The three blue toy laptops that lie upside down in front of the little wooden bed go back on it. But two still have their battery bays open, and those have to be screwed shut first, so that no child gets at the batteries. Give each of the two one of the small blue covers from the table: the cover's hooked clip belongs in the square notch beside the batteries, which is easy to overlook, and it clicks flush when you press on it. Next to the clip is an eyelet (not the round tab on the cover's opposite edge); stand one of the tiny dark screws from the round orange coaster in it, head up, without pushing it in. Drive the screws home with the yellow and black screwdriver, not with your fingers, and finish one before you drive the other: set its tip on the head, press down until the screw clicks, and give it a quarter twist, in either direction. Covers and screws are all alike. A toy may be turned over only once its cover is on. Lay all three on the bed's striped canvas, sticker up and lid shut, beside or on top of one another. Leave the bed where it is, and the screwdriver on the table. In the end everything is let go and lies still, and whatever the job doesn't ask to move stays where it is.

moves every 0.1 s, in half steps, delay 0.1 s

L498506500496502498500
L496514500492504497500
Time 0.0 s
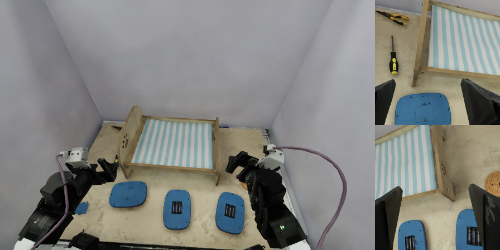C545 R555636341508517598592536486087 L424644342510518598597477494088

L492530501482508493500
L492544501473514488500
L494558500463522482489
L498564498459530479489
L504560494458536475484
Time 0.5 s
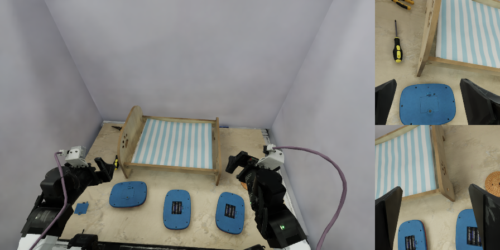C545 R555636341508517598592536486087 L418654345511535593596471500078

L509550491460540474492
L513540491464542474488
L513534491466542476493
L507538492468540476487
L503540490468538476492
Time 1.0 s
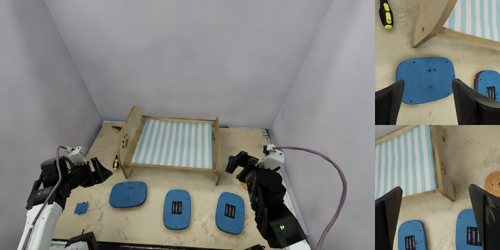C545 R555636341508517598592536486087 L414669346531558575589455499062

L499542490468538476487
L497540490470538476492
L494540492470536474487
L489544491470534474492
L487542489468532472491
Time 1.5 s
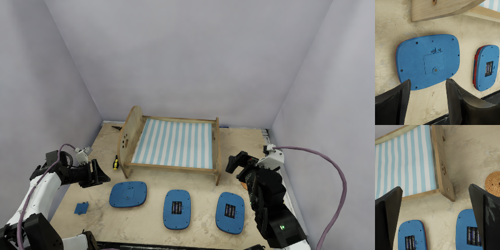C545 R555636341508517598592536486087 L409683347550571550581442500042

L487538487468532472500
L489536489468530470500
L493536486468528470500
L501534484470526470500
L507528484472522472500
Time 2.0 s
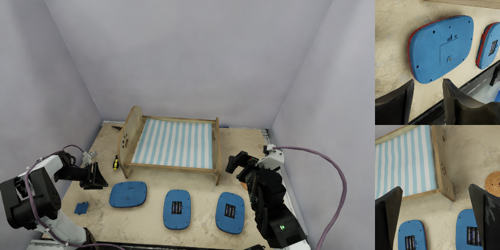C545 R555636341508517598592536486087 L405697348566571523573432503039

L509518483477518477500
L509504487485512483500
L511498489489508487500
L513496491493506490500
L514498495493506490500
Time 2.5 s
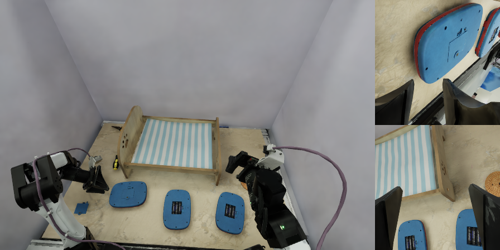C545 R555636341508517598592536486087 L405704346573568512568427506039

L514500495494504492500
L516502497494504492500
L518502497495504492500
L518504497495504492500
L516502497495504492500
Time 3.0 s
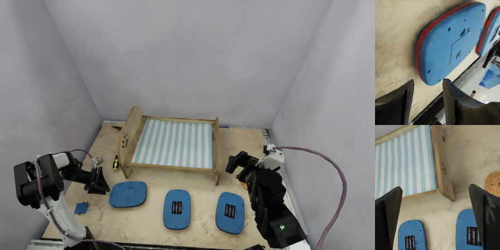C545 R555636341508517598592536486087 L406706346574567509567426506039

L516498495495502492500
L514492495495502492500
L514490495495502492500
L514490493495502492500
L514488493495502492500
L514488493495502492500
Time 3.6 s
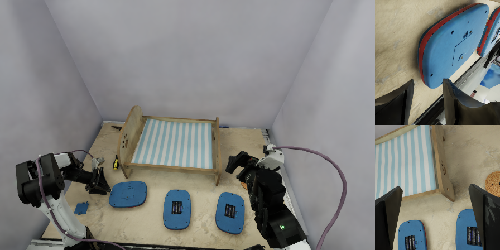C545 R555636341508517598592536486087 L406707347574567508567426506039

L512488495496500494500
L508490497
L504492500
L502494502
L500496504
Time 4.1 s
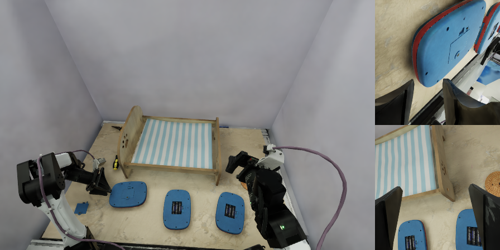C545 R555636341508517598592536486087 L408706345575565506565424507039

L498498504
L498498504
L498500504
L498500504
L496500502
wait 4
L500510500
L502516500
L502522500
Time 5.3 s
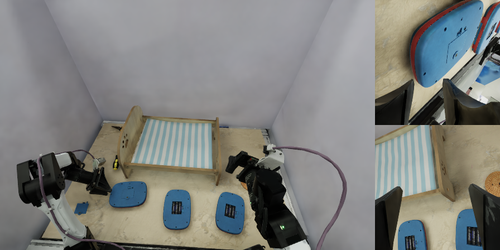C545 R555636341508517598592536486087 L408706346576565507565424507039

L504526498
L508528495
L513530491
L517530489
L519526489
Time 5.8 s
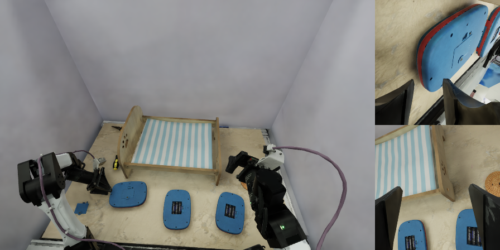C545 R555636341508517598592536486087 L407709347575566508566425505039

L515520491
L513514491496498496500
L511512491496498496500
L511512489494498496500
L511510489494498496500
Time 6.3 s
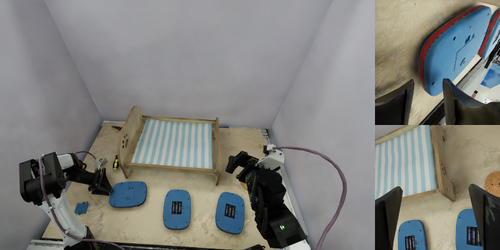C545 R555636341508517598592536486087 L408710347575566509566425505039

L509510489494498496500
L508506494
L504502498
hold
hold
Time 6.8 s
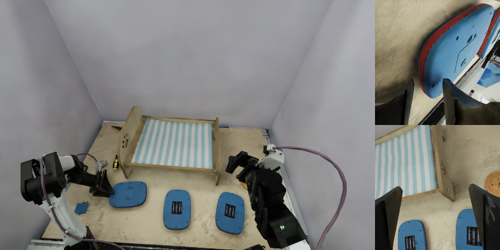C545 R555636341508517598592536486087 L409712346576565508564424507039

hold
L506498500
L512498501
L516498501
L518498503
L512496505
L512494507
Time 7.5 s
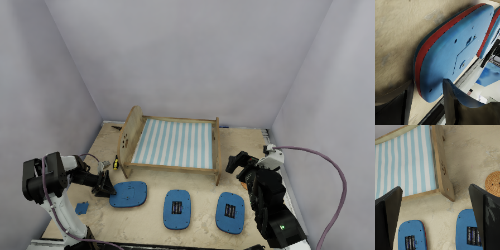C545 R555636341508517598592536486087 L412713345576564506564423509039

L516492507
L514490507
L508490507506500504500
L501490508508500503500
L497490508508500503462
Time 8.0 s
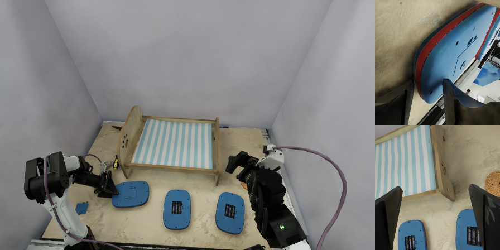C545 R555636341508517598592536486087 L415713345577564505563423510038

L497490508508500503462
L497488508508500503465
L497488508506500504465
L496490506506500504465
L498494504
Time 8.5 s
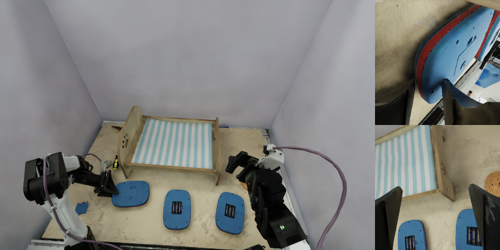C545 R555636341508517598592536486087 L415712346576565507564424507036

hold
hold
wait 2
L500502498498500500514
L500502498498500500510
L500502498498500500510
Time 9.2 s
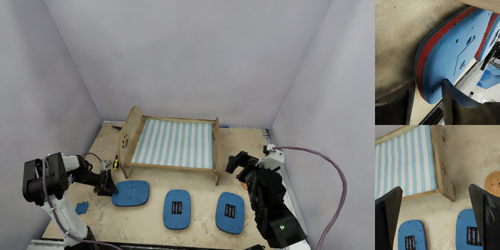C545 R555636341508517598592536486087 L414711346576565508565424507045

hold
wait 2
L490502499
L482500497
L472484494502498500495
L463470490504496498495
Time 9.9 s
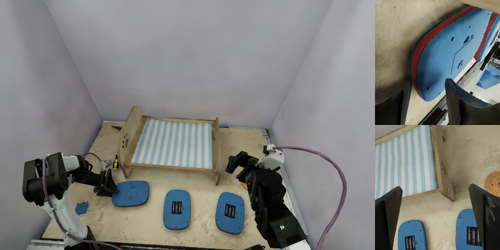C545 R555636341508517598592536486087 L414711346576565508564424508044

L468466494502498500495
L478464501502504502500
L488472505502506504500
L492482503502506504500
L494490498500506504500
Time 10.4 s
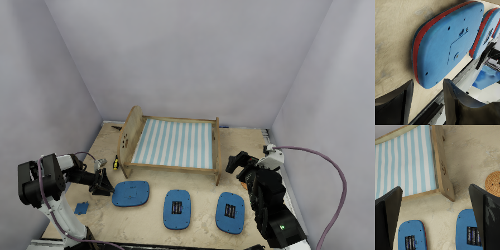C545 R555636341508517598592536486087 L411707346576564510563423510040

L494494498500506504500
L494494498502506504500
L492494501502506504500
L494496500502506504500
L494496500
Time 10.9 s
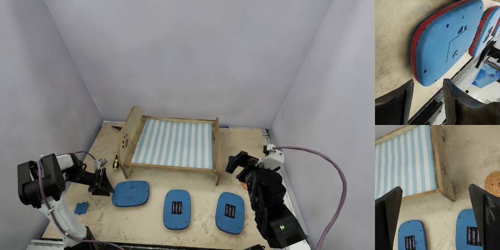C545 R555636341508517598592536486087 L410706346576564509564424509040

L498500500
hold
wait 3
L502508504
L504514506
L506520508502502500500
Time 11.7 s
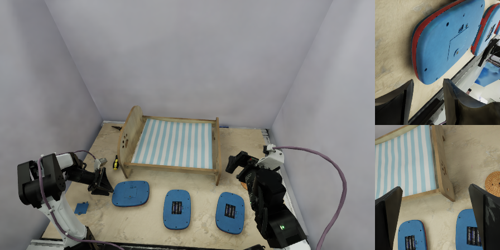C545 R555636341508517598592536486087 L410706345576565507565424508040

L507524510
L507526510
L508530507
L512532505
L512532501496498496500
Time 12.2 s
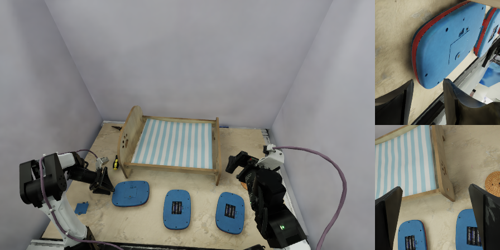C545 R555636341508517598592536486087 L411707347575566508566425503040

L512528497494496494500
L510524493492496495500
L510522493490494495500
L509520491490494495500
L509520491490494495500
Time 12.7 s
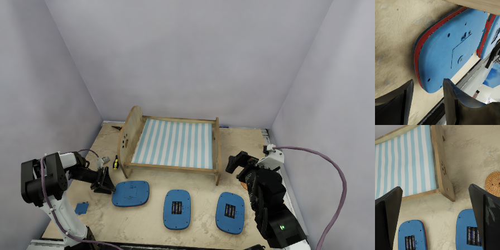C545 R555636341508517598592536486087 L411708348574567508567425502040

L509518491492496495500
L506510496494496496500
L504502502
L502498502
L502496502
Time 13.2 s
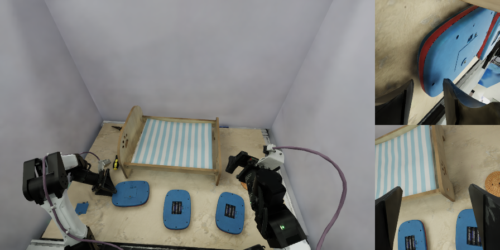C545 R555636341508517598592536486087 L412711347575566507566425507040

L502496500
L502496500
hold
L506498500
L512498501
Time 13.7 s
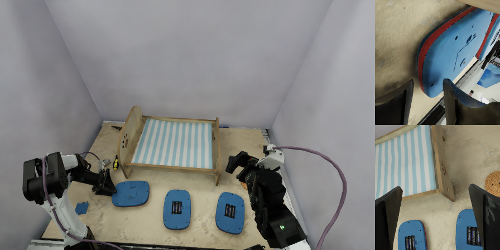C545 R555636341508517598592536486087 L412711347575565507565424507040

L518498501
L518496505
L512496507
L513494509
L515492509506500502500
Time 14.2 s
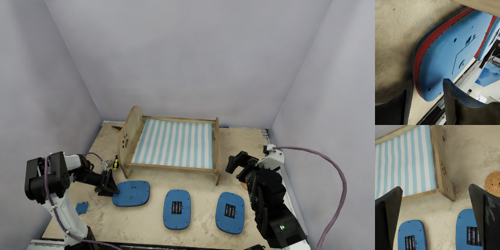C545 R555636341508517598592536486087 L416712346576565505564424509040

L512490507506500502500
L508488507506500502500
L503488508506498502500
L501486508506498502461
L501486508506498500461
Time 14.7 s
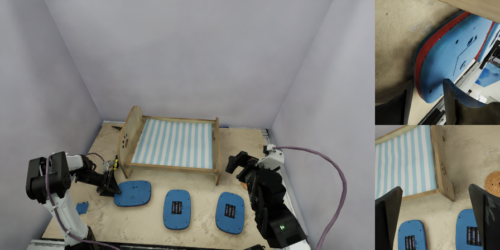C545 R555636341508517598592536486087 L417713346576565505564424509036

L499486508506500502466
L498488506506500502466
L500490506504500500466
L500494504
hold
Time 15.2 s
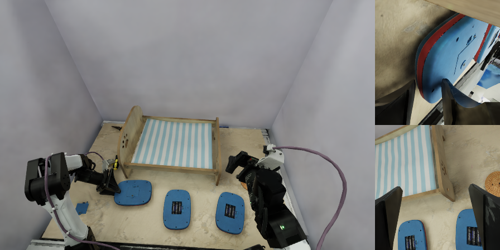C545 R555636341508517598592536486087 L417711347575565507565424506035

hold
hold
L500498500500500498514
L500500500500500500511
L500500500500500500510
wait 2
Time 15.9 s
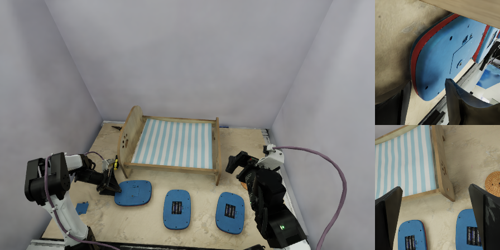C545 R555636341508517598592536486087 L417711347576565507564424506045

hold
L490500499
L482500499
L470488504502496500500
L460476509502494498500
L466474500500498500494
L479474491498504502494
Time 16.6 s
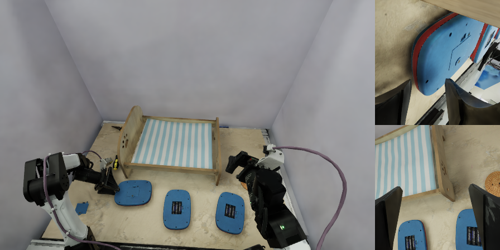C545 R555636341508517598592536486087 L414708349576564510564423508043

L493484484498508502495
L495492486500508502500
L492496493502506504500
L490500497504506506500
L488500499504504506500
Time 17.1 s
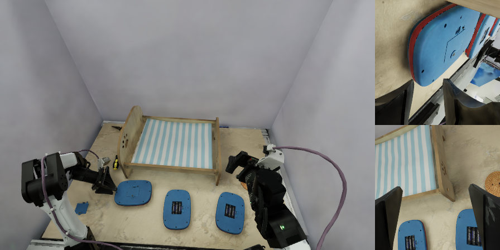C545 R555636341508517598592536486087 L414706347577563507562422510039

L488500501506504506500
L488502501504504506500
L492502499502504506500
L494504498
L496504496
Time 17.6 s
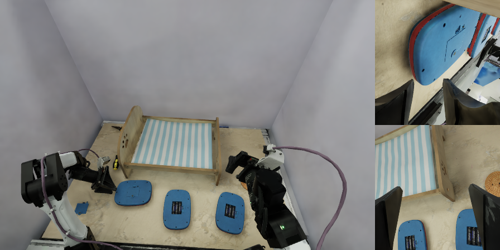C545 R555636341508517598592536486087 L413705347576564507564423506039

hold
hold
hold
hold
L504508504
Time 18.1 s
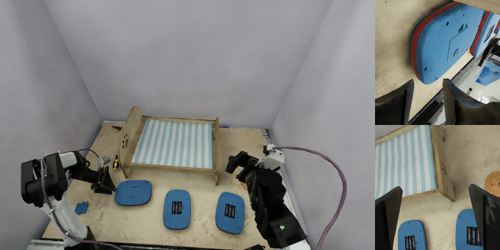C545 R555636341508517598592536486087 L413706347576565506565424506039

L505514508500502500500
L507518510
L507522512
L509526511
L513530511498502498500
L517532509
L516532505
L512526505
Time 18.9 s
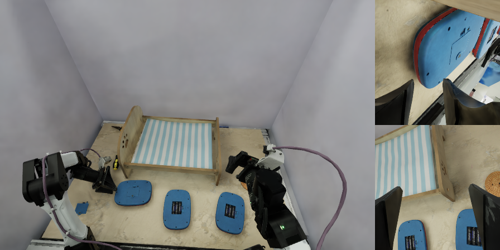C545 R555636341508517598592536486087 L414708348575566506566425503039

L510522503
L510520501494498496500
L510518499494498496500
L510518499494498496500
L510516499494498496500
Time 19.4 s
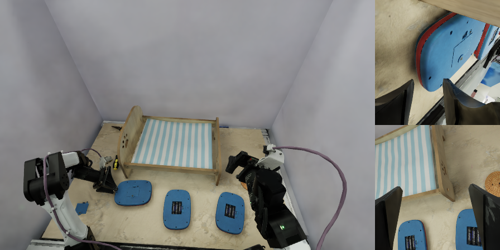C545 R555636341508517598592536486087 L414709349575566506566425503039

L508510497
L506504498
L504500498
L504498496
L504498498
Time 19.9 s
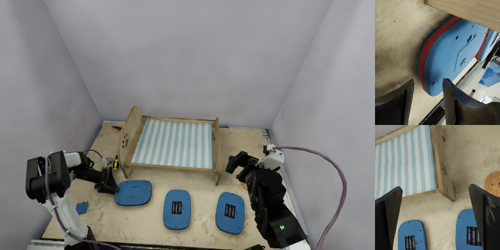C545 R555636341508517598592536486087 L415711349575566505566425505039

L504498498
L502496500
hold
hold
hold
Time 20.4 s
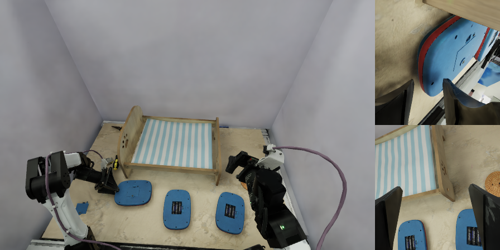C545 R555636341508517598592536486087 L415711349576565505565424506039

L506498500
L514498499
L518498501
L520498503
L514496507
L514494507
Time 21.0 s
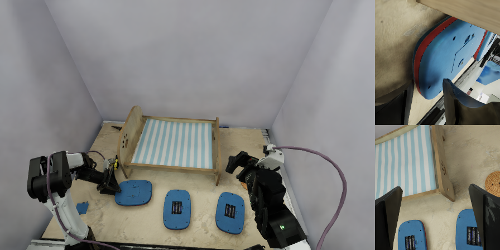C545 R555636341508517598592536486087 L418712348576565503564424506039

L516492507
L517490509
L511488509506500502500
L505488510506500502500
L501488510508498501462
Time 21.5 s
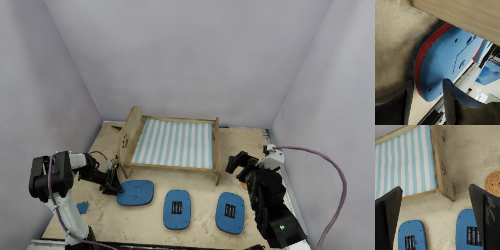C545 R555636341508517598592536486087 L420712348576565503564424507039

L501488510508498501462
L501488508506498502471
L499488508506500502471
L498492506504500502471
L498496504
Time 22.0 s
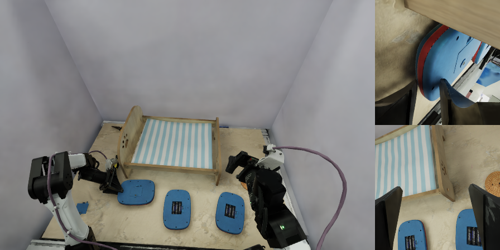C545 R555636341508517598592536486087 L420711348576565505565424505030

L498498504
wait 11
L498494506504500502490
L498488506506500502490
L497482510508500503490
L495480514510500503490
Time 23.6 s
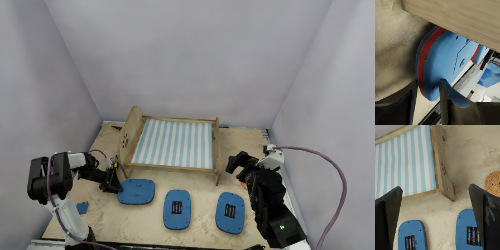C545 R555636341508517598592536486087 L420709349576565506565424504029

L493480518510500503490
L493482518510500503490
L497480508504500498490
L500476498499500492490
L503472490495500488490
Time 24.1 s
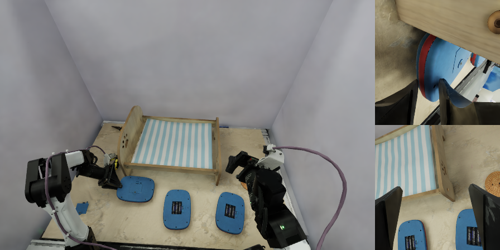C545 R555636341508517598592536486087 L419706352574566510567425499027

L507468484491500483490
L509466477491502481490
L510464475488500477490
L510464473486500477490
L510464473486500475490
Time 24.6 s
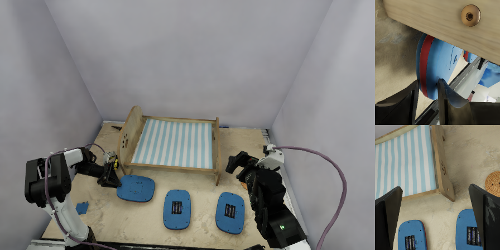C545 R555636341508517598592536486087 L420701352578563508563422500025

L509472477489500479490
L509480479489498481490
L509486481489496483490
L509490483489496483490
L509490485489496485490
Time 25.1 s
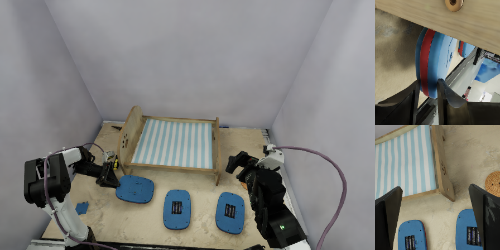C545 R555636341508517598592536486087 L420699350579561506561421500023

L509492485489496485490
L509492487489496487490
L509496489491498489490
L508498494494498492490
L504498496
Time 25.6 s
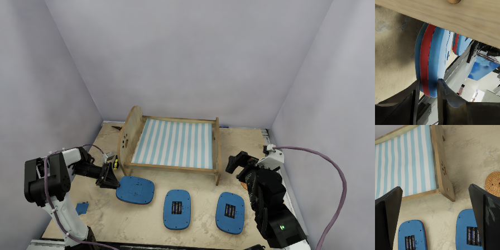C545 R555636341508517598592536486087 L420698349583556505556417504023

hold
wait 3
L498490496500500506490
L497478492501500510490
L493458486501502518490
L491440479502502526490
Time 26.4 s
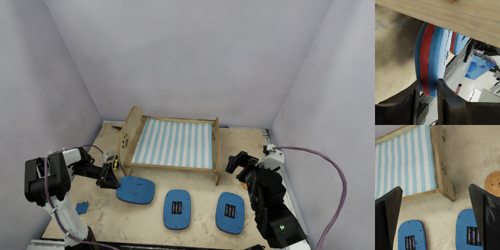C545 R555636341508517598592536486087 L420697349583555505555417504023

L488426471502502536490
L488422465501500542490
L485424459501498546490
L485426457499498550490
L487426453501498554490
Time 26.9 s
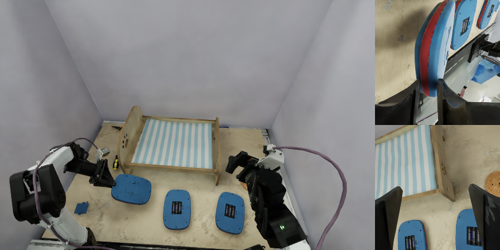C545 R555636341508517598592536486087 L420682343573568509568427502023

L485426451504496558490
L487426447508494562490
L484426445512492563490
L487430455518494565490
L486432467522496565490
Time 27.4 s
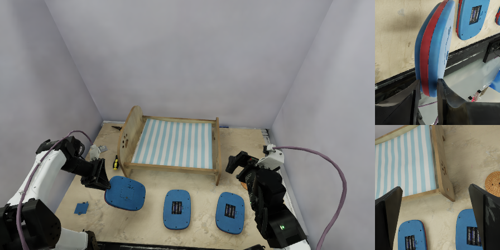C545 R555636341508517598592536486087 L422666332552584513585448498023

L491436491528506562490
L493440512532512558490
L498444532536518554490
L501446544537522550490
L505446552541526545490
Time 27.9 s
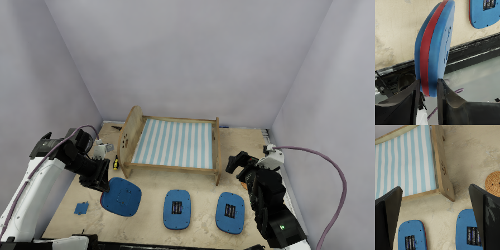C545 R555636341508517598592536486087 L429655326533593517593471477023

L508448560541528543490
L510450561543530541490
L512448563547532539490
L512444563551534539490
L512442561552534537490
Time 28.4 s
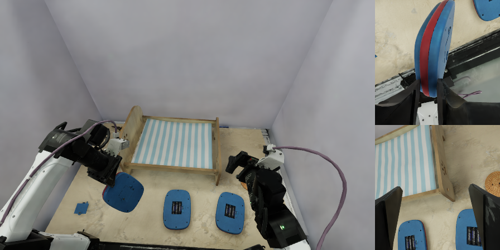C545 R555636341508517598592536486087 L437647328523595521587490451023

L512440563556534536490
L510438563558534536490
L510434565560532536490
L510430569564530534490
L511426571568528534490
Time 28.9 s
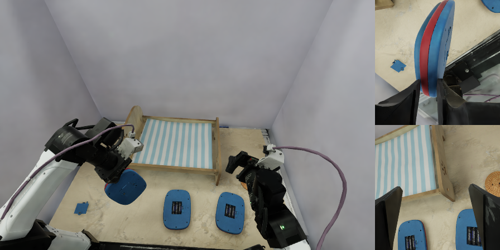C545 R555636341508517598592536486087 L444640328517593531569511429023

L506426570570526534490
L509420576574522531490
L513414583578520529490
L524410595584516525490
L535406604588514522490
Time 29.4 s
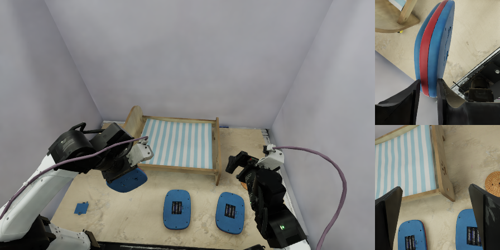C545 R555636341508517598592536486087 L447636329511588546546536419023

L552406619591508516490
L564408626593506514490
L553420613583498509490
L559428610576494505490
L563428610576492499490
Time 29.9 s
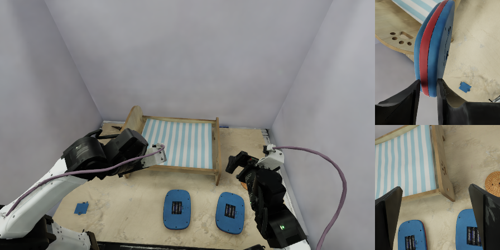C545 R555636341508517598592536486087 L457633338512575565527561425023

L571428614576492499490
L558428598570488496490
L560428596568488494490
L560430596565488490490
L567434600566488492490
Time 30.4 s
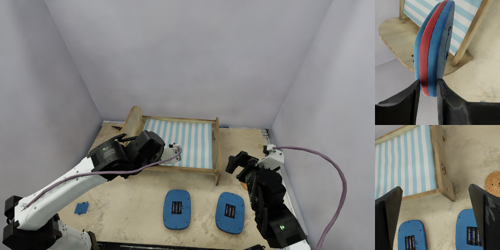C545 R555636341508517598592536486087 L468636349513565575518573434023

L556432589561486490490
L556434589559486488490
L552434589559486486490
L556434595561486486490
L543432583557482484490
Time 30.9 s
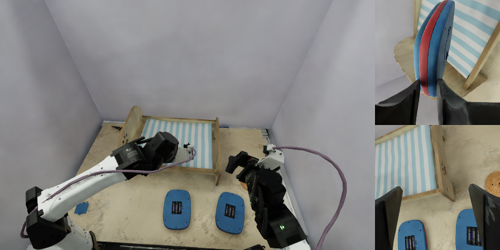C545 R555636341508517598592536486087 L480642359518557580510580440023

L544434585555484484490
L540432588555484484490
L544432595557484484490
L533430584553482483490
L535436584553484483490
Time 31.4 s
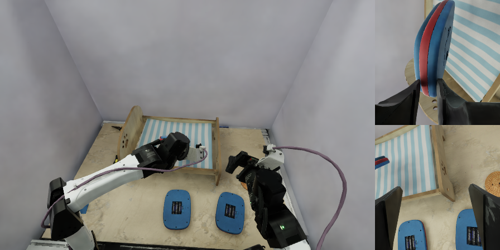C545 R555636341508517598592536486087 L491648370521551583503585447023

L535434584553488481490
L540434590555490480490
L531430578551488479490
L533436578551490479490
L533438576551490479490
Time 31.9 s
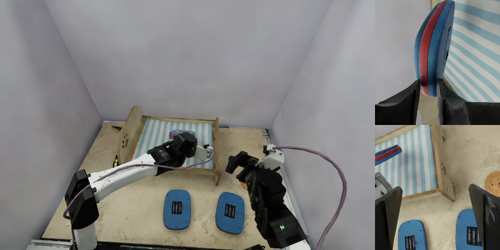C545 R555636341508517598592536486087 L500656380525546585496589454023

L537442584553492479490
L527434572551490477490
L522442567549488477490
L516438557548488473490
L514434555550486471490
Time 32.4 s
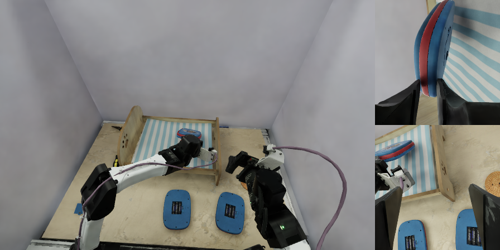C545 R555636341508517598592536486087 L507666388531541586489591460023

L507436552548486471490
L501430546544484473490
L494428536540482473490
L490432529536480474490
L485436523534480474490
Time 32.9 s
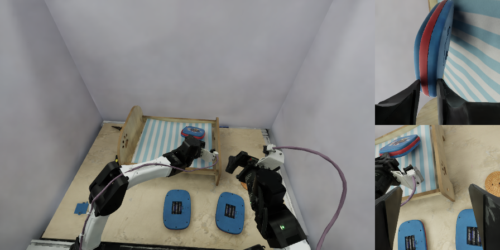C545 R555636341508517598592536486087 L511671393535535587489594467023

L483440521532480474490
L481444519531480476490
L481446519529478476490
L481450519527478478490
L481452519527478478490
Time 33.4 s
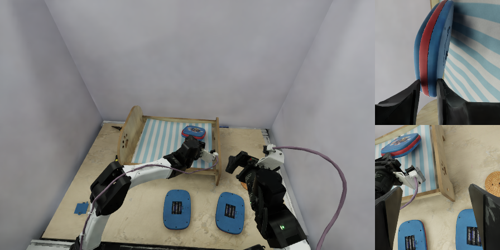C545 R555636341508517598592536486087 L511672393536532588491595469023

L479450517525478478490
L479448515525478480490
L479448515523478481490
L479448515523478481490
L479448515523478481490
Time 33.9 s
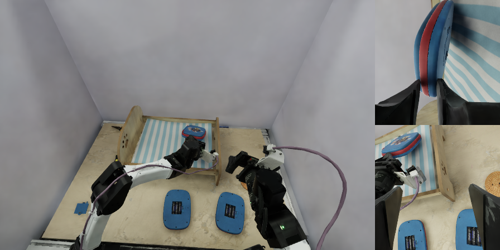C545 R555636341508517598592536486087 L511673394536530588492595470023

L479448513523480481490
L479446513523480483490
L481444511521482483490
L485442511519484483490
L491442511519488483490
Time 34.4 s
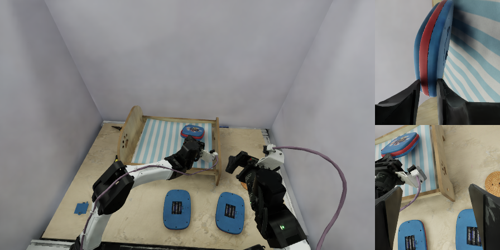C545 R555636341508517598592536486087 L509673395531528591494596473023

L497444508517492483490
L500452506515496485490
L504460504511500487490
L506470502507502492490
L506478500504502496490
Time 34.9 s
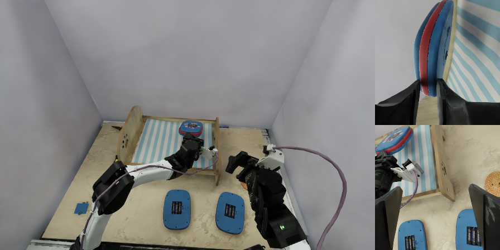C545 R555636341508517598592536486087 L509669396528520594502598479023

L504486500
L504488498
L504488500
L504490498
L502490500
L502490500
L502490500
L502490500
L502492500
L500494500
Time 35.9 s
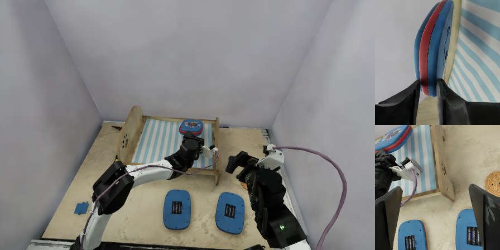C545 R555636341508517598592536486087 L509668396529519594502598480022

L502496498
L500496498
L500494498
L500494500
L500492500
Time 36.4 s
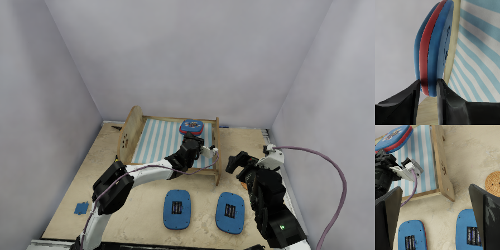C545 R555636341508517598592536486087 L509668396529520594501598479022

L500492500
L500494500
L500494500
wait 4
L498512498
L498526496
L498540494498500500490
L497554492
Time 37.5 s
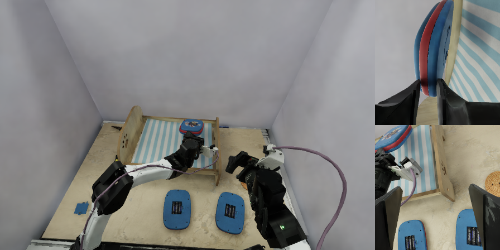C545 R555636341508517598592536486087 L509667396529519594502598480022

L495566490
L495574490
L497576492498500502490
L498578494
L500574494498500502506
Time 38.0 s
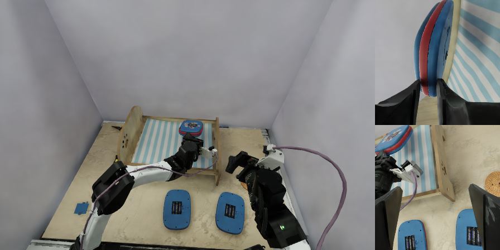C545 R555636341508517598592536486087 L508669395530516594504598482022

L502572496494500504500
L502572498492500506514
L502574498491500509512
L502584496483502511514
L502600494475502518500
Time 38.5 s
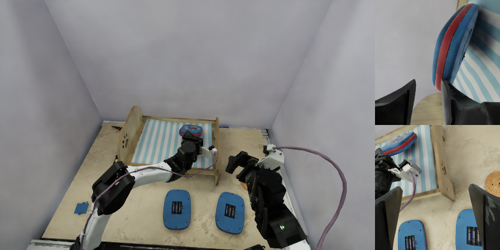C545 R555636341508517598592536486087 L508667396530512595508599485035

L502610494467502520508
L499616492463502520505
L501616492459502519506
L501620492459504519500
L501624490457504521500
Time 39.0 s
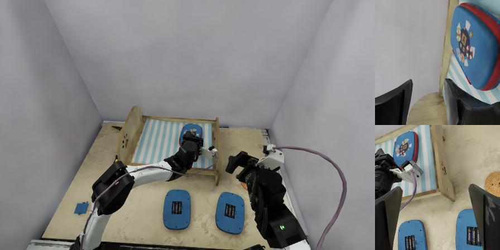C545 R555636341508517598592536486087 L509670395530521593505597477044

L499626490457504521500
L499626488455504521500
L495626490455502521500
L491626491455502523500
L487628491455500523500
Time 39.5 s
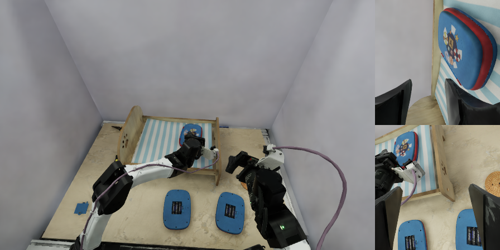C545 R555636341508517598592536486087 L511672395532532589502594466044

L483624481459500523500
L478618475463500520500
L478612473467498520500
L478602471471498518500
L476596469475498516500
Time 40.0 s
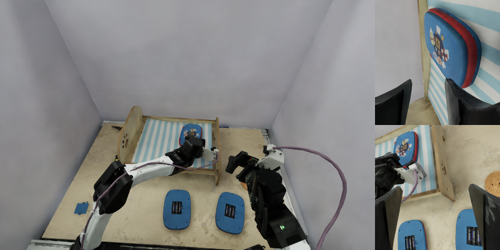C545 R555636341508517598592536486087 L511676393532541586498591458044

L478588465477498516500
L476586463479498515500
L476574467481498513500
L480566469481498511500
L482558473483498511500
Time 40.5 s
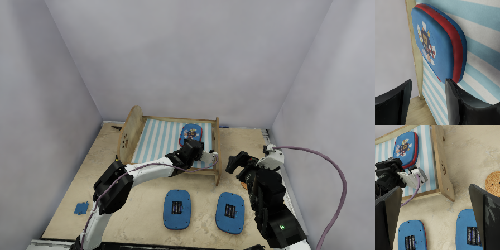C545 R555636341508517598592536486087 L509681392530544585496589455044

L484556473485498509500
L484556473483500511500
L484558475483500511500
L486552477485500511500
L491540483489500509500
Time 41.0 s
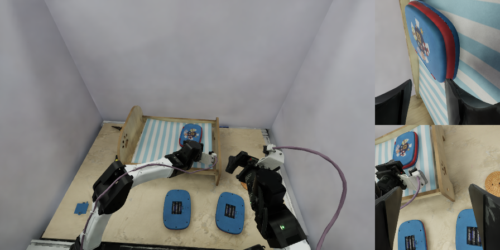C545 R555636341508517598592536486087 L508684390529548583495587452044

L495526488492500505500
L498514496
L500506500
hold
hold
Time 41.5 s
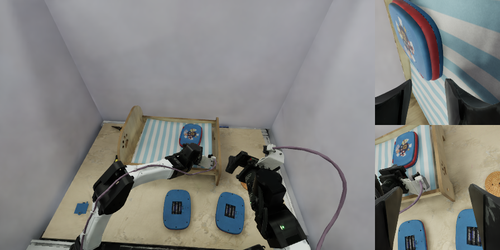C545 R555636341508517598592536486087 L507687388528551581493585448044

hold
R504506498498498498500 L497492492
R506512496494494494500 L495484482
R511528491487488489500 L488456471
R517542487481482483500 L488422465
R511540485481480485500 L488418473
R505544484479476483500 L478414471504496494505
R501548482477470483500 L466422470502494496505
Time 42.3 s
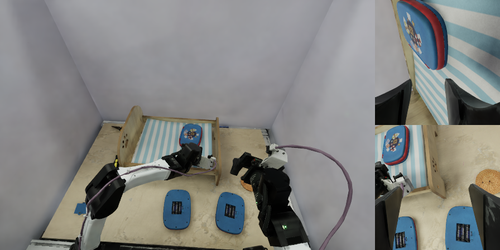C545 R560640340506523597595530487087 L506677383530551581494586449046

R505554480475468482500 L456426465500492498500
R503544484479474485500 L462444472498492500500
R495544482479470485500 L454448471498492498500
R497548484477470485500 L444458468496490498500
R505552484475470484500 L429458462492488497500
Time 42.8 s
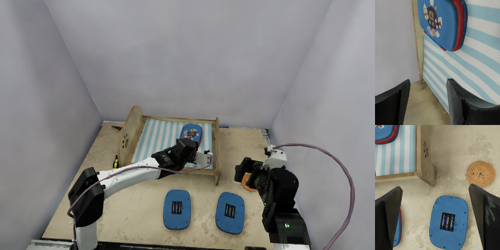C545 R563646338497533594598520496087 L500666377530551581498585448049

R505544486479476485500 L442462472494488496500
R499542484479472485500 L434464474494486494500
R501540482479470485500 L426480473492486495500
R509542481477470483500 L410492468488484495500
R505532486483474487500 L424492479490486497500
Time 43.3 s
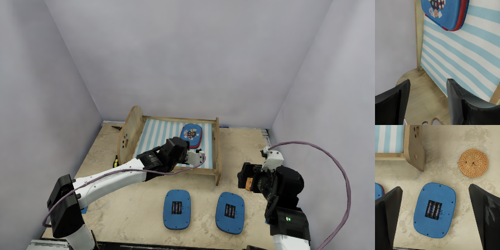C545 R567655336492546588599512503087 L489658370529553580504583444049

R501528486483472487495 L423492481490484493506
R503524484485472487495 L423504481487482491506
R511530481483470485500 L410520472483482491505
R507524486485476487500 L427516481486484493500
R505524486485474487500 L428516479487484491500
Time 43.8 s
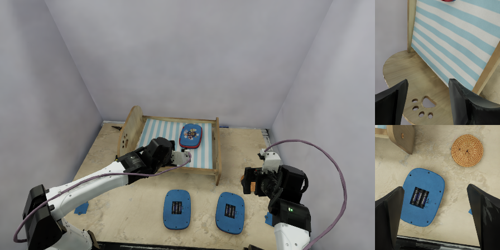C545 R570662334487557581599505513083 L474656365524556579514579440055

R503524484485472487500 L428522479485482489500
R509526483483470485500 L416536471481480489500
R507520486485476489500 L430528478486484493500
R505524484483474489500 L434528478485484491505
R505524482485474489500 L434534476483482491505
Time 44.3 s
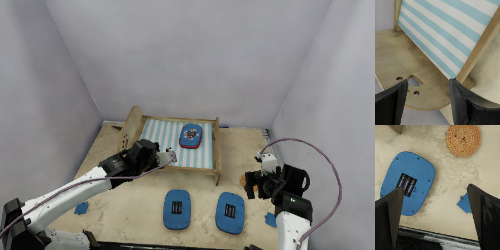C545 R573668333483567572597499524083 L462658360521559578526574437056

R511528479483472487500 L420546471479480489500
R507520484487476491500 L434538478484482493500
R507522484485476491500 L436538476483482491500
R509524481483474491500 L440542474483482491500
R513528479481472489500 L426554469479478489500
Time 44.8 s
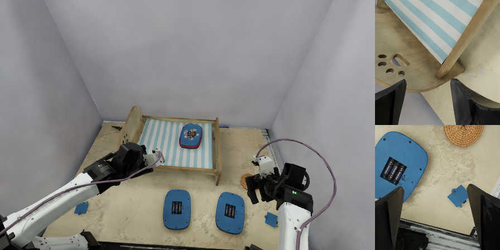C545 R576675331481576562594495535083 L449663356517565574537566434060

R509518481485476491500 L440544476484482493500
R511522479485476489495 L442542476483480491506
R515524477483476487495 L442546474481480489506
R522532475479474485500 L428558469477476489505
R519526477481480489500 L444544475481480491500
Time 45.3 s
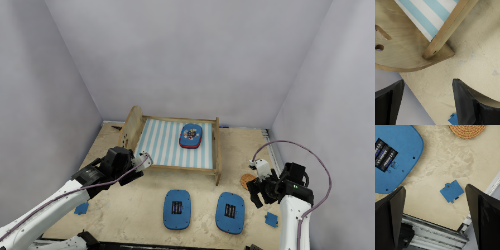C545 R579681329478582552588493548078 L436670351511570570551557435065

R522528475481478489500 L448544475479480491500
R526530472479476487500 L446548475479478489500
R528534470477476485500 L436554472475476490500
R530542468473472484500 L428558467473470490506
R534544466471470482500 L432554468473470488506
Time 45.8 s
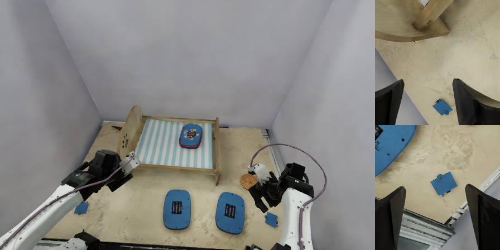C545 R585687327480589540581492559078 L424677347505577564564547439067

R528538466473472486500 L444548474477474489505
R530544462469470484500 L440550472475472488500
R531548458467468482500 L438550472473470486500
R524538460471474488500 L450542477477474487500
R523544458469472486500 L448546475473472488505
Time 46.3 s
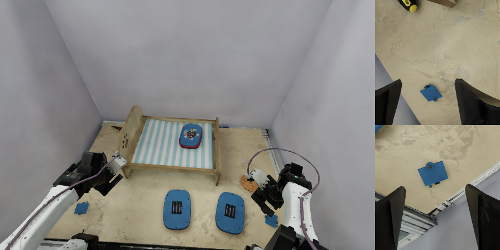C545 R591695324485596525569492572078 L410683344497583556579536451072

R525550456467470484500 L448552473471470486505
R527564454461466482500 L434558470467464482500
R529574454459464481500 L426558469467458480500
R520576461467470486500 L432556466467460478500
R510572469477478489500 L436550468469460478500
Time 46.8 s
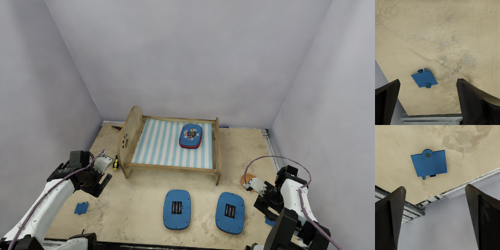C545 R597705319493600506556499583078 L397691340493591541592522467076

R503550478486486495500 L440546470471460478500
R499528484490490497500 L442540474475462478500
R495512488492492501500 L461524486483474483500
R491508485492494503500 L467524488485476483500
R487508481490496505500 L473522490487480485500
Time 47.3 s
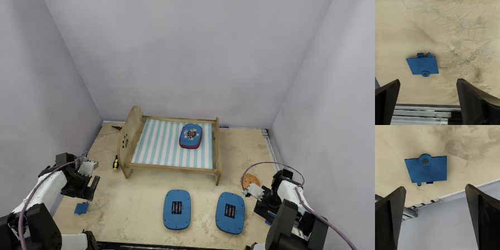C545 R599711319497600504552498585078 L386699335494596526599509488076

R487508479490496505500 L471526490485480485500
R487508479490496505500 L471524488485480487500
R487508481490498505500 L482522495489488489500
R489506485492498503500 L488518501493492490500
R493502488 L492518503495496492500
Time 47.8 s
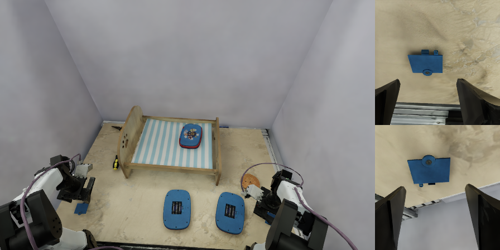C545 R598712318496600501550501586078 L382704333497598518600503498076

R495500492 L492520505498496494500
R500498496 L490522507498496494500
L490524505498496494500
L494524500495496492500
L496520498496498494500
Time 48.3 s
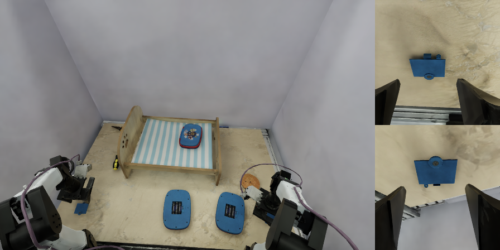C545 R597712317496600499550503586078 L380706334497598519600503499076

L500516496496498494500
L502514496496498494500
L502514494494498494500
L502514494494498492500
L502514494494500494500
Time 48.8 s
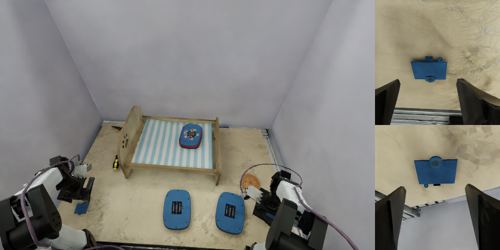C545 R597712317496600499550503586078 L380707334498598518600502500076

L502506496
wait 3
L498506500
L496516498500500500500
L496526498
L496532498
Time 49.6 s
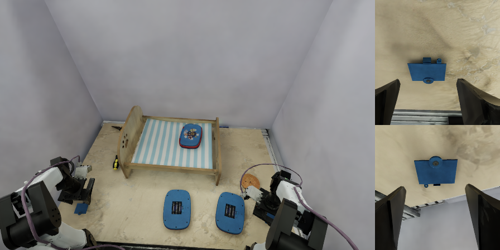C545 R597712317496600499550503586078 L380709334500599516600500501076

L498532498
L496526498
L496524500
L496526500
L498528500
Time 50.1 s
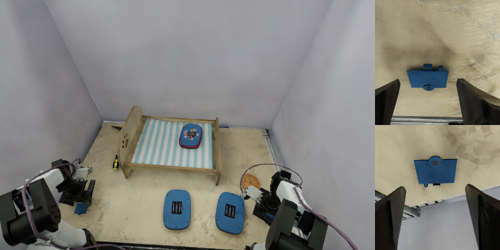C545 R597712317496600499550503586078 L380713334500599516600500502076

L500522500
L498514500
L500510500
L500508498
L500508498
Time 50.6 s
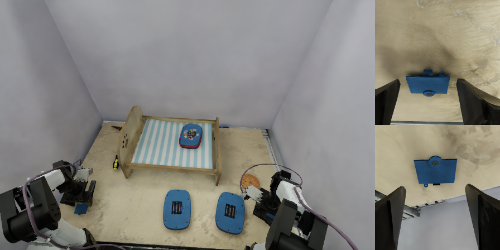C545 R597712317496600499550503586078 L379715334500599516600500502076

L502508496
L500506496
L500504498
hold
hold
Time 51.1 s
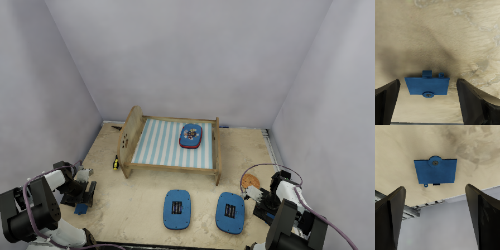C545 R597712317496600499550503586078 L379716334500599517600500501076

hold
hold
L500500498500498500494
L500500498500498500494
L500500498500498500488
L500500500500498500488
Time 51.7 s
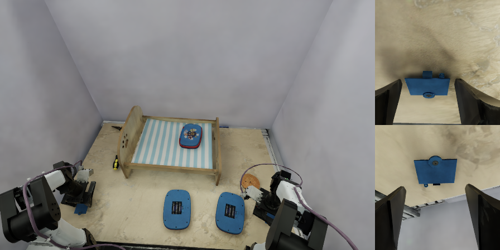C545 R597712317496600499550503586078 L379716333500599516600500501069

L500500500500498500488
L500500500500498500488
L500500500500498500488
L500500500500498500488
L500500500500498500488
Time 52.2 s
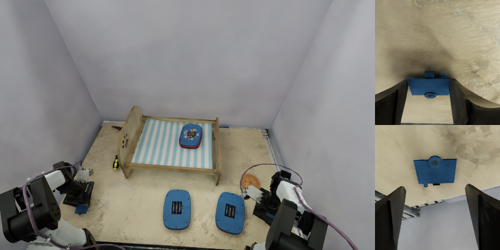C545 R597712317496600499550503586078 L379716333500599516600500501054

L500500500500498500494
L500500500500500500494
L496490504504500502494
L495482508508500503504
L489472519512500507500
L484462529517500509500
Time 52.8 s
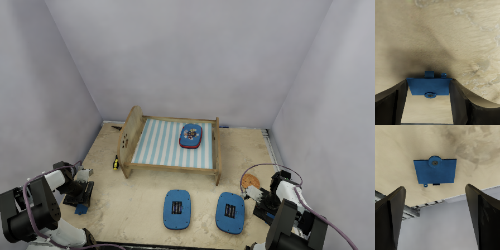C545 R597712317496600499550503586078 L379715333499599517600500501054

L494444526517504511500
L503430522515510511500
L531422512513520511500
L556422502509528509500
L572430495505536510500
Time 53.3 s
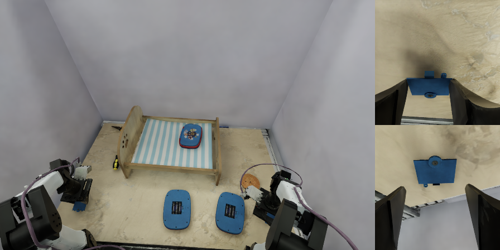C545 R597712317496600499550503586078 L382706335496597525600505496054

L581444485501538508500
L583456475494538506500
L582468469492536506500
L584476467490536505500
L586480466490534507500
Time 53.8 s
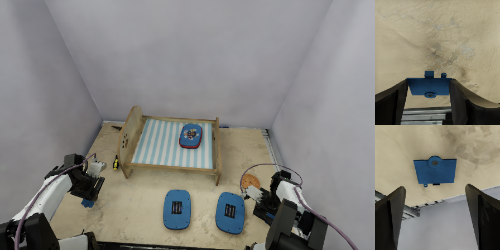C545 R597712317496600499550503586078 L399698334500596529595509471054

L580480469490532507500
L580482471490532507500
L578484473490530507500
L581482479492528506500
L583480487494528506500
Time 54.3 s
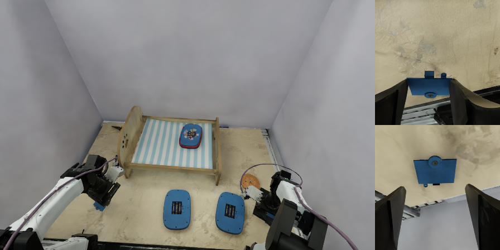C545 R597712317496600499550503586078 L417696329505597522585508447054

L584478495496526506500
L586476501496526506500
L564480502498516506500
L564480502498516506500
L568482502501516508500
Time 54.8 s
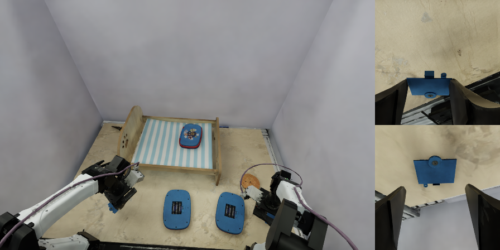C545 R597712317496600499550503586078 L432695327507598517574506432054

L584482503499524508500
L570484504500520506500
L568484506500518506500
L570482504500520506500
L588482504500526506500
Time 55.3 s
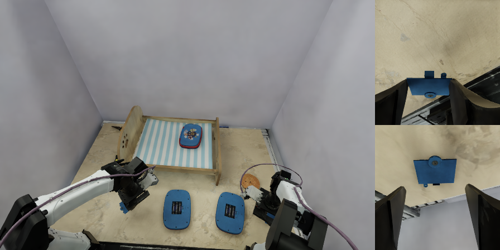C545 R597712317496600499550503586078 L447695326506599512562506422054

L572484503500520506500
L568484502500522506500
L572484501498524506500
L588482502498530506500
L570484502498524506500
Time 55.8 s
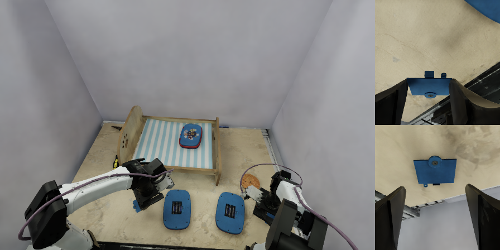C545 R597712317496600499550503586078 L463695326506599509549505413054

L566486500498526506500
L568486500498530506500
L582484501498536506500
L594490498496544506500
L590492494494546506500
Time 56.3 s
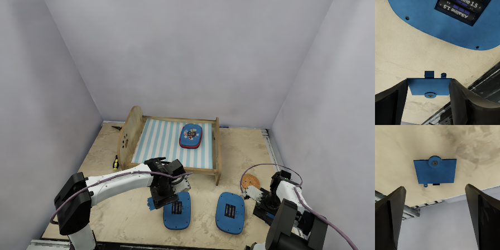C545 R597712317496600499550503586078 L478695327505600507534505406054

L582492493494544506500
L577498489494542506500
L567502488494540506500
L559504486494536506500
L549502485494532506500
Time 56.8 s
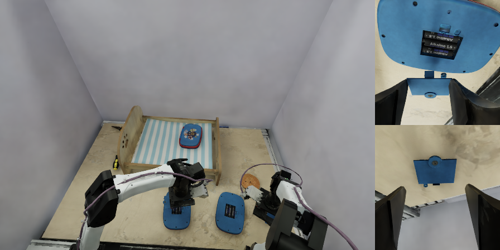C545 R597712317496600499550503586078 L494698326503600503514503401054

L537498488496528504500
L525500488496522502500
L515504489498518502500
L511506489498514502500
L513508489498512502500
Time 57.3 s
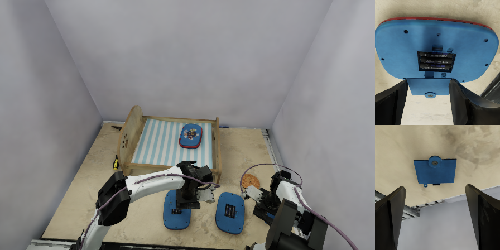C545 R597712317496600499550503586078 L498701326501600501506501400054

L513510489500512500500
L513512489500512500500
L515510491500512500500
L511508491500510500500
L507506490498510502500
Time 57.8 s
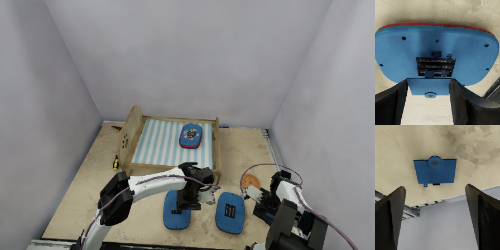C545 R597712317496600499550503586078 L499703325501600501504501400054

L507502490498510502500
L507498490500510500500
L505498490500510500500
L505496490500508500500
L504496494
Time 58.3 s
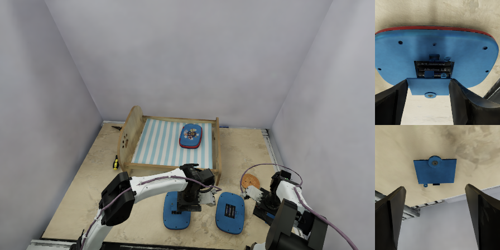C545 R597712317496600499550503586078 L499703324501600500501500400054

L502496498
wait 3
L502498502
L502498502
L502498502
L502498502
L502498502
hold
L502504500
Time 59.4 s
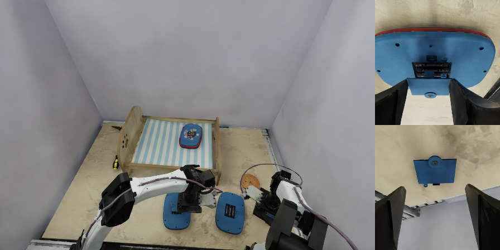C545 R597712317496600499550503586078 L500703324501600501500501400055

L500512498
L500516498
L500520494
L497526492498498502500
L495532490
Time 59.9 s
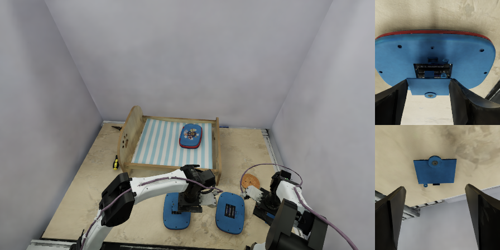C545 R597712317496600499550503586078 L501703324503600501500501400055

L493532488
L491530489496498504500
L491524489
L491520491
L491518491
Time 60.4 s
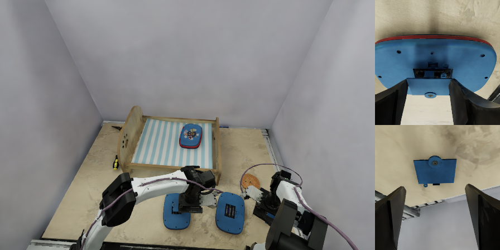C545 R597712317496600499550503586078 L501705324503600501500501400055

L489518491498498504500
L491516491
L494512492
L500504498
hold
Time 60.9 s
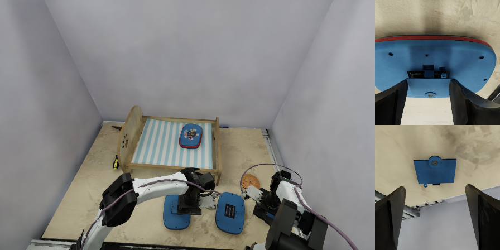C545 R597712317496600499550503586078 L500707323501600500500500400055

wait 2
L498504502500498502500
L496510502
L496514500498500504500
L496518500498500506500
L498514502
L498508500
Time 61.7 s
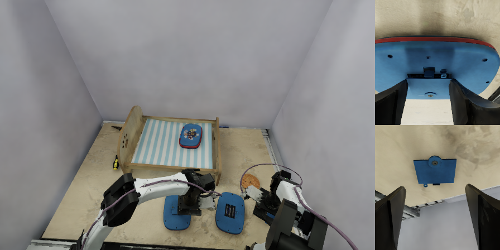C545 R597712317496600499550503586078 L499709323499600500501500400055

L500504500498500502515
L500504500498500502515
L500504502498500502512
L500504504
L500504504
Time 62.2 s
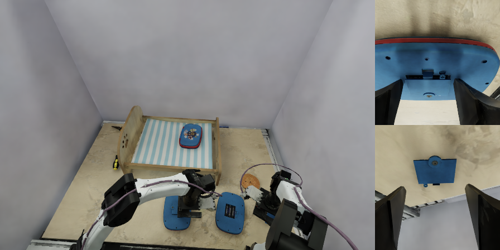C545 R597712317496600499550503586078 L499709322499600500501500400068

L500504504
L500504504
L502492504502500496500
L506482504504500494500
L506476504503502488500
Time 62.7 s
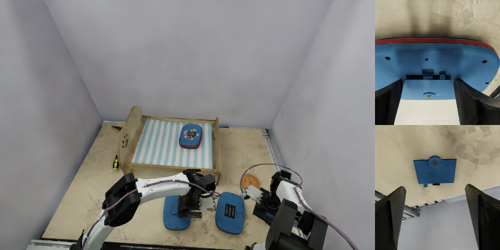C545 R597712317496600499550503586078 L500709322498600499501499400068

L506470504505502484500
L502470504504500476500
L500470502504500468500
L498470502502500464500
L500470504502502462500
L503470508502502464500
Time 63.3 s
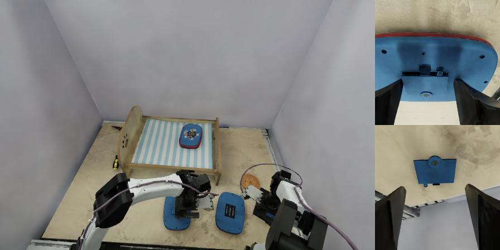C545 R597712317496600499550503586078 L497709321509600499502499400068

L505472508502504464500
L506472508502504472500
L508474507503504480500
L508474507505502486500
L508476505505502488500
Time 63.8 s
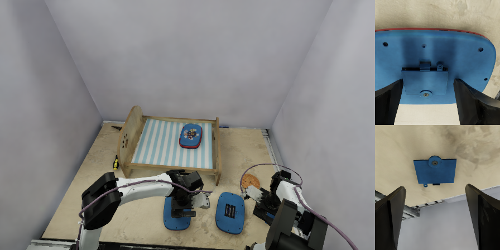C545 R597712317496600499550503586078 L497708322519598498502498400068

L508476505505502488500
L508474505505502488500
L508476505503502488500
L504476506503502492500
L500484506
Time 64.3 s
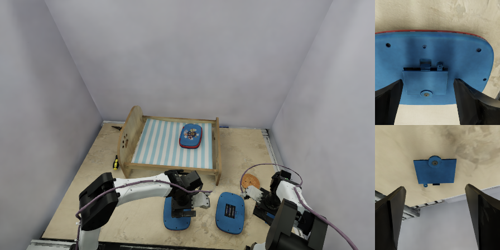C545 R597712317496600499550503586078 L498706322524597499501499400068

L496494502
L496502500
L496504498
L496504498
L496504498
L496504498
L496504498
L496504498
L496504498
L496504500
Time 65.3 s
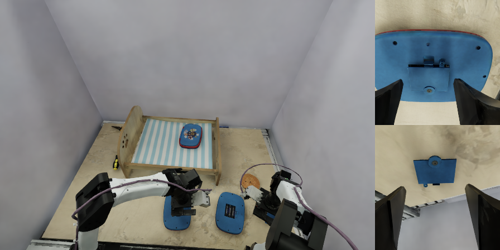C545 R597712317496600499550503586078 L498704322525597500501500400068

hold
hold
hold
hold
L500502500500500500466
L500502500500500500466
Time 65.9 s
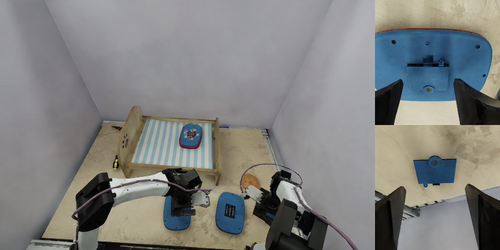C545 R597712317496600499550503586078 L498704322525597500501500400060

L500502500500500500475
hold
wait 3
L500508500
L500514500
L500520502
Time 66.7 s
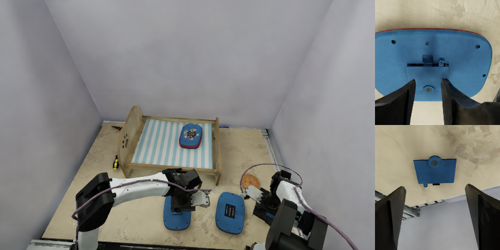C545 R597712317496600499550503586078 L497705322524597499501499400035

L504522504
L506520504
L506520504
L506522504
L506522504
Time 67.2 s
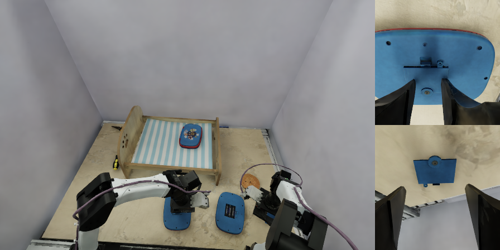C545 R597712317496600499550503586078 L497707322524597499501499400035

L506520504
L506516504
L506514504
L506514504
L506514504
L506514504
L506514504
L506514504
L506514504
L506514504
L506514504
L506514504
L506514504
R500510500 L508504505502500496500
R502520500 L510496507504500494500
R502530498 L513488509505500492500
R502536496498502502500 L517482509505500490500
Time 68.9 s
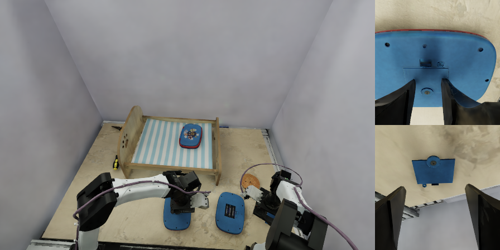C545 R598712318497600501550501587078 L497708322524597499501499400035

R497540490 L519478511507500488500
R495536486 L519476511507500488500
R495534484496502502494 L523472513507500488500
R495532484496502502494 L525468514509500485500
R493534482496502504495 L529462516509500483500
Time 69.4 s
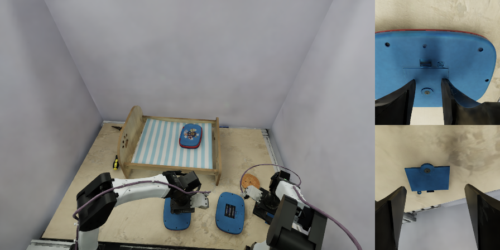C545 R598715319497600501550500586072 L497708322525597500501499400035

R493534482496502504500 L531458518509500483500
R493530482496502504500 L531460518509500483500
R491524483 L529460518509500483500
R491520483494500504500 L527460516509500485500
R491520483494500504500 L527460516509500485500
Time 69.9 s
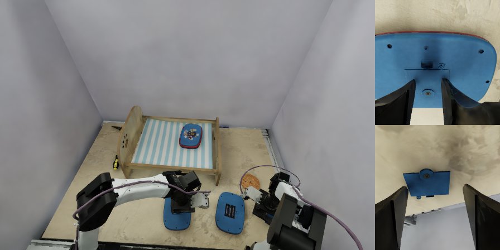C545 R599717319497600502551500586072 L497708322526597500501500400035

R489520481494500504500 L525460514509500485500
R491518483494500504500 L523460515507500486500
R491516485494500504500 L521462513507500488500
R493510490 L515464509505500490500
R498504496 L508476505504500494500
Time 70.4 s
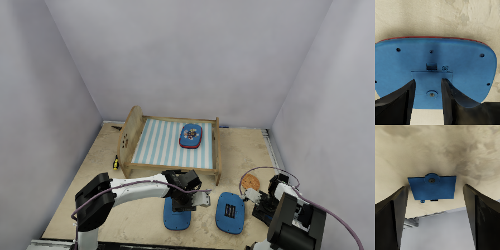C545 R598719317496600499551503586072 L500704324531595503501503400035

R498502498 L502490502
L496504498
L496508496
L494508496
L494508496
L494508496
L494508496
L494508496
L496508498
L496508498
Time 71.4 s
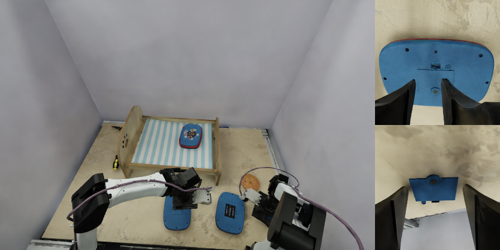C545 R598719317496600499551503586072 L501702324533594504501504400035

L496508498
L498506498
L498506498
R498500498500500500494 L494492500
R498500498500500500494 L492476503502498500500
R500494502504500500488 L471464518508488497500
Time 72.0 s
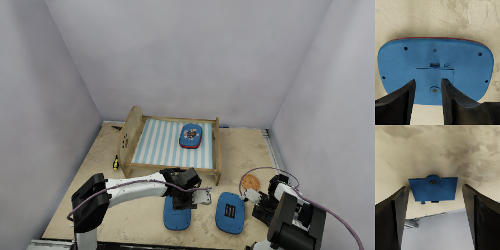C545 R598719317496600500550502586066 L500702324532595503501503400035

R500486504506502498488 L454450537516478493500
R502484506506500498488 L456446539515478491500
R507476516508500495488 L443450542517472487500
R516470525511500491488 L441462544519468485500
R518466529511500491488 L434478538517468487500
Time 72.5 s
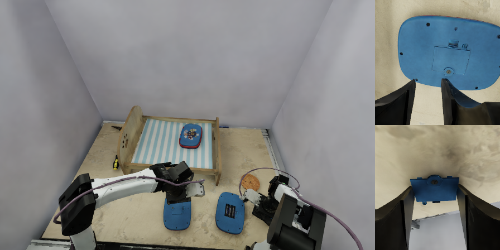C545 R597719317496600501551501586054 L491696330533593514512511401035

R516450529513500487494 L433476544519464481505
R510436529513500485494 L437472550520464475505
R508430530511500485494 L445474546520466473500
R492416533511496485504 L447474545520468473500
R476410534509494487500 L451476541522470471500
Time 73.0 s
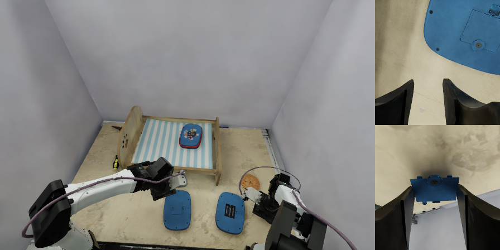C545 R597713319498600507549495587054 L475694338535589529532517407039

R464406530507492488500 L448480537520470471500
R450412525504494494500 L444480536520470469500
R439422518498496498500 L448478535522472469500
R427432513494496504500 L452480533522474467500
R446446507 L473482524518482473500
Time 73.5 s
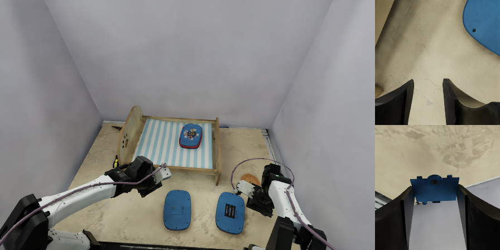C545 R585702323497600507540494592054 L460693343538582544551522417039

R442450504498500504500 L475482524518484473506
R434452502502500506500 L473482522520482473506
R416450505505496508500 L457486523522478471500
R432452508506498506500 L469484518520482475500
R433458510508500507500 L473480522522484475500
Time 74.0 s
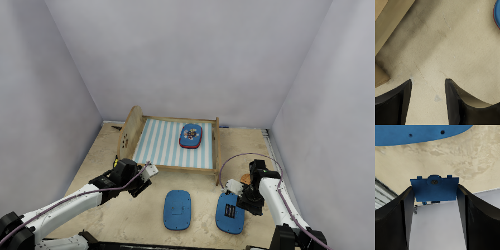C545 R572698322492600503534500594054 L449693346538574556563523426045

R426464509508500507500 L471482524524482474500
R409466512511496509500 L455486523524478474500
R427468513511498509500 L469484520521482479500
R437490514507502510500 L471478522525482478500
R439512518503502510500 L469480524525482478500
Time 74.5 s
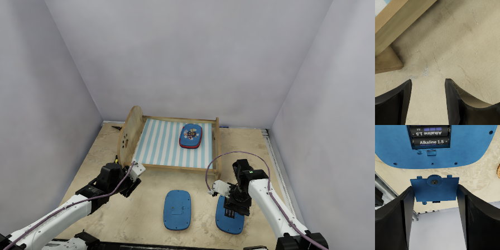C545 R559697321486599502528501596054 L441693348536565567573525437045

R431528520501498512500 L453488521527476478500
R443548518501498510500 L440484526531468478505
R465556516504504506500 L436480530535464478505
R481538521508506503500 L456476529529474480500
R486516527510506501500 L452472533531470482500
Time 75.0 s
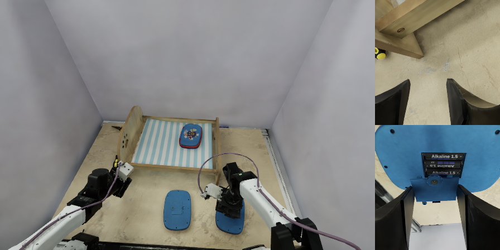C545 R551706319483598497526508596054 L427695350524555580586526456049

R486498531512504503500 L446468537533466482500
R488492525510502501500 L430468541535458480500
R489492519508502501500 L421462545537454480500
R491492517506502500500 L421452557539452477500
R493492514506502500500 L424450565539454477500
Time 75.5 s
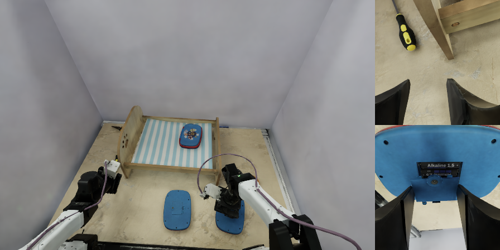C545 R550707321482598500527505596054 L414692356507543590595524481049

R495492514 L447456551533466482500
R499492512 L456452563535470480500
R499492512 L461444577539472479500
R501492510 L459444583537472478500
R501494508 L468442598541474477500
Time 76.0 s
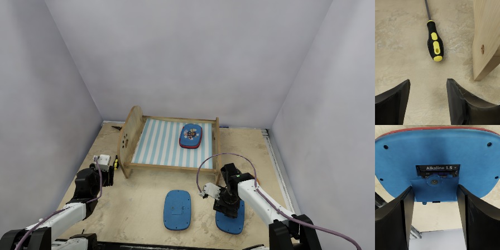C545 R549706323481598502528504596054 L404695364493538592599515501049

R502496504 L477434610545478479500
L486444619547482479500
L490448593539486483500
L503460580539490485500
L512466567537492488500
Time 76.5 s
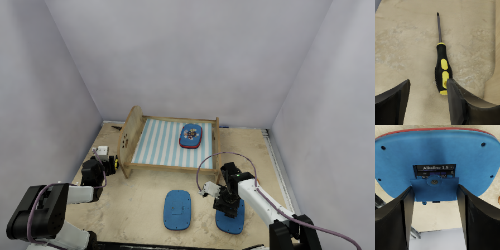C545 R549706323481598502528503596054 L400696379486530594599506513049

L516480565533494488500
L522486559529496490500
L519470551530496492500
L517462543530496494500
L514464533528496494500
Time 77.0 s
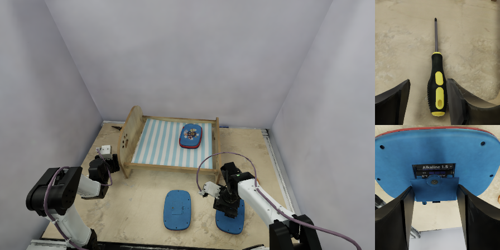C545 R550706323482598503528503596054 L402702386484527595599503515049

L514470525524496494500
L511474521522498495500
L513474519520498495500
L513474519520498495500
L513476517520498495500
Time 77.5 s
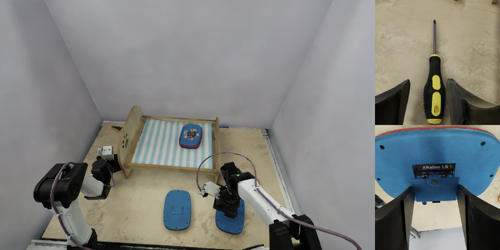C545 R550706323482598503528503596054 L402705387483525595599502517049

L513472517518498495500
L511468517518500495500
L511462517518500495500
L511462517518500495500
L511462517518500495500
L511462517518500495500
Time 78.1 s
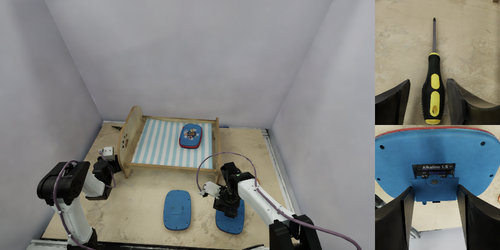C545 R550706323482598503528503596054 L403706387483524596598502517049

L511466515516500497500
L507474512514500497500
L502484506508500499500
L500492502
hold
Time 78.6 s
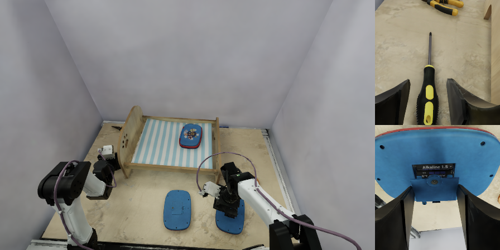C545 R550706323482598503528503596054 L404701389483516597598499517049

L500506498
L500506498
L500506498
L500506498
L500506498
L500506498
L500506498
L500506498
R500506500 L500504498
R500512502 L500504498
R500514500 L500504498
R500520500 L500504498
R500526500 L500504498
R500528498
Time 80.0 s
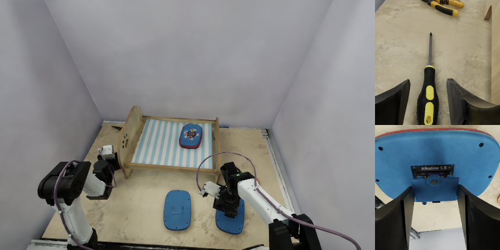C545 R549706324482598503528502596054 L404701389483517597598499518049

R502526494
R503524490
R503520486
R503520486
R503520484
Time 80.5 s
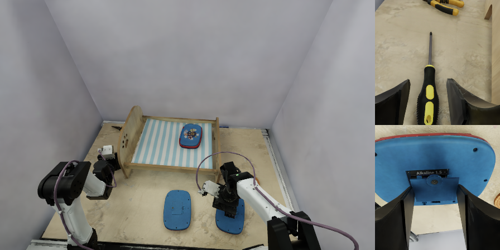C545 R549707326481598504528501596054 L404701389483517597598499518049

R503520484
R503516486
R501508492
hold
hold
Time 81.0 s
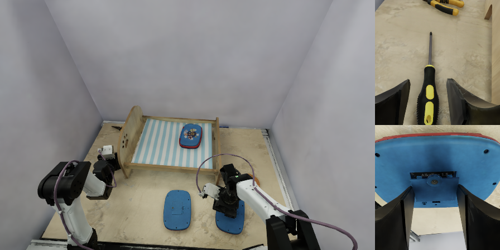C545 R550709323482598502528503596054 L404701389483517597598499518049

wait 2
R500502498
R500506498498500500500
R500508496496500500500
R500510496494500500500
R500512496494500498500
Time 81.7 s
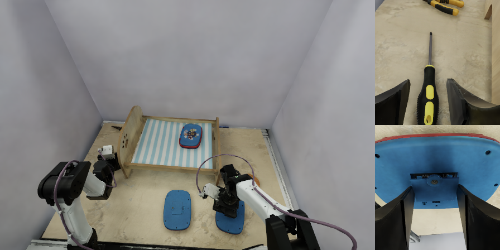C545 R550710323482598501528504596054 L404701389483517597598499518049

R500512496494500498500
R500506496
R500506496
R500506496496500500514
R500506496496500500514
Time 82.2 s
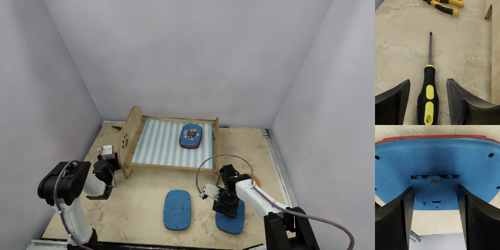C545 R550711323482598500528505596055 L404701389483517597598499518049

R500506496496500500512
R500506500
R500506502
R500506500
R500506500
R500502504500502500500
R500496506504502502500
R499488508506502504500
R497482512510502503500
R497478512512500505500
R495474512514500507500
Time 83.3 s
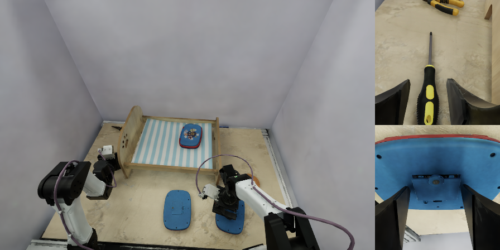C545 R550710323482598501527504596067 L404701389483517597598499517049

R494476506509500511500
R490482499503500516500
R492490497501500514500
R494490494499500512500
R494490494501500508500
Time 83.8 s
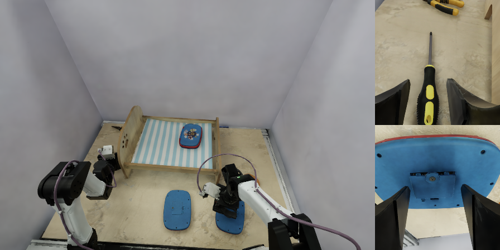C545 R549708324478597504527502596067 L404701389483517597598499517049

R496490494500500506500
R496490496
R496490494
R498492496
R500494496
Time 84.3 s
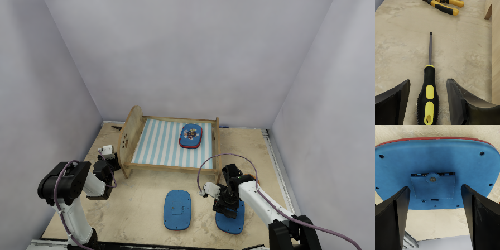C545 R548707324476597505527502596067 L404701389483517597598499517049

R500498496
hold
hold
hold
hold
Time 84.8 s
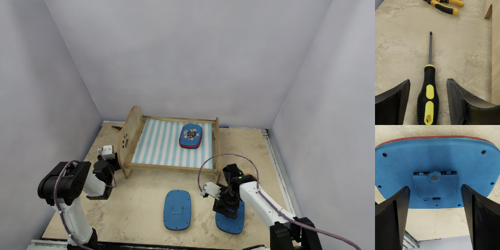C545 R548707323475597505527502596067 L404701389483517597598499517049

hold
R500500502500500500467
R500500502500500500467
R500500502500500500475
hold
hold
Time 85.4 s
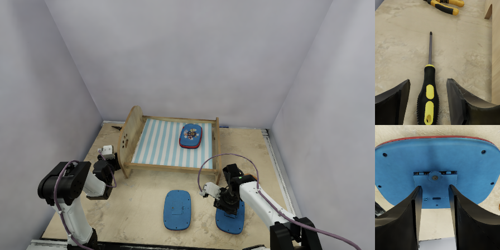C545 R548707323475597505527502596034 L404701389483517597598499517049

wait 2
R500506502
R500514502
R500520500
R500524500
R500524500
R500524504
R500524504
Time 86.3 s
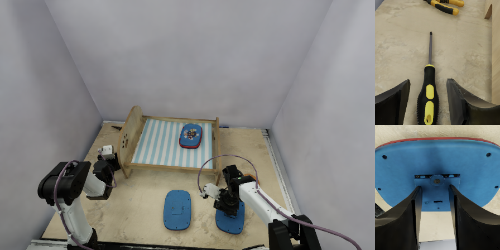C545 R548709323475597503527503596034 L404701389483517597598499517049

R500524504
R500520504
R500516504
R500514504
R500514504
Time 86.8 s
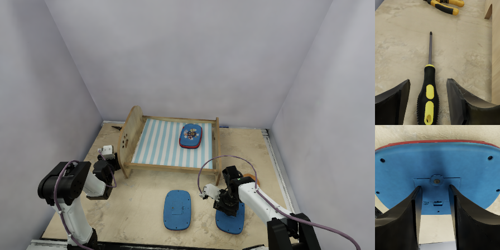C545 R548711323475597504527503596034 L404701389483517597598499517049

R500514504
R500514504
R500512504
R500512504
R500512502
R500512504
R500512504
R500512502
R500512504
R500516504
R500520502
R500520504
R500518504
R500518504
R500518502
R500518502
R500518504
R500518504
R500518502
R500518504
R500518502
R500518504
R500518504
R500518502
R500522504
R500526502
R500524502
R500524504
R500524504
R498522504
R498522504
R498522504
R498522504
R500522504
R500522504
R498522504
R498522504
R500522504
R500522504
R499514508506500502500
R497506512510500501500
R495496522514500503500
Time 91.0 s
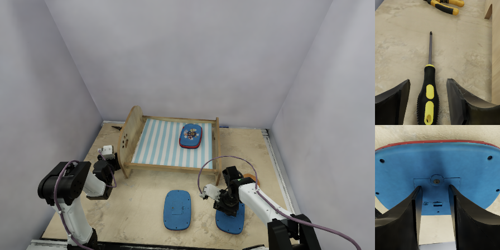C545 R548711323475597505527502596034 L404701389483517597598499517049

R494490532516500503500
R494474536518502505500
R495458540520506507500
R501448550527518514500
R509440554529528520500
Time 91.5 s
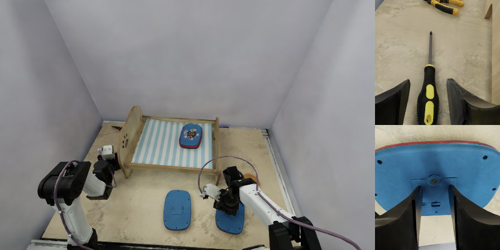C545 R548709325473596509528499596034 L404701389483517597598499517049

R518436561532538524495
R520436563532544524495
R522442567532546526494
R526444568534546526500
R533450574534548526500
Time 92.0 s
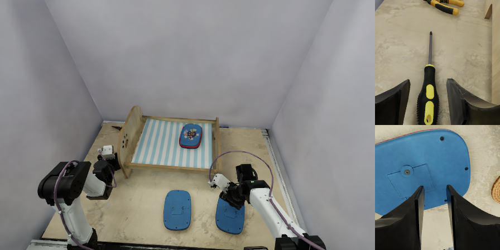C545 R555702333467589531552490585027 L404701389483517597598499517049

R535456574534548526500
R537466574532548526495
R539476572532548526495
R541486570532546528494
R543492569534546528500
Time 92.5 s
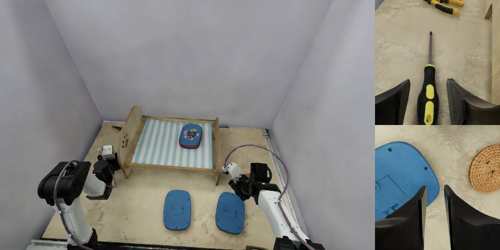C545 R564699343469578554575485564022 L404701389483517597598499517049

R542498567534546530495
R543496569536546528500
R543494571540546528500
R545490571540546526500
R545488571542548525500
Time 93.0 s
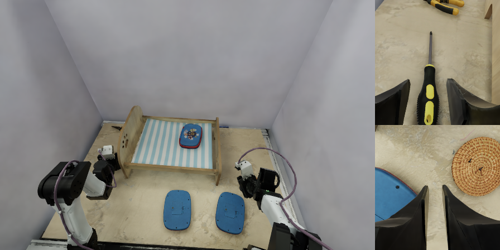C545 R572706350475566571591491540017 L404701389483517597598499517049

R545484571542550523500
R534474560537538516500
R538474556535538512500
R541472553533538510500
R543478549531538510500
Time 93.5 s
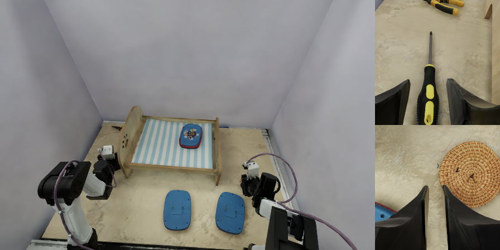C545 R576709356484554583598499520017 L404701389483517597598499517049

R538486538525532508500
R532482534522526503500
R528480530520520501500
R526482528518516499500
R522488525516514499500
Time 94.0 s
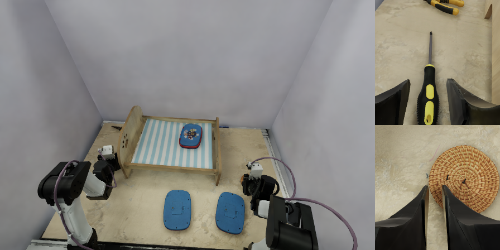C545 R578712358490549587599502510017 L404701389483517597598499517049

R521490521514514499500
R519484519514514499500
R519478519514512497500
R519474519512510497500
R517476517510510497500
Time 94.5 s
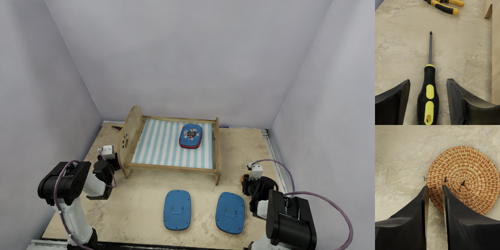C545 R579713359492547588600502508017 L404701389483517597598499517049

R515480515510510497500
R515480515508510497500
R513480513508508499500
R511486509506506500500
R507486510
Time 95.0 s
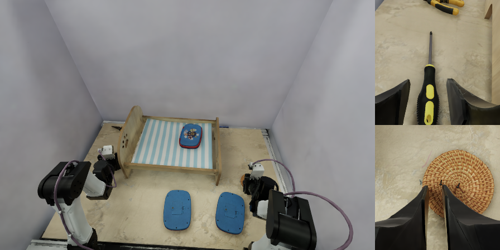C545 R581712360495545589600502504017 L404701389483517597598499517049

R505488508
R502492506
R500492506
R500494504
R500494504
R500494504
R500494504
R500494504
R500494504
R500494504
R500496504
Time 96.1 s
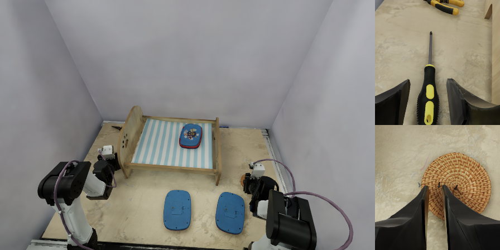C545 R581711361496544590600502503017 L404701389483517597598499517049

hold
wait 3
R500504498500502500500
R502506500500506500500
R504510500500510500500
R508514497498516500500
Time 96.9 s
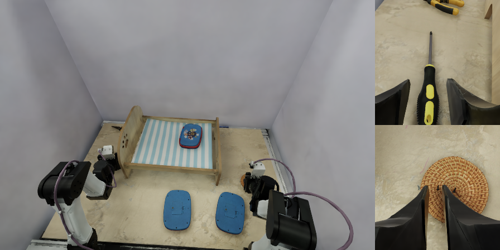C545 R582710362498542591600501502017 L404701389483517597598499517049

R504522496496518502500
R501528492494518502500
R503536488494514502500
R503540486494510502500
R501538484492506503500
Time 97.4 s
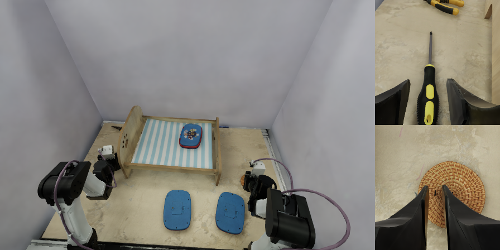C545 R583710363504540591600500495017 L404701389483517597598499517049

R497534482492504503500
R497528482492504503500
R497526482494504502500
R495528480492504503500
R495530478492504505500
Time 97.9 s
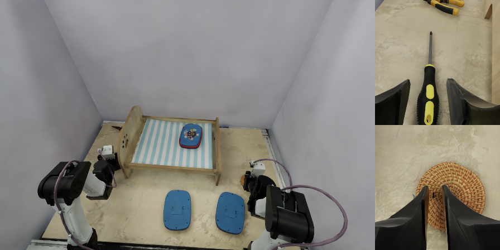C545 R583711364505540592600500494017 L404701389483517597598499517049

R493528480490502505500
R495518486494502502500
R498506494
R498508494
R498506496
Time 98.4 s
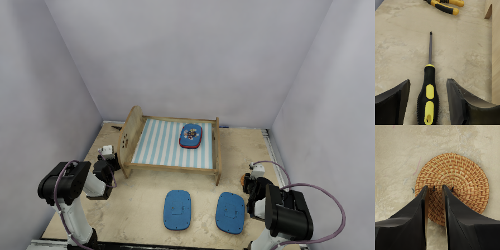C545 R583714362506542590600501493017 L404701389483517597598499517049

R498506496
R498506496
R498506496
R498506496
R498506496
R498506496
R500506496
R500506496496500500495
R500506496496500500495
R500506496496500500494
R498506496496498502495
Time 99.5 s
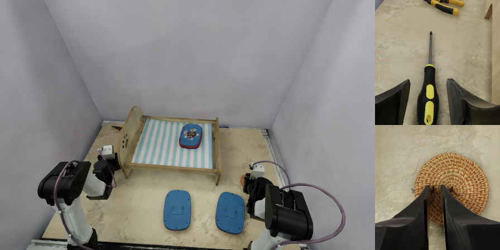C545 R583714362507542590600500492012 L404701389483517597598499517049

R498506496498498502495
R498506496498498502495
R498506496498498502495
R498506496
R498506496
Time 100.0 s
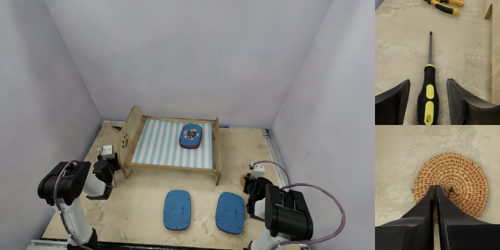C545 R583714362507542590600500492002 L404701389483517597598499517049

R496506496
R494506496
R496496500500498500507
R496484502504498500500
R501474508506498498500
R503464514510500497500
R507456522514500495500
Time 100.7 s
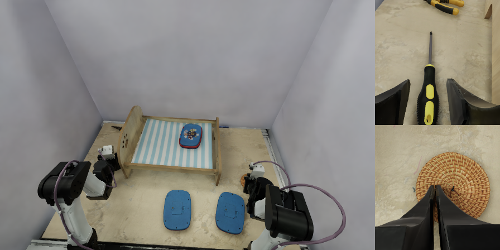C545 R582714361505543590600501494002 L404701389483517597598499517049

R512448531518500493500
R514448533518502493500
R512448533520502493500
R512448533520502493500
R514448533520502493500
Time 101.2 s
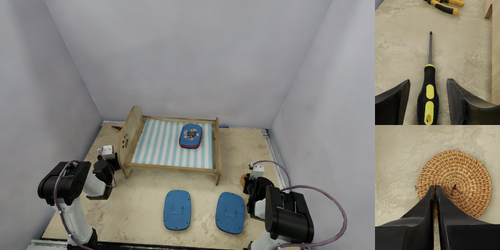C545 R582714361505544590600502494002 L404701389483517597598499517049

R514448531520502493500
R514448533520502493500
R514448531520502493500
R514450529518502493500
R511460521516502493500
R507474514510502495500
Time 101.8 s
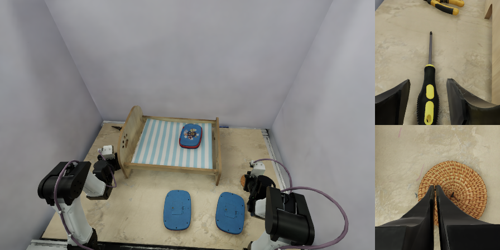C545 R583709364505539592600500494002 L404701389483517597598499517049

R506488508506502498500
R504496504
R504498502
hold
R504504500
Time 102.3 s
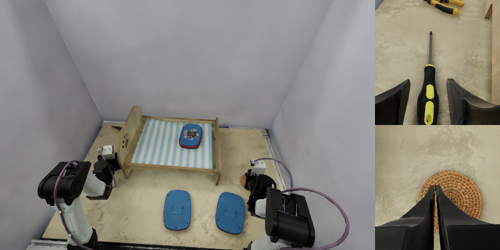C545 R583707365506535593600500494002 L404701389483517597598499517049

R502504498
R502506498
R500506498
R500506498
R500506498
R500506498
R498492496
R497476492
R485446485498504504500
R475416478497510510500
R456416473485516521500
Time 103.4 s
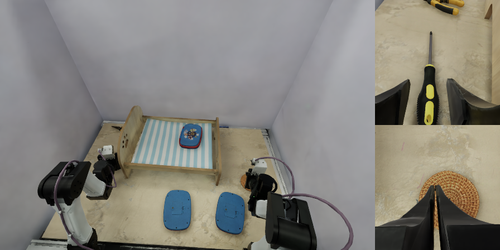C545 R583699364508533594600499492002 L404701389483517597598499517049

R438440466472520532500
R431484450454524539500
R432522432441528542500
R435536416432528540500
R436532408432528538500
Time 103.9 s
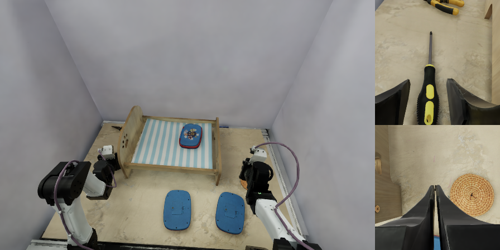C545 R570684362508544589597515483002 L404701389483517597598499517049

R457530421448524527500
R458528414450522525500
R456528407449522523500
R461520420457518519500
R453512419459518521500
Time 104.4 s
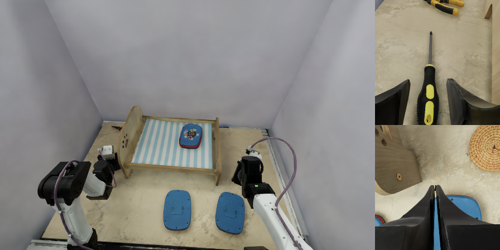C545 R559684352507567574592524470002 L404701389483517597598499517049

R452516413457522521500
R459518420461518517500
R453520421459520517500
R451526419455522519500
R459526430461520515500
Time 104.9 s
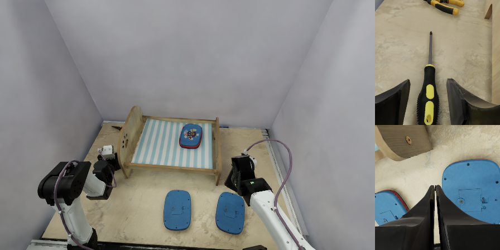C545 R550685342503579561587528459002 L404701389483517597598499517049

R453532429457522515500
R447538427453524515500
R454532439459520513500
R448532441457520515500
R442534440455522517500
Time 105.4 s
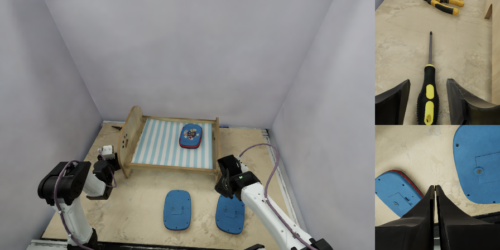C545 R540689335501590545579527445002 L404701389483517597598499517049

R446528445461518515500
R436530444457518515500
R434530444455520515500
R445522451459518513500
R437524450455518515500
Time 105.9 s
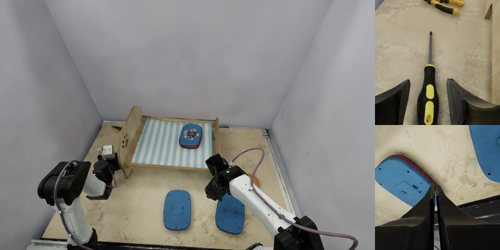C545 R527694331494596527572523435002 L404701389483517597598499517049

R434524446451520515500
R445518451457516511500
R437518448453514513500
R439516448451514513500
R449510453457512511500
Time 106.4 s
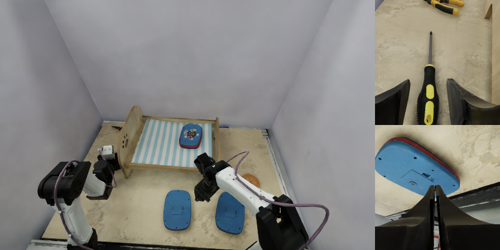C545 R515698329487599510565516426002 L404701389483517597598499517049

R451516453455512511500
R459514455457510511500
R459514457459510511500
R465512456462508508500
R479514457468506506500
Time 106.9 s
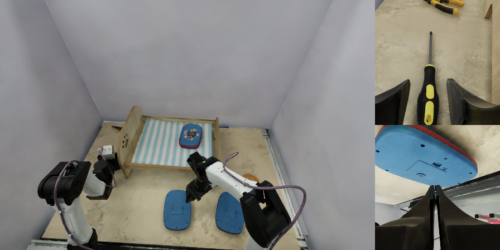C545 R505702328479598495560509420002 L404701389483517597598499517049

R487514461476504504500
R496516466480502501500
R500520466482502499500
R502526464482502497500
R504530462480502497500
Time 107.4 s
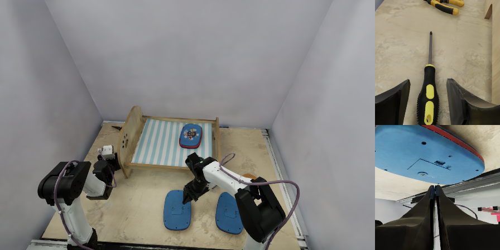C545 R503703328476597493559509419002 L404701389483517597598499517049

R507530459480500495500
R509526455480500495500
R511520455480500495500
R513516453480500495500
R513516453480500493500
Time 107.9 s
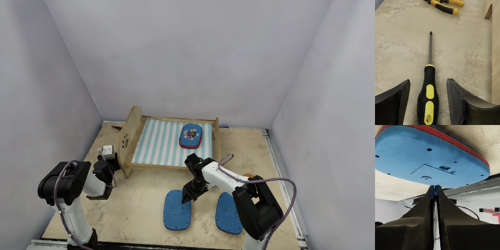C545 R502705328475597493558509419002 L404701389483517597598499517049

R513516453480500493500
R511514457482500493500
R510508467484500495500
R509504479490502497500
R505500490494502498500
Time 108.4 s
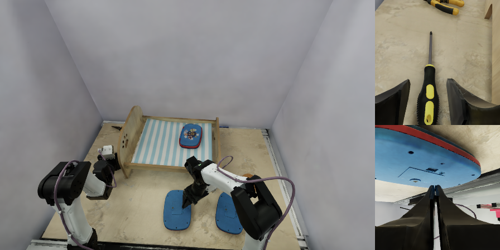C545 R503707323477596486559502419002 L404701389483517597598499517049

R504500496
hold
R500498504
R500498504
R500498504
R500498504
R500498504
R500498504
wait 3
R498504500
R496508500
R494514498
R494518498
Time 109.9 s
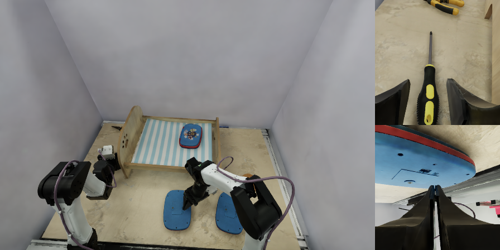C545 R503707322477596484558500419002 L404701389483517597598499517049

R492518501
R492514501
R492510501
R494510500
R496510498
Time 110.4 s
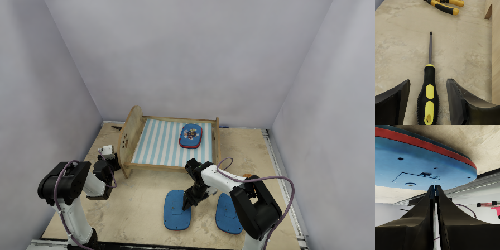C545 R503708322477596485558501418002 L404701389483517597598499517049

R496510498
R496508498
R498506498
hold
hold
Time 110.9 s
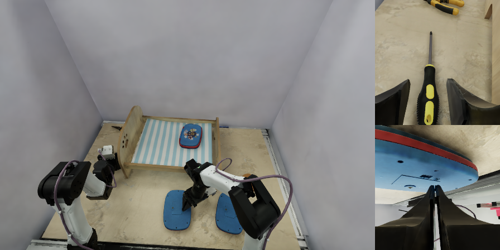C545 R502710322477596485558501419002 L404701389483517597598499517049

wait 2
R500504498498498498500
R502508496
R502512496496498496500
R502514496496498496500
R502510496
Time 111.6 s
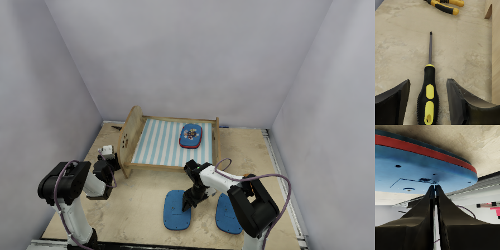C545 R503711321478596483558499419002 L404701389483517597598499517049

R502506498
hold
hold
R500500498500500498514
R502500498498500498514
R502500498498500498511
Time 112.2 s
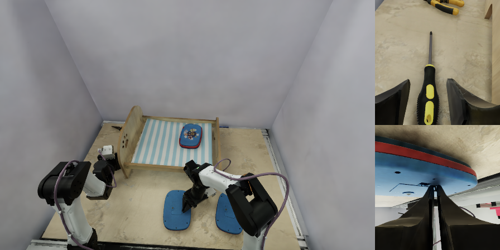C545 R502712321478596482558498419015 L404701389483517597598499517049

hold
hold
hold
hold
R500490504502500502500
R497482508506500504500
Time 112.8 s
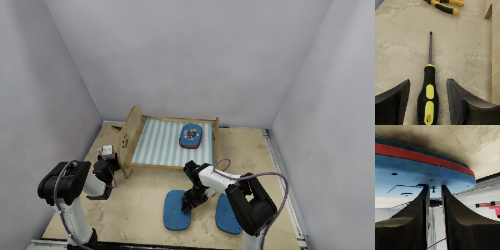C545 R503712320479596481558497419015 L404701389483517597598499517049

R493474512510500505500
R489466519513500509500
R485460523515500509500
R482454529517500511500
R484458527517500511500
R485464523515500509500
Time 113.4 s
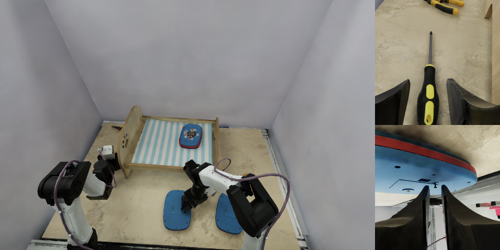C545 R502710322477596484558500419015 L404701389483517597598499517049

R489470519512500507500
R491474517510500507500
R491474517510500507500
R491474517510500507500
R491476517508500505500
R493482514508500505500
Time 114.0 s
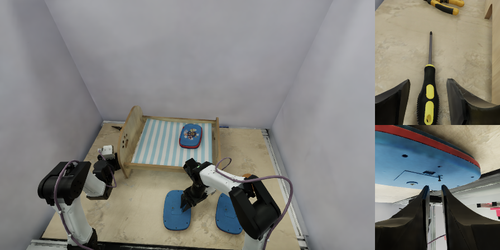C545 R501707323475596487558504419015 L404701389483517597598499517049

R497494508
hold
R502506498
R502506498
R502506498
R502506498
R502506496
R502506496
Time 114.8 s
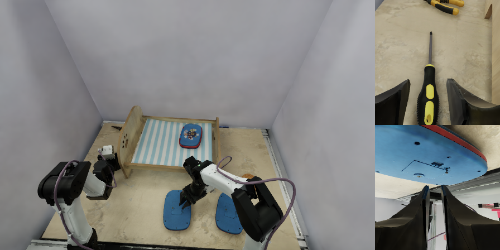C545 R500705324474596489558507419015 L404701389483517597598499517049

R504506496
R504504496
R502504498
hold
hold
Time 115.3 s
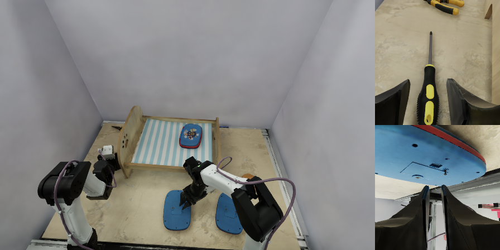C545 R500706324474596489558506419015 L404701389483517597598499517049

hold
L498512504
L498526506502500500500
L499536508
L499534510
L499516514508500499500
L497498520512500499500
L499496520512500499500
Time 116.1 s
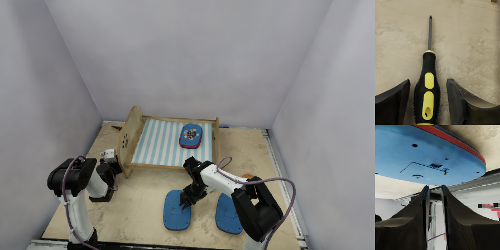C545 R500706324474596489558506419015 L404710388483520597598500518049

L499498516510502499500
L499502514508502499500
L499504512508502499500
L499500512508500499500
L499494512506500500500
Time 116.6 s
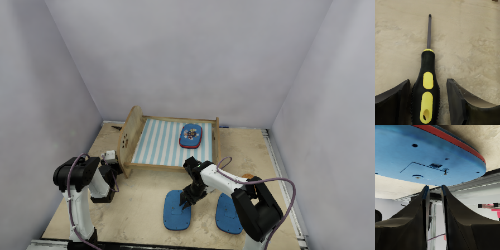C545 R500706324474596489558506419015 L404712389483517597598499517049

L499494510
L499494510
L499494510
L499494510
L499496508
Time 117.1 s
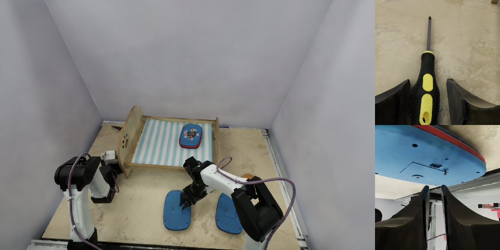C545 R500706324474596489558506419015 L404712390483516597598499517049

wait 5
L500504498
L500504498
L502504498
hold
L500504498
R504484498502498500500 L502508498
R508470497506498502500 L502510500
R522452493518490499500 L500514500
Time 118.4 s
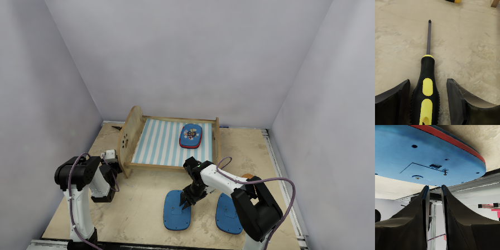C545 R501706324474596489558506419015 L404712390483516597598499517049

R535434488528484496500 L500510502
R553426483538474492500 L500510500502500500491
R569432480541470487500 L500510498500500500491
R579454479541464481500 L500510496498500500460
R587472480539462475500 L502510494496500500460
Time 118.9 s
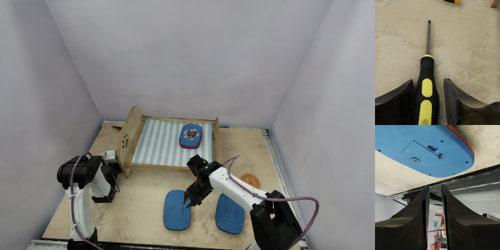C545 R508695323476597506568521429015 L404712391483514598598499517031

R592484490538460474500 L502496498500500500470
R594490498538460472500 L502486500502500500471
R597492506538458474500 L501472508506500502471
R597492510540458473500 L501458516510500501471
R593490512543456475500 L499442518514500501490
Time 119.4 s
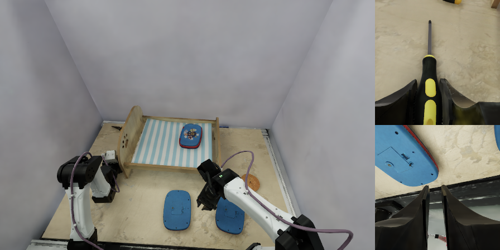C545 R524693320487597521584523451015 L404712391483514598598499517031

R591488516545454477500 L497426522518500501490
R581484519545456479500 L491402509512502503490
R576484521545460481500 L482380495506502504490
R559486520539466483500 L479380487502502504490
R553486521535468484500 L483396461492502505490
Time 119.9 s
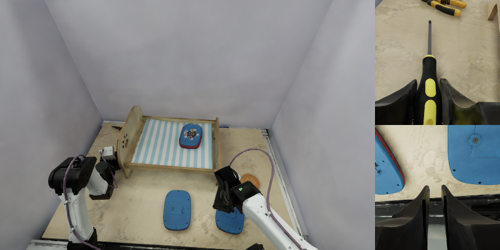C545 R539692320490591539595521475015 L401698392483510598598498518031

R550484523533470486500 L492434440476504504490
R552484523535470486500 L497462422462504504490
R537486520529476488500 L498476436468504504490
R533484518529474490500 L506482430466502504490
R531484520527472490500 L513498419460504503490
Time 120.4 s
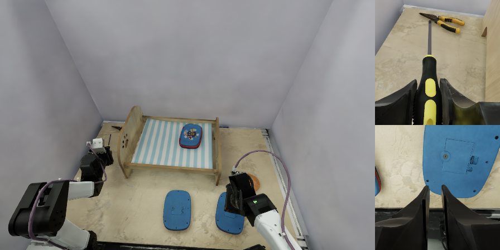C545 R548691321491585551598516491015 L400683384483518597599500517031

R541484521529470490500 L518494407456502501490
R529484520526474492500 L515482425468502502490
R525480522528470492500 L519480427470502502490
R523482523529468490500 L527482428466502502490
R533484522531466490500 L537478417464504502490
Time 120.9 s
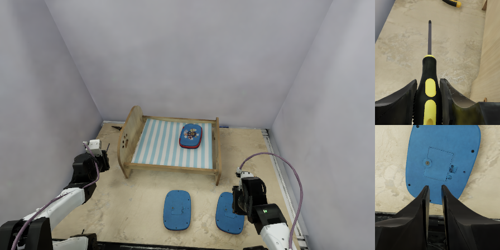C545 R556690322490580559599510503015 L402681371485539591599502515031

R523484521528472492500 L528470434474502504490
R513480521526472492500 L528468430476500502490
R506478524526472492500 L529478426472498502490
R507482522526474494500 L539476415468498500490
R507482520524480494500 L530472432476496502490
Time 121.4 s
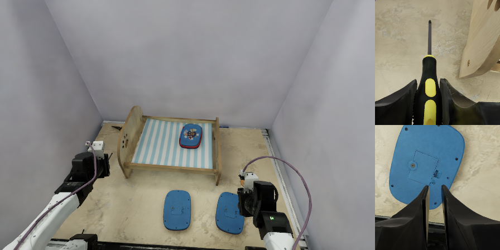C545 R562690322488575565599504513015 L410676359489554583599505510031

R499480520520484497500 L530470430476494502490
R493480520516486499500 L531474428474494502490
R491482521514490501500 L541470419470496502490
R493482520514492501500 L528470434480494501490
R493482520514494501500 L530472436480494501490
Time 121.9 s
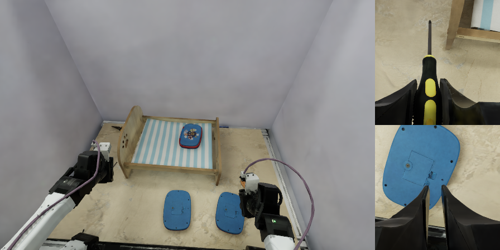C545 R562689322486573567598502518015 L419670349492566574600505505031

R495484516512494501500 L536476436476494504490
R497488512508496501500 L552470433474496504490
R498494506 L539474449480496503490
L541482449480494501490
L551484451478496499490
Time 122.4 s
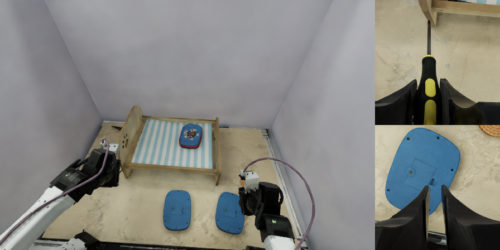C545 R562687325484569570598502521015 L429667340494576564600506503031

L565480450476498502490
L548482463484496501490
L542486461484492503490
L544486461484492503490
L562480460480496503490
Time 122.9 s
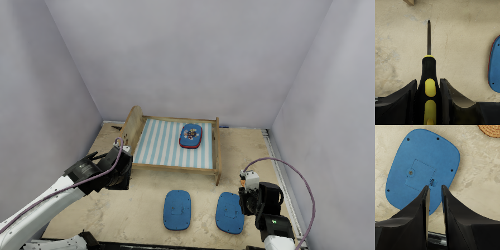C545 R562687325484569570598502521015 L442664334497585553600505499031

L548484469486496503490
L546488465484496503490
L549488459482498501490
L569484455478500501490
L554490464482500501490
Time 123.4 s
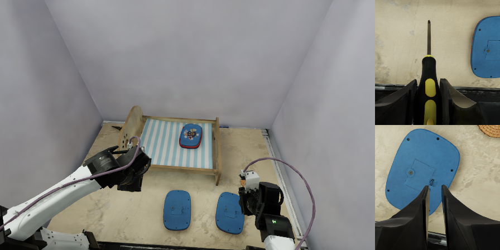C545 R562687325484569570598502521015 L457662330498590544600504496031

L552494463480498501490
L551494459478500501490
L569486455476502502490
L556490460480502501490
L553498459480502503490
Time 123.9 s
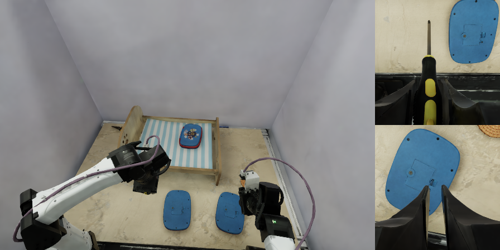C545 R562687325484569570598502521015 L472662326501595533600501494031

L551498459478502503490
L567494458476504502490
L554496464480504501490
L548504463480504503490
L542504463482504503490
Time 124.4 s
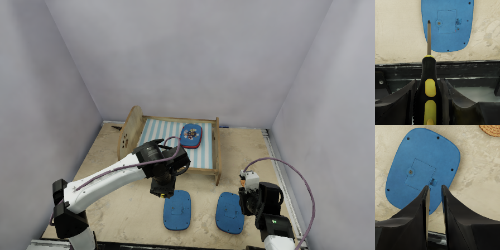C545 R562687325484570570598502521015 L485663323503598521600499492031

L548500467482506503490
L544504469484506503490
L532504470484506505490
L516504471488504505490
L510500473490504505490
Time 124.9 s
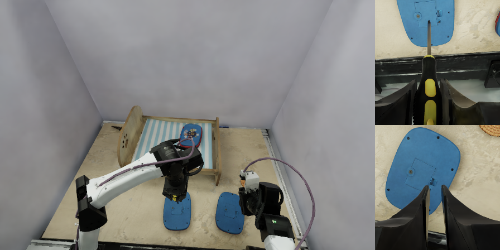C545 R562687324484570570598502521015 L496665321505599513599497489031

L504502476492502505490
L505502480492502505490
L505506480494502506490
L507504482494504506490
L507504482494504504490
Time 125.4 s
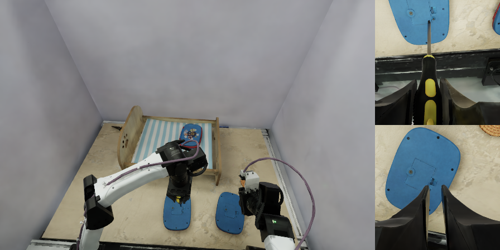C545 R562687324484570570598502521015 L498667320504599510599497489031

L501500480494504504490
L493496480496502504490
L491494483
L489494483
L489492483
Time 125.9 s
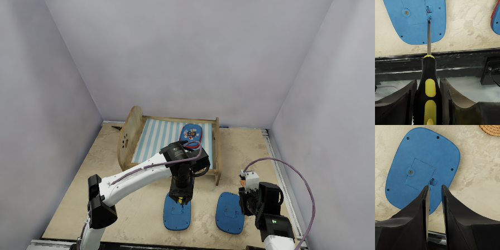C545 R562687324484570570598502521015 L500668320504600508599497488031

L489494485
L489494485
L491494489
L492494493
L494494498
L496494500
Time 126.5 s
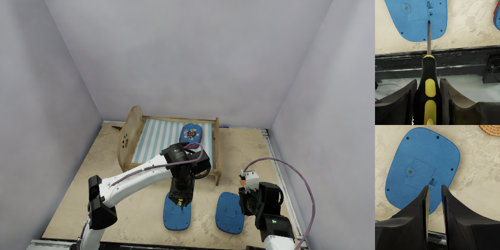C545 R562687324484570570598502521015 L499668318503600507599498488031

L498494502
L500494502
L500494502
L500494502
L500494502
L500494502
L500494502
L500496502
hold
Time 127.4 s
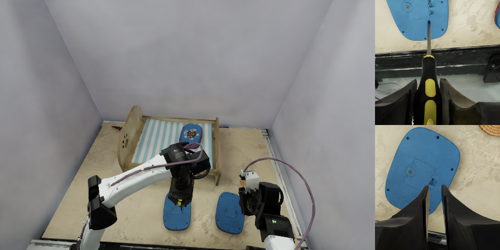C545 R562687324484570570598502521015 L499668318503600508599498488031

hold
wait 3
L504506502498502504490
L508512503
L512518505498502506490
L514532507497502508490
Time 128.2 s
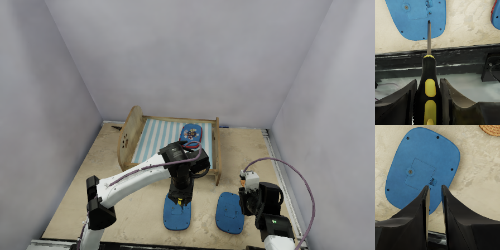C545 R562687324484570570598502521015 L500666318505599509599496488031

L512538505495502510490
L512542507495502512490
L514538507495502512490
L514536507497502510490
L510536505497502508490
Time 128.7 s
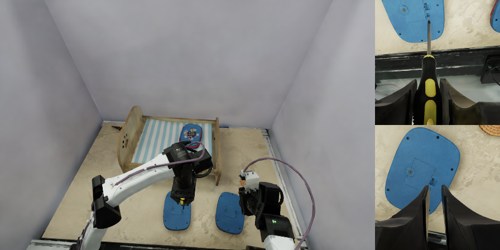C545 R562687324484570570598502521015 L502668319503600508599498488031

L504536502497502508490
L504532502497502508490
L500532500497502508490
L500532500497502508490
L500532500497502508490
L502530502497502508490
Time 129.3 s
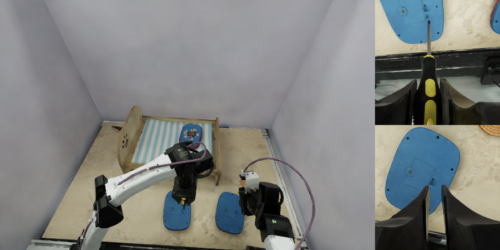C545 R562687324484570570598502521015 L502669319502600507599499488031

L504526502496502506490
L504522502498502506490
L504516502
L502506502
hold
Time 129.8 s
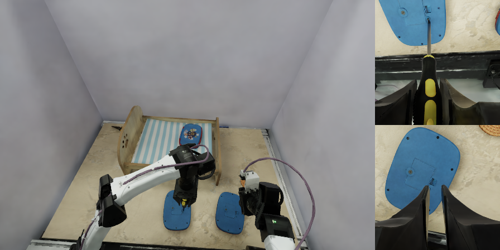C545 R562687324484570570598502521015 L503673320499600506599502488031

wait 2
L498502500
L500506498498500502490
L500510498
L500514500498500504490
L500518500496500506490
L500520500496500506490
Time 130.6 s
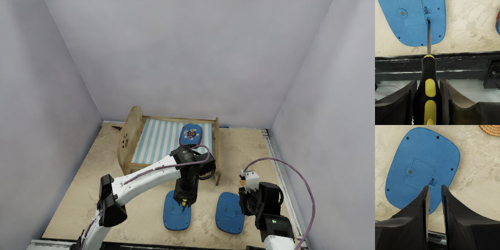C545 R562687324484570570598502521015 L503674320498600505599503487031

L500520500496500506490
L500516500
L500516498
L500516498498500506490
L500516498
L500514498
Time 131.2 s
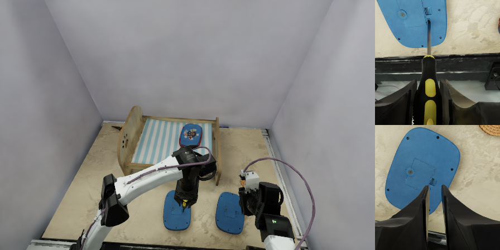C545 R562687324484570570598502521015 L503677320496600504599504487031

L498508498
L500508500
L500508500
L500506500
L500506500
L500506500
L500506500
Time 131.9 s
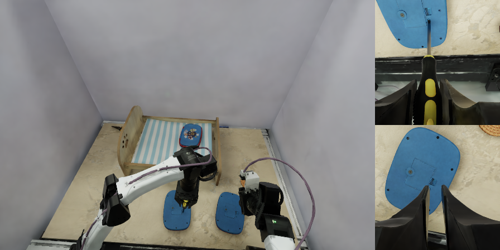C545 R562687324484570570598502521015 L503677320496600504599505487031

L500506500
L500506500
L500506500
L498504500
L498504500
L498504502
L498504502498504500490
L496504502498510500490
L494504502498524500490
L492504503496536500490
L490504503496548498490
L488504503496554498490
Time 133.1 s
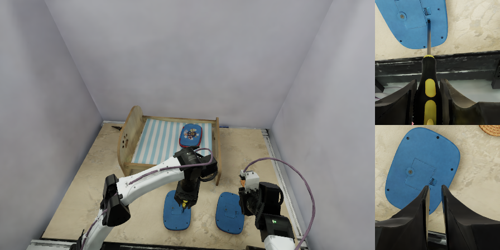C545 R562687324484570570598502521015 L503677319496600504597504475031

L486504505496560498490
L486504505496562498490
L486504507494564498490
L487504509494564498490
L489504509494566496490
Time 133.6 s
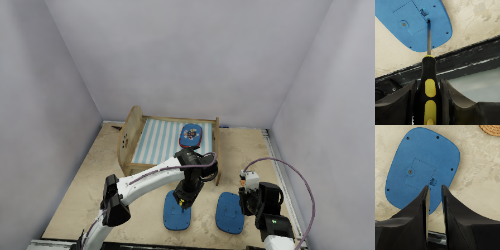C545 R562687324484570570598502521015 L502677319499600502583502444031

L489504511496566496490
L489504511496566496490
L489504513496564496490
L491504513496564496490
L491504513496564496490
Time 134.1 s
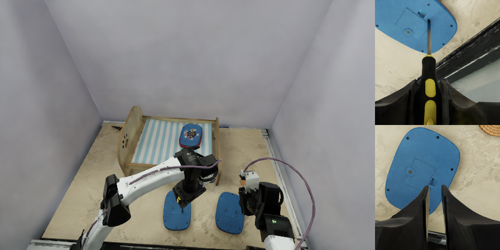C545 R562687325484570570598502521015 L501677319501600498558498418031

L493504514496566496490
L493504514496566496490
L493504514496566496490
L495504516496566494490
L495506516496566494490
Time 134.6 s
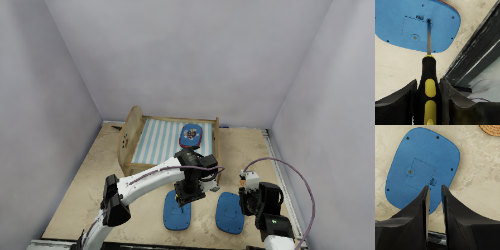C545 R562687325484570570598502521015 L500677319502600495525494403031

L497506516496566494490
L499506516496566494490
L499506516496566494490
L501506516496564494490
L501506516496564494490
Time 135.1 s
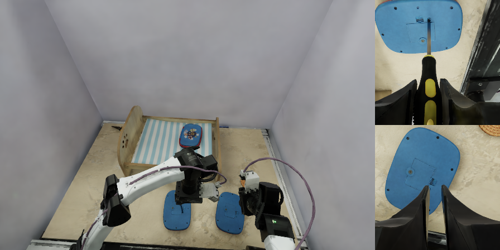C545 R562687325484570570598502521015 L499677320502600491489491401031

L505506516495564492490
L505506516495566492490
L507506514495558492490
L509506511495550492490
L508506507496534494490
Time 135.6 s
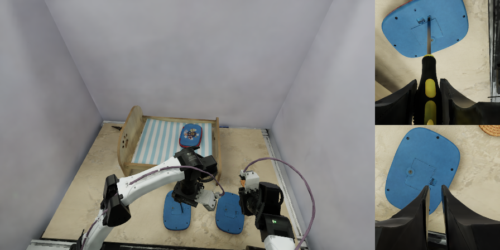C545 R562687325484570570598502521015 L498677321500599489456490410031

L506506506496522494490
L506506504498512494490
L508504501498506494490
L508504501498504494490
L508504501498504494490
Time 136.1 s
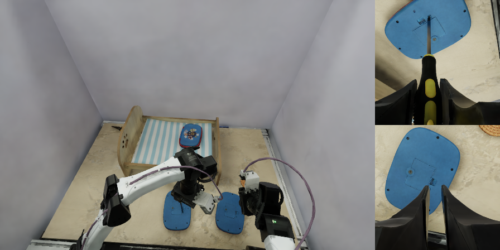C545 R562687325484570570598502521015 L498677321499599489449490414031

L508504501498504494490
L506504502498502494490
L506504502498502494490
L508504501498502494490
L508504501498502494490
L508504501498502494490
L508504501498502494490
L506494502499502492490
L506482500499502488490
L502460500503502482490
L500440498507502478490
L488436501507488478490
L478432503505472478490
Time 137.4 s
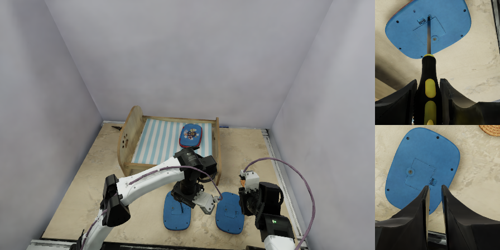C545 R562687325484570570598502521015 L498676321501599489449491415031

R490502497500498496500 L466428506505458480490
R482502495499494492500 L458428507503446482490
R461506488501486484500 L452432509501438484490
R449510481502482476500 L450436509501434486490
R436514472504480470505 L450438505501434486490
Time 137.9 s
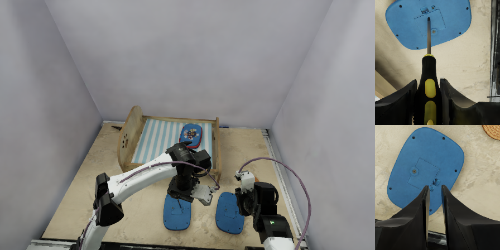C545 R556686324481570569595495531015 L493672324505600492471494404031

R436524466504482464505 L452440503501436486490
R466530472500496470500 L462442498501450486490
R474536474500500466500 L462442500501450486490
R476540475499504460500 L458444501501448488490
R480540475498502466500 L464448498501456488490
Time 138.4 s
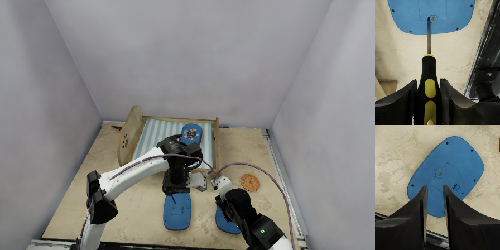C545 R540686319478570569585479548020 L488670326506600493500493400031

R472534474500498462507 L458446501503452486490
R477518481508500463507 L456444501503448486490
R452514473511488457508 L448444501503442486490
R440514472513484457500 L446442505505438486490
R467508484514496467500 L458448501505452486490
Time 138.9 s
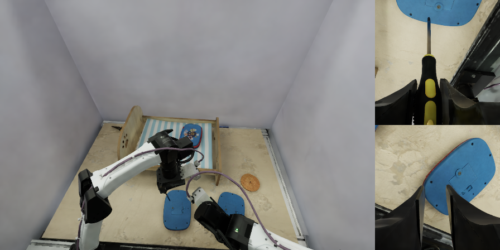C545 R526692312485575564569461561029 L480667329506600495528493404031

R469504484514496471500 L462450500505454486490
R465500482516492471500 L462454500505452486490
R467498482514492473500 L464456500505458488490
R460504476514486469507 L458456503505454486490
R462506476514486467507 L458454503507452486490
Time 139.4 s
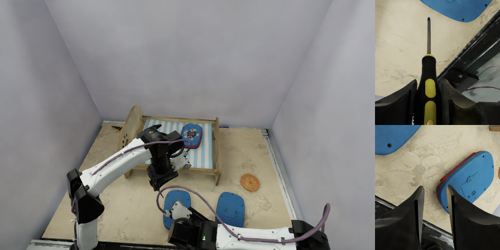C545 R514696307491575566554448566031 L474665332507600497550494414031

R469498480514486471505 L462458500507456486490
R458502477516484467500 L460456503509452485490
R461502478518482465500 L458458503509450485490
R471498486516484469500 L464462502509458485490
R465502486516482465500 L460462503509452485490
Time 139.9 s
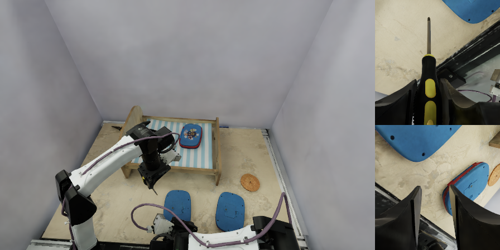C545 R500698301493574567536439571036 L467664334507600499570494429031

R465502492518478461500 L458464505511448483490
R450514495521472453500 L452466503511442483490
R446528497523468446500 L448466505513438483490
R469538514521474453500 L452466505513438483490
R488540529520478461500 L454470507513438485490
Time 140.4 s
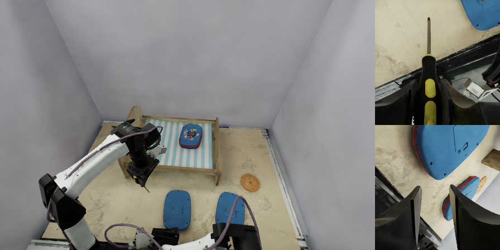C545 R487705298498571570514431571036 L457664336508600502588494453031

R506520528516486473500 L456472507513436485490
R510502523513490483500 L456476507513436485490
R515492519513494487500 L456476505513436485490
R517490517511496489500 L456476507515436485490
R521490515511498489500 L456476507515436485490
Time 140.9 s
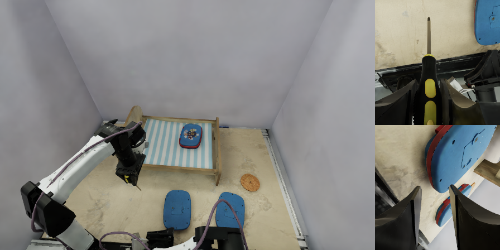C545 R485709299498570572505429570036 L447664338507600506599494486031

R521490513511498489500 L456478509515436487490
R523492513509498489500 L456478509515436487490
R521494509507500490500 L456478509515436487490
R518498505503500492500 L454478509515436489490
R512498501 L452476509515436489490
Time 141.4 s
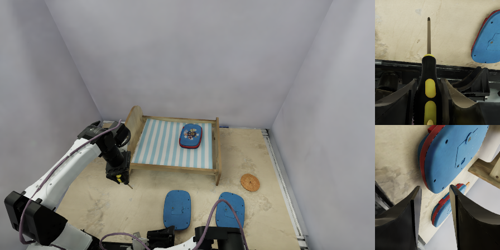C545 R486708301500566575502425566036 L437665339505599510597492522031

R508500499 L452476509515438489490
R506500500 L450478507515438491490
L450478507515438491490
L454478507516442493490
L466476506516454493490
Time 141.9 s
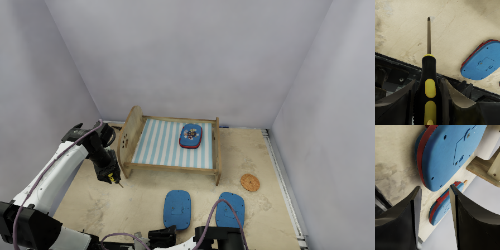C545 R487708301501566575501425566036 L426665341502599512583491554031

L472476506516460493490
L476478506516464493490
L476478504516466495490
L478478503516468495490
L484476503516474495490
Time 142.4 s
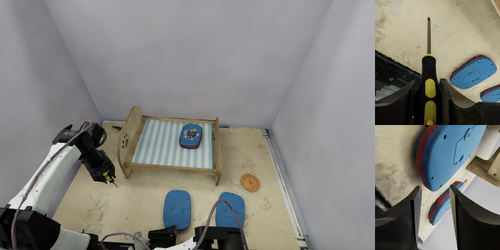C545 R487708301501566575501425566036 L421665341500599513572491569031

L482478503516474495490
L480478503516472495490
L482478501516474495490
L488478501516480495490
L494476500516486497490
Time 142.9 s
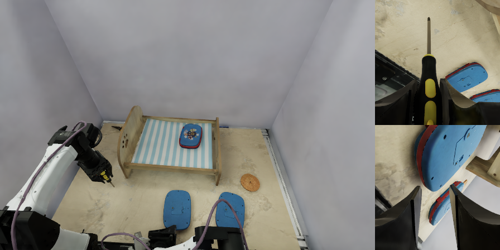C545 R487708301501566575501425566036 L418666342499599513563491577031

L496476500516490497490
L496476500516492497490
L498476500516494497490
L498478500514494497490
L500486500510496497490
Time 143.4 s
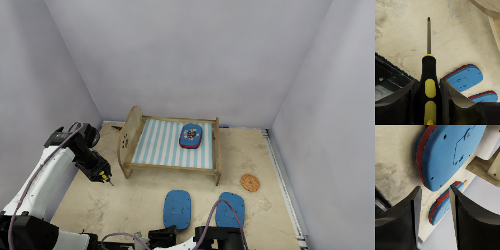C545 R488708301501566575501425566036 L417663341498598519560486579031

L500496502
L502502504
L502504504
L502502502
hold
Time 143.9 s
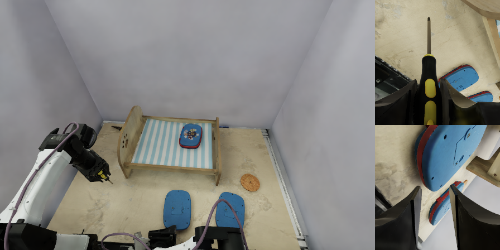C545 R488708301501566575501425566036 L417662341498598521559484579031

hold
hold
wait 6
R502510502
R502518506
R503522508
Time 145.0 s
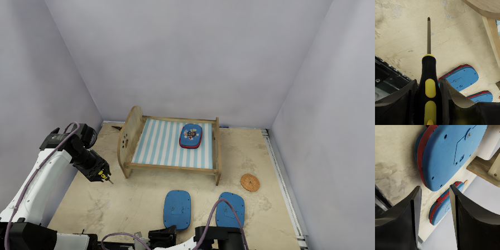C545 R488708301501566575501425566036 L417663342499598520559484579031

R501522508
R497522508
R497522508
R497524510
R497524508
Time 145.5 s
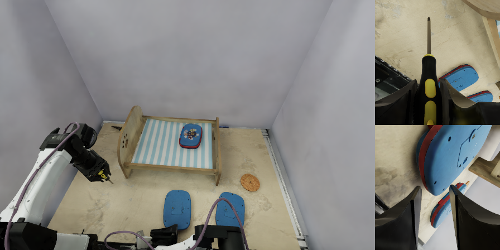C545 R489710303501567575502425567036 L417663342499598520559484579031

R496520506
R496518502
R498516500
R500516500
R502516500
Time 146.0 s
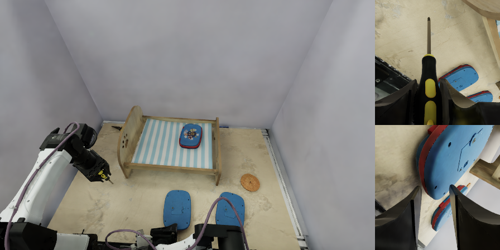C545 R488711304500567575503425567036 L417663342499598520559484579031

R502516500
R502516500
R502512500
R502506500
hold
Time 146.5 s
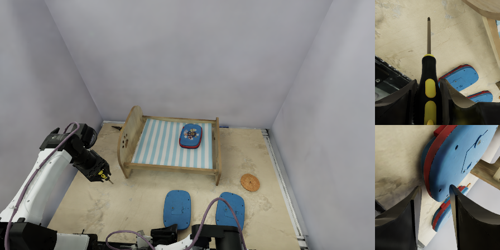C545 R489713304501567575501425567036 L417663342499598520559484579031

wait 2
R501498508
R501498514
R499498518
R497496520
R495496520
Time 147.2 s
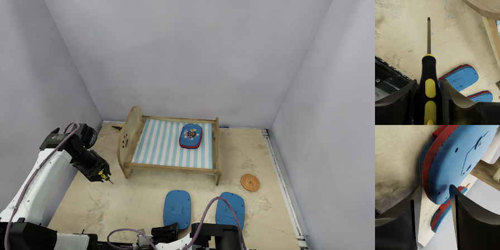C545 R489714306502567575500425567036 L417663342499598520559484579031

R497496520
R497494516
R497492512
R494490506
R494488504502502504464
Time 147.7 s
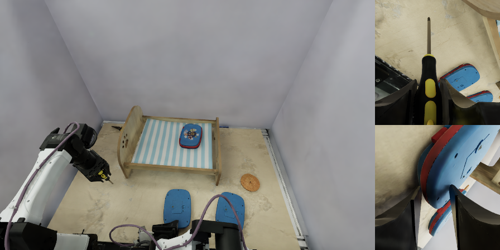C545 R489715308502567574499426567036 L417663341499598520559484579031

R494488502502502504464
R494488502502502504465
R494488504502502504465
R492490503502502506465
R492490503
R492490503
R492490503
R492490503
R492490503
R494490502
R496492502
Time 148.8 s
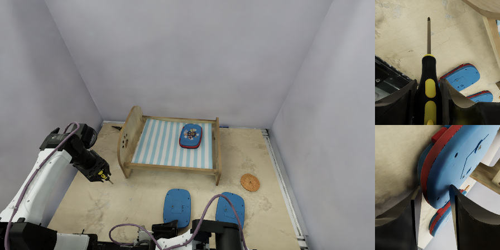C545 R489714308502567574501426567035 L417663341499598520559484579031

R498496502
hold
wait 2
R500498502502500498514
R500500500502498498510
R500500500500500498510
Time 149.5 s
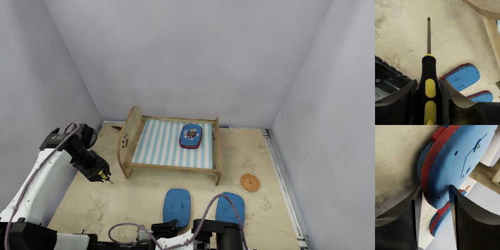C545 R488713309501566575502425566045 L417663341499598520559484579031

R504504498
R504506496
R504506496
R503502488498498498500
R501500480
R498474472500496504493
R496448464503494510493
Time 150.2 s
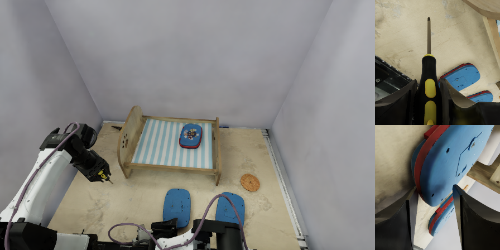C545 R489712308502565576502424565043 L417663341499598520559484579031

R496454470500496506495
R499470482498502498500
R502492494497504492500
R510508495497504490500
R516520495497502488500
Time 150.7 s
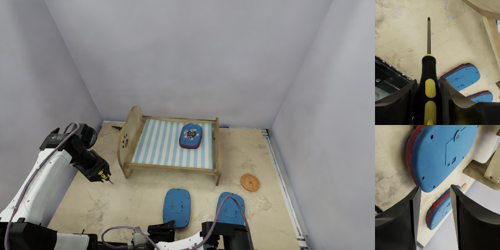C545 R486704305498565576504424565038 L417663341499598520559484579031

R514522495497502490500
R512522495497500492500
R508522495497500492500
R508520495498500494500
R506516496
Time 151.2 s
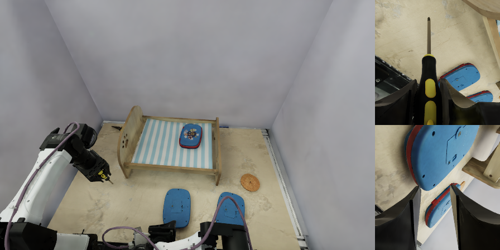C545 R487706305501565576502424565038 L417663341499598520559484579031

R506508496
R504504498
R504504498
R504504498
R504504498
R504502498
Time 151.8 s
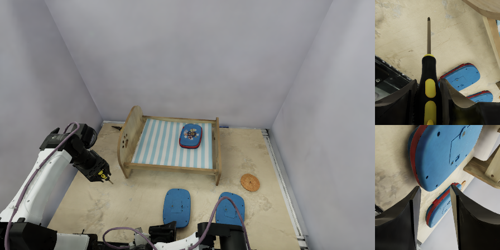C545 R488707304501566575502425566038 L417663341499598520559484579031

R504502500
hold
hold
hold
hold
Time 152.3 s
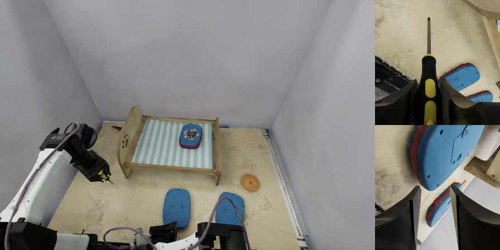C545 R488707304502566575501425566038 L417663341499598520559484579031

hold
R496506500
R494514500500502500500
R492520501
R492524503500504500500
R490524505
R488522507
R487520509500504506500
R489518511
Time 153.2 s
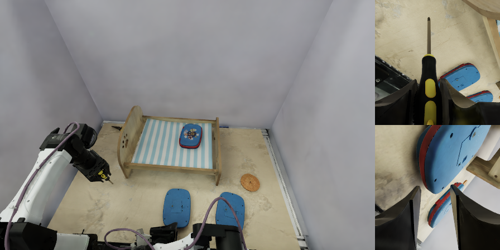C545 R488710305503566575501425566038 L417663341499598520559484579031

R493514508
R492510505
R494508502
R494506502
R494506502
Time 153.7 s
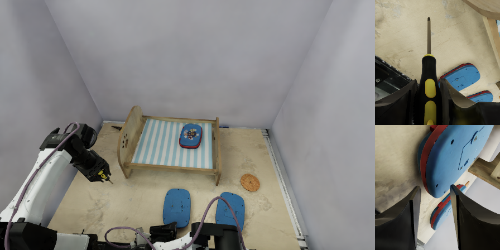C545 R488711305503566575502425566038 L417663341499598520559484579031

R496506502
R496504502
R496500502
R496498500
R496498500
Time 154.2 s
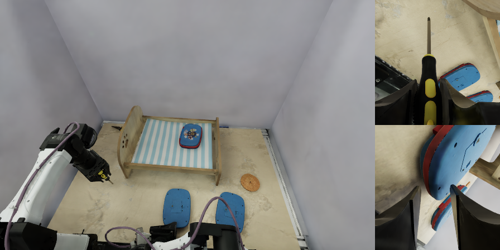C545 R488712306503566575503425566038 L417663341499598520559484579031

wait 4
R496498500
R496498500
R496498506
R499498512
R501498518
R501498520
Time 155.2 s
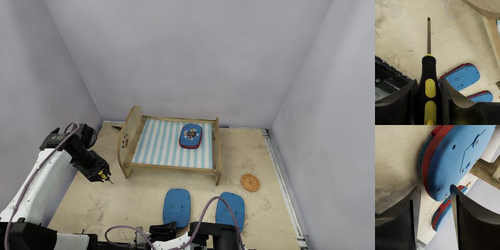C545 R487712307504566575505425566038 L417663341499598520559484579031

R501498516
R503498516500496496500
R503496518500494496500
R505496518500496496500
R507496514500496496500
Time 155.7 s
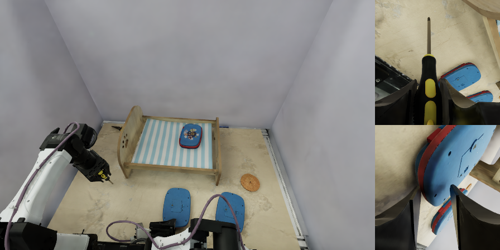C545 R486713310503567575506425566038 L417663341499598520559484579031

R508496507502496496500
R508496503502496494462
R510496501502496494462
R510494503502496494473
R510496501502496494473
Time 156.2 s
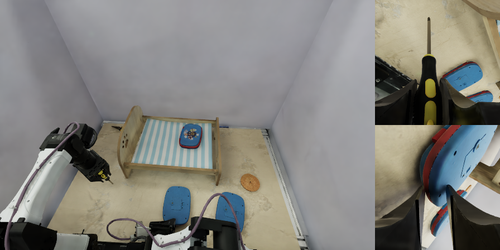C545 R486713310503567574505426567027 L417663341499598520559484579031

R510496501502496496473
R508496501
R504494500
R500494498
R500494498
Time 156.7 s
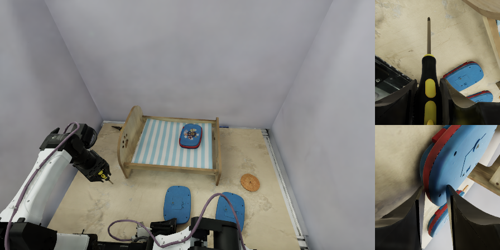C545 R487713311503566575502425566027 L417663341499598520559484579031

R500494498
R500494498
hold
hold
hold
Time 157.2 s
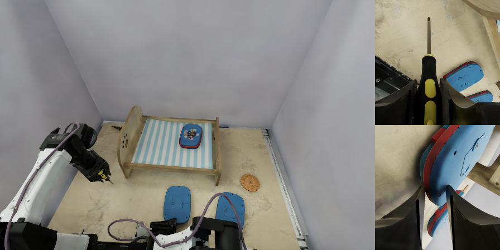C545 R487712311503566575503425566027 L417663341499598520559484579031

hold
R498492500500500502490
R496482500500500506490
R488476501501500510490
R482470501501500514490
R480472503503502512490
R478472503505502510475
R484470503508502503476
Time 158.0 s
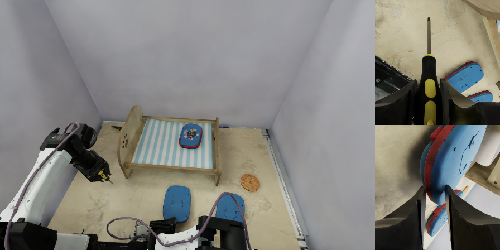C545 R487708311500566575506425566024 L417663341499598520559484579031

R488464503512502501477
R494460504516502499477
R498456504520502499490
R498452504524502498479
R496448506526502498481
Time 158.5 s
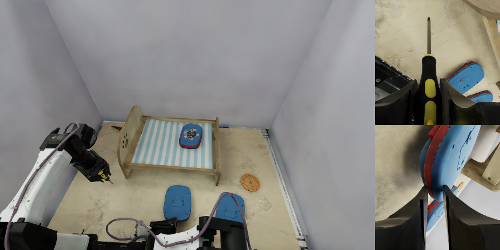C545 R489705310504564577501423564000 L417663341499598520559484579031

R490456507522502503500
R500500500500500500500
R500500500500500500500
hold
R496502498
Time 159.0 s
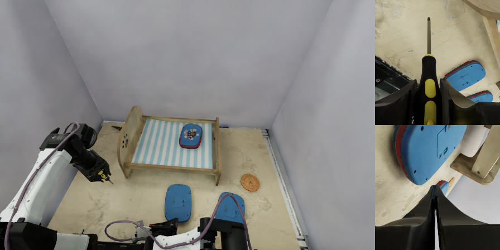C545 R489702310505560580499420560000 L417663341499598520559484579031

R498504500
R498504500
R498510498498500502514
R498516496494498504511
R498522494492498506524
R495528492491498509513
R490526493491498511510
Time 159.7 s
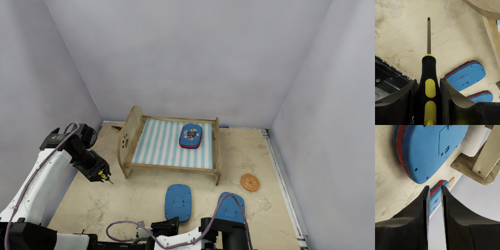C545 R491703310505562578497422562024 L417663341499598520559484579031

R488528493491498511514
R488528493491498511513
R487526491491498511510
R488520493493500508500
R488514495495500508500
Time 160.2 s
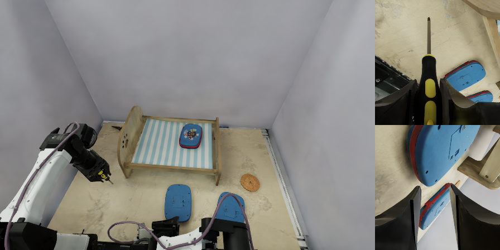C545 R490706309503565576499424565037 L417663341499598520559484579031

R490512497496500506500
R490510499496500506500
R490510499498500506500
R490508499498500506500
R492508499
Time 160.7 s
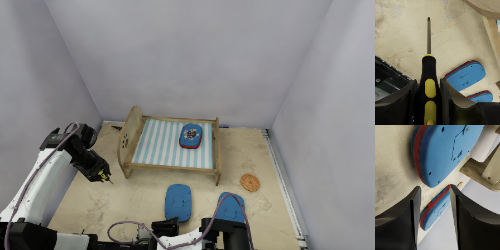C545 R489707309502566575500425566037 L417663341499598520559484579031

R496506498
R500506498
hold
hold
hold
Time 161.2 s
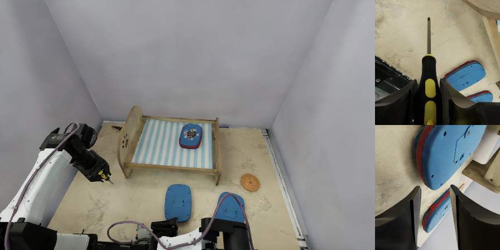C545 R489707309500566575501425566037 L417663341499598520559484579031

hold
R500510504
R501518508
R501522510
R501524510
R501524512
R501526512
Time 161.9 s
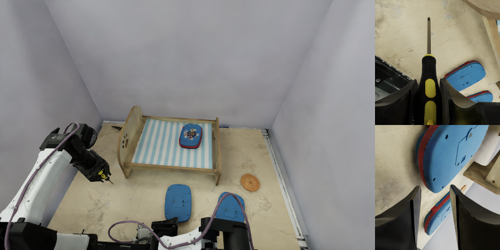C545 R489709309499566575502425566037 L417663341499598520559484579031

R503528514500500494500
R503526512500500494500
R503522508500500494500
R502518504
R502514502
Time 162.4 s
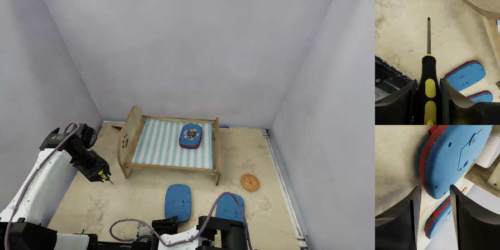C545 R489711311500566575502425566037 L417663341499598520559484579031

R502514502
R504514502500500494500
R504512502
R502506502
hold
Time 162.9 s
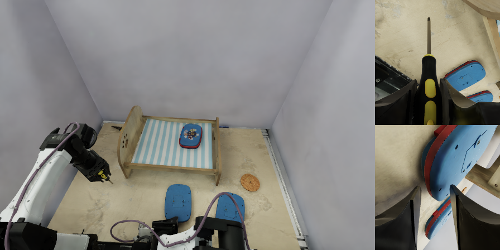C545 R489713311501566575500425566037 L417663341499598520559484579031

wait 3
R498498506
R499498512
R499498518
R499498520
R499500514
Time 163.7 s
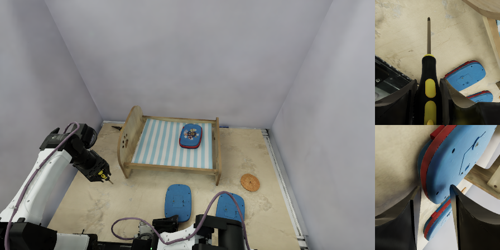C545 R489713314502566575501425566037 L417663341499598520559484579031

R499498514
R499498516
R501496516
R501496512
R500496506
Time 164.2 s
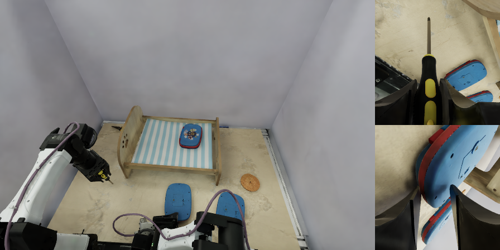C545 R489714316502567574500426567037 L417663341499598520559484579031

R500494502502500500462
R500494502502500502462
R500494502502500502470
R500494502502500502470
R500494502502500502470
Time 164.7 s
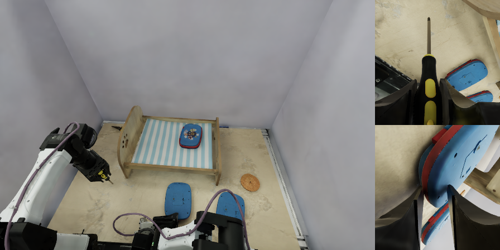C545 R489714316501567574500426567030 L417663341499598520559484579031

R500494502
R500494502
R500494500
R500494500
R500494500
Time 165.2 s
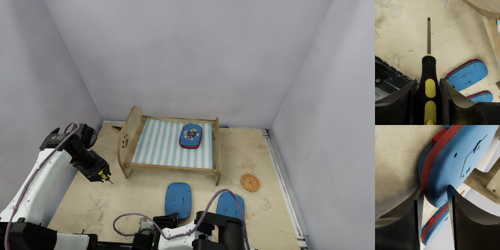C545 R489714316501567575500425567030 L417663341499598520559484579031

R500494500
R500494500
R500496500
hold
hold
R498490500500500502490
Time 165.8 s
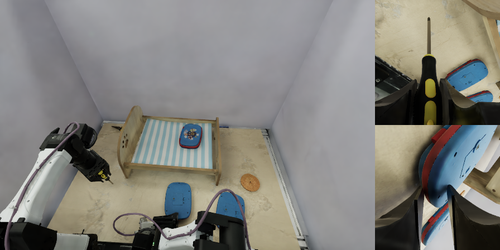C545 R489713316501567575500425567030 L417663341499598520559484579031

R494482502500500506490
R488474503503500508490
R484470503503500510490
R482472503503500510490
R480470501503500508490
R486466497508500503490
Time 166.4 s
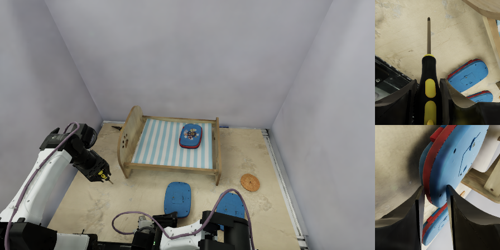C545 R488709316498566575504425566027 L417663341499598520559484579031

R492462493512500499490
R495458490516502497490
R499452488518502495490
R499450488520502495490
R501448490520502495490
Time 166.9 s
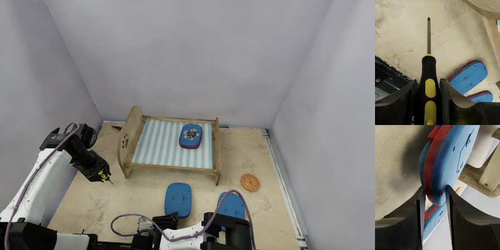C545 R489706314500563577501423563025 L417663341499598520559484579031

R500454494518502497490
R496460498516502501490
R492466503514502503490
R488468505512502503490
R488470505512502503490
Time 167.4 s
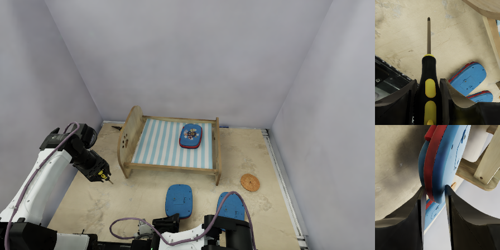C545 R491704313502561579499421561024 L417663341499598520559484579031

R486470505512502503490
R488474505512500503490
R492482505510500501490
R498490504508500499490
R500492504
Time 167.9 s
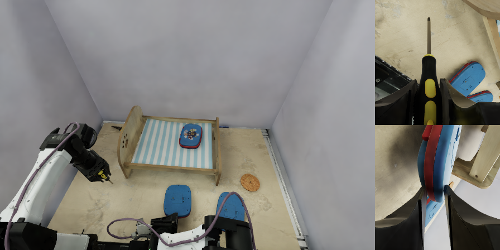C545 R489701313501558581500419558023 L417663341499598520559484579031

R500496502
hold
hold
hold
hold
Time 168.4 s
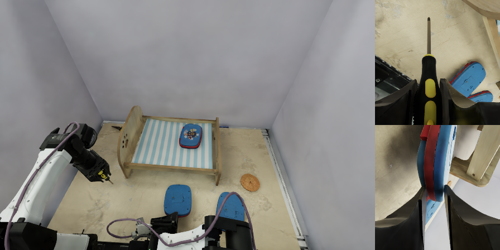C545 R489700314502556583501417556022 L417663341499598520559484579031

R492492503494502500490
R486482505490502501490
R478466507482506501490
R479462509474508502490
R487456511466510500490
R495458508460510499490
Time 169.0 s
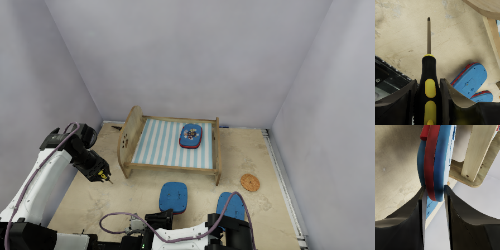C545 R483691316501559581506420559022 L417663341499598520559484579031

R502456504456510497490
R506454500452510499490
R510450497448512501490
R516450493446512503490
R523452488442514508490
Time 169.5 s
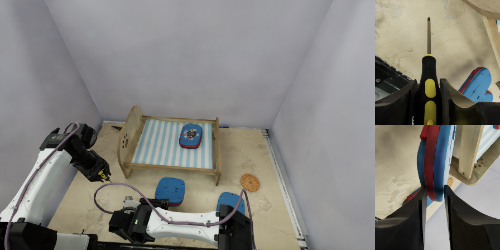C545 R480675320503573568516432572022 L417663341499598520559484579031

R527456484439516510490
R527464478437518514490
R525468476437520518490
R516486473437522524490
R508500469438522526490
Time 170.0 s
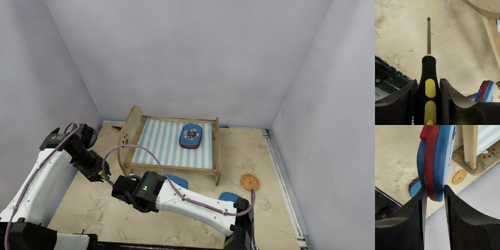C545 R485660323500587550533453582022 L417663341499598520559484579031

R496510472442524530490
R482512475444526536490
R471514480449528541490
R463516484453530543490
R459514489457532547490
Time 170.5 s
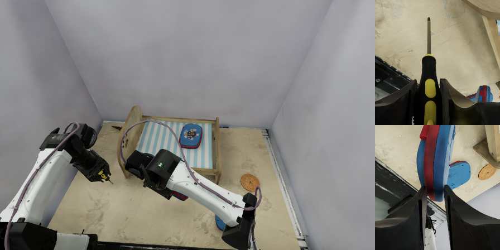C545 R489657324492594533554477581022 L417663341499598520559484579031

R453508493461534551490
R448500497463536554490
R446490501468536558490
R450480501470536562490
R452470501474536564490
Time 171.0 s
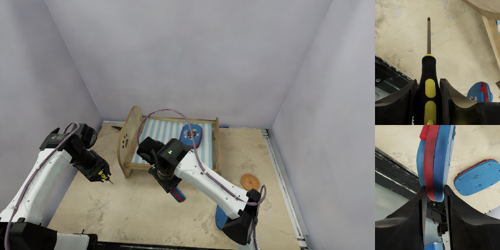C545 R488658328482595525575497566022 L417663341499598520559484579031

R456460499474534566490
R456452501476534566490
R454446505476532568490
R452442507476532568490
R452436509478530570490
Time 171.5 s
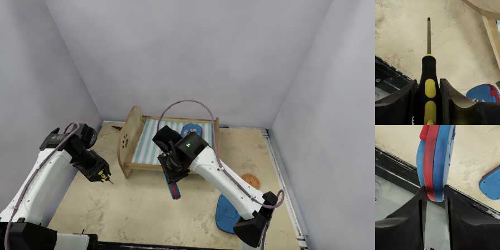C545 R490652331467590527588519543022 L417663341499598520559484579031

R451430511481528571490
R449422515483526573490
R447416521485524575490
R444412532487522577490
R442410538491520579490
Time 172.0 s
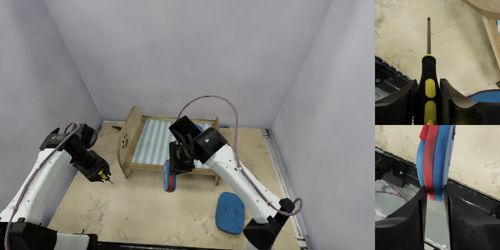C545 R491643337453582534588543518022 L417663341499598520559484579031

R439408550495518578490
R436406560499518578490
R431410575503516578490
R429414583507516576490
R432424566508508566490
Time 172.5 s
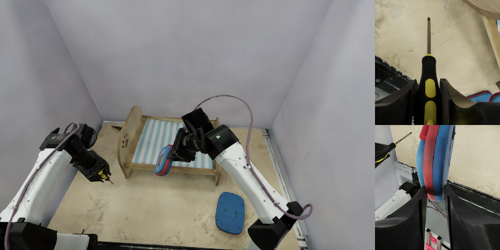C545 R489636349444568547576565497022 L417663341499598520559484579031

R432432570510506563490
R431440579514506561490
R435452580514504555490
R436460592515508553490
R436466600517512553490
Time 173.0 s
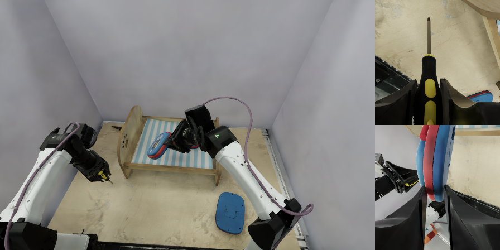C545 R485633361441556558561578487022 L417663341499598520559484579031

R440472596517512549490
R444480600517514549490
R446480602521518549490
R450476591521514547490
R452480591523518549490
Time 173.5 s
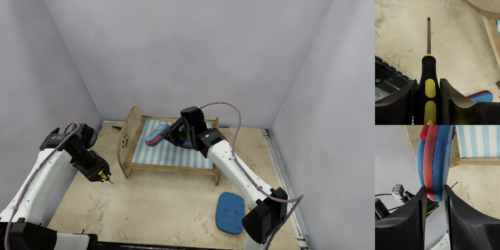C545 R480639376447548570548585478022 L417663341499598520559484579031

R452484591525520550490
R455476573525514547490
R459486573527518548490
R456490569527520550490
R457478553529512546490
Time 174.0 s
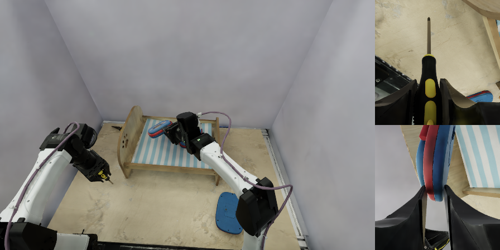C545 R480648389460541582533590472022 L417663341499598520559484579031

R457490551527516546490
R463498546529518548490
R466482536529514544490
R468496532529510542490
R470494526527508540490
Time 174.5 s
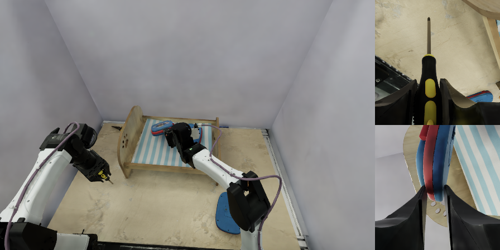C545 R479659395473535590519593470022 L417663341499598520559484579031

R471494522529506540490
R471494518526504538490
R469482514526498534490
R469474510526492532490
R466466508526488530490
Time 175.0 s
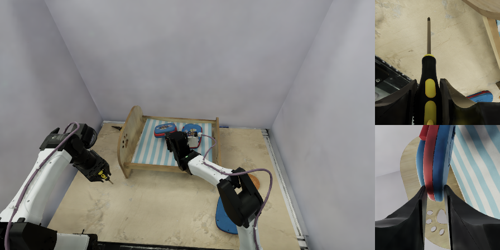C545 R480668398483530594510595471022 L417663341499598520559484579031

R466466504524484529490
R464470502522484527490
R464476500520482525490
R464480500519482523490
R464482498519482523490
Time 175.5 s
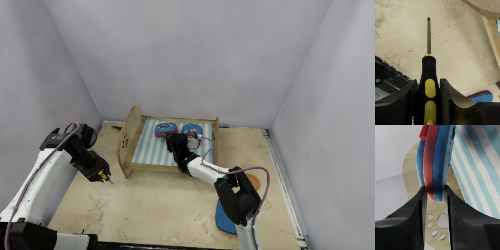C545 R480670399484527595507596473022 L417663341499598520559484579031

R464478498519482523490
R466472496519482523490
R464464496519482523490
R464458496519480523490
R464456496519480523490
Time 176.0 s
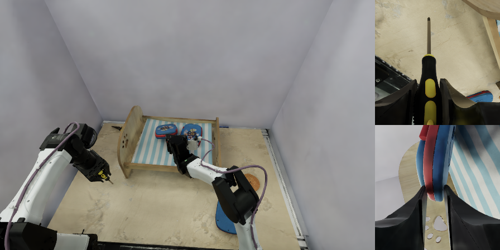C545 R480673400484527595507596473022 L417663341499598520559484579031

R464458496519480523490
R464460496517480521490
R466460496517482519490
R470456498515484517490
R476454500515486515490
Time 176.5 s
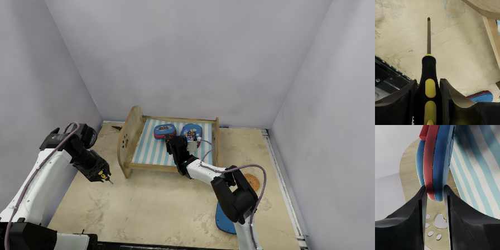C545 R478673399479525595504597475022 L417663341499598520559484579031

R482454499515490513490
R488460501513494511490
R496470502510498507490
R500480502506500504490
R502490502
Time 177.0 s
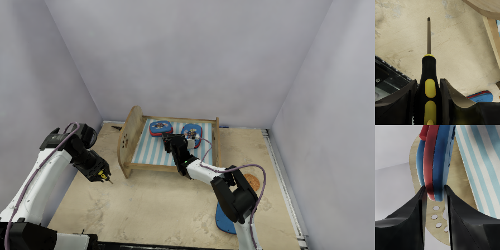C545 R475668399474518595499598481022 L417663341499598520559484579031

R504498502
R504500502
R504500502
R504500502
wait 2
R502512498
R502524496
R502538494
R502548494
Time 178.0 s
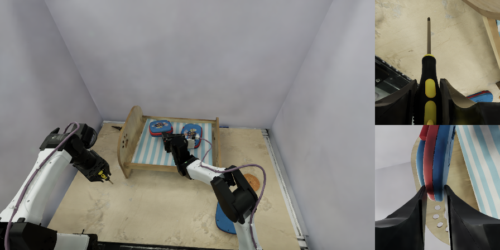C545 R476669399474518595499598481022 L417663341499598520559484579031

R500548496502500502490
R498546498
R498542498504500502490
R496534498
R496520500504500502508
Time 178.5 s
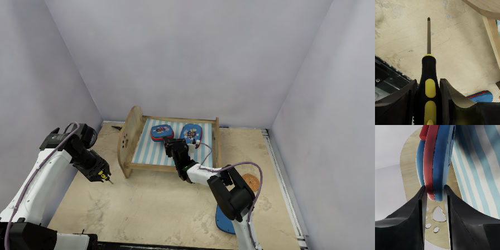C545 R476677398474518595500598481022 L417663341499598520559484579031

R496510500
R496506500502500502514
R496510500498500500512
R496528498488500495514
R498546496479500491500
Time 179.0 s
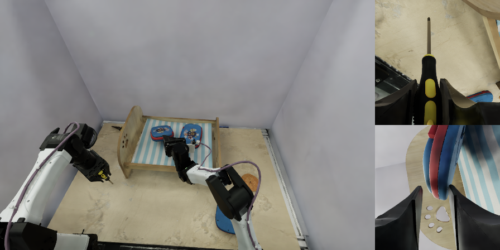C545 R476675398474513596496599485035 L417663341499598520559484579031

R498554494473498488507
R496556494469498488500
R496554494467498488505
R496548496467498488500
R496548494467498488500
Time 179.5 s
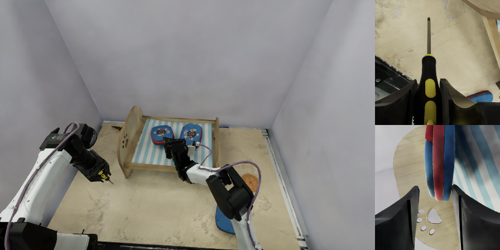C545 R476681398475525593500597474044 L417663341499598520559484579031

R496550494467498488500
R498550494467498488500
R500548494467498488500
R502550494467496488500
R501552492465496488500
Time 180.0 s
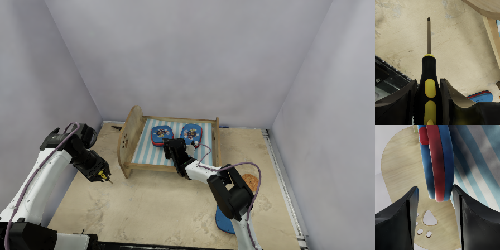C545 R475683397474536590503593464044 L417663341499598520559484579031

R503550484469498488500
R509550477471498488500
R513548477475500490500
R512540475479500491500
R512530473484500493500
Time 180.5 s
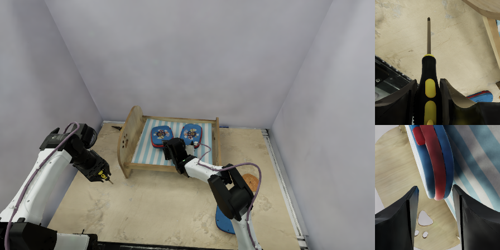C545 R474686396474544586506589456044 L417663341499598520559484579031

R514524471488500493500
R518524467488500493500
R518524469487500491500
R514522473488500493500
R511522477490500493500
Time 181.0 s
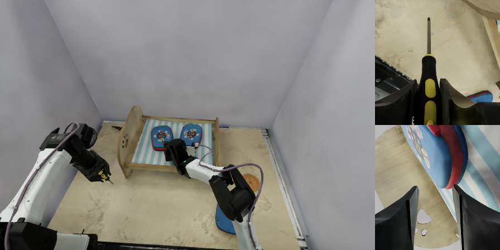C545 R475686394474545586505589455044 L417663341499598520559484579031

R511528477487500491500
R511530477487500491500
R511528479487500491500
R511528479487500491500
R509526481489500491500
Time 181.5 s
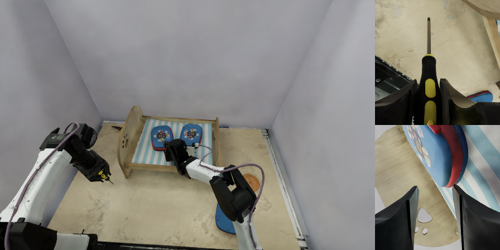C545 R476686393474546585505589454044 L417663341499598520559484579031

R507524486490500493500
R505520492494500494500
R504514498
R504506502
R502502502
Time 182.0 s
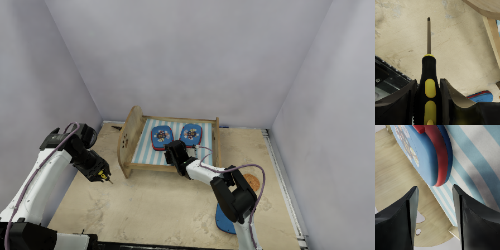C545 R477689391475550583508586450044 L417663341499598520559484579031

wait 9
R503490492
R505480482
R510448473
R510410469504498502500
R523378456506492500505
R538370441506486496505
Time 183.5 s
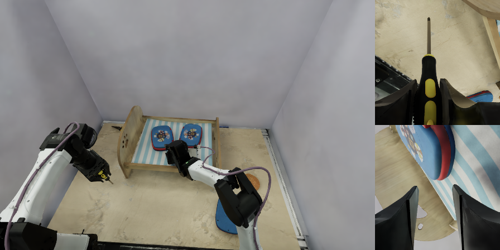C545 R479680388475548584507587452045 L417663341499598520559484579031

R552402433503476486507
R558440430498468476500
R556480438496466470500
R558512436494460464500
R558526428496454462500
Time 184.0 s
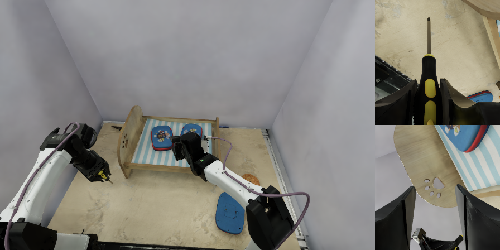C545 R490660378469544584517590459052 L417663341499598520559484579031

R540526439494460468500
R538522439500456468505
R536522438502452468505
R546536429504446462507
R556538428505446460500
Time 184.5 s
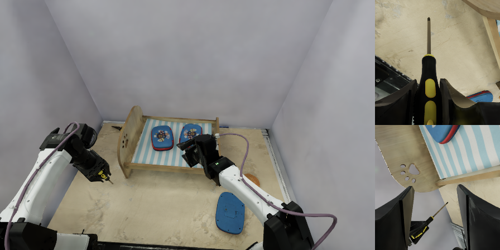C545 R501662368461550577541585466057 L417663341499598520559484579031

R550536429509444459505
R546540429509442459500
R544546431509442459505
R544548433509442459500
R544550435508442461505
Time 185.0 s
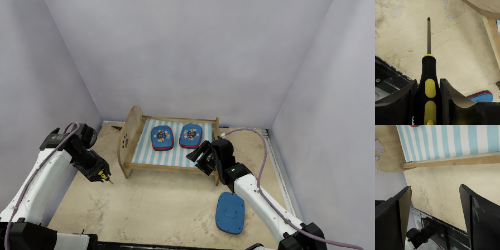C545 R513666358454554571565574486065 L417663341499598520559484579031

R544550435508440461500
R546550439508440461505
R546550439508440461500
R548550439506438464506
R550550441504438466500
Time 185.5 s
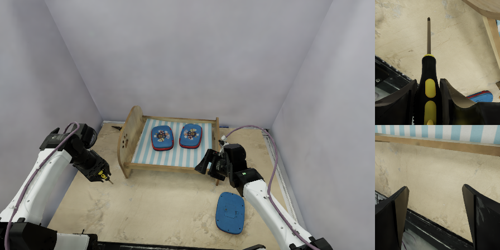C545 R524672351450561561581557510071 L417663341499598520559484579031

R552550443504436468506
R553550445502436468500
R551548445502434472506
R551546447502432474500
R553544451502432476506
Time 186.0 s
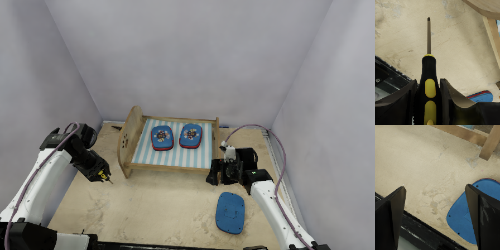C545 R536679344448569550585538536080 L417663341499598520559484579031

R553542455503430480500
R551536459505430482505
R550528465507430484500
R548520469511430485500
R546516473511430487500
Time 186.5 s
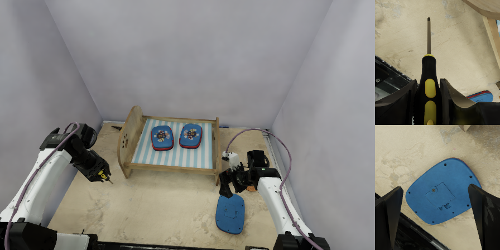C545 R550687339448578535575522563085 L417663341499598520559484579031

R544516473511432487500
R542518473509432487500
R540518473507434488500
R540518473505436486500
R542520473503438482500
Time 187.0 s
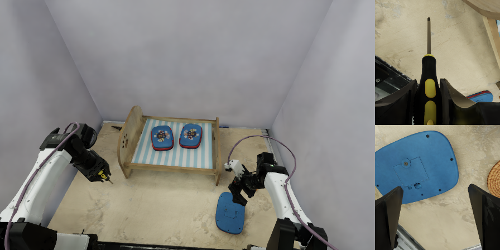C545 R560692335449583523551508586085 L417663341499598520559484579031

R544520471501438480500
R544522469497440478500
R544524469495440478500
R540530469491444481500
R534534472489452483500
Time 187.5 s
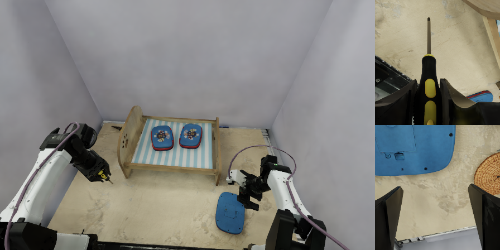C545 R569697332459591511521498598085 L417663341499598520559484579031

R526536472487460487500
R512528473488470493500
R502532474486480501500
R497532478486488505500
R493534480486494507500
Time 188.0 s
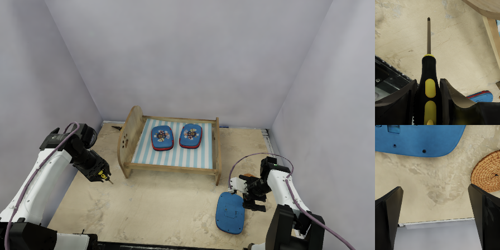C545 R574701330468595504505497600085 L417663341499598520559484579031

R493534480489496509500
R491532481489496509500
R491532483489496509500
R489532483489498509500
R489526483489498509500
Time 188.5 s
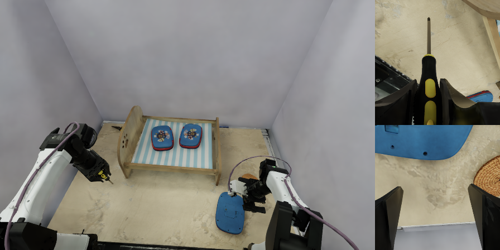C545 R574705330469595503503498600085 L417663341499598520559484579031

R487520483489498511500
R487514483489498511500
R487512481489498511500
R487512481489498511500
R487512479487498511500
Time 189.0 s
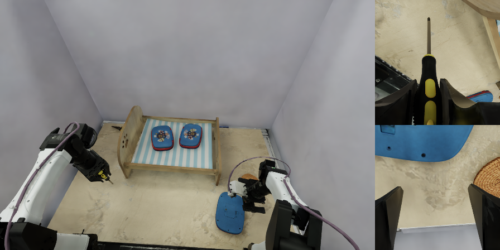C545 R575706330469595504503497600085 L417663341499598520559484579031

R485512479487500511500
R485506481491500511500
R487500487495500508500
R490496493498500506500
R492498497
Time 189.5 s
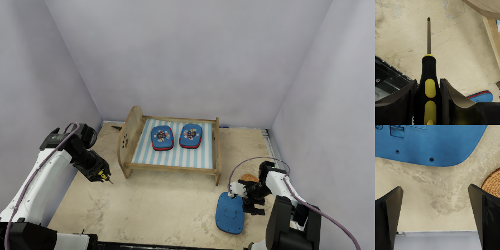C545 R573707328465594499502502600085 L417663341499598520559484579031

R496498498
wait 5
R500498504
R500498504
R500498504
hold
hold
hold
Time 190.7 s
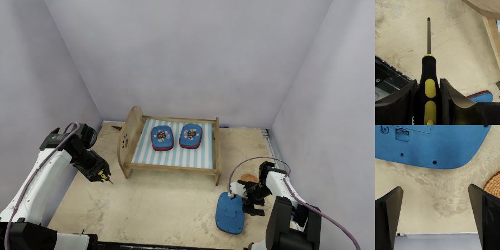C545 R573707328464593499502502600085 L417663341499598520559484579031

hold
R500514502
R496528502
R492544503
R488554503
R478548507
R473536510
R457520515
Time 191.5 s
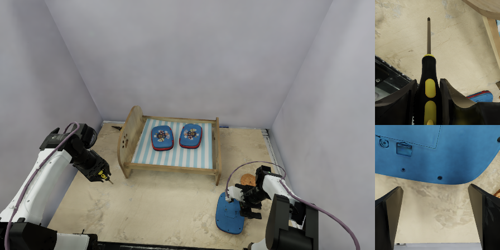C545 R570714326465593498501502600085 L417663341499598520559484579031

R445512514
R426510509
R416506501498506502500
R412502504498508502500
R414500505498512502500
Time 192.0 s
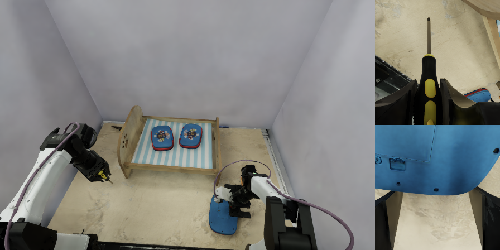C545 R557716328466594497497502600085 L417663341499598520559484579031

R412502508498512502500
R412502510500514504500
R412502510500512504500
R413502512500514504500
R411502514500512502500
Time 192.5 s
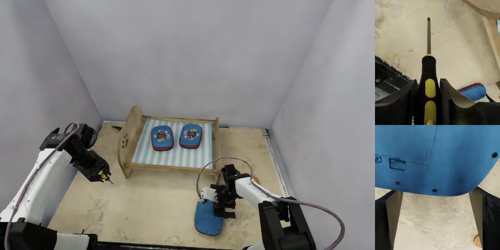C545 R541715327466594496498504600086 L417663341499598520559484579031

R409500518502512502500
R407500524502512502500
R406496532504512502500
R406494536506512502500
R404494536508512501500
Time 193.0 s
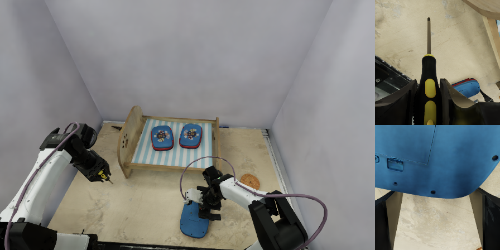C545 R525716325466594493498507600086 L417663341499598520559484579031

R404494536510512501500
R404494536510510501500
R428494537510510503500
R432494538510510503500
R440496536510510503500
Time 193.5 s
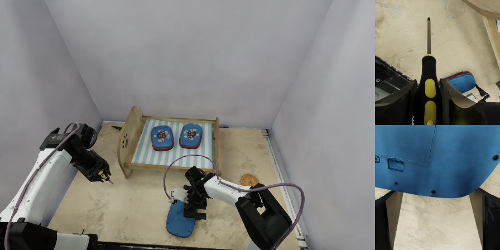C545 R512716326467594493499507600086 L417663341499598520559484579031

R436496536510508503500
R440496534510506503500
R446496534510506503500
R452494533510506503500
R456496531510506503500
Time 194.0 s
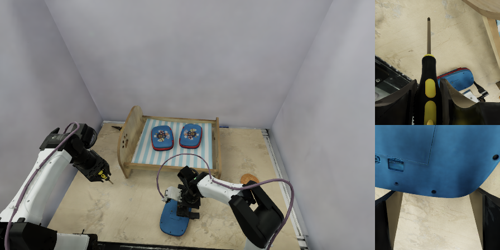C545 R505716326467594493500507600086 L417663341499598520559484579031

R458496531510506503500
R458496531510506503500
R456496531510504503500
R458496531510504503500
R466498528510504503500
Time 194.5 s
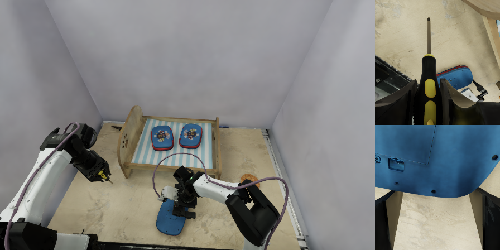C545 R501716327467594494501507600086 L417663341499598520559484579031

R472498528510504503500
R476498528510504503500
R476498528510504503500
R476498528510504503500
R476498528510502503500
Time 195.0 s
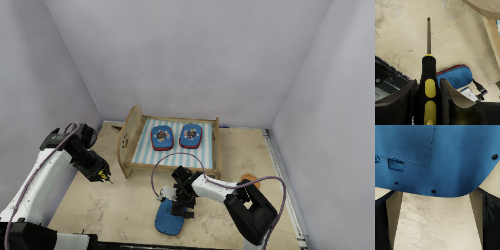C545 R500716327467594495502506600086 L417663341499598520559484579031

R481496523508502503500
R489496517506502504500
R497498508
hold
hold
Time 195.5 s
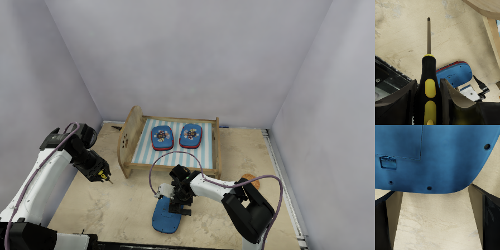C545 R498715331465594499503502600086 L417663341499598520559484579031

R504500498
R504500496
R504500496
R504500496
R504500496
R504500496
R504500496
R504500496
R516494497
R530488496
R532476498500500502500
R532464496504498504500
R516458501506496506500
R504458502506494506500
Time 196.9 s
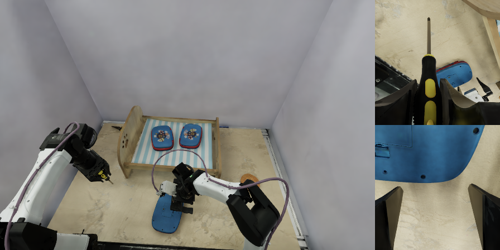C545 R500711332462593503505498600086 L417663341499598520559484579031

R508466501504498506500
R514468505504504506500
R533468510509516509492
R551470511511528511492
R567482508513538513488
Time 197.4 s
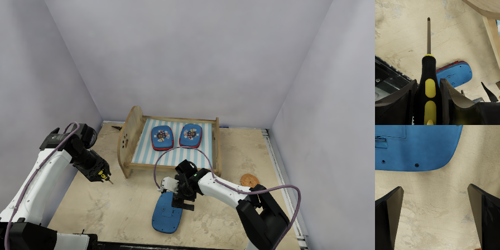C545 R502705334458590510510494599078 L417663341499598520559484579031

R571490514515546515493
R571496519519550515489
R570496526521552515493
R568494530523554515489
R568492532523554515493
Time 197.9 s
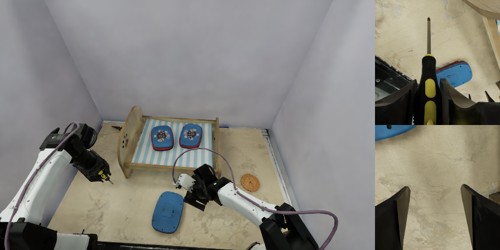C545 R517704335457585530538487591064 L417663341499598520559484579031

R570492534525554514488
R574492533525554514493
R576490533525554512488
R580488533523554513492
R582484533523554513486
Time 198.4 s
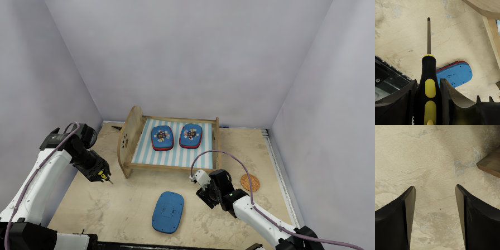C545 R531703339464577553566481573046 L417663341499598520559484579031

R586486533523554515491
R588486532523554515487
R588486532523554515492
R588486534523552515487
R588486534523552515492
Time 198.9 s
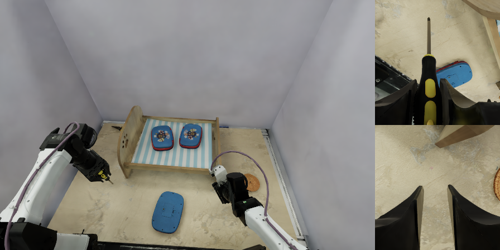C545 R548701344478567571587481545029 L417663341499598520559484579031

R589488536521552515488
R587488537523552515493
R585490539523552515495
R587496539523552515500
R587502539521554515500
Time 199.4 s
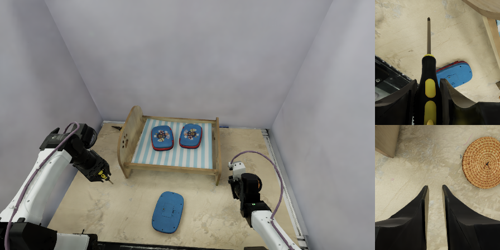C545 R564700349497558581598486513017 L417663341499598520559484579031

R587504541521554515500
R587506543523554513500
R587508543525554512500
R564502532522542507500
R556504528522538507500
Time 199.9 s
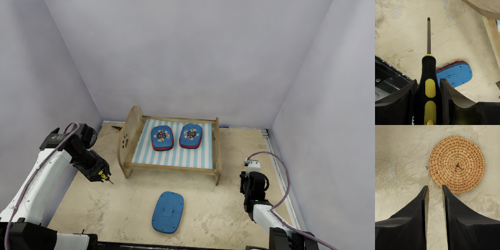C545 R579704355518553583598494482017 L417663341499598520559484579031

R550504527522534505500
R552512525518532505500
R547514519514530503500
R537510514514522501500
R527506512514516499500
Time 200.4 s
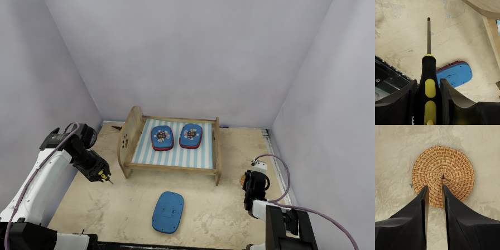C545 R585707358528549583595499468017 L417663341499598520559484579031

R523508509512512497500
R518512503508510497500
R518512501508510497500
R516512501506510498500
R516512499506510498500
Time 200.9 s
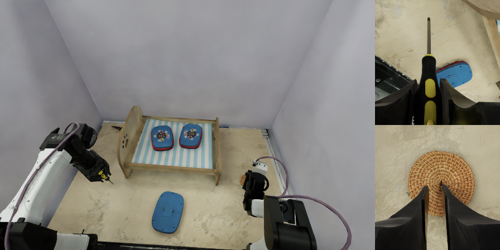C545 R586710360531546583594501465017 L417663341499598520559484579031

R516508499506508498500
R514502497506506498500
R514500497504506498500
R512498497504506498500
R512500495502506498500
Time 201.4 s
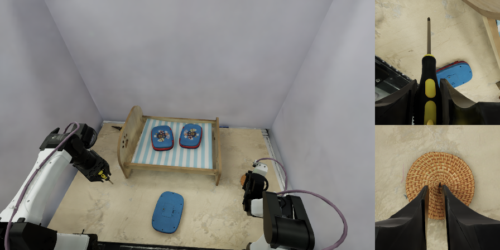C545 R587711360532545583593501464017 L417663341499598520559484579031

R510500495502506498500
R510502495
R508504495
R506504498
hold
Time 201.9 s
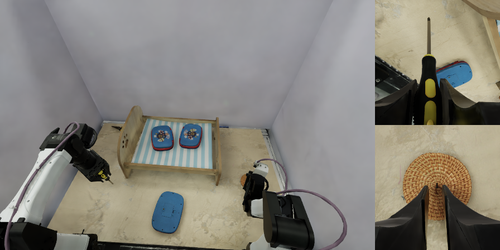C545 R588711359534544583592501462017 L417663341499598520559484579031

hold
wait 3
R500504500500502500500
R500508502500506500500
R500512502500508500500
R500514504500510500500
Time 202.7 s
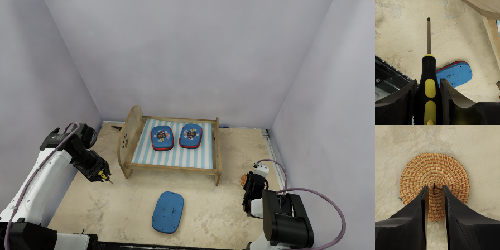C545 R589712359537545582591500459017 L417663341499598520559484579031

R498512506502506500500
R497510508
R494508506
R492508503
R492508499
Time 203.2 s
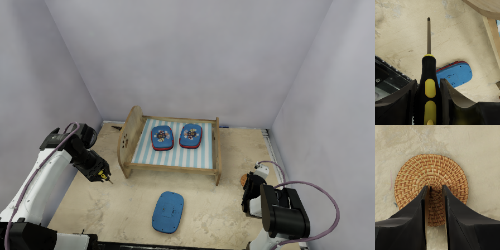C545 R590714360540543581590501456017 L417663341499598520559484579031

R490508499
R490508499
R490508499
R492508499
R494508496
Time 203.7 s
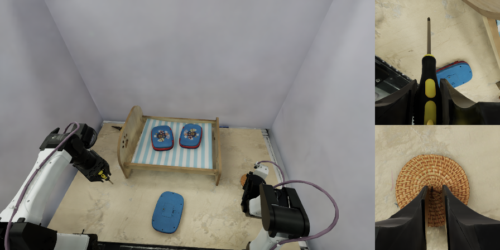C545 R590714360540542581590501456017 L417663341499598520559484579031

R496508496
R496508496
R496508496
R496508496
R498508496
R498506496
R498506496
R498506496
R498506496
R498506496
R498506496496500500495
R498506496496500500495
R498506496496500500494
R498506496496500500495
R500506496496500500495
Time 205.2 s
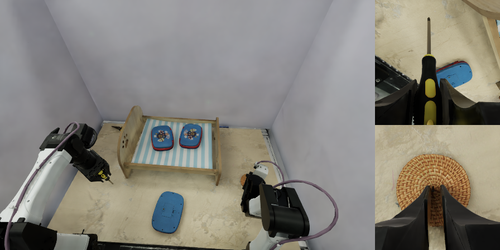C545 R589714360540542581590500456010 L417663341499598520559484579031

R500506496496500500495
R500506496498500500495
R500506498
R500504498
R500506496
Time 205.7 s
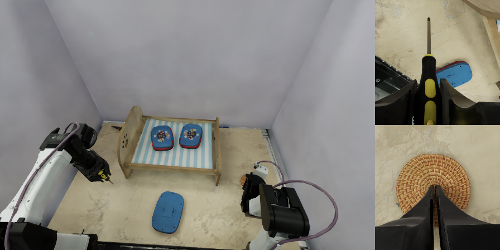C545 R589714360540542581590500456002 L417663341499598520559484579031

R500506496
R500496500500498500507
R500486504504498500500
R501474510508498499500
R501464516512498499500
R504456524514500499500
R506448532518500497500
R506448532518500497500
R508448532520500497500
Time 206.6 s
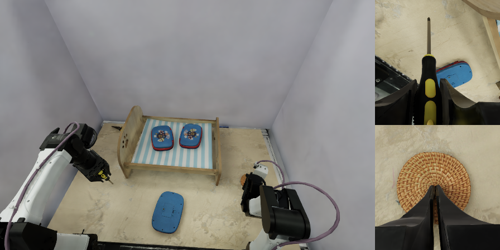C545 R589714360539544581590500456002 L417663341499598520559484579031

R508448532520500497500
R506448532520500497500
R506448532520500497500
R506448532522500497500
R506448532522500497500
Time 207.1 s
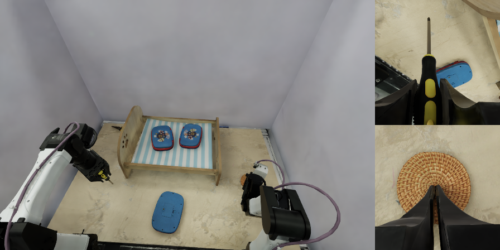C545 R589714360539545580590500457002 L417663341499598520559484579031

R508450530522502497500
R510450529520502495500
R510458523518502495500
R509470517514502497500
R506486508508502497500
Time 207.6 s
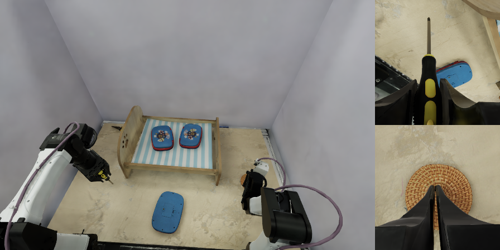C545 R589708363539538584590503457002 L417663341499598520559484579031

R504496502
hold
R504504496
R504508494
R502508494
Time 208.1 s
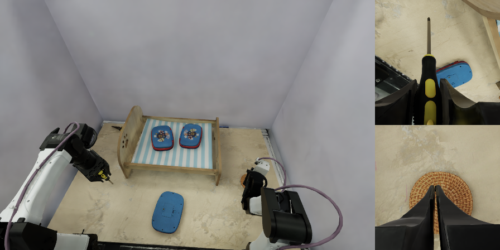C545 R589707364539536585590503457002 L417663341499598520559484579031

R500508496
R500508496
R502508496
R502508496
R502508496
R500494494
R499478490500500500500
R481452479496500506500
R464426468495498512500
R441438454487498521500
R426468443480498529500
R422512433468498534500
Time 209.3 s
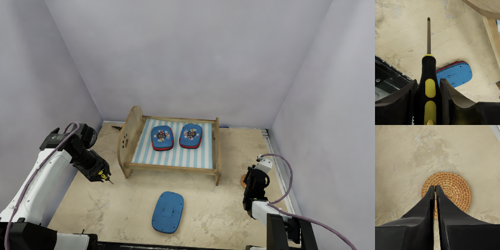C545 R583691361535534587591510459002 L417663341499598520559484579031

R425540419460500535500
R426540415460500533500
R427528417466500532500
R448520437473502524500
R448518437473504524500
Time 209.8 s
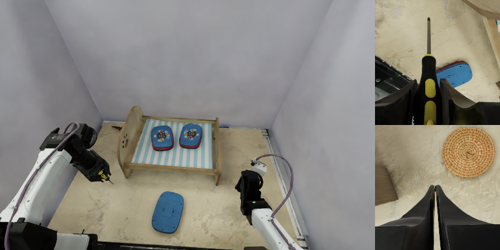C545 R569694349524553581590519461002 L417663341499598520559484579031

R444518433471504524500
R429514426470502528500
R450508443477504521500
R450506443473506520500
R446508439467506520500
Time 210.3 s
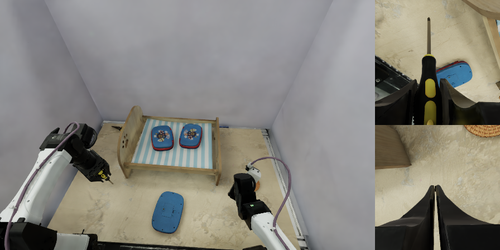C545 R559696340516565574587526458002 L417663341499598520559484579031

R436504438465504520500
R430500440461506521500
R428504438455508519500
R436504444457508515500
R432504446455510513500
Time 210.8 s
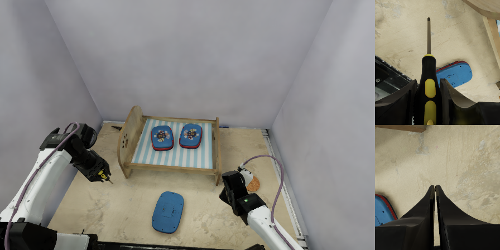C545 R544693334506578562585528455002 L417663341499598520559484579031

R430506444451510513500
R433500450457510511500
R429502454455510511500
R427506451452510509500
R433508454454510507500
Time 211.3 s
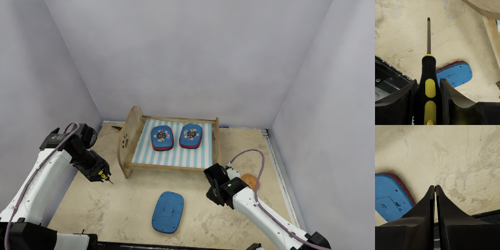C545 R530693330503590543582523447002 L417663341499598520559484579031

R427512453452510507500
R425512451450512507500
R431512452452512507500
R427516451450512509500
R427518449448512509500
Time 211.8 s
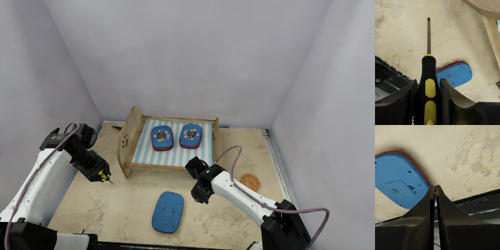C545 R514695328498597523579516440002 L417663341499598520559484579031

R437514450454510509500
R431516450451510511500
R431516448451510515500
R441512454455510513500
R445514453457508515500
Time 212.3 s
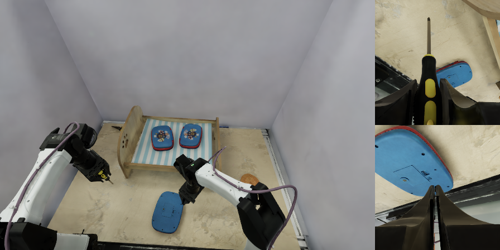C545 R500700325490600503575509434002 L417663341499598520559484579031

R453510455459508515500
R455508461463506516500
R462506464467506514500
R472508468473504510500
R480508473478504507500
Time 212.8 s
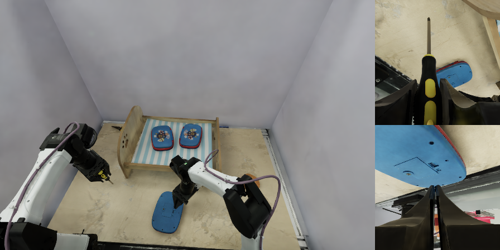C545 R493703322482598488572505431002 L417663341499598520559484579031

R486510477482502505500
R490512477484502503500
R494516476484502501500
R496520474484502499500
R500520472484502499500
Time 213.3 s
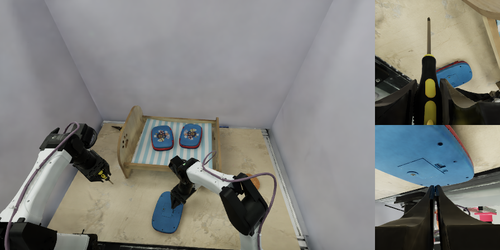C545 R490705323479597487572507431002 L417663341499598520559484579031

R502516470484502497500
R506510468484500497500
R508510465484500495500
R510510463482500495500
R510510463482500495500
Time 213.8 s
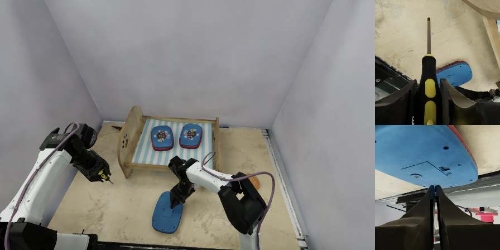C545 R489706324478597487572507431002 L417663341499598520559484579031

R510510467484500495500
R510506473488502495500
R509502481492502495500
R507498490
R504498496
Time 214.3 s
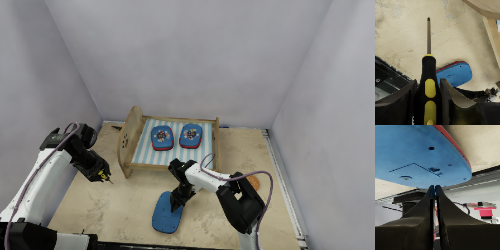C545 R490707320480596481572501430002 L417663341499598520559484579031

hold
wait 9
R500504502
R500510500
R500510500
R496512502
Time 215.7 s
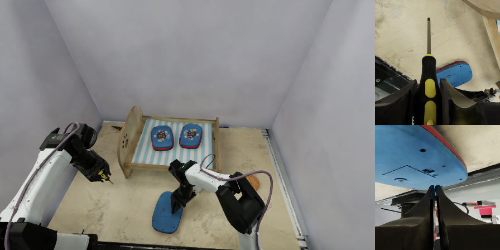C545 R491708318481596479571499430002 L417663341499598520559484579031

R494512504
R492512505
R494510506
R493506508
R495504508
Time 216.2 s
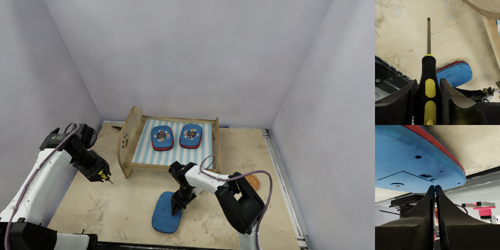C545 R491710318481596480572499430002 L417663341499598520559484579031

R494504506
R496504506
R496504506
R498504504
hold
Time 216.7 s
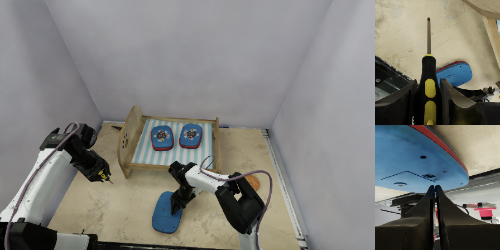C545 R490710319480596481571501430002 L417663341499598520559484579031

hold
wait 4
R502506498
R504510498496500498500
R504514496496500496500
R504516496494500496500
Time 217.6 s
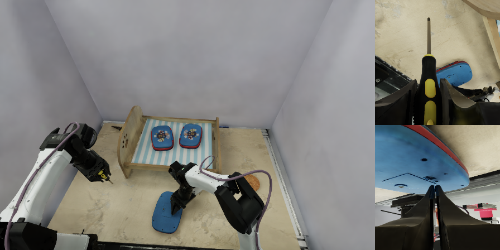C545 R491711318481596480571500430002 L417663341499598520559484579031

R502510498
R502504498
hold
hold
R502502498498498500514
R502502498498500500514
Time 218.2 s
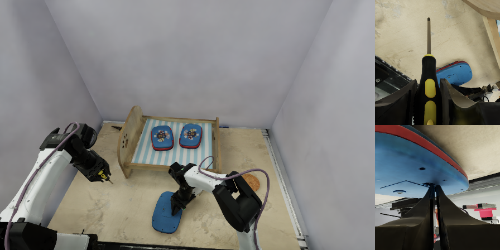C545 R491712318481596480571499430004 L417663341499598520559484579031

R502502498498498500511
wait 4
R498492502502500502500
R496482504504500504500
R492474506506500506500
R491466513508500507500
R485458517511500511500
R481452523513500513500
R481452521513500513500
R479452519513498513500
R481452519513498511500
R481454519513498511500
R483454519513500511500
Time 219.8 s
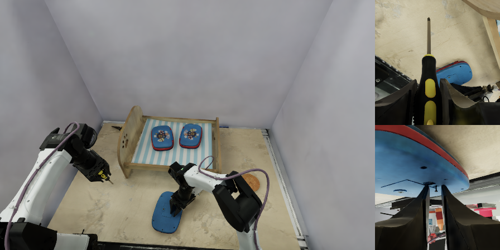C545 R490712319481596480572500430015 L417663341499598520559484579031

R487458515511500511500
R487460513511500509500
R491472511506500508500
R494490504
R502504500
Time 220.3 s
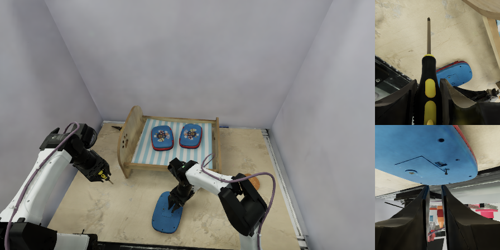C545 R488705321475596486571508430015 L417663341499598520559484579031

R502508496
R502508496
R502508496
R502508496
R502508496
R502508496
R502508496
R502508496
R502508498
R506496496500500498500 L512500495498506500490
R508480494502500500500 L524498492498510502490
R525462490510494497500 L549498481494520504490
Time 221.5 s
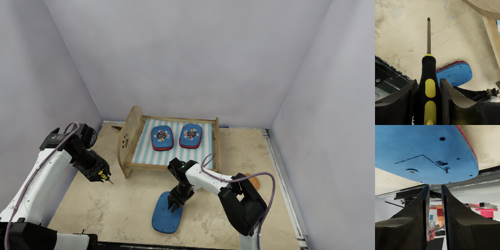C545 R488705321476596485572507430015 L417663341499598520560484578031

R543444489520486497500 L572496471492528505490
R546442491522486497500 L564494472492524505490
R560442496528482494500 L564492472492524506490
R570456502529480490500 L564490474495522508490
R578468503529478486500 L570490471493526508490
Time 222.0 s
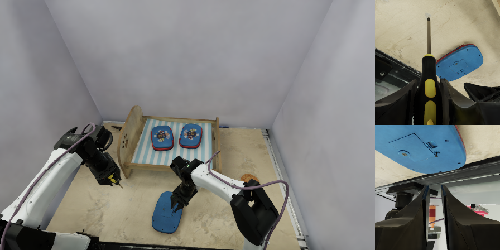C545 R494697319476597491577513438015 L432662337501599517575488565031

R589470506531476484500 L576488469493528508490
R591470512533474484500 L574488469491528511490
R589474512531476486500 L568488472493524510490
R591478516533474486500 L570492467493526510490
R591482516533474486500 L568496466493526510490
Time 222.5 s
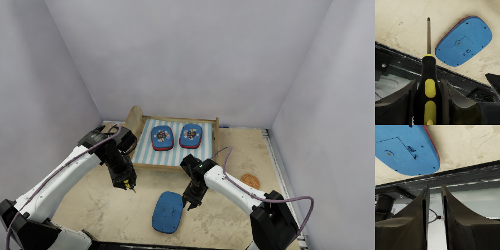C545 R507692320481598503585518450015 L449661331501599512589493545031

R589486518533474484500 L568496466493526510490
R585488519533474484500 L572500465495526510490
R581490521535474486500 L574504465495526510490
R579492521535474486500 L574506463495528510490
R576492523539474485500 L578508465497530508490
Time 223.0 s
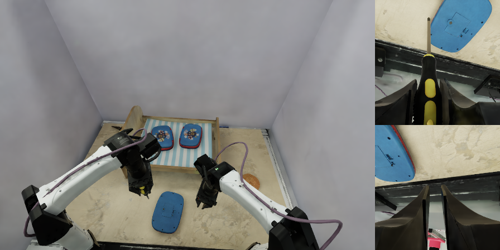C545 R522690320486598514592518465015 L466661325500600509597498525031

R572490527541474487500 L576512465496530506490
R566492528541474487500 L570512467498530506490
R568492530543476487500 L572514467498532504490
R568492530545474485500 L576514467498536504490
R560492528543478487500 L564512472498534504490
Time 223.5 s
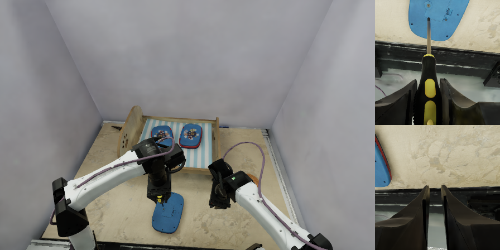C545 R534690320487595529597518482015 L483665318500600507600500505031

R568490530547476485500 L550520475496530504490
R574490531549474485500 L535528480496526506490
R584490531553470483500 L519520485496518504490
R582486533553470483500 L513510491498512502490
R560484532545472485500 L508502494500508500490
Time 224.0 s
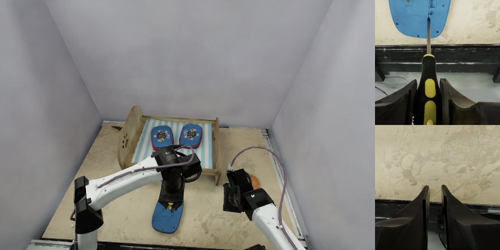C545 R549690320489587548599514497015 L490669315497600506600504491031

R546484533539472487500 L504496498
R534484532535474490500 L504496498
R532486530532476492500 L504496496
R528484526530480492500 L504496496
R520482529528480494500 L504498496
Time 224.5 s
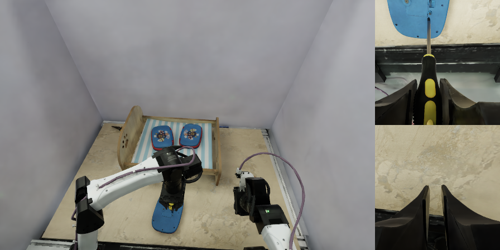C545 R558690321488580559599508510015 L491669314498600506599503489031

R512482527526484494500
R512486525524486494500
R512486525524488494500
R518484525526490494500
R518484525526490494500
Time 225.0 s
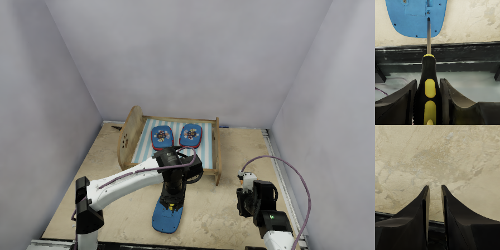C545 R560689322485576563598505516015 L491669314498600506599503488031

R512484525522490495500
R506484524520492495500
R502482524518494497500
R502484524516496497500
R504484524516498499500
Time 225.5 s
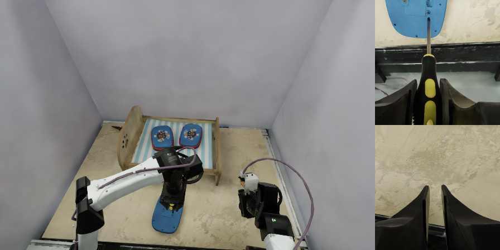C545 R561689322484574565598503520015 L491669314498600506599503488031

R504484524514500497500
R503486522514500499500
R503488516510500499500
R503492510506500500500
R500496504
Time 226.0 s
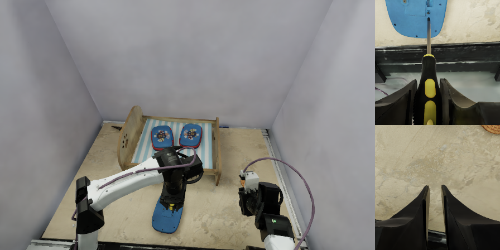C545 R562687325484570570598502521015 L491669314498600506599503488031

hold
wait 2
L502506502498500502490
L502514502496500504490
L502514502496500506490
L502516502496500506490
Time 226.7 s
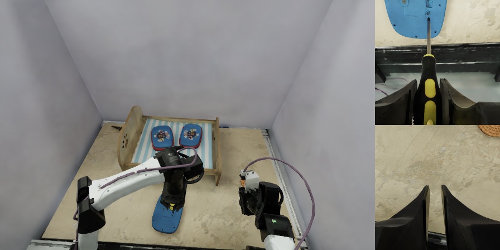C545 R562687325484570570598501521015 L492671314496600505599504488031

L502514504496500506490
L500514502496500506490
L500512502
L498512502498500502490
L498506500
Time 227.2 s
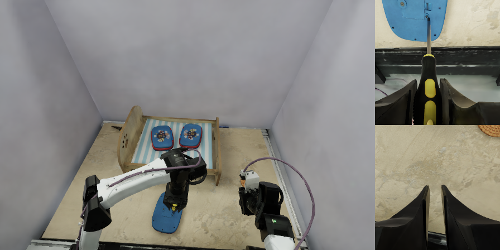C545 R562687325484570570598502521015 L493674315494600504599507488031

hold
L496502500
L494502500
L494502500
L494502498
L494502498
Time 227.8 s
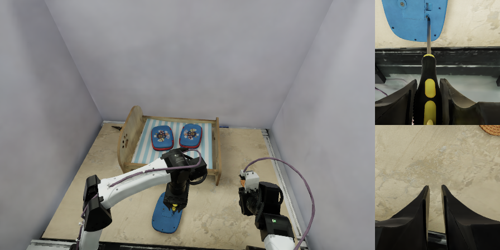C545 R562688324484570569598502521015 L493674315494600504599507488031

L496502498
hold
L498496500
L498496500
L498496500
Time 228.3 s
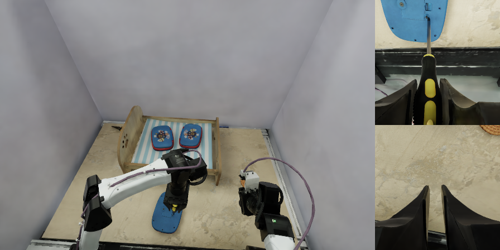C545 R562688324484570569598502521015 L493674315493600504599507488031

L500496498
L496488498
L494480498502498496490
L490470499504498494490
L488460497503498492490
L490464497504498494490
L490476497
L494488498
L496492500
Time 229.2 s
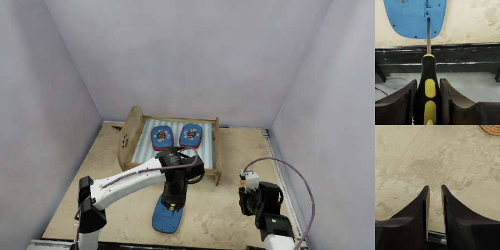C545 R562687325484570569598502521015 L492670314497600505599504488031

L496492500
L496492500
L498492500
L498492500
L500492502
L502492502
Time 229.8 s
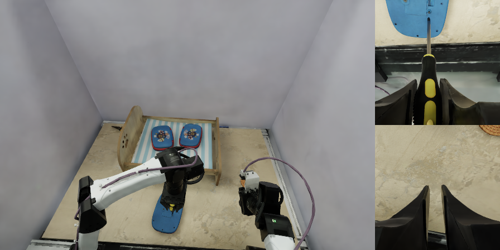C545 R562687325484570569598502521015 L491670314496600505599505488031

L502494502
L502496502
hold
hold
hold
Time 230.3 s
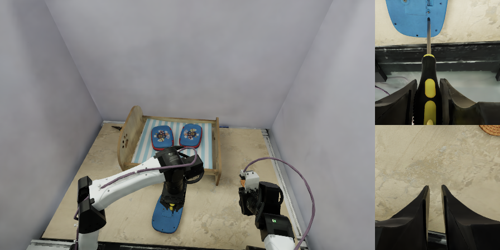C545 R562687325484570569598502521015 L491669314497600505599504488031

hold
L502506502498500502490
L504512502498500504490
L502512502
L502522502497500508490
L502528502497500510490
L504530502495500510490
L506532502497500508490
L508534503497500508490
L506532502496500506490
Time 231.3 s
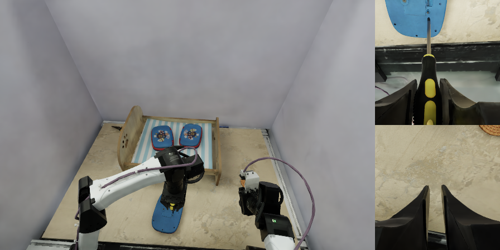C545 R562687325484570569598502521015 L492669314497600505599504488031

L506532502496500506490
L506532502496500506490
L504532502497500508490
L504532502497500508490
L502530500497500508490
L502524500496500506490
L500512500
hold
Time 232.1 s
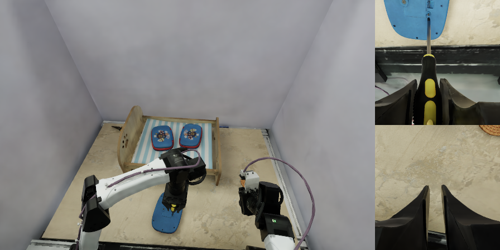C545 R562687325484570569598502521015 L492673315493600503599507488031

hold
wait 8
L496502500
L496504500498500504490
L496510500
L498512502498500506490
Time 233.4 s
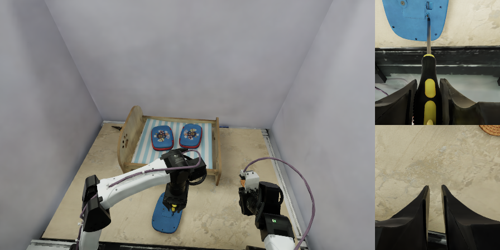C545 R562687325484570569598502521015 L493674315494600504599507488031

L500518502496500506490
L500522502497500508490
L500524502497500508490
L500524502497500508490
L500518502497500508490
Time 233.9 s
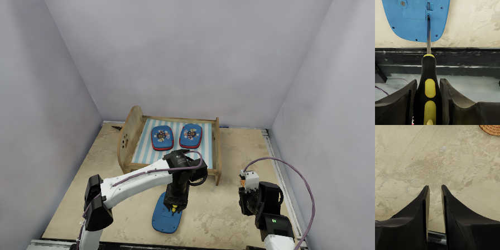C545 R562687325484570569598502521015 L493676315492600503599509488031

L500518502496500506490
L500518502496500506490
L498514502498500506490
L498510502
L498508502
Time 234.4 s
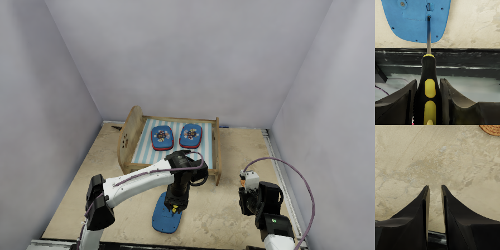C545 R562687325484570569598502521015 L493677315490599502599510488031

L498508502
L498508502
L498508502
L498508502
L498508502
L498506500
L498506500
L498506500
L498506500
L498506500
L496506502498504502490
L496506502498510502490
L492504503498524500490
L490502503496536498490
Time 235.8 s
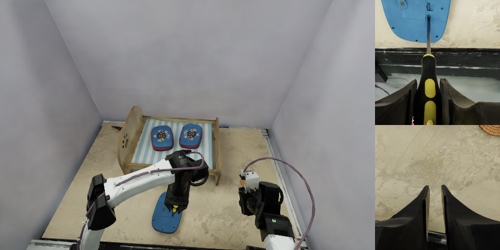C545 R562687325484570569598502521015 L493677315490599501598510486031

L488504505494550498490
L486504505494558498490
L486504507494562496490
L487502509494564496490
L487504511494566496490
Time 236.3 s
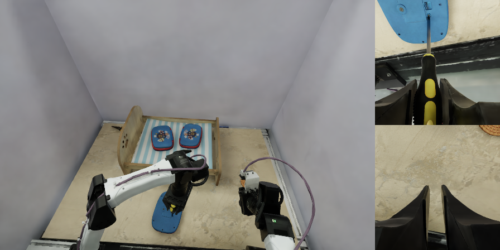C545 R562687325484570569598502521015 L492677314491600499591508459031

L489502511494566496490
L489502513494568494490
L489504513494568494490
L491504515494568494490
L493504514494568494490
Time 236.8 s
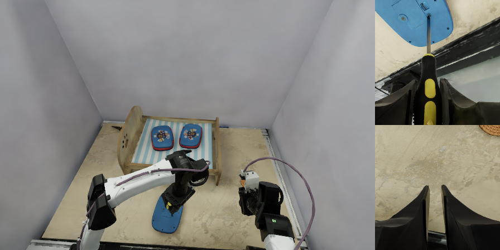C545 R562687325484570569598502521015 L490677314493600497571503429031

L493504516494568494490
L495504516494568492490
L495504516494568492490
L497504516494568492490
L499504516494568492490
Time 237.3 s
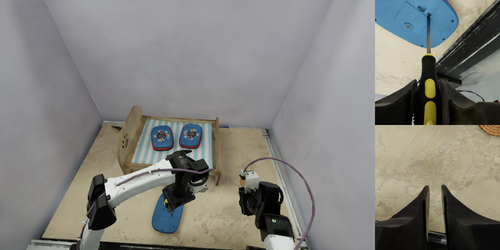C545 R562687325484570569598502521015 L489677315494600495541498409031

L499504516494568492490
L501504518494568492490
L503504518494568492490
L503504516493568490490
L505504516491568491490
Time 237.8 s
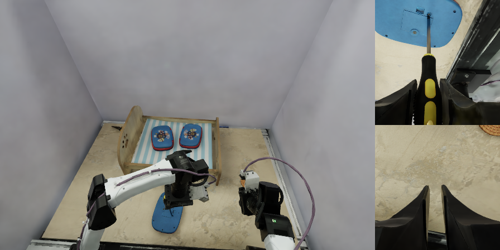C545 R562687325484570569598502521015 L488677316494600492506493400031

L507504516491568491490
L509504515491568491490
L509506515491566491490
L511506515491566491490
L513504511493558488490
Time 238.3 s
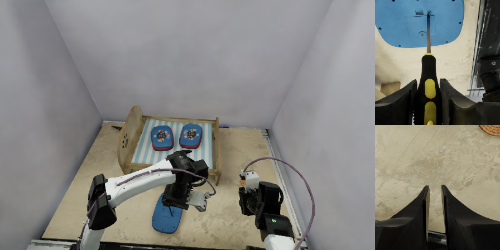C545 R562687325484570569598502521015 L487677318492599490471488405031

L515504509493552488490
L514504507495538490490
L514504503495526490490
L512504501497516492490
L512504499497510492490
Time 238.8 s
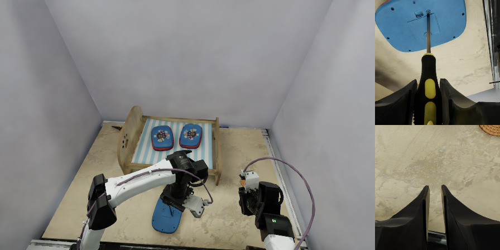C545 R562687325484570569598502521015 L486677318491599489453486413031

L512504499497508492490
L512502499497506492490
L512502497497504492490
L508502497498502494490
L508502495
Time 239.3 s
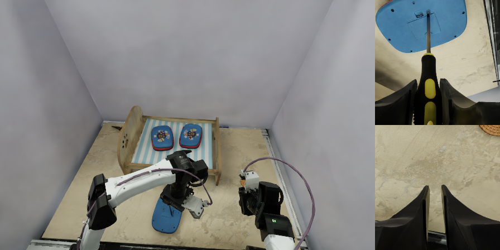C545 R562687325484570569598502521015 L486677319491599489450486414031

L508502495
L510502495
L510502495
L510502495
L510492495499500492490
L508482495501500488490
L506470494503500486490
L506458494505498482490
L505460492505492482490
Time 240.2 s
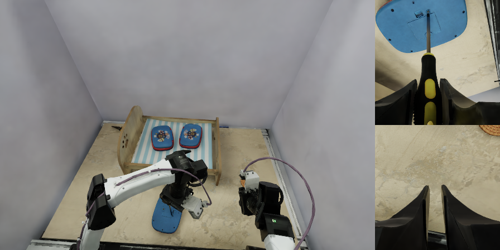C545 R562687325484570569598502521015 L486677319492599489449486415031

L505460492505488484490
L503460488507474484490
L501460486507462486490
L501460482507448486490
L501460480509440487490
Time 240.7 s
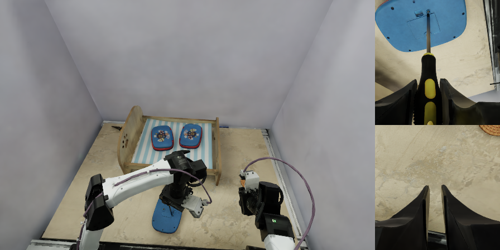C545 R562687325484570569598502521015 L486677318493599490458488410031

L501462478509434487490
L501462478509432487490
L501462478509430489490
L503462478509430489490
L505462478509430489490
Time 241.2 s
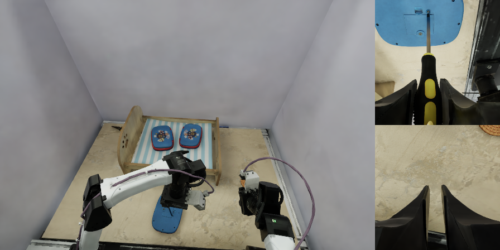C545 R562687325484570569598502521015 L486677316495600492491491401031

L505462480509430489490
L505462480511428489490
L505462480511428491490
L505464482511428491490
L507464484511430491490
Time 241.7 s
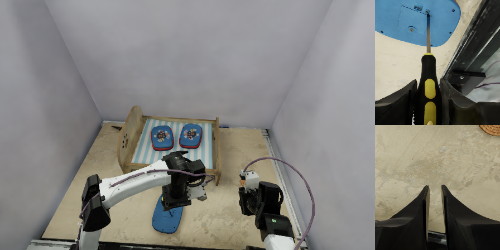C545 R562687325484570569598502521015 L487677314496600493527495404031

L507464484512430493490
L507464486512430493490
L505464486514430493490
L505464488514430495490
L505464488514430495490
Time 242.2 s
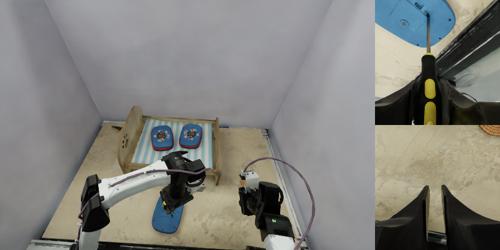C545 R562687325484570569598502521015 L488677313497600495559498419031

L507464490514430495490
L507464492514430495490
L507464492514430497490
L508464494514430497490
L508464494514430497490
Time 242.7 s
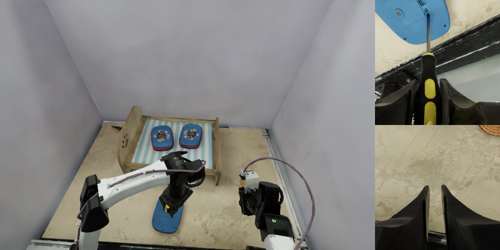C545 R562687325484570569598502521015 L490677312496600497584501445031

L508464495514430497490
L510464497514430495490
L508466499514438495490
L506466500514446495490
L502470500512460497490
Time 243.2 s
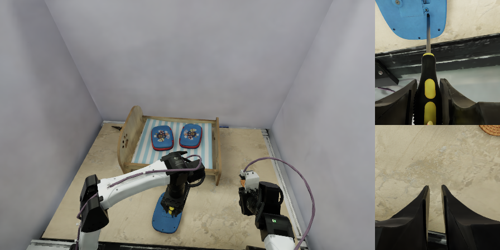C545 R562687325484570569598502521015 L491677312495600498597505476031

L500474502510472499490
L498480504510482501490
L498484504508488503490
L500486504508492501490
L500490506508492499490
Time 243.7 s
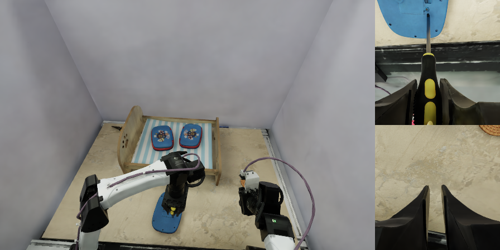C545 R562687325484570569598502521015 L492677312494600498599505485031

L500490506508492499490
L500490506508492501490
L498488504508494501490
L498488504508494501490
L498488506508494501490
L500490506508494501490
L501490508508494499490
L499490508508496499490
L498490506506498500490
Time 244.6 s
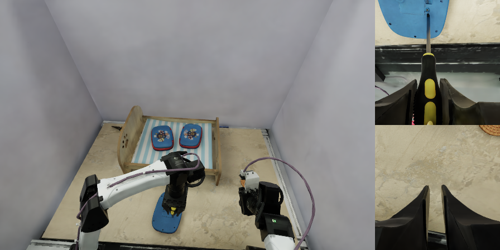C545 R562687325484570569598502521015 L492677313494600499599506488031

L498490504
L500490502
L502490500
L504492496
L502494494
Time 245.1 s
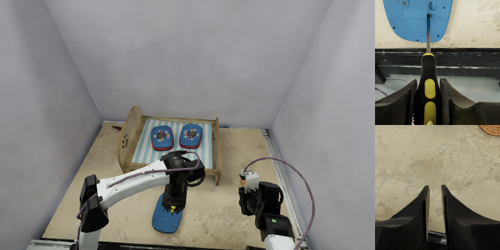C545 R562687325484570569598502521015 L492676314493600503599507489031

L501496492
L499496492
L499496492
L500496494
L500496494
L500496496
L500496496
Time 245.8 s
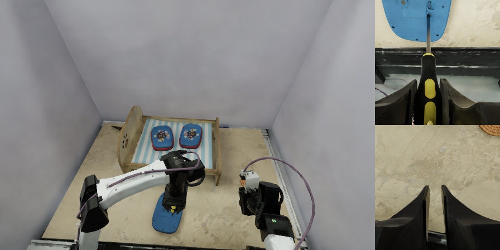C545 R562687325484570569598502521015 L492676314493600502599507489031

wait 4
L502502500
L506506500
L506512502500500502490
L506516502
L504516504
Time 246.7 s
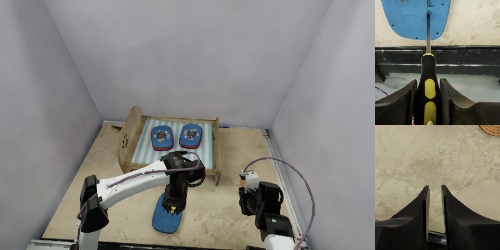C545 R562687325484570569598502521015 L492676313493600501599507488031

L504516504
L504516504
L504516504
L504516504
L504514504
L502514502
L500514502
L498514500498500506490
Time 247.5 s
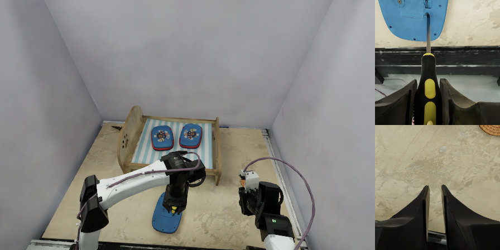C545 R562687325484570569598502521015 L493676314495600502599506488031

L498512500496500506490
L498510498
L498506500
L498506500
L498506500
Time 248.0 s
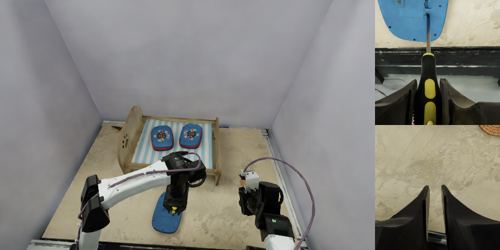C545 R562687325484570569598502521015 L493677313494600501599506488031

L498506500
L498504502
L498504502
L496504504
L496504504
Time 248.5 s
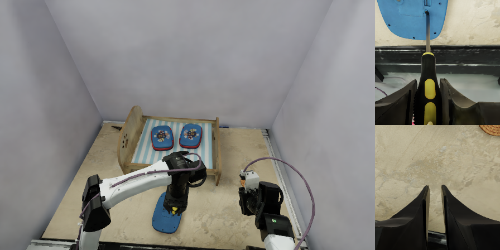C545 R562687325484570569598502521015 L493677313493600500599507488031

L496504504
L496504504
L496504504502504502490
L494504504502508502490
L492504505500518502490
L488502503500528500490
L484502505498538500490
L482502505498546500490
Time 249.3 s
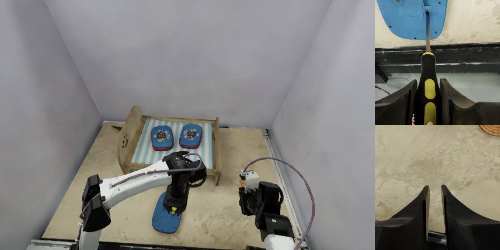C545 R562687325484570569598502521015 L492677313494600499598506480031

L480502505498552500490
L480502505496554500490
L480502507496556500490
L478502507496556500490
L480502507498548500490
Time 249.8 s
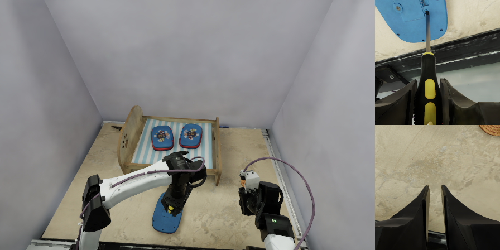C545 R562687325484570569598502521015 L491677313495600498588504453031

L482502507498542500490
L486502505500528502490
L488502505500518502490
L490502503500510502490
L492502503500508502490
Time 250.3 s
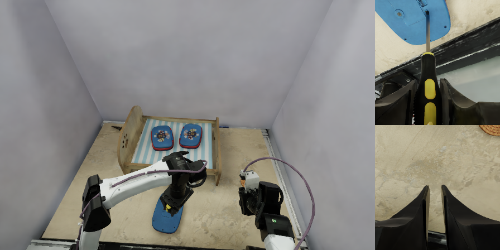C545 R562687325484570569598502521015 L490677313495600497580502440031

L492502503502506502490
L492502503
L492502503
L494502502
L494502502
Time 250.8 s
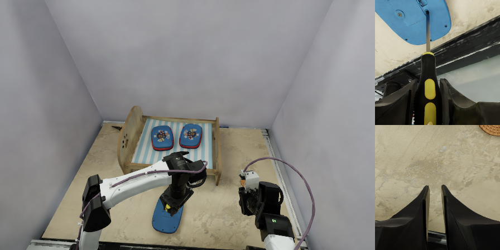C545 R562687325484570569598502521015 L490677313495600497578502438031

L494502502
L494502502
L494502504
L496502504
L496502504
L496502504
L494502506502506502490
L494502506502510502490
L491502509500524500490
L489502511500534500490
L487502513498546498490
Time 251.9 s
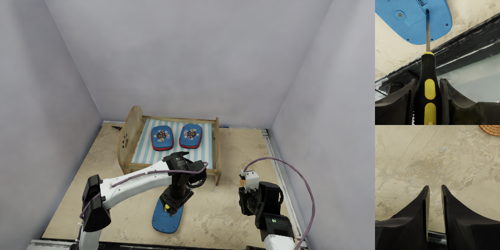C545 R562687325484570569598502521015 L489677312495600496573502432031

L485500515498554498490
L485500515496558498490
L487502517496560498490
L487502517496562498490
L489502519496562498490
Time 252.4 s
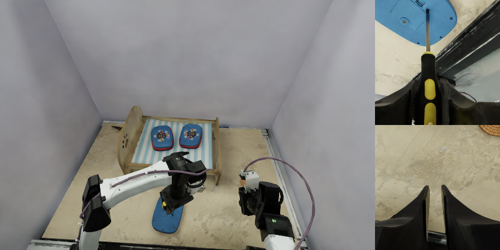C545 R562687325484570569598502521015 L487677313495600495548498412031

L491502519496564496490
L493502520496564496490
L495502520496564496490
L499502520496562494490
L501502520496562494490
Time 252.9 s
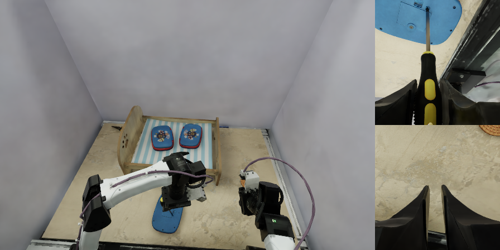C545 R562687325484570569598502521015 L485677315493600493513494401031

L503502520496562494490
L505502520496562494490
L505502520496564494490
L507502520494564492490
L509502517494564492490
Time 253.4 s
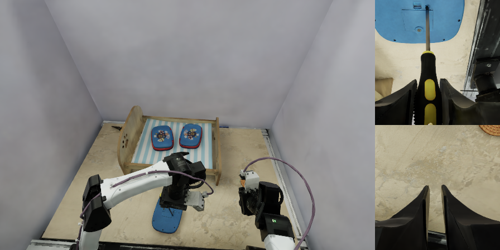C545 R562687325484570569598502521015 L484677317492599493477491403031

L513502515494562492490
L515502515491562491490
L517502513491562491490
L519502513491562491490
L521502511491562491490
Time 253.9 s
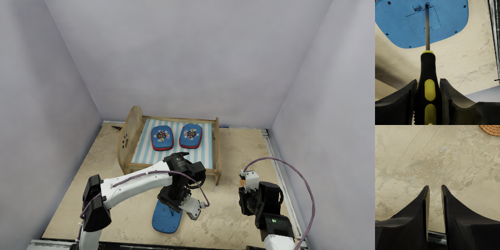C545 R562687325484570569598502521015 L484678319490599493444489418031

L521502509491562491490
L520502507491554491490
L518502503491546491490
L516502499492532493490
L514500495492518493490
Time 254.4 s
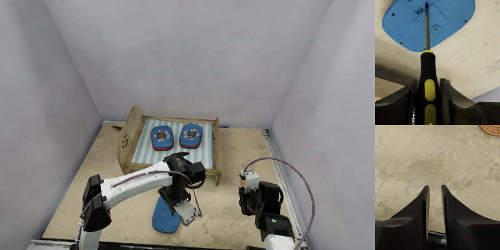C545 R562687325484570569598502521015 L484678321489599494422487439031

L512500493494510492490
L511500491494504492490
L509500489494502492490
L509500489494500492490
L509500489494500492490
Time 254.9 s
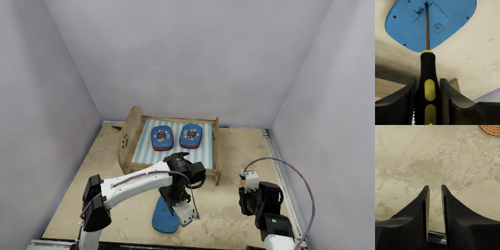C545 R562687325484570569598502521015 L485678321489599494419487443031

L509500489494498492490
L507500490494498494490
L507498490494498494490
L505498488494498494490
L505498488494498494490
L505498490494498496490
L504498494
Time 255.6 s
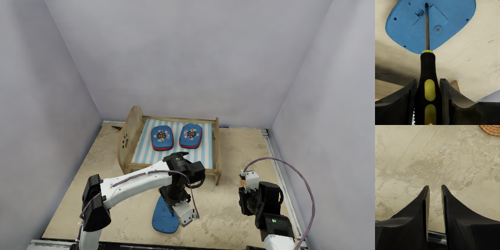C545 R562687325484570569598502521015 L485678321490599492419487442031

L504498494
L504498496
L506498496
L506498496
L506498496
L506498496
L506498496
L506498496
L506498496
L506488496502500494490
L504476496503500490490
L502456496505500484490
L496434496511500479490
L464426506519490481490
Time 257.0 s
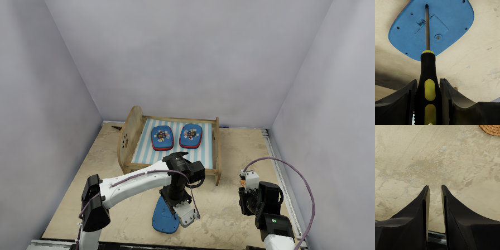C545 R562687325484570569598502521015 L487678318496599486419489442031

L437424514525478480490
L409440520525464482490
L398454531525452482490
L422466539525458488490
L427476543525456490490
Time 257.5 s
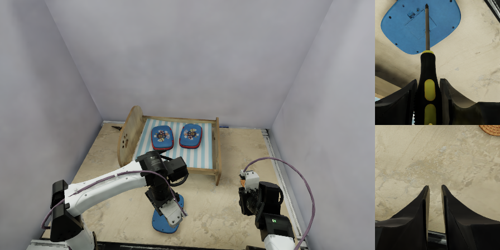C545 R562687325484570569598502521015 L473670316509599489428499430031

L427482543525456490490
L428490541524460492490
L417484545528456492490
L417482547529456490490
L423486545528460494490
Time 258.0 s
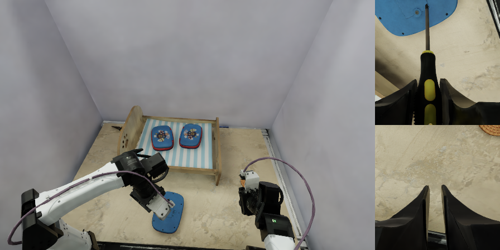C545 R562687325484570569598502521015 L462672318518598495444506417031

L415490548528456494490
L413490550528456494490
L417494547526458496490
L411494546526456498490
L411494544528456498490
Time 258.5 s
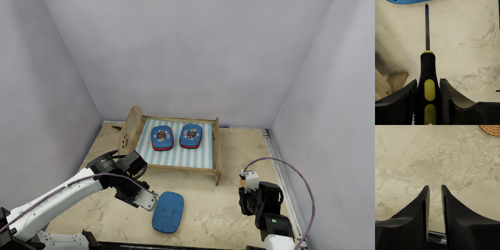C545 R562687325484570569598502521015 L449674322524597505465513407031

L414498542526458500490
L408496542526456502490
L406496542528456502490
L414498540524460504490
L408498538526458504490
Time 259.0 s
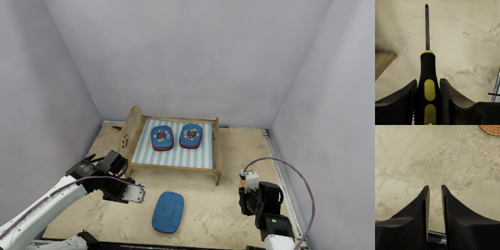C545 R562687325484570569598502521015 L435677325525595516491519402031

L406496540526456502490
L418496537524462504490
L414496538526460504490
L414498540526460504490
L405502544528452500490
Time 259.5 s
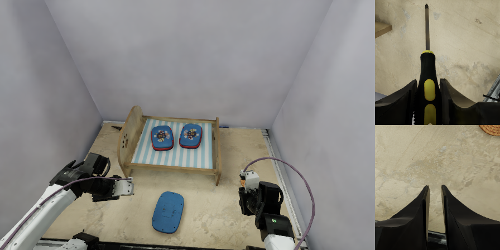C545 R562687325484570569598502521015 L423681328526593528516525404031

L399500549530448500490
L411498556532452498490
L418498561534452496490
L426498569536454494490
L429496575536452494490
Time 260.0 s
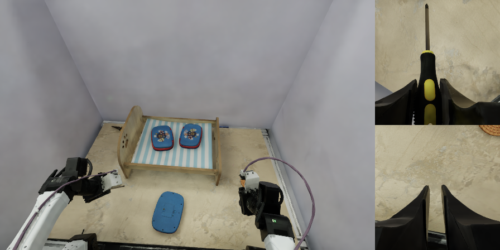C545 R562687325484570569598502521015 L410686334524587544545530416031

L435496582535450490490
L435496588535448488490
L440498594535446486490
L442496598535444484490
L446492604537444484490
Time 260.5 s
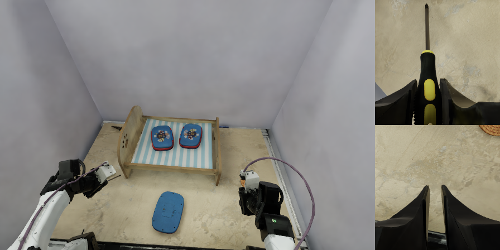C545 R562687325484570569598502521015 L405691344523577559568531434031

L447488608539442481490
L451486613539440481490
L453484617541440479490
L458482621541438479490
L460480623541438479490
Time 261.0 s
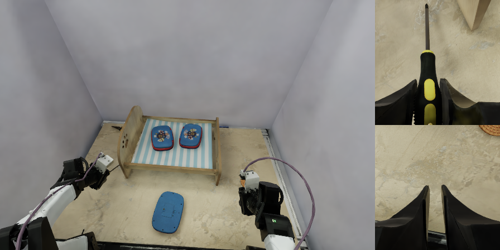C545 R562687325484570569598502521015 L402698359519566572587522457031

L464476625543436481490
L464474627545434481490
L464474625547432481490
L464472625547430481490
L462474623549430481490
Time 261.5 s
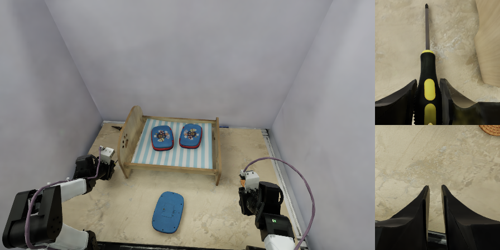C545 R562687325484570569598502521015 L404705375511556582598509481031

L460474621551428483490
L454460601547438489490
L449460587544446495490
L447456578540452497490
L449462573538456502490
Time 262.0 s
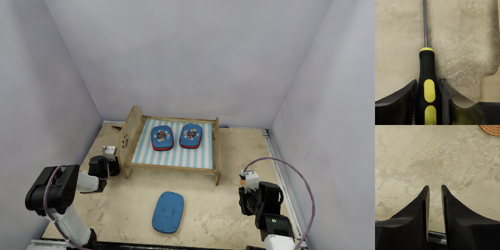C545 R562687325484570569598502521015 L405712385499547588600499501031

L456466563532462502490
L459476547524468504490
L460484535518470503490
L460492529514472503490
L461498523510474503490
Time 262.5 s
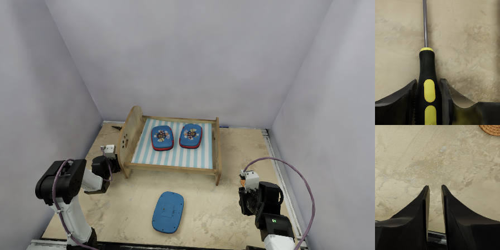C545 R562687325484570569598502521015 L404712390495537593600497506031

L461498519506474504490
L463504514504474504490
L463510512502474504490
L463516510500474504490
L462518508498474504490
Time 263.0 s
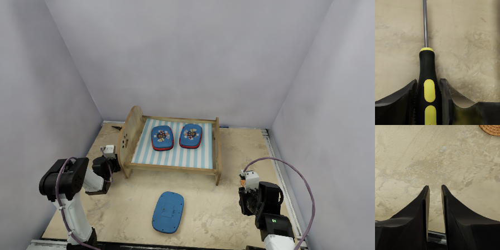C545 R562687325484570569598502521015 L404712391495533594600497506031

L464516504496474502490
L464516502494474502490
L464518502492476503490
L464518502492476503490
L464518502492476503490
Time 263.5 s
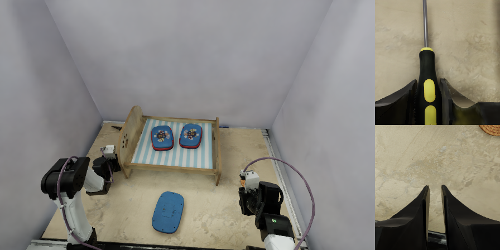C545 R562687325484570569598502521015 L404712392494531595600497507031

L466516498492476503490
L468516494492478503490
L471516490492480505490
L473516490492484505490
L475516488494486504490
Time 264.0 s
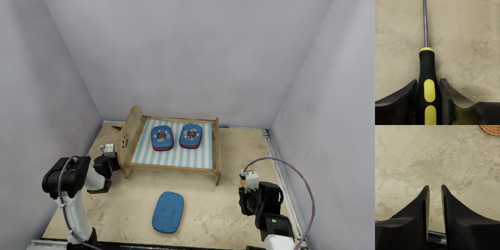C545 R562687325484570569598502521015 L402712394489532594599497513031

L479516487494490504490
L487516489494492502490
L491514489494496502490
L495512490
L499512492
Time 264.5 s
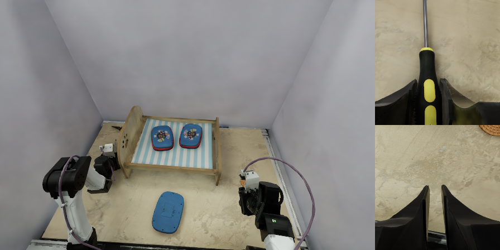C545 R562687325484570569598502521015 L400712394484531594599498517031

L499512492
L499512492
L499512492
L499512492
L499510492
L499512492
L499512492
L499510492
L499510492
R490502499500498494500 L499510492496500500523
R478502495499494490500 L499510492496500500523
R451504487499490482500 L500500494498500500522
R435506482500488476500 L500488498502502500500
R451508483499496478500 L502486498
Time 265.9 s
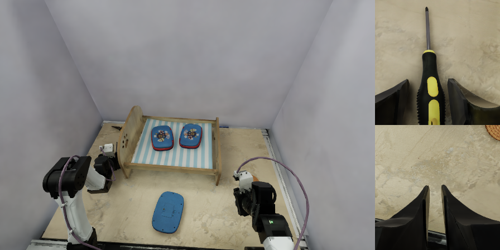C545 R553687324480571568594496533015 L400712394484531594598499518052

R459512481498502474506 L500476504504502500500
R465514482498508470506 L501466510508502499500
R453516479498502466505 L501458514510502501500
R446510477502502464500 L501448516512502501500
R451496485508506463500 L499436520514502501500
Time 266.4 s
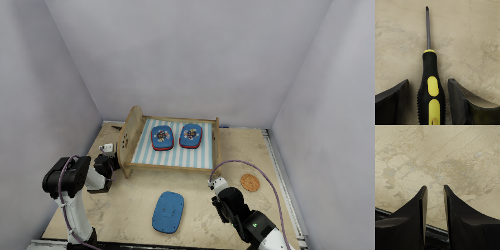C545 R538691318482577562586482547021 L400712393483532593598499518052

R453484493514506469500 L499430522516502501500
R449484491514504469507 L503418508518504501500
R449486489514504469507 L506406494520504501500
R449488487514500469505 L507396486522504503500
R445488485514498471500 L509386489526504502500
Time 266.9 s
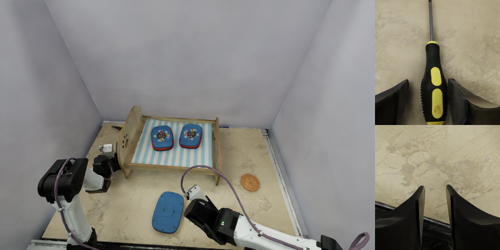C545 R522693313492579561576465555028 L400712388482540590598500519052

R445490483516498471500 L510376501532506502500
R439490480516496467500 L511368509536506502500
R436492476514494467507 L510368525542506503500
R438490476514494467507 L509374540544506503500
R442488476514492467506 L509386548544506503500
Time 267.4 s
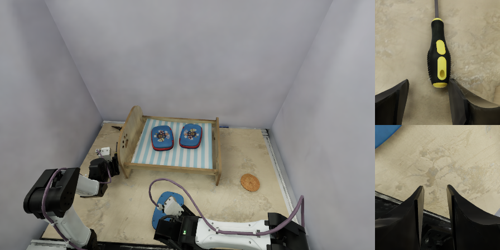C545 R505695306500578563563452560034 L400709381482544588598500520052

R465484486514496473500 L509392550542508503500
R465484488514494471500 L509390550544508503500
R463482488514492469500 L509388552544508503500
R445482483516486465500 L509390552544508503500
R437492480516482461500 L507398548542506503500
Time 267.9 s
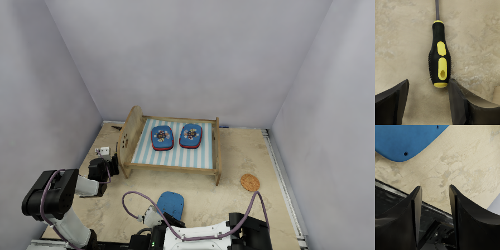C545 R491697301505577564552443564035 L400706381482541589598500520052

R443494482515480457500 L505418542536506502500
R457492491515482459500 L502440534526504502500
R466498500517480457500 L502454528520502501500
R477500510517480457500 L501464522516502501500
R481502513517480459500 L499472516512500501500
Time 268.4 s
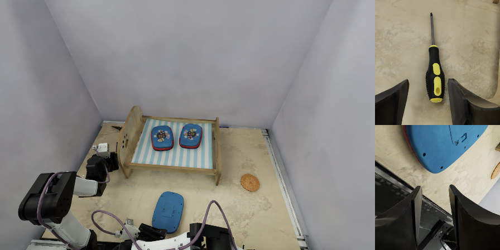C545 R476702297510574567536435567035 L401698385484530594598498518052

R487502513516482461500 L499484508508500501500
R499488512514484469500 L498494504
R505486516512488475500
R511486519513490479500 L498504498
R511490521513490481500 L500506498
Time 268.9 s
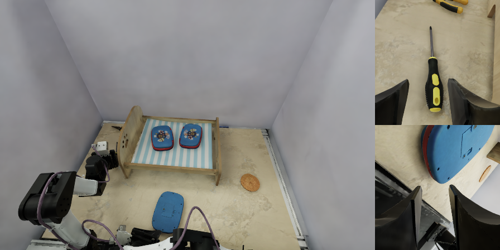C545 R472706297514572568525431568035 L401695386484525595598498517052

R509494521513492481500 L500508498
R508496524513492483500 L500508498
R506500524513492485500 L500506498
R504500524513492487500 L500506498
R503494522511494489500 L500506498
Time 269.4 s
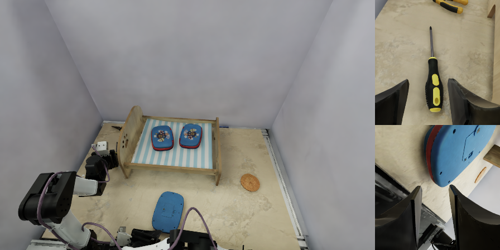C545 R472709297515571569520429568035 L401695386484525595598498517052

R507490520511496489500 L498506498
R511486519511496489500 L498506498
R511484519511496489500 L500506498
R511484519511496489500 L500506498
R511484519511496489500 L500506498
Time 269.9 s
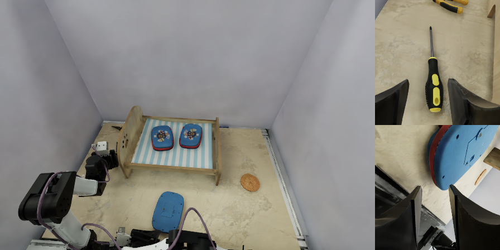C545 R471709298514570570519429568035 L401695386484525595598498517052

R511486517511498489500 L498506498
R513488513507498490500 L500504498
R510492507505498492500
R506494502
R502496500
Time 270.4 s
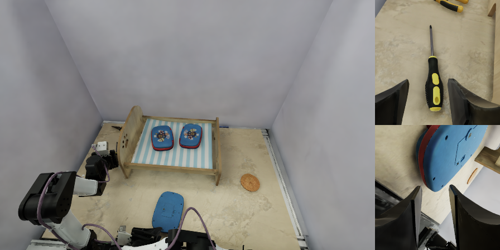C545 R473708300517566573515425564035 L401696386484526595598498517052

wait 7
R502508500
R502516504
R504522506
R506524506
R506526508
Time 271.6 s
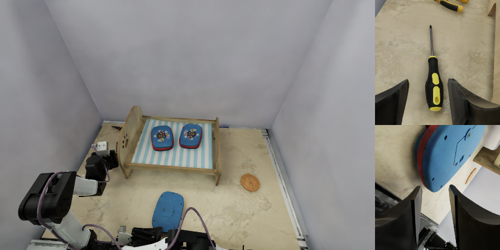C545 R473709300517566574514425564035 L401696386484526595598498517052

R505524512
R503524514
R503522512
R503518508
R502514504
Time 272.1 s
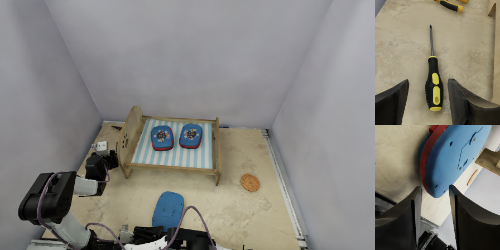C545 R474711302517566573514425564035 L401696386484526595598498517052

R502512504
R504510504
R504508502
R500504502
hold
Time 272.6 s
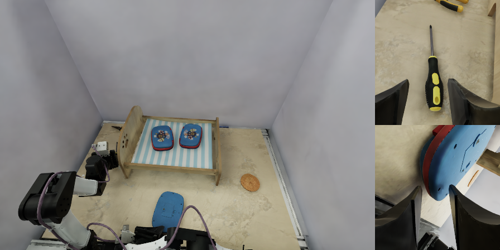C545 R474713302517566573514425564035 L401696386484526595598498517052

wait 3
R500502500
R502502500
R503502508
R505502514
R505502518
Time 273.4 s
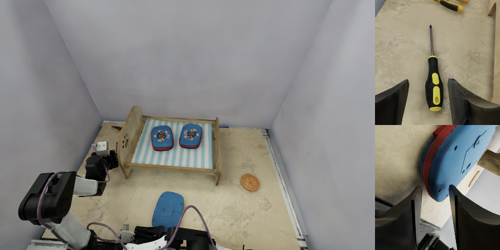C545 R474713303517566573515425565035 L401696386484526595598498517052

R505500518
R501496518
R501494518
R501490514
R499488512
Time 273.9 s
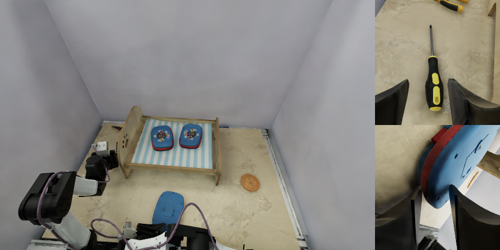C545 R476715306518566573513425565035 L401696386484526595598498517052

R497488508
R496488504498500504464
R496488502498500504464
R496488502498500506465
R496488502498500506465
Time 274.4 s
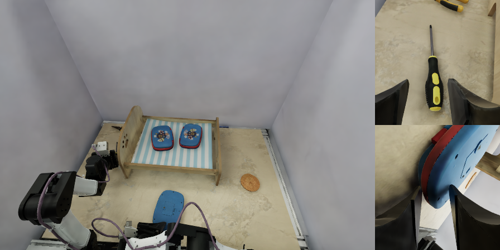C545 R476715307518565573512424564035 L401696386484526595598498517052

R496490500498500504465
R496490498
R498494496
R498496496
R498496496
R498496496
R498496496
R498496496
R498498498
hold
R498498498500500500514
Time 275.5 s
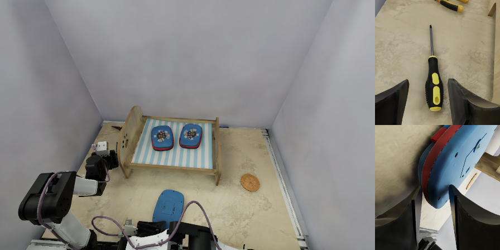C545 R476713307517566573514425565035 L401696386484526595598498517052

hold
hold
R500500502502502500492
R500502502502500500490
R500502502500500502492
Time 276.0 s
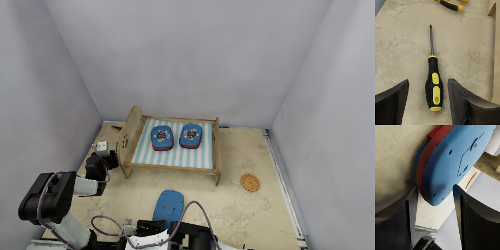C545 R475713307517566573513425565038 L401696386484526595598498517052

hold
hold
hold
R502502504
R505500508
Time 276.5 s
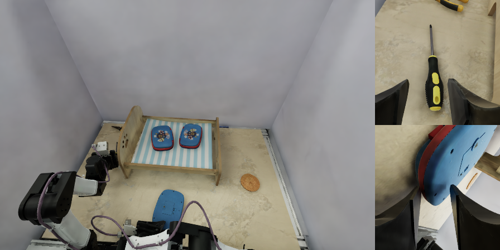C545 R475713307517567573514426565038 L401696386484526595598498517052

R505500512
R507498514
R507498514
R507498512
R507500510
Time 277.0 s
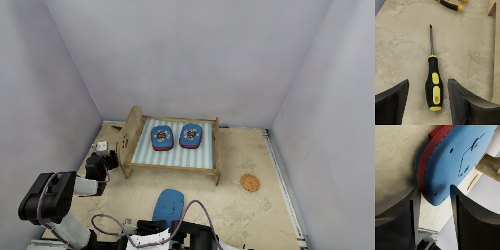C545 R475713308516567572515426565038 L401696386484526595598498517052

R506500508
R506500506
R506498506
R504498506
R504498506
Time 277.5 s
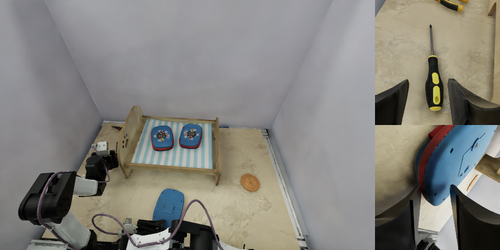C545 R475713308516567572515426566038 L401696386484526595598498517052

R502498504
R502498502
hold
hold
R502498502502500498462
R502500502502500498462
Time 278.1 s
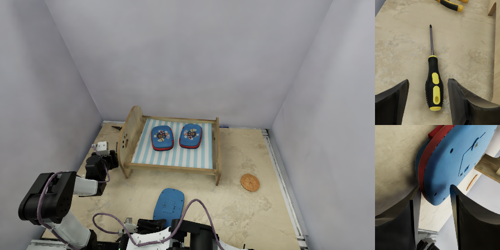C545 R476713309516567572514426565027 L401696386484526595598498517052

R502498502502500498474
R502500500502500498474
R500500500502500498474
hold
hold
hold
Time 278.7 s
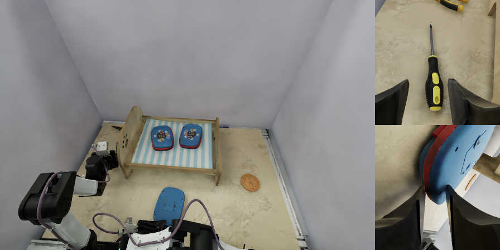C545 R476712309517566573514425565026 L401696386484526595598498517052

hold
R498504498
R498504498
R498504498
R498504500
R498504500
R498504500
R498504500
R498504500
R498504500
R498504498500500500515
R498504498498500500515
R500502498498500500515
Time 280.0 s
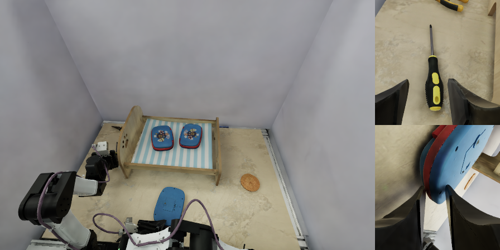C545 R476712309517565574514424564038 L401696386484526595598498517052

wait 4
R502502504
R503504510
R503504514
R505504518
R505504514
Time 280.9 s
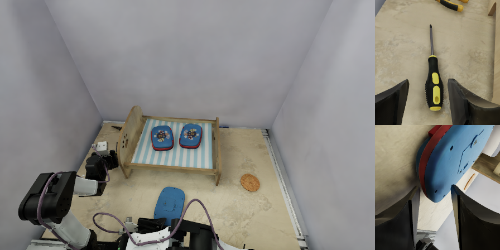C545 R476712310517566573514425564040 L401696386484526595598498517052

R503504510
R504504504
R504504504
R506504504
R506502504
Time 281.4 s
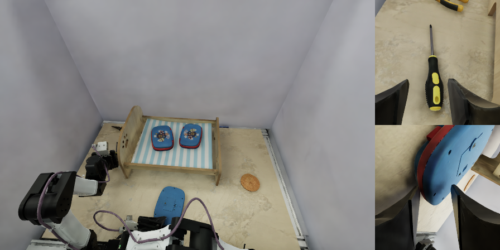C545 R476713311517566573514425564040 L401696386484526595598498517052

R506502502
hold
R496494500
R496494498
R498492498
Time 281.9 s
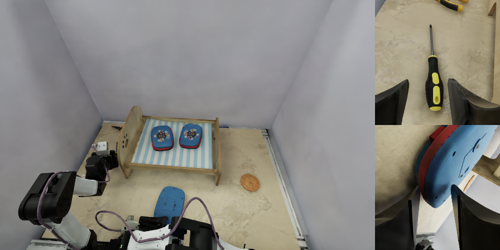C545 R477714312518566573512425565040 L401696386484526595598498517052

R498492498
R498494498
R500496498
hold
hold
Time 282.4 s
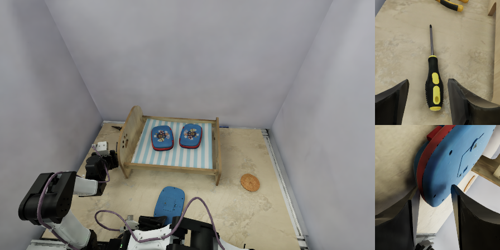C545 R476713312517566573513425565040 L401696386484526595598498517052

R502500500500500500494
R502500500500500500494
R502498502500500500489
R500496504500500500493
R498496504500500502466
R498496504500500500470
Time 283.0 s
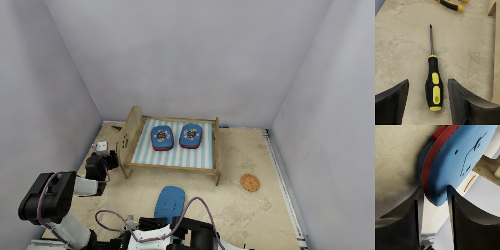C545 R477713312517566573514425565029 L401696386484526595598498517052

R498498504502500500471
R500500504500500500471
R500500504
hold
hold
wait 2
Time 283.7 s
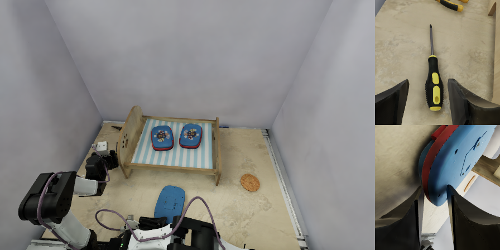C545 R477713312517566573514425565029 L401696386484526595598498517052

hold
R496490500502500504490
R492480501503500508490
R488472501503500510490
R482466501503500514490
R482466501503500512490
R482468501505500510490
R488466499508500503490
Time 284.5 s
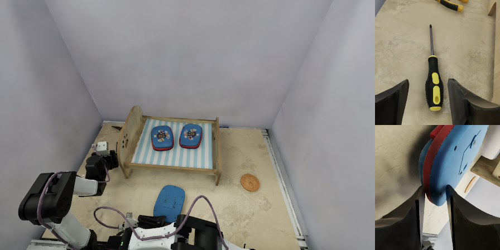C545 R475709312514567573518426565027 L401696386484526595598498517052

R492462499512500497490
R498456500516500493490
R502454502519502491490
R508456499521500489490
R510456499523500486490
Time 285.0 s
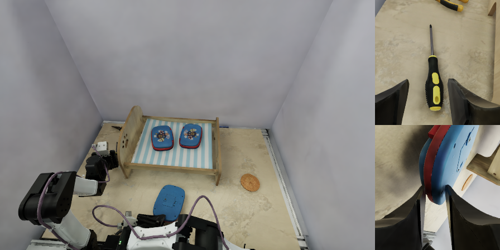C545 R476705313516565574517424563025 L401696386484526595598498517052

R508466497521498487490
R502472500519498489490
R498478502518498493490
R496482502516498493490
R496484502516498493490
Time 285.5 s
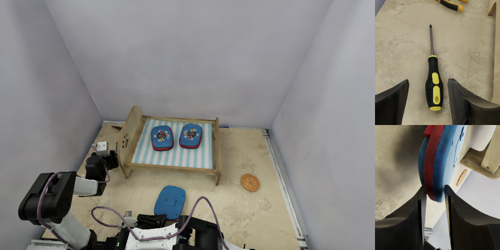C545 R477702312518562576515422560023 L401696386484526595598498517052

R496486502516496493490
R496488502514496493490
R500494504512496493490
R500496506508498495490
R500496506
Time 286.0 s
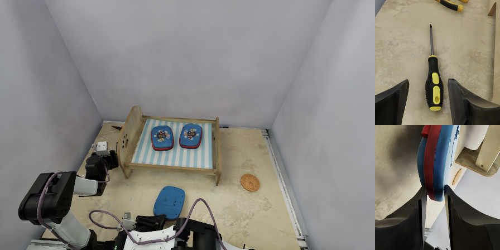C545 R477701312518558580512418556022 L401696386484526595598498517052

R500496504
hold
hold
hold
R492486505496500500490
R486474507492500501490
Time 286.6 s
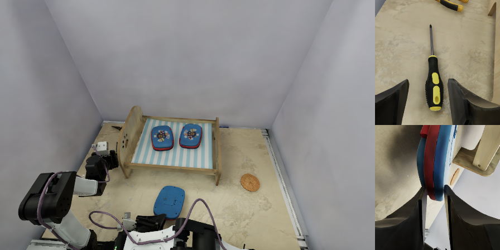C545 R477700312518556581512417555022 L401696386484526595598498517052

R479454511484500501490
R479442511478500499490
R491438515468502498490
R501438512462502498490
R510444507456504501490
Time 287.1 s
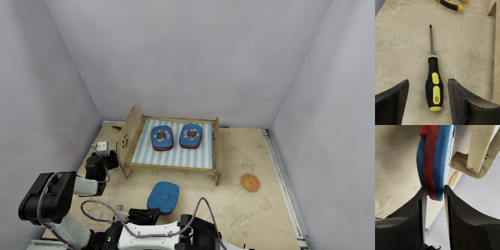C545 R470689316516562577517421559022 L401696386484526595598498517052

R516442501454504505490
R520440497453506515490
R522438493453508521490
R525434490454510529490
R523428488454512535490
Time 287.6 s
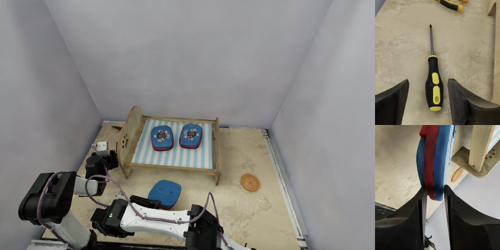C545 R473680320517576563525435571022 L401696386484526595598498517052

R523428484455514543490
R521432481455516547490
R519438477455518551490
R512440473457520553490
R506442472460524557490
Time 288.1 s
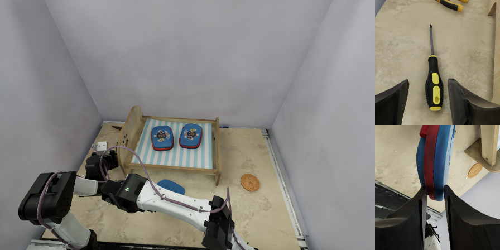C545 R480669322509588547545455577022 L401696386484526595598498517052

R500442470462526559490
R496442470464528562490
R492440470466530564490
R488438471468532566490
R484440471468532564490
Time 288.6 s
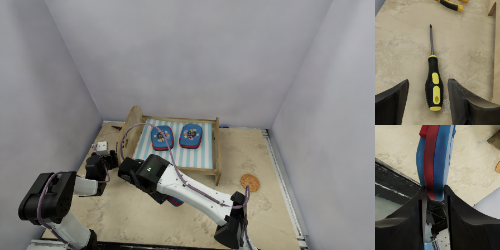C545 R485661322495594535568478570022 L401696386484526595598498517052

R480444473470532564490
R476448475470532564490
R473446478474534564490
R467444482476534566490
R461440486480534567490
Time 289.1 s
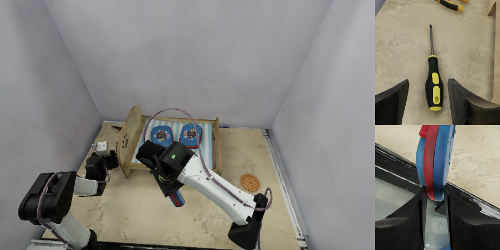C545 R490653322482594529586500552022 L401696386484526595598498517052

R455440493480534569490
R454438499484536569490
R450434505486536569490
R445430512490536571490
R441428518492534571490
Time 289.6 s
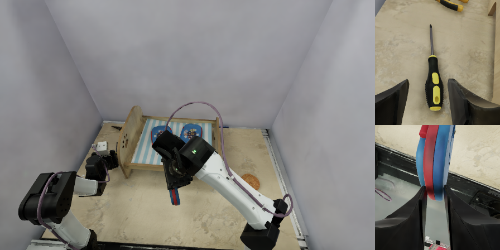C545 R492646323471590532594521526022 L401696386484526595598498517052

R438426526495534572490
R436422532499534572490
R433418542503534572490
R429414549507534572490
R424410561511532573490
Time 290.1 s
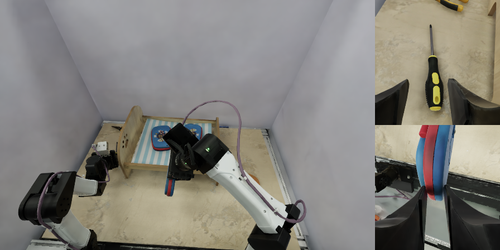C545 R491641330464583542592540500022 L401696386484526595598498517052

R422408569515532573490
R421406583519532573490
R420404591523534573490
R428414571522520563490
R425420577524520561490
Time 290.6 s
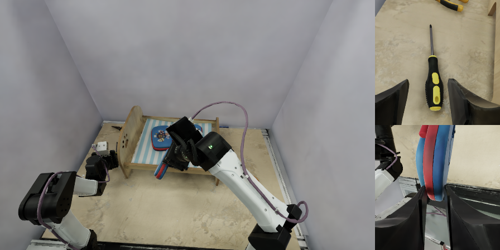C545 R486634342460572557578559481022 L401696386484526595598498517052

R423426585524518561490
R427430577522514557490
R424434591526516558490
R424438597526518558490
R428438589526514556490
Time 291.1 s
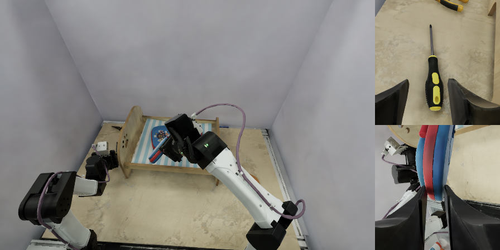C545 R481633353461562568566570473022 L401696386484526595598498517052

R428438597528516558490
R432440603532516560490
R436436592532514558490
R440442598532516558490
R444444600534518560490
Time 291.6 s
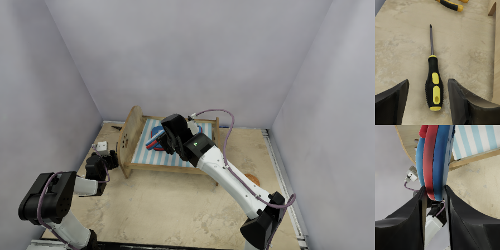C545 R477637367467553578552579468022 L401696386484526595598498517052

R448442592534514558490
R456450593534516558490
R462454595536516560490
R466452588536516558490
R471460586536516558490
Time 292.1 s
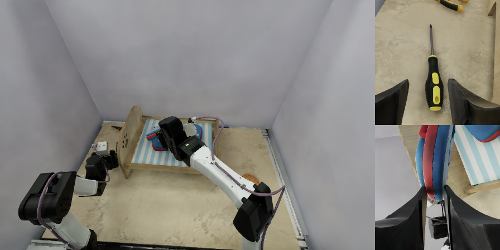C545 R475645381476544586535587465022 L401696386484526595598498517052

R475464584538516558490
R481470579540516558490
R485476573540514556490
R486474563537510554490
R483464551537506550490
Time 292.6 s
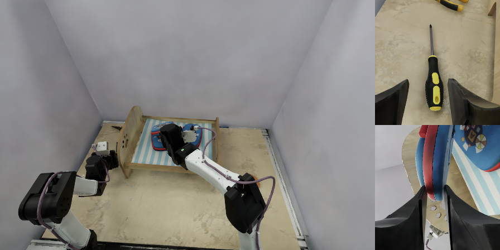C545 R477659393488537592520592465022 L401696386484526595598498517052

R481452541537502548490
R478438533537498546490
R476434526537494542490
R475436520534492538490
R475438516532490534490
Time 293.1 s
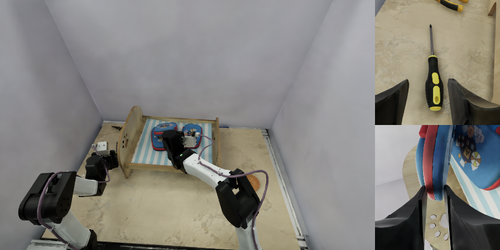C545 R479665397492532595511595469022 L401696386484526595599498517052

R473442514530488532490
R473444512528488530490
R473448512526488530490
R475450510526486528490
R474450508524486529490
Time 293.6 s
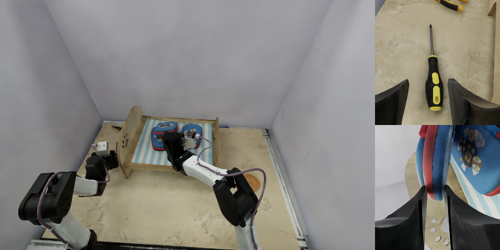C545 R479666399493528596508596472022 L401696386484526595599498517052

R472448506524486527490
R472446506522484527490
R474446506522484525490
R474446504522484525490
R472446504522484525490
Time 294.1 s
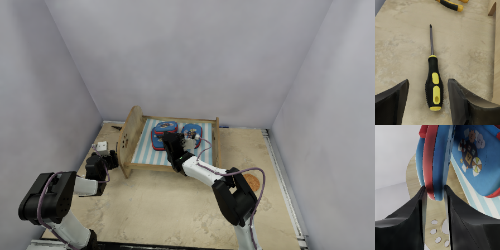C545 R479667399493527596507596473022 L401696386484526595599498517052

R472444504522484525490
R472442504519484523490
R472442504519486521490
R474444502519488519490
R478446503517492517490
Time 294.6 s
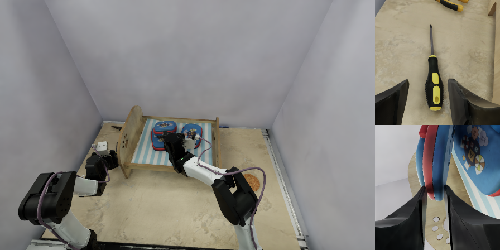C545 R477666399488525596504597476022 L401696386484526595599498517052

R486454503515496513490
R492462503513498511490
R496470502508500507490
R498478502506502506490
R500488500
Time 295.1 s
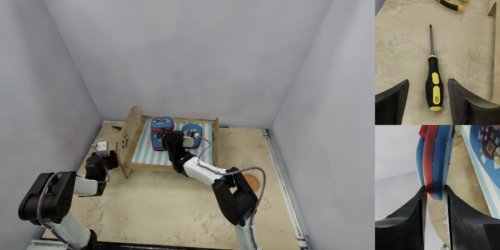C545 R475661400484518597498598481022 L401696386484526595599498517052

R502494500
R504496502
R504496502
R504496502
R504498500
R504496502
R502498500
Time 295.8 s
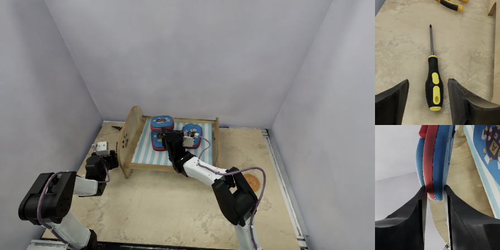C545 R475661400485517597498598482022 L401696386484526595599498517052

hold
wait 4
R500508498
R500522496
R500536494498498498490
R501550490
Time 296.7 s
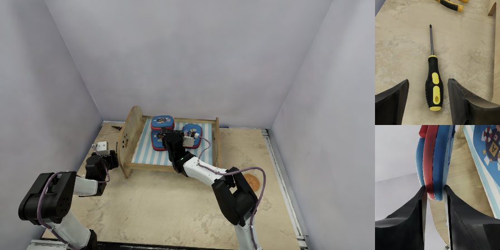C545 R476661400485517597498598482022 L401696386484526595599498517052

R499558490
R497558492
R496552494502498500490
R494550496
R494544496502498500506
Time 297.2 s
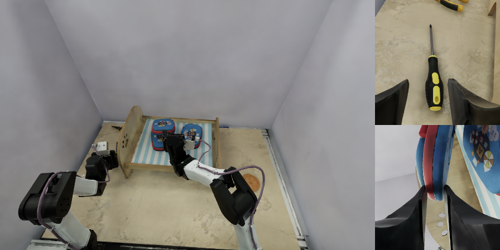C545 R477667399485517597498598482022 L401696386484526595599498517052

R494538498
R494530498498498498514
R494524498498498498511
R496538496490498497514
R496554494480498493500
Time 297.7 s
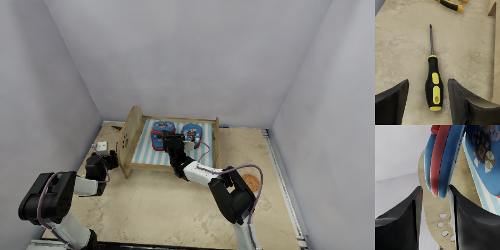C545 R476666399485514598495599485034 L401696386484526595599498517052

R495564492473496490508
R495572492467496488500
R494570492467496486505
R492570493465494486500
R495586488461494484500
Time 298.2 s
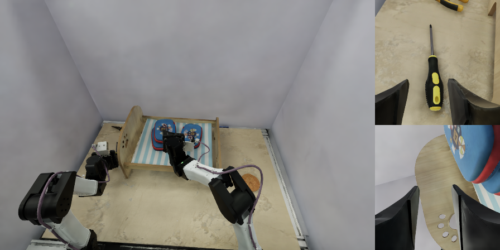C545 R476667400486521597493597478043 L401696386484526595599498517052

R497598486457492483500
R497602484457492481500
R497600484457492481500
R499600486457492479500
R501604486455492479500
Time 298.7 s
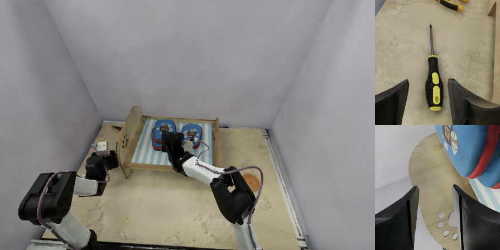C545 R474669399484531594494594468043 L401696386484526595599498517052

R507604478459492479500
R510600469463494480500
R512596467467494480500
R512586465471496482500
R514578461473496482500
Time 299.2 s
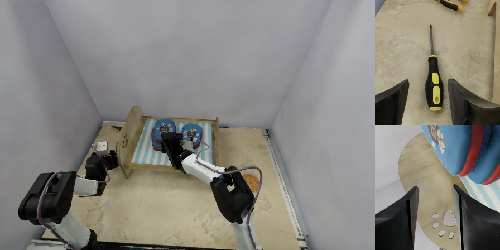C545 R474673398483539590496591459043 L401696386484526595599498517052

R513574459475496484500
R517570455477496483500
R515564457479496483500
R514552461481494485500
R510544465483494487500
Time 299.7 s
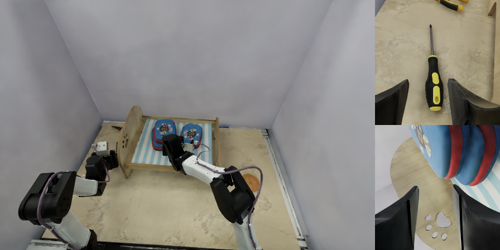C545 R475676396484543589497590457043 L401696386484526595599498517052

R510544467483494485500
R508548469483494485500
R508548469483494485500
R508546471483496487500
R506538476485496489500
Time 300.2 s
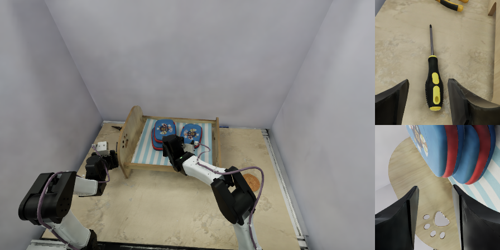C545 R476678394485545588499589454043 L401696386484526595599498517052

R503526484489496491500
R501516492494498494500
R502508496
hold
hold
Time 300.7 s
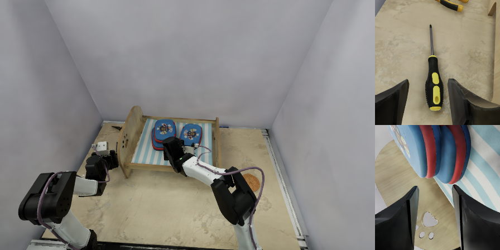C545 R476682392485551585503586449043 L401696386484526595599498517052

hold
R500496502
R500496502
R500496502
R500496502
R498496502
R500496502
R500496502
R501490492
R503482482
R506464468
R507450459
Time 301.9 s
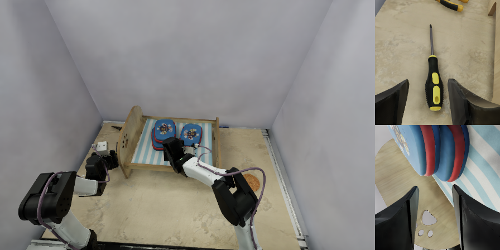C545 R476680390484550585504586450043 L401696386484526595599498517052

R513444453
R519446451
R538468441496506496500
R554488434494508494500
R556508442492508495500
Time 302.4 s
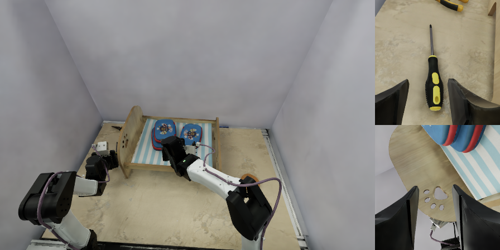C545 R479666379481547586504588453043 L401696386484526595599498517052

R553508449492508497500
R545506455494508498500
R543512457494508496500
R538512462494508496500
R530512472494508496500
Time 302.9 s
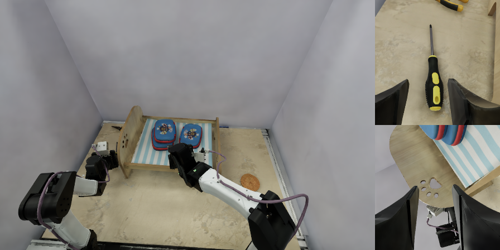C545 R487662368481547586504588453043 L401696386484526595599498517052

R527516478494508496500
R525520482494508496500
R523524484494506496500
R521522487494506496500
R519520489494506496500
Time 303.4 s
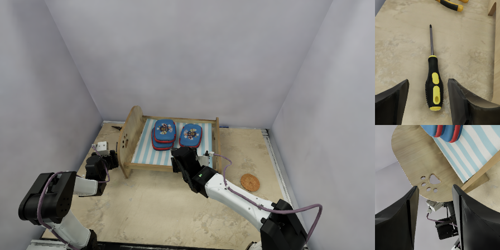C545 R490661364482547586504588453043 L401696386484526595599498517052

R517518489494506496500
R515520491494508496500
R514524493494508496500
R510526499494508496500
R510528501494506496500
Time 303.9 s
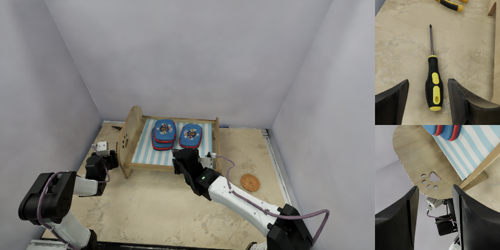C545 R491660362482547586503588453043 L401696386484526595599498517052

R510526503494506496500
R508526503494506496500
R508522503494506498500
R506518506496506498500
R504516504496504498500
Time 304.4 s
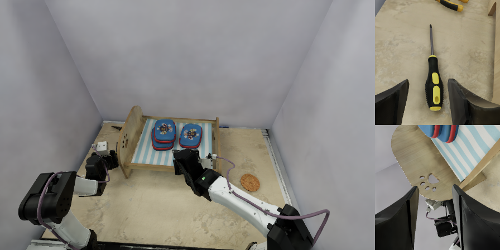C545 R492661362483548586503587452043 L401696386484526595599498517052

R502516504
R500514504
R500510504
R500506502
hold
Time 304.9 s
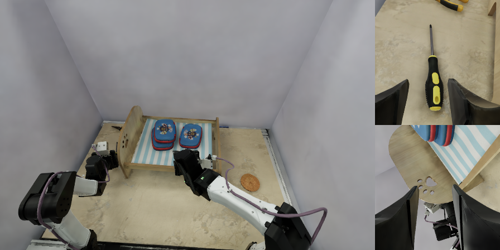C545 R492663362485550585503587450043 L401696386484526595599498517052

hold
hold
hold
hold
hold
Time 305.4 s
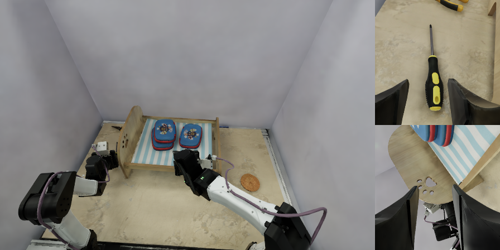C545 R492663362485550585503587450043 L401696386484526595599498517052

hold
hold
hold
hold
hold
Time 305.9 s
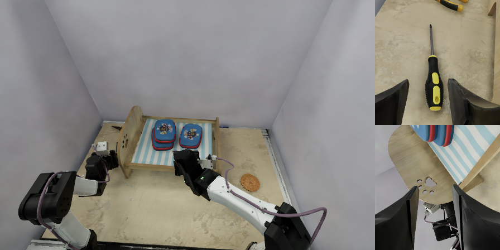C545 R492663362485550585503587450043 L401696386484526595599498517052

hold
hold
hold
hold
hold
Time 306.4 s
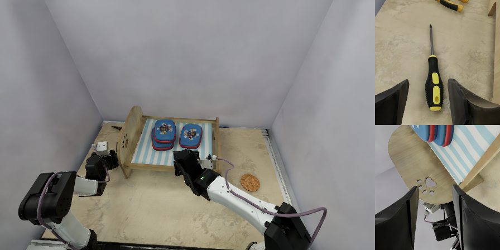C545 R492663362485550585503586450043 L401696386484526595599498517052

done
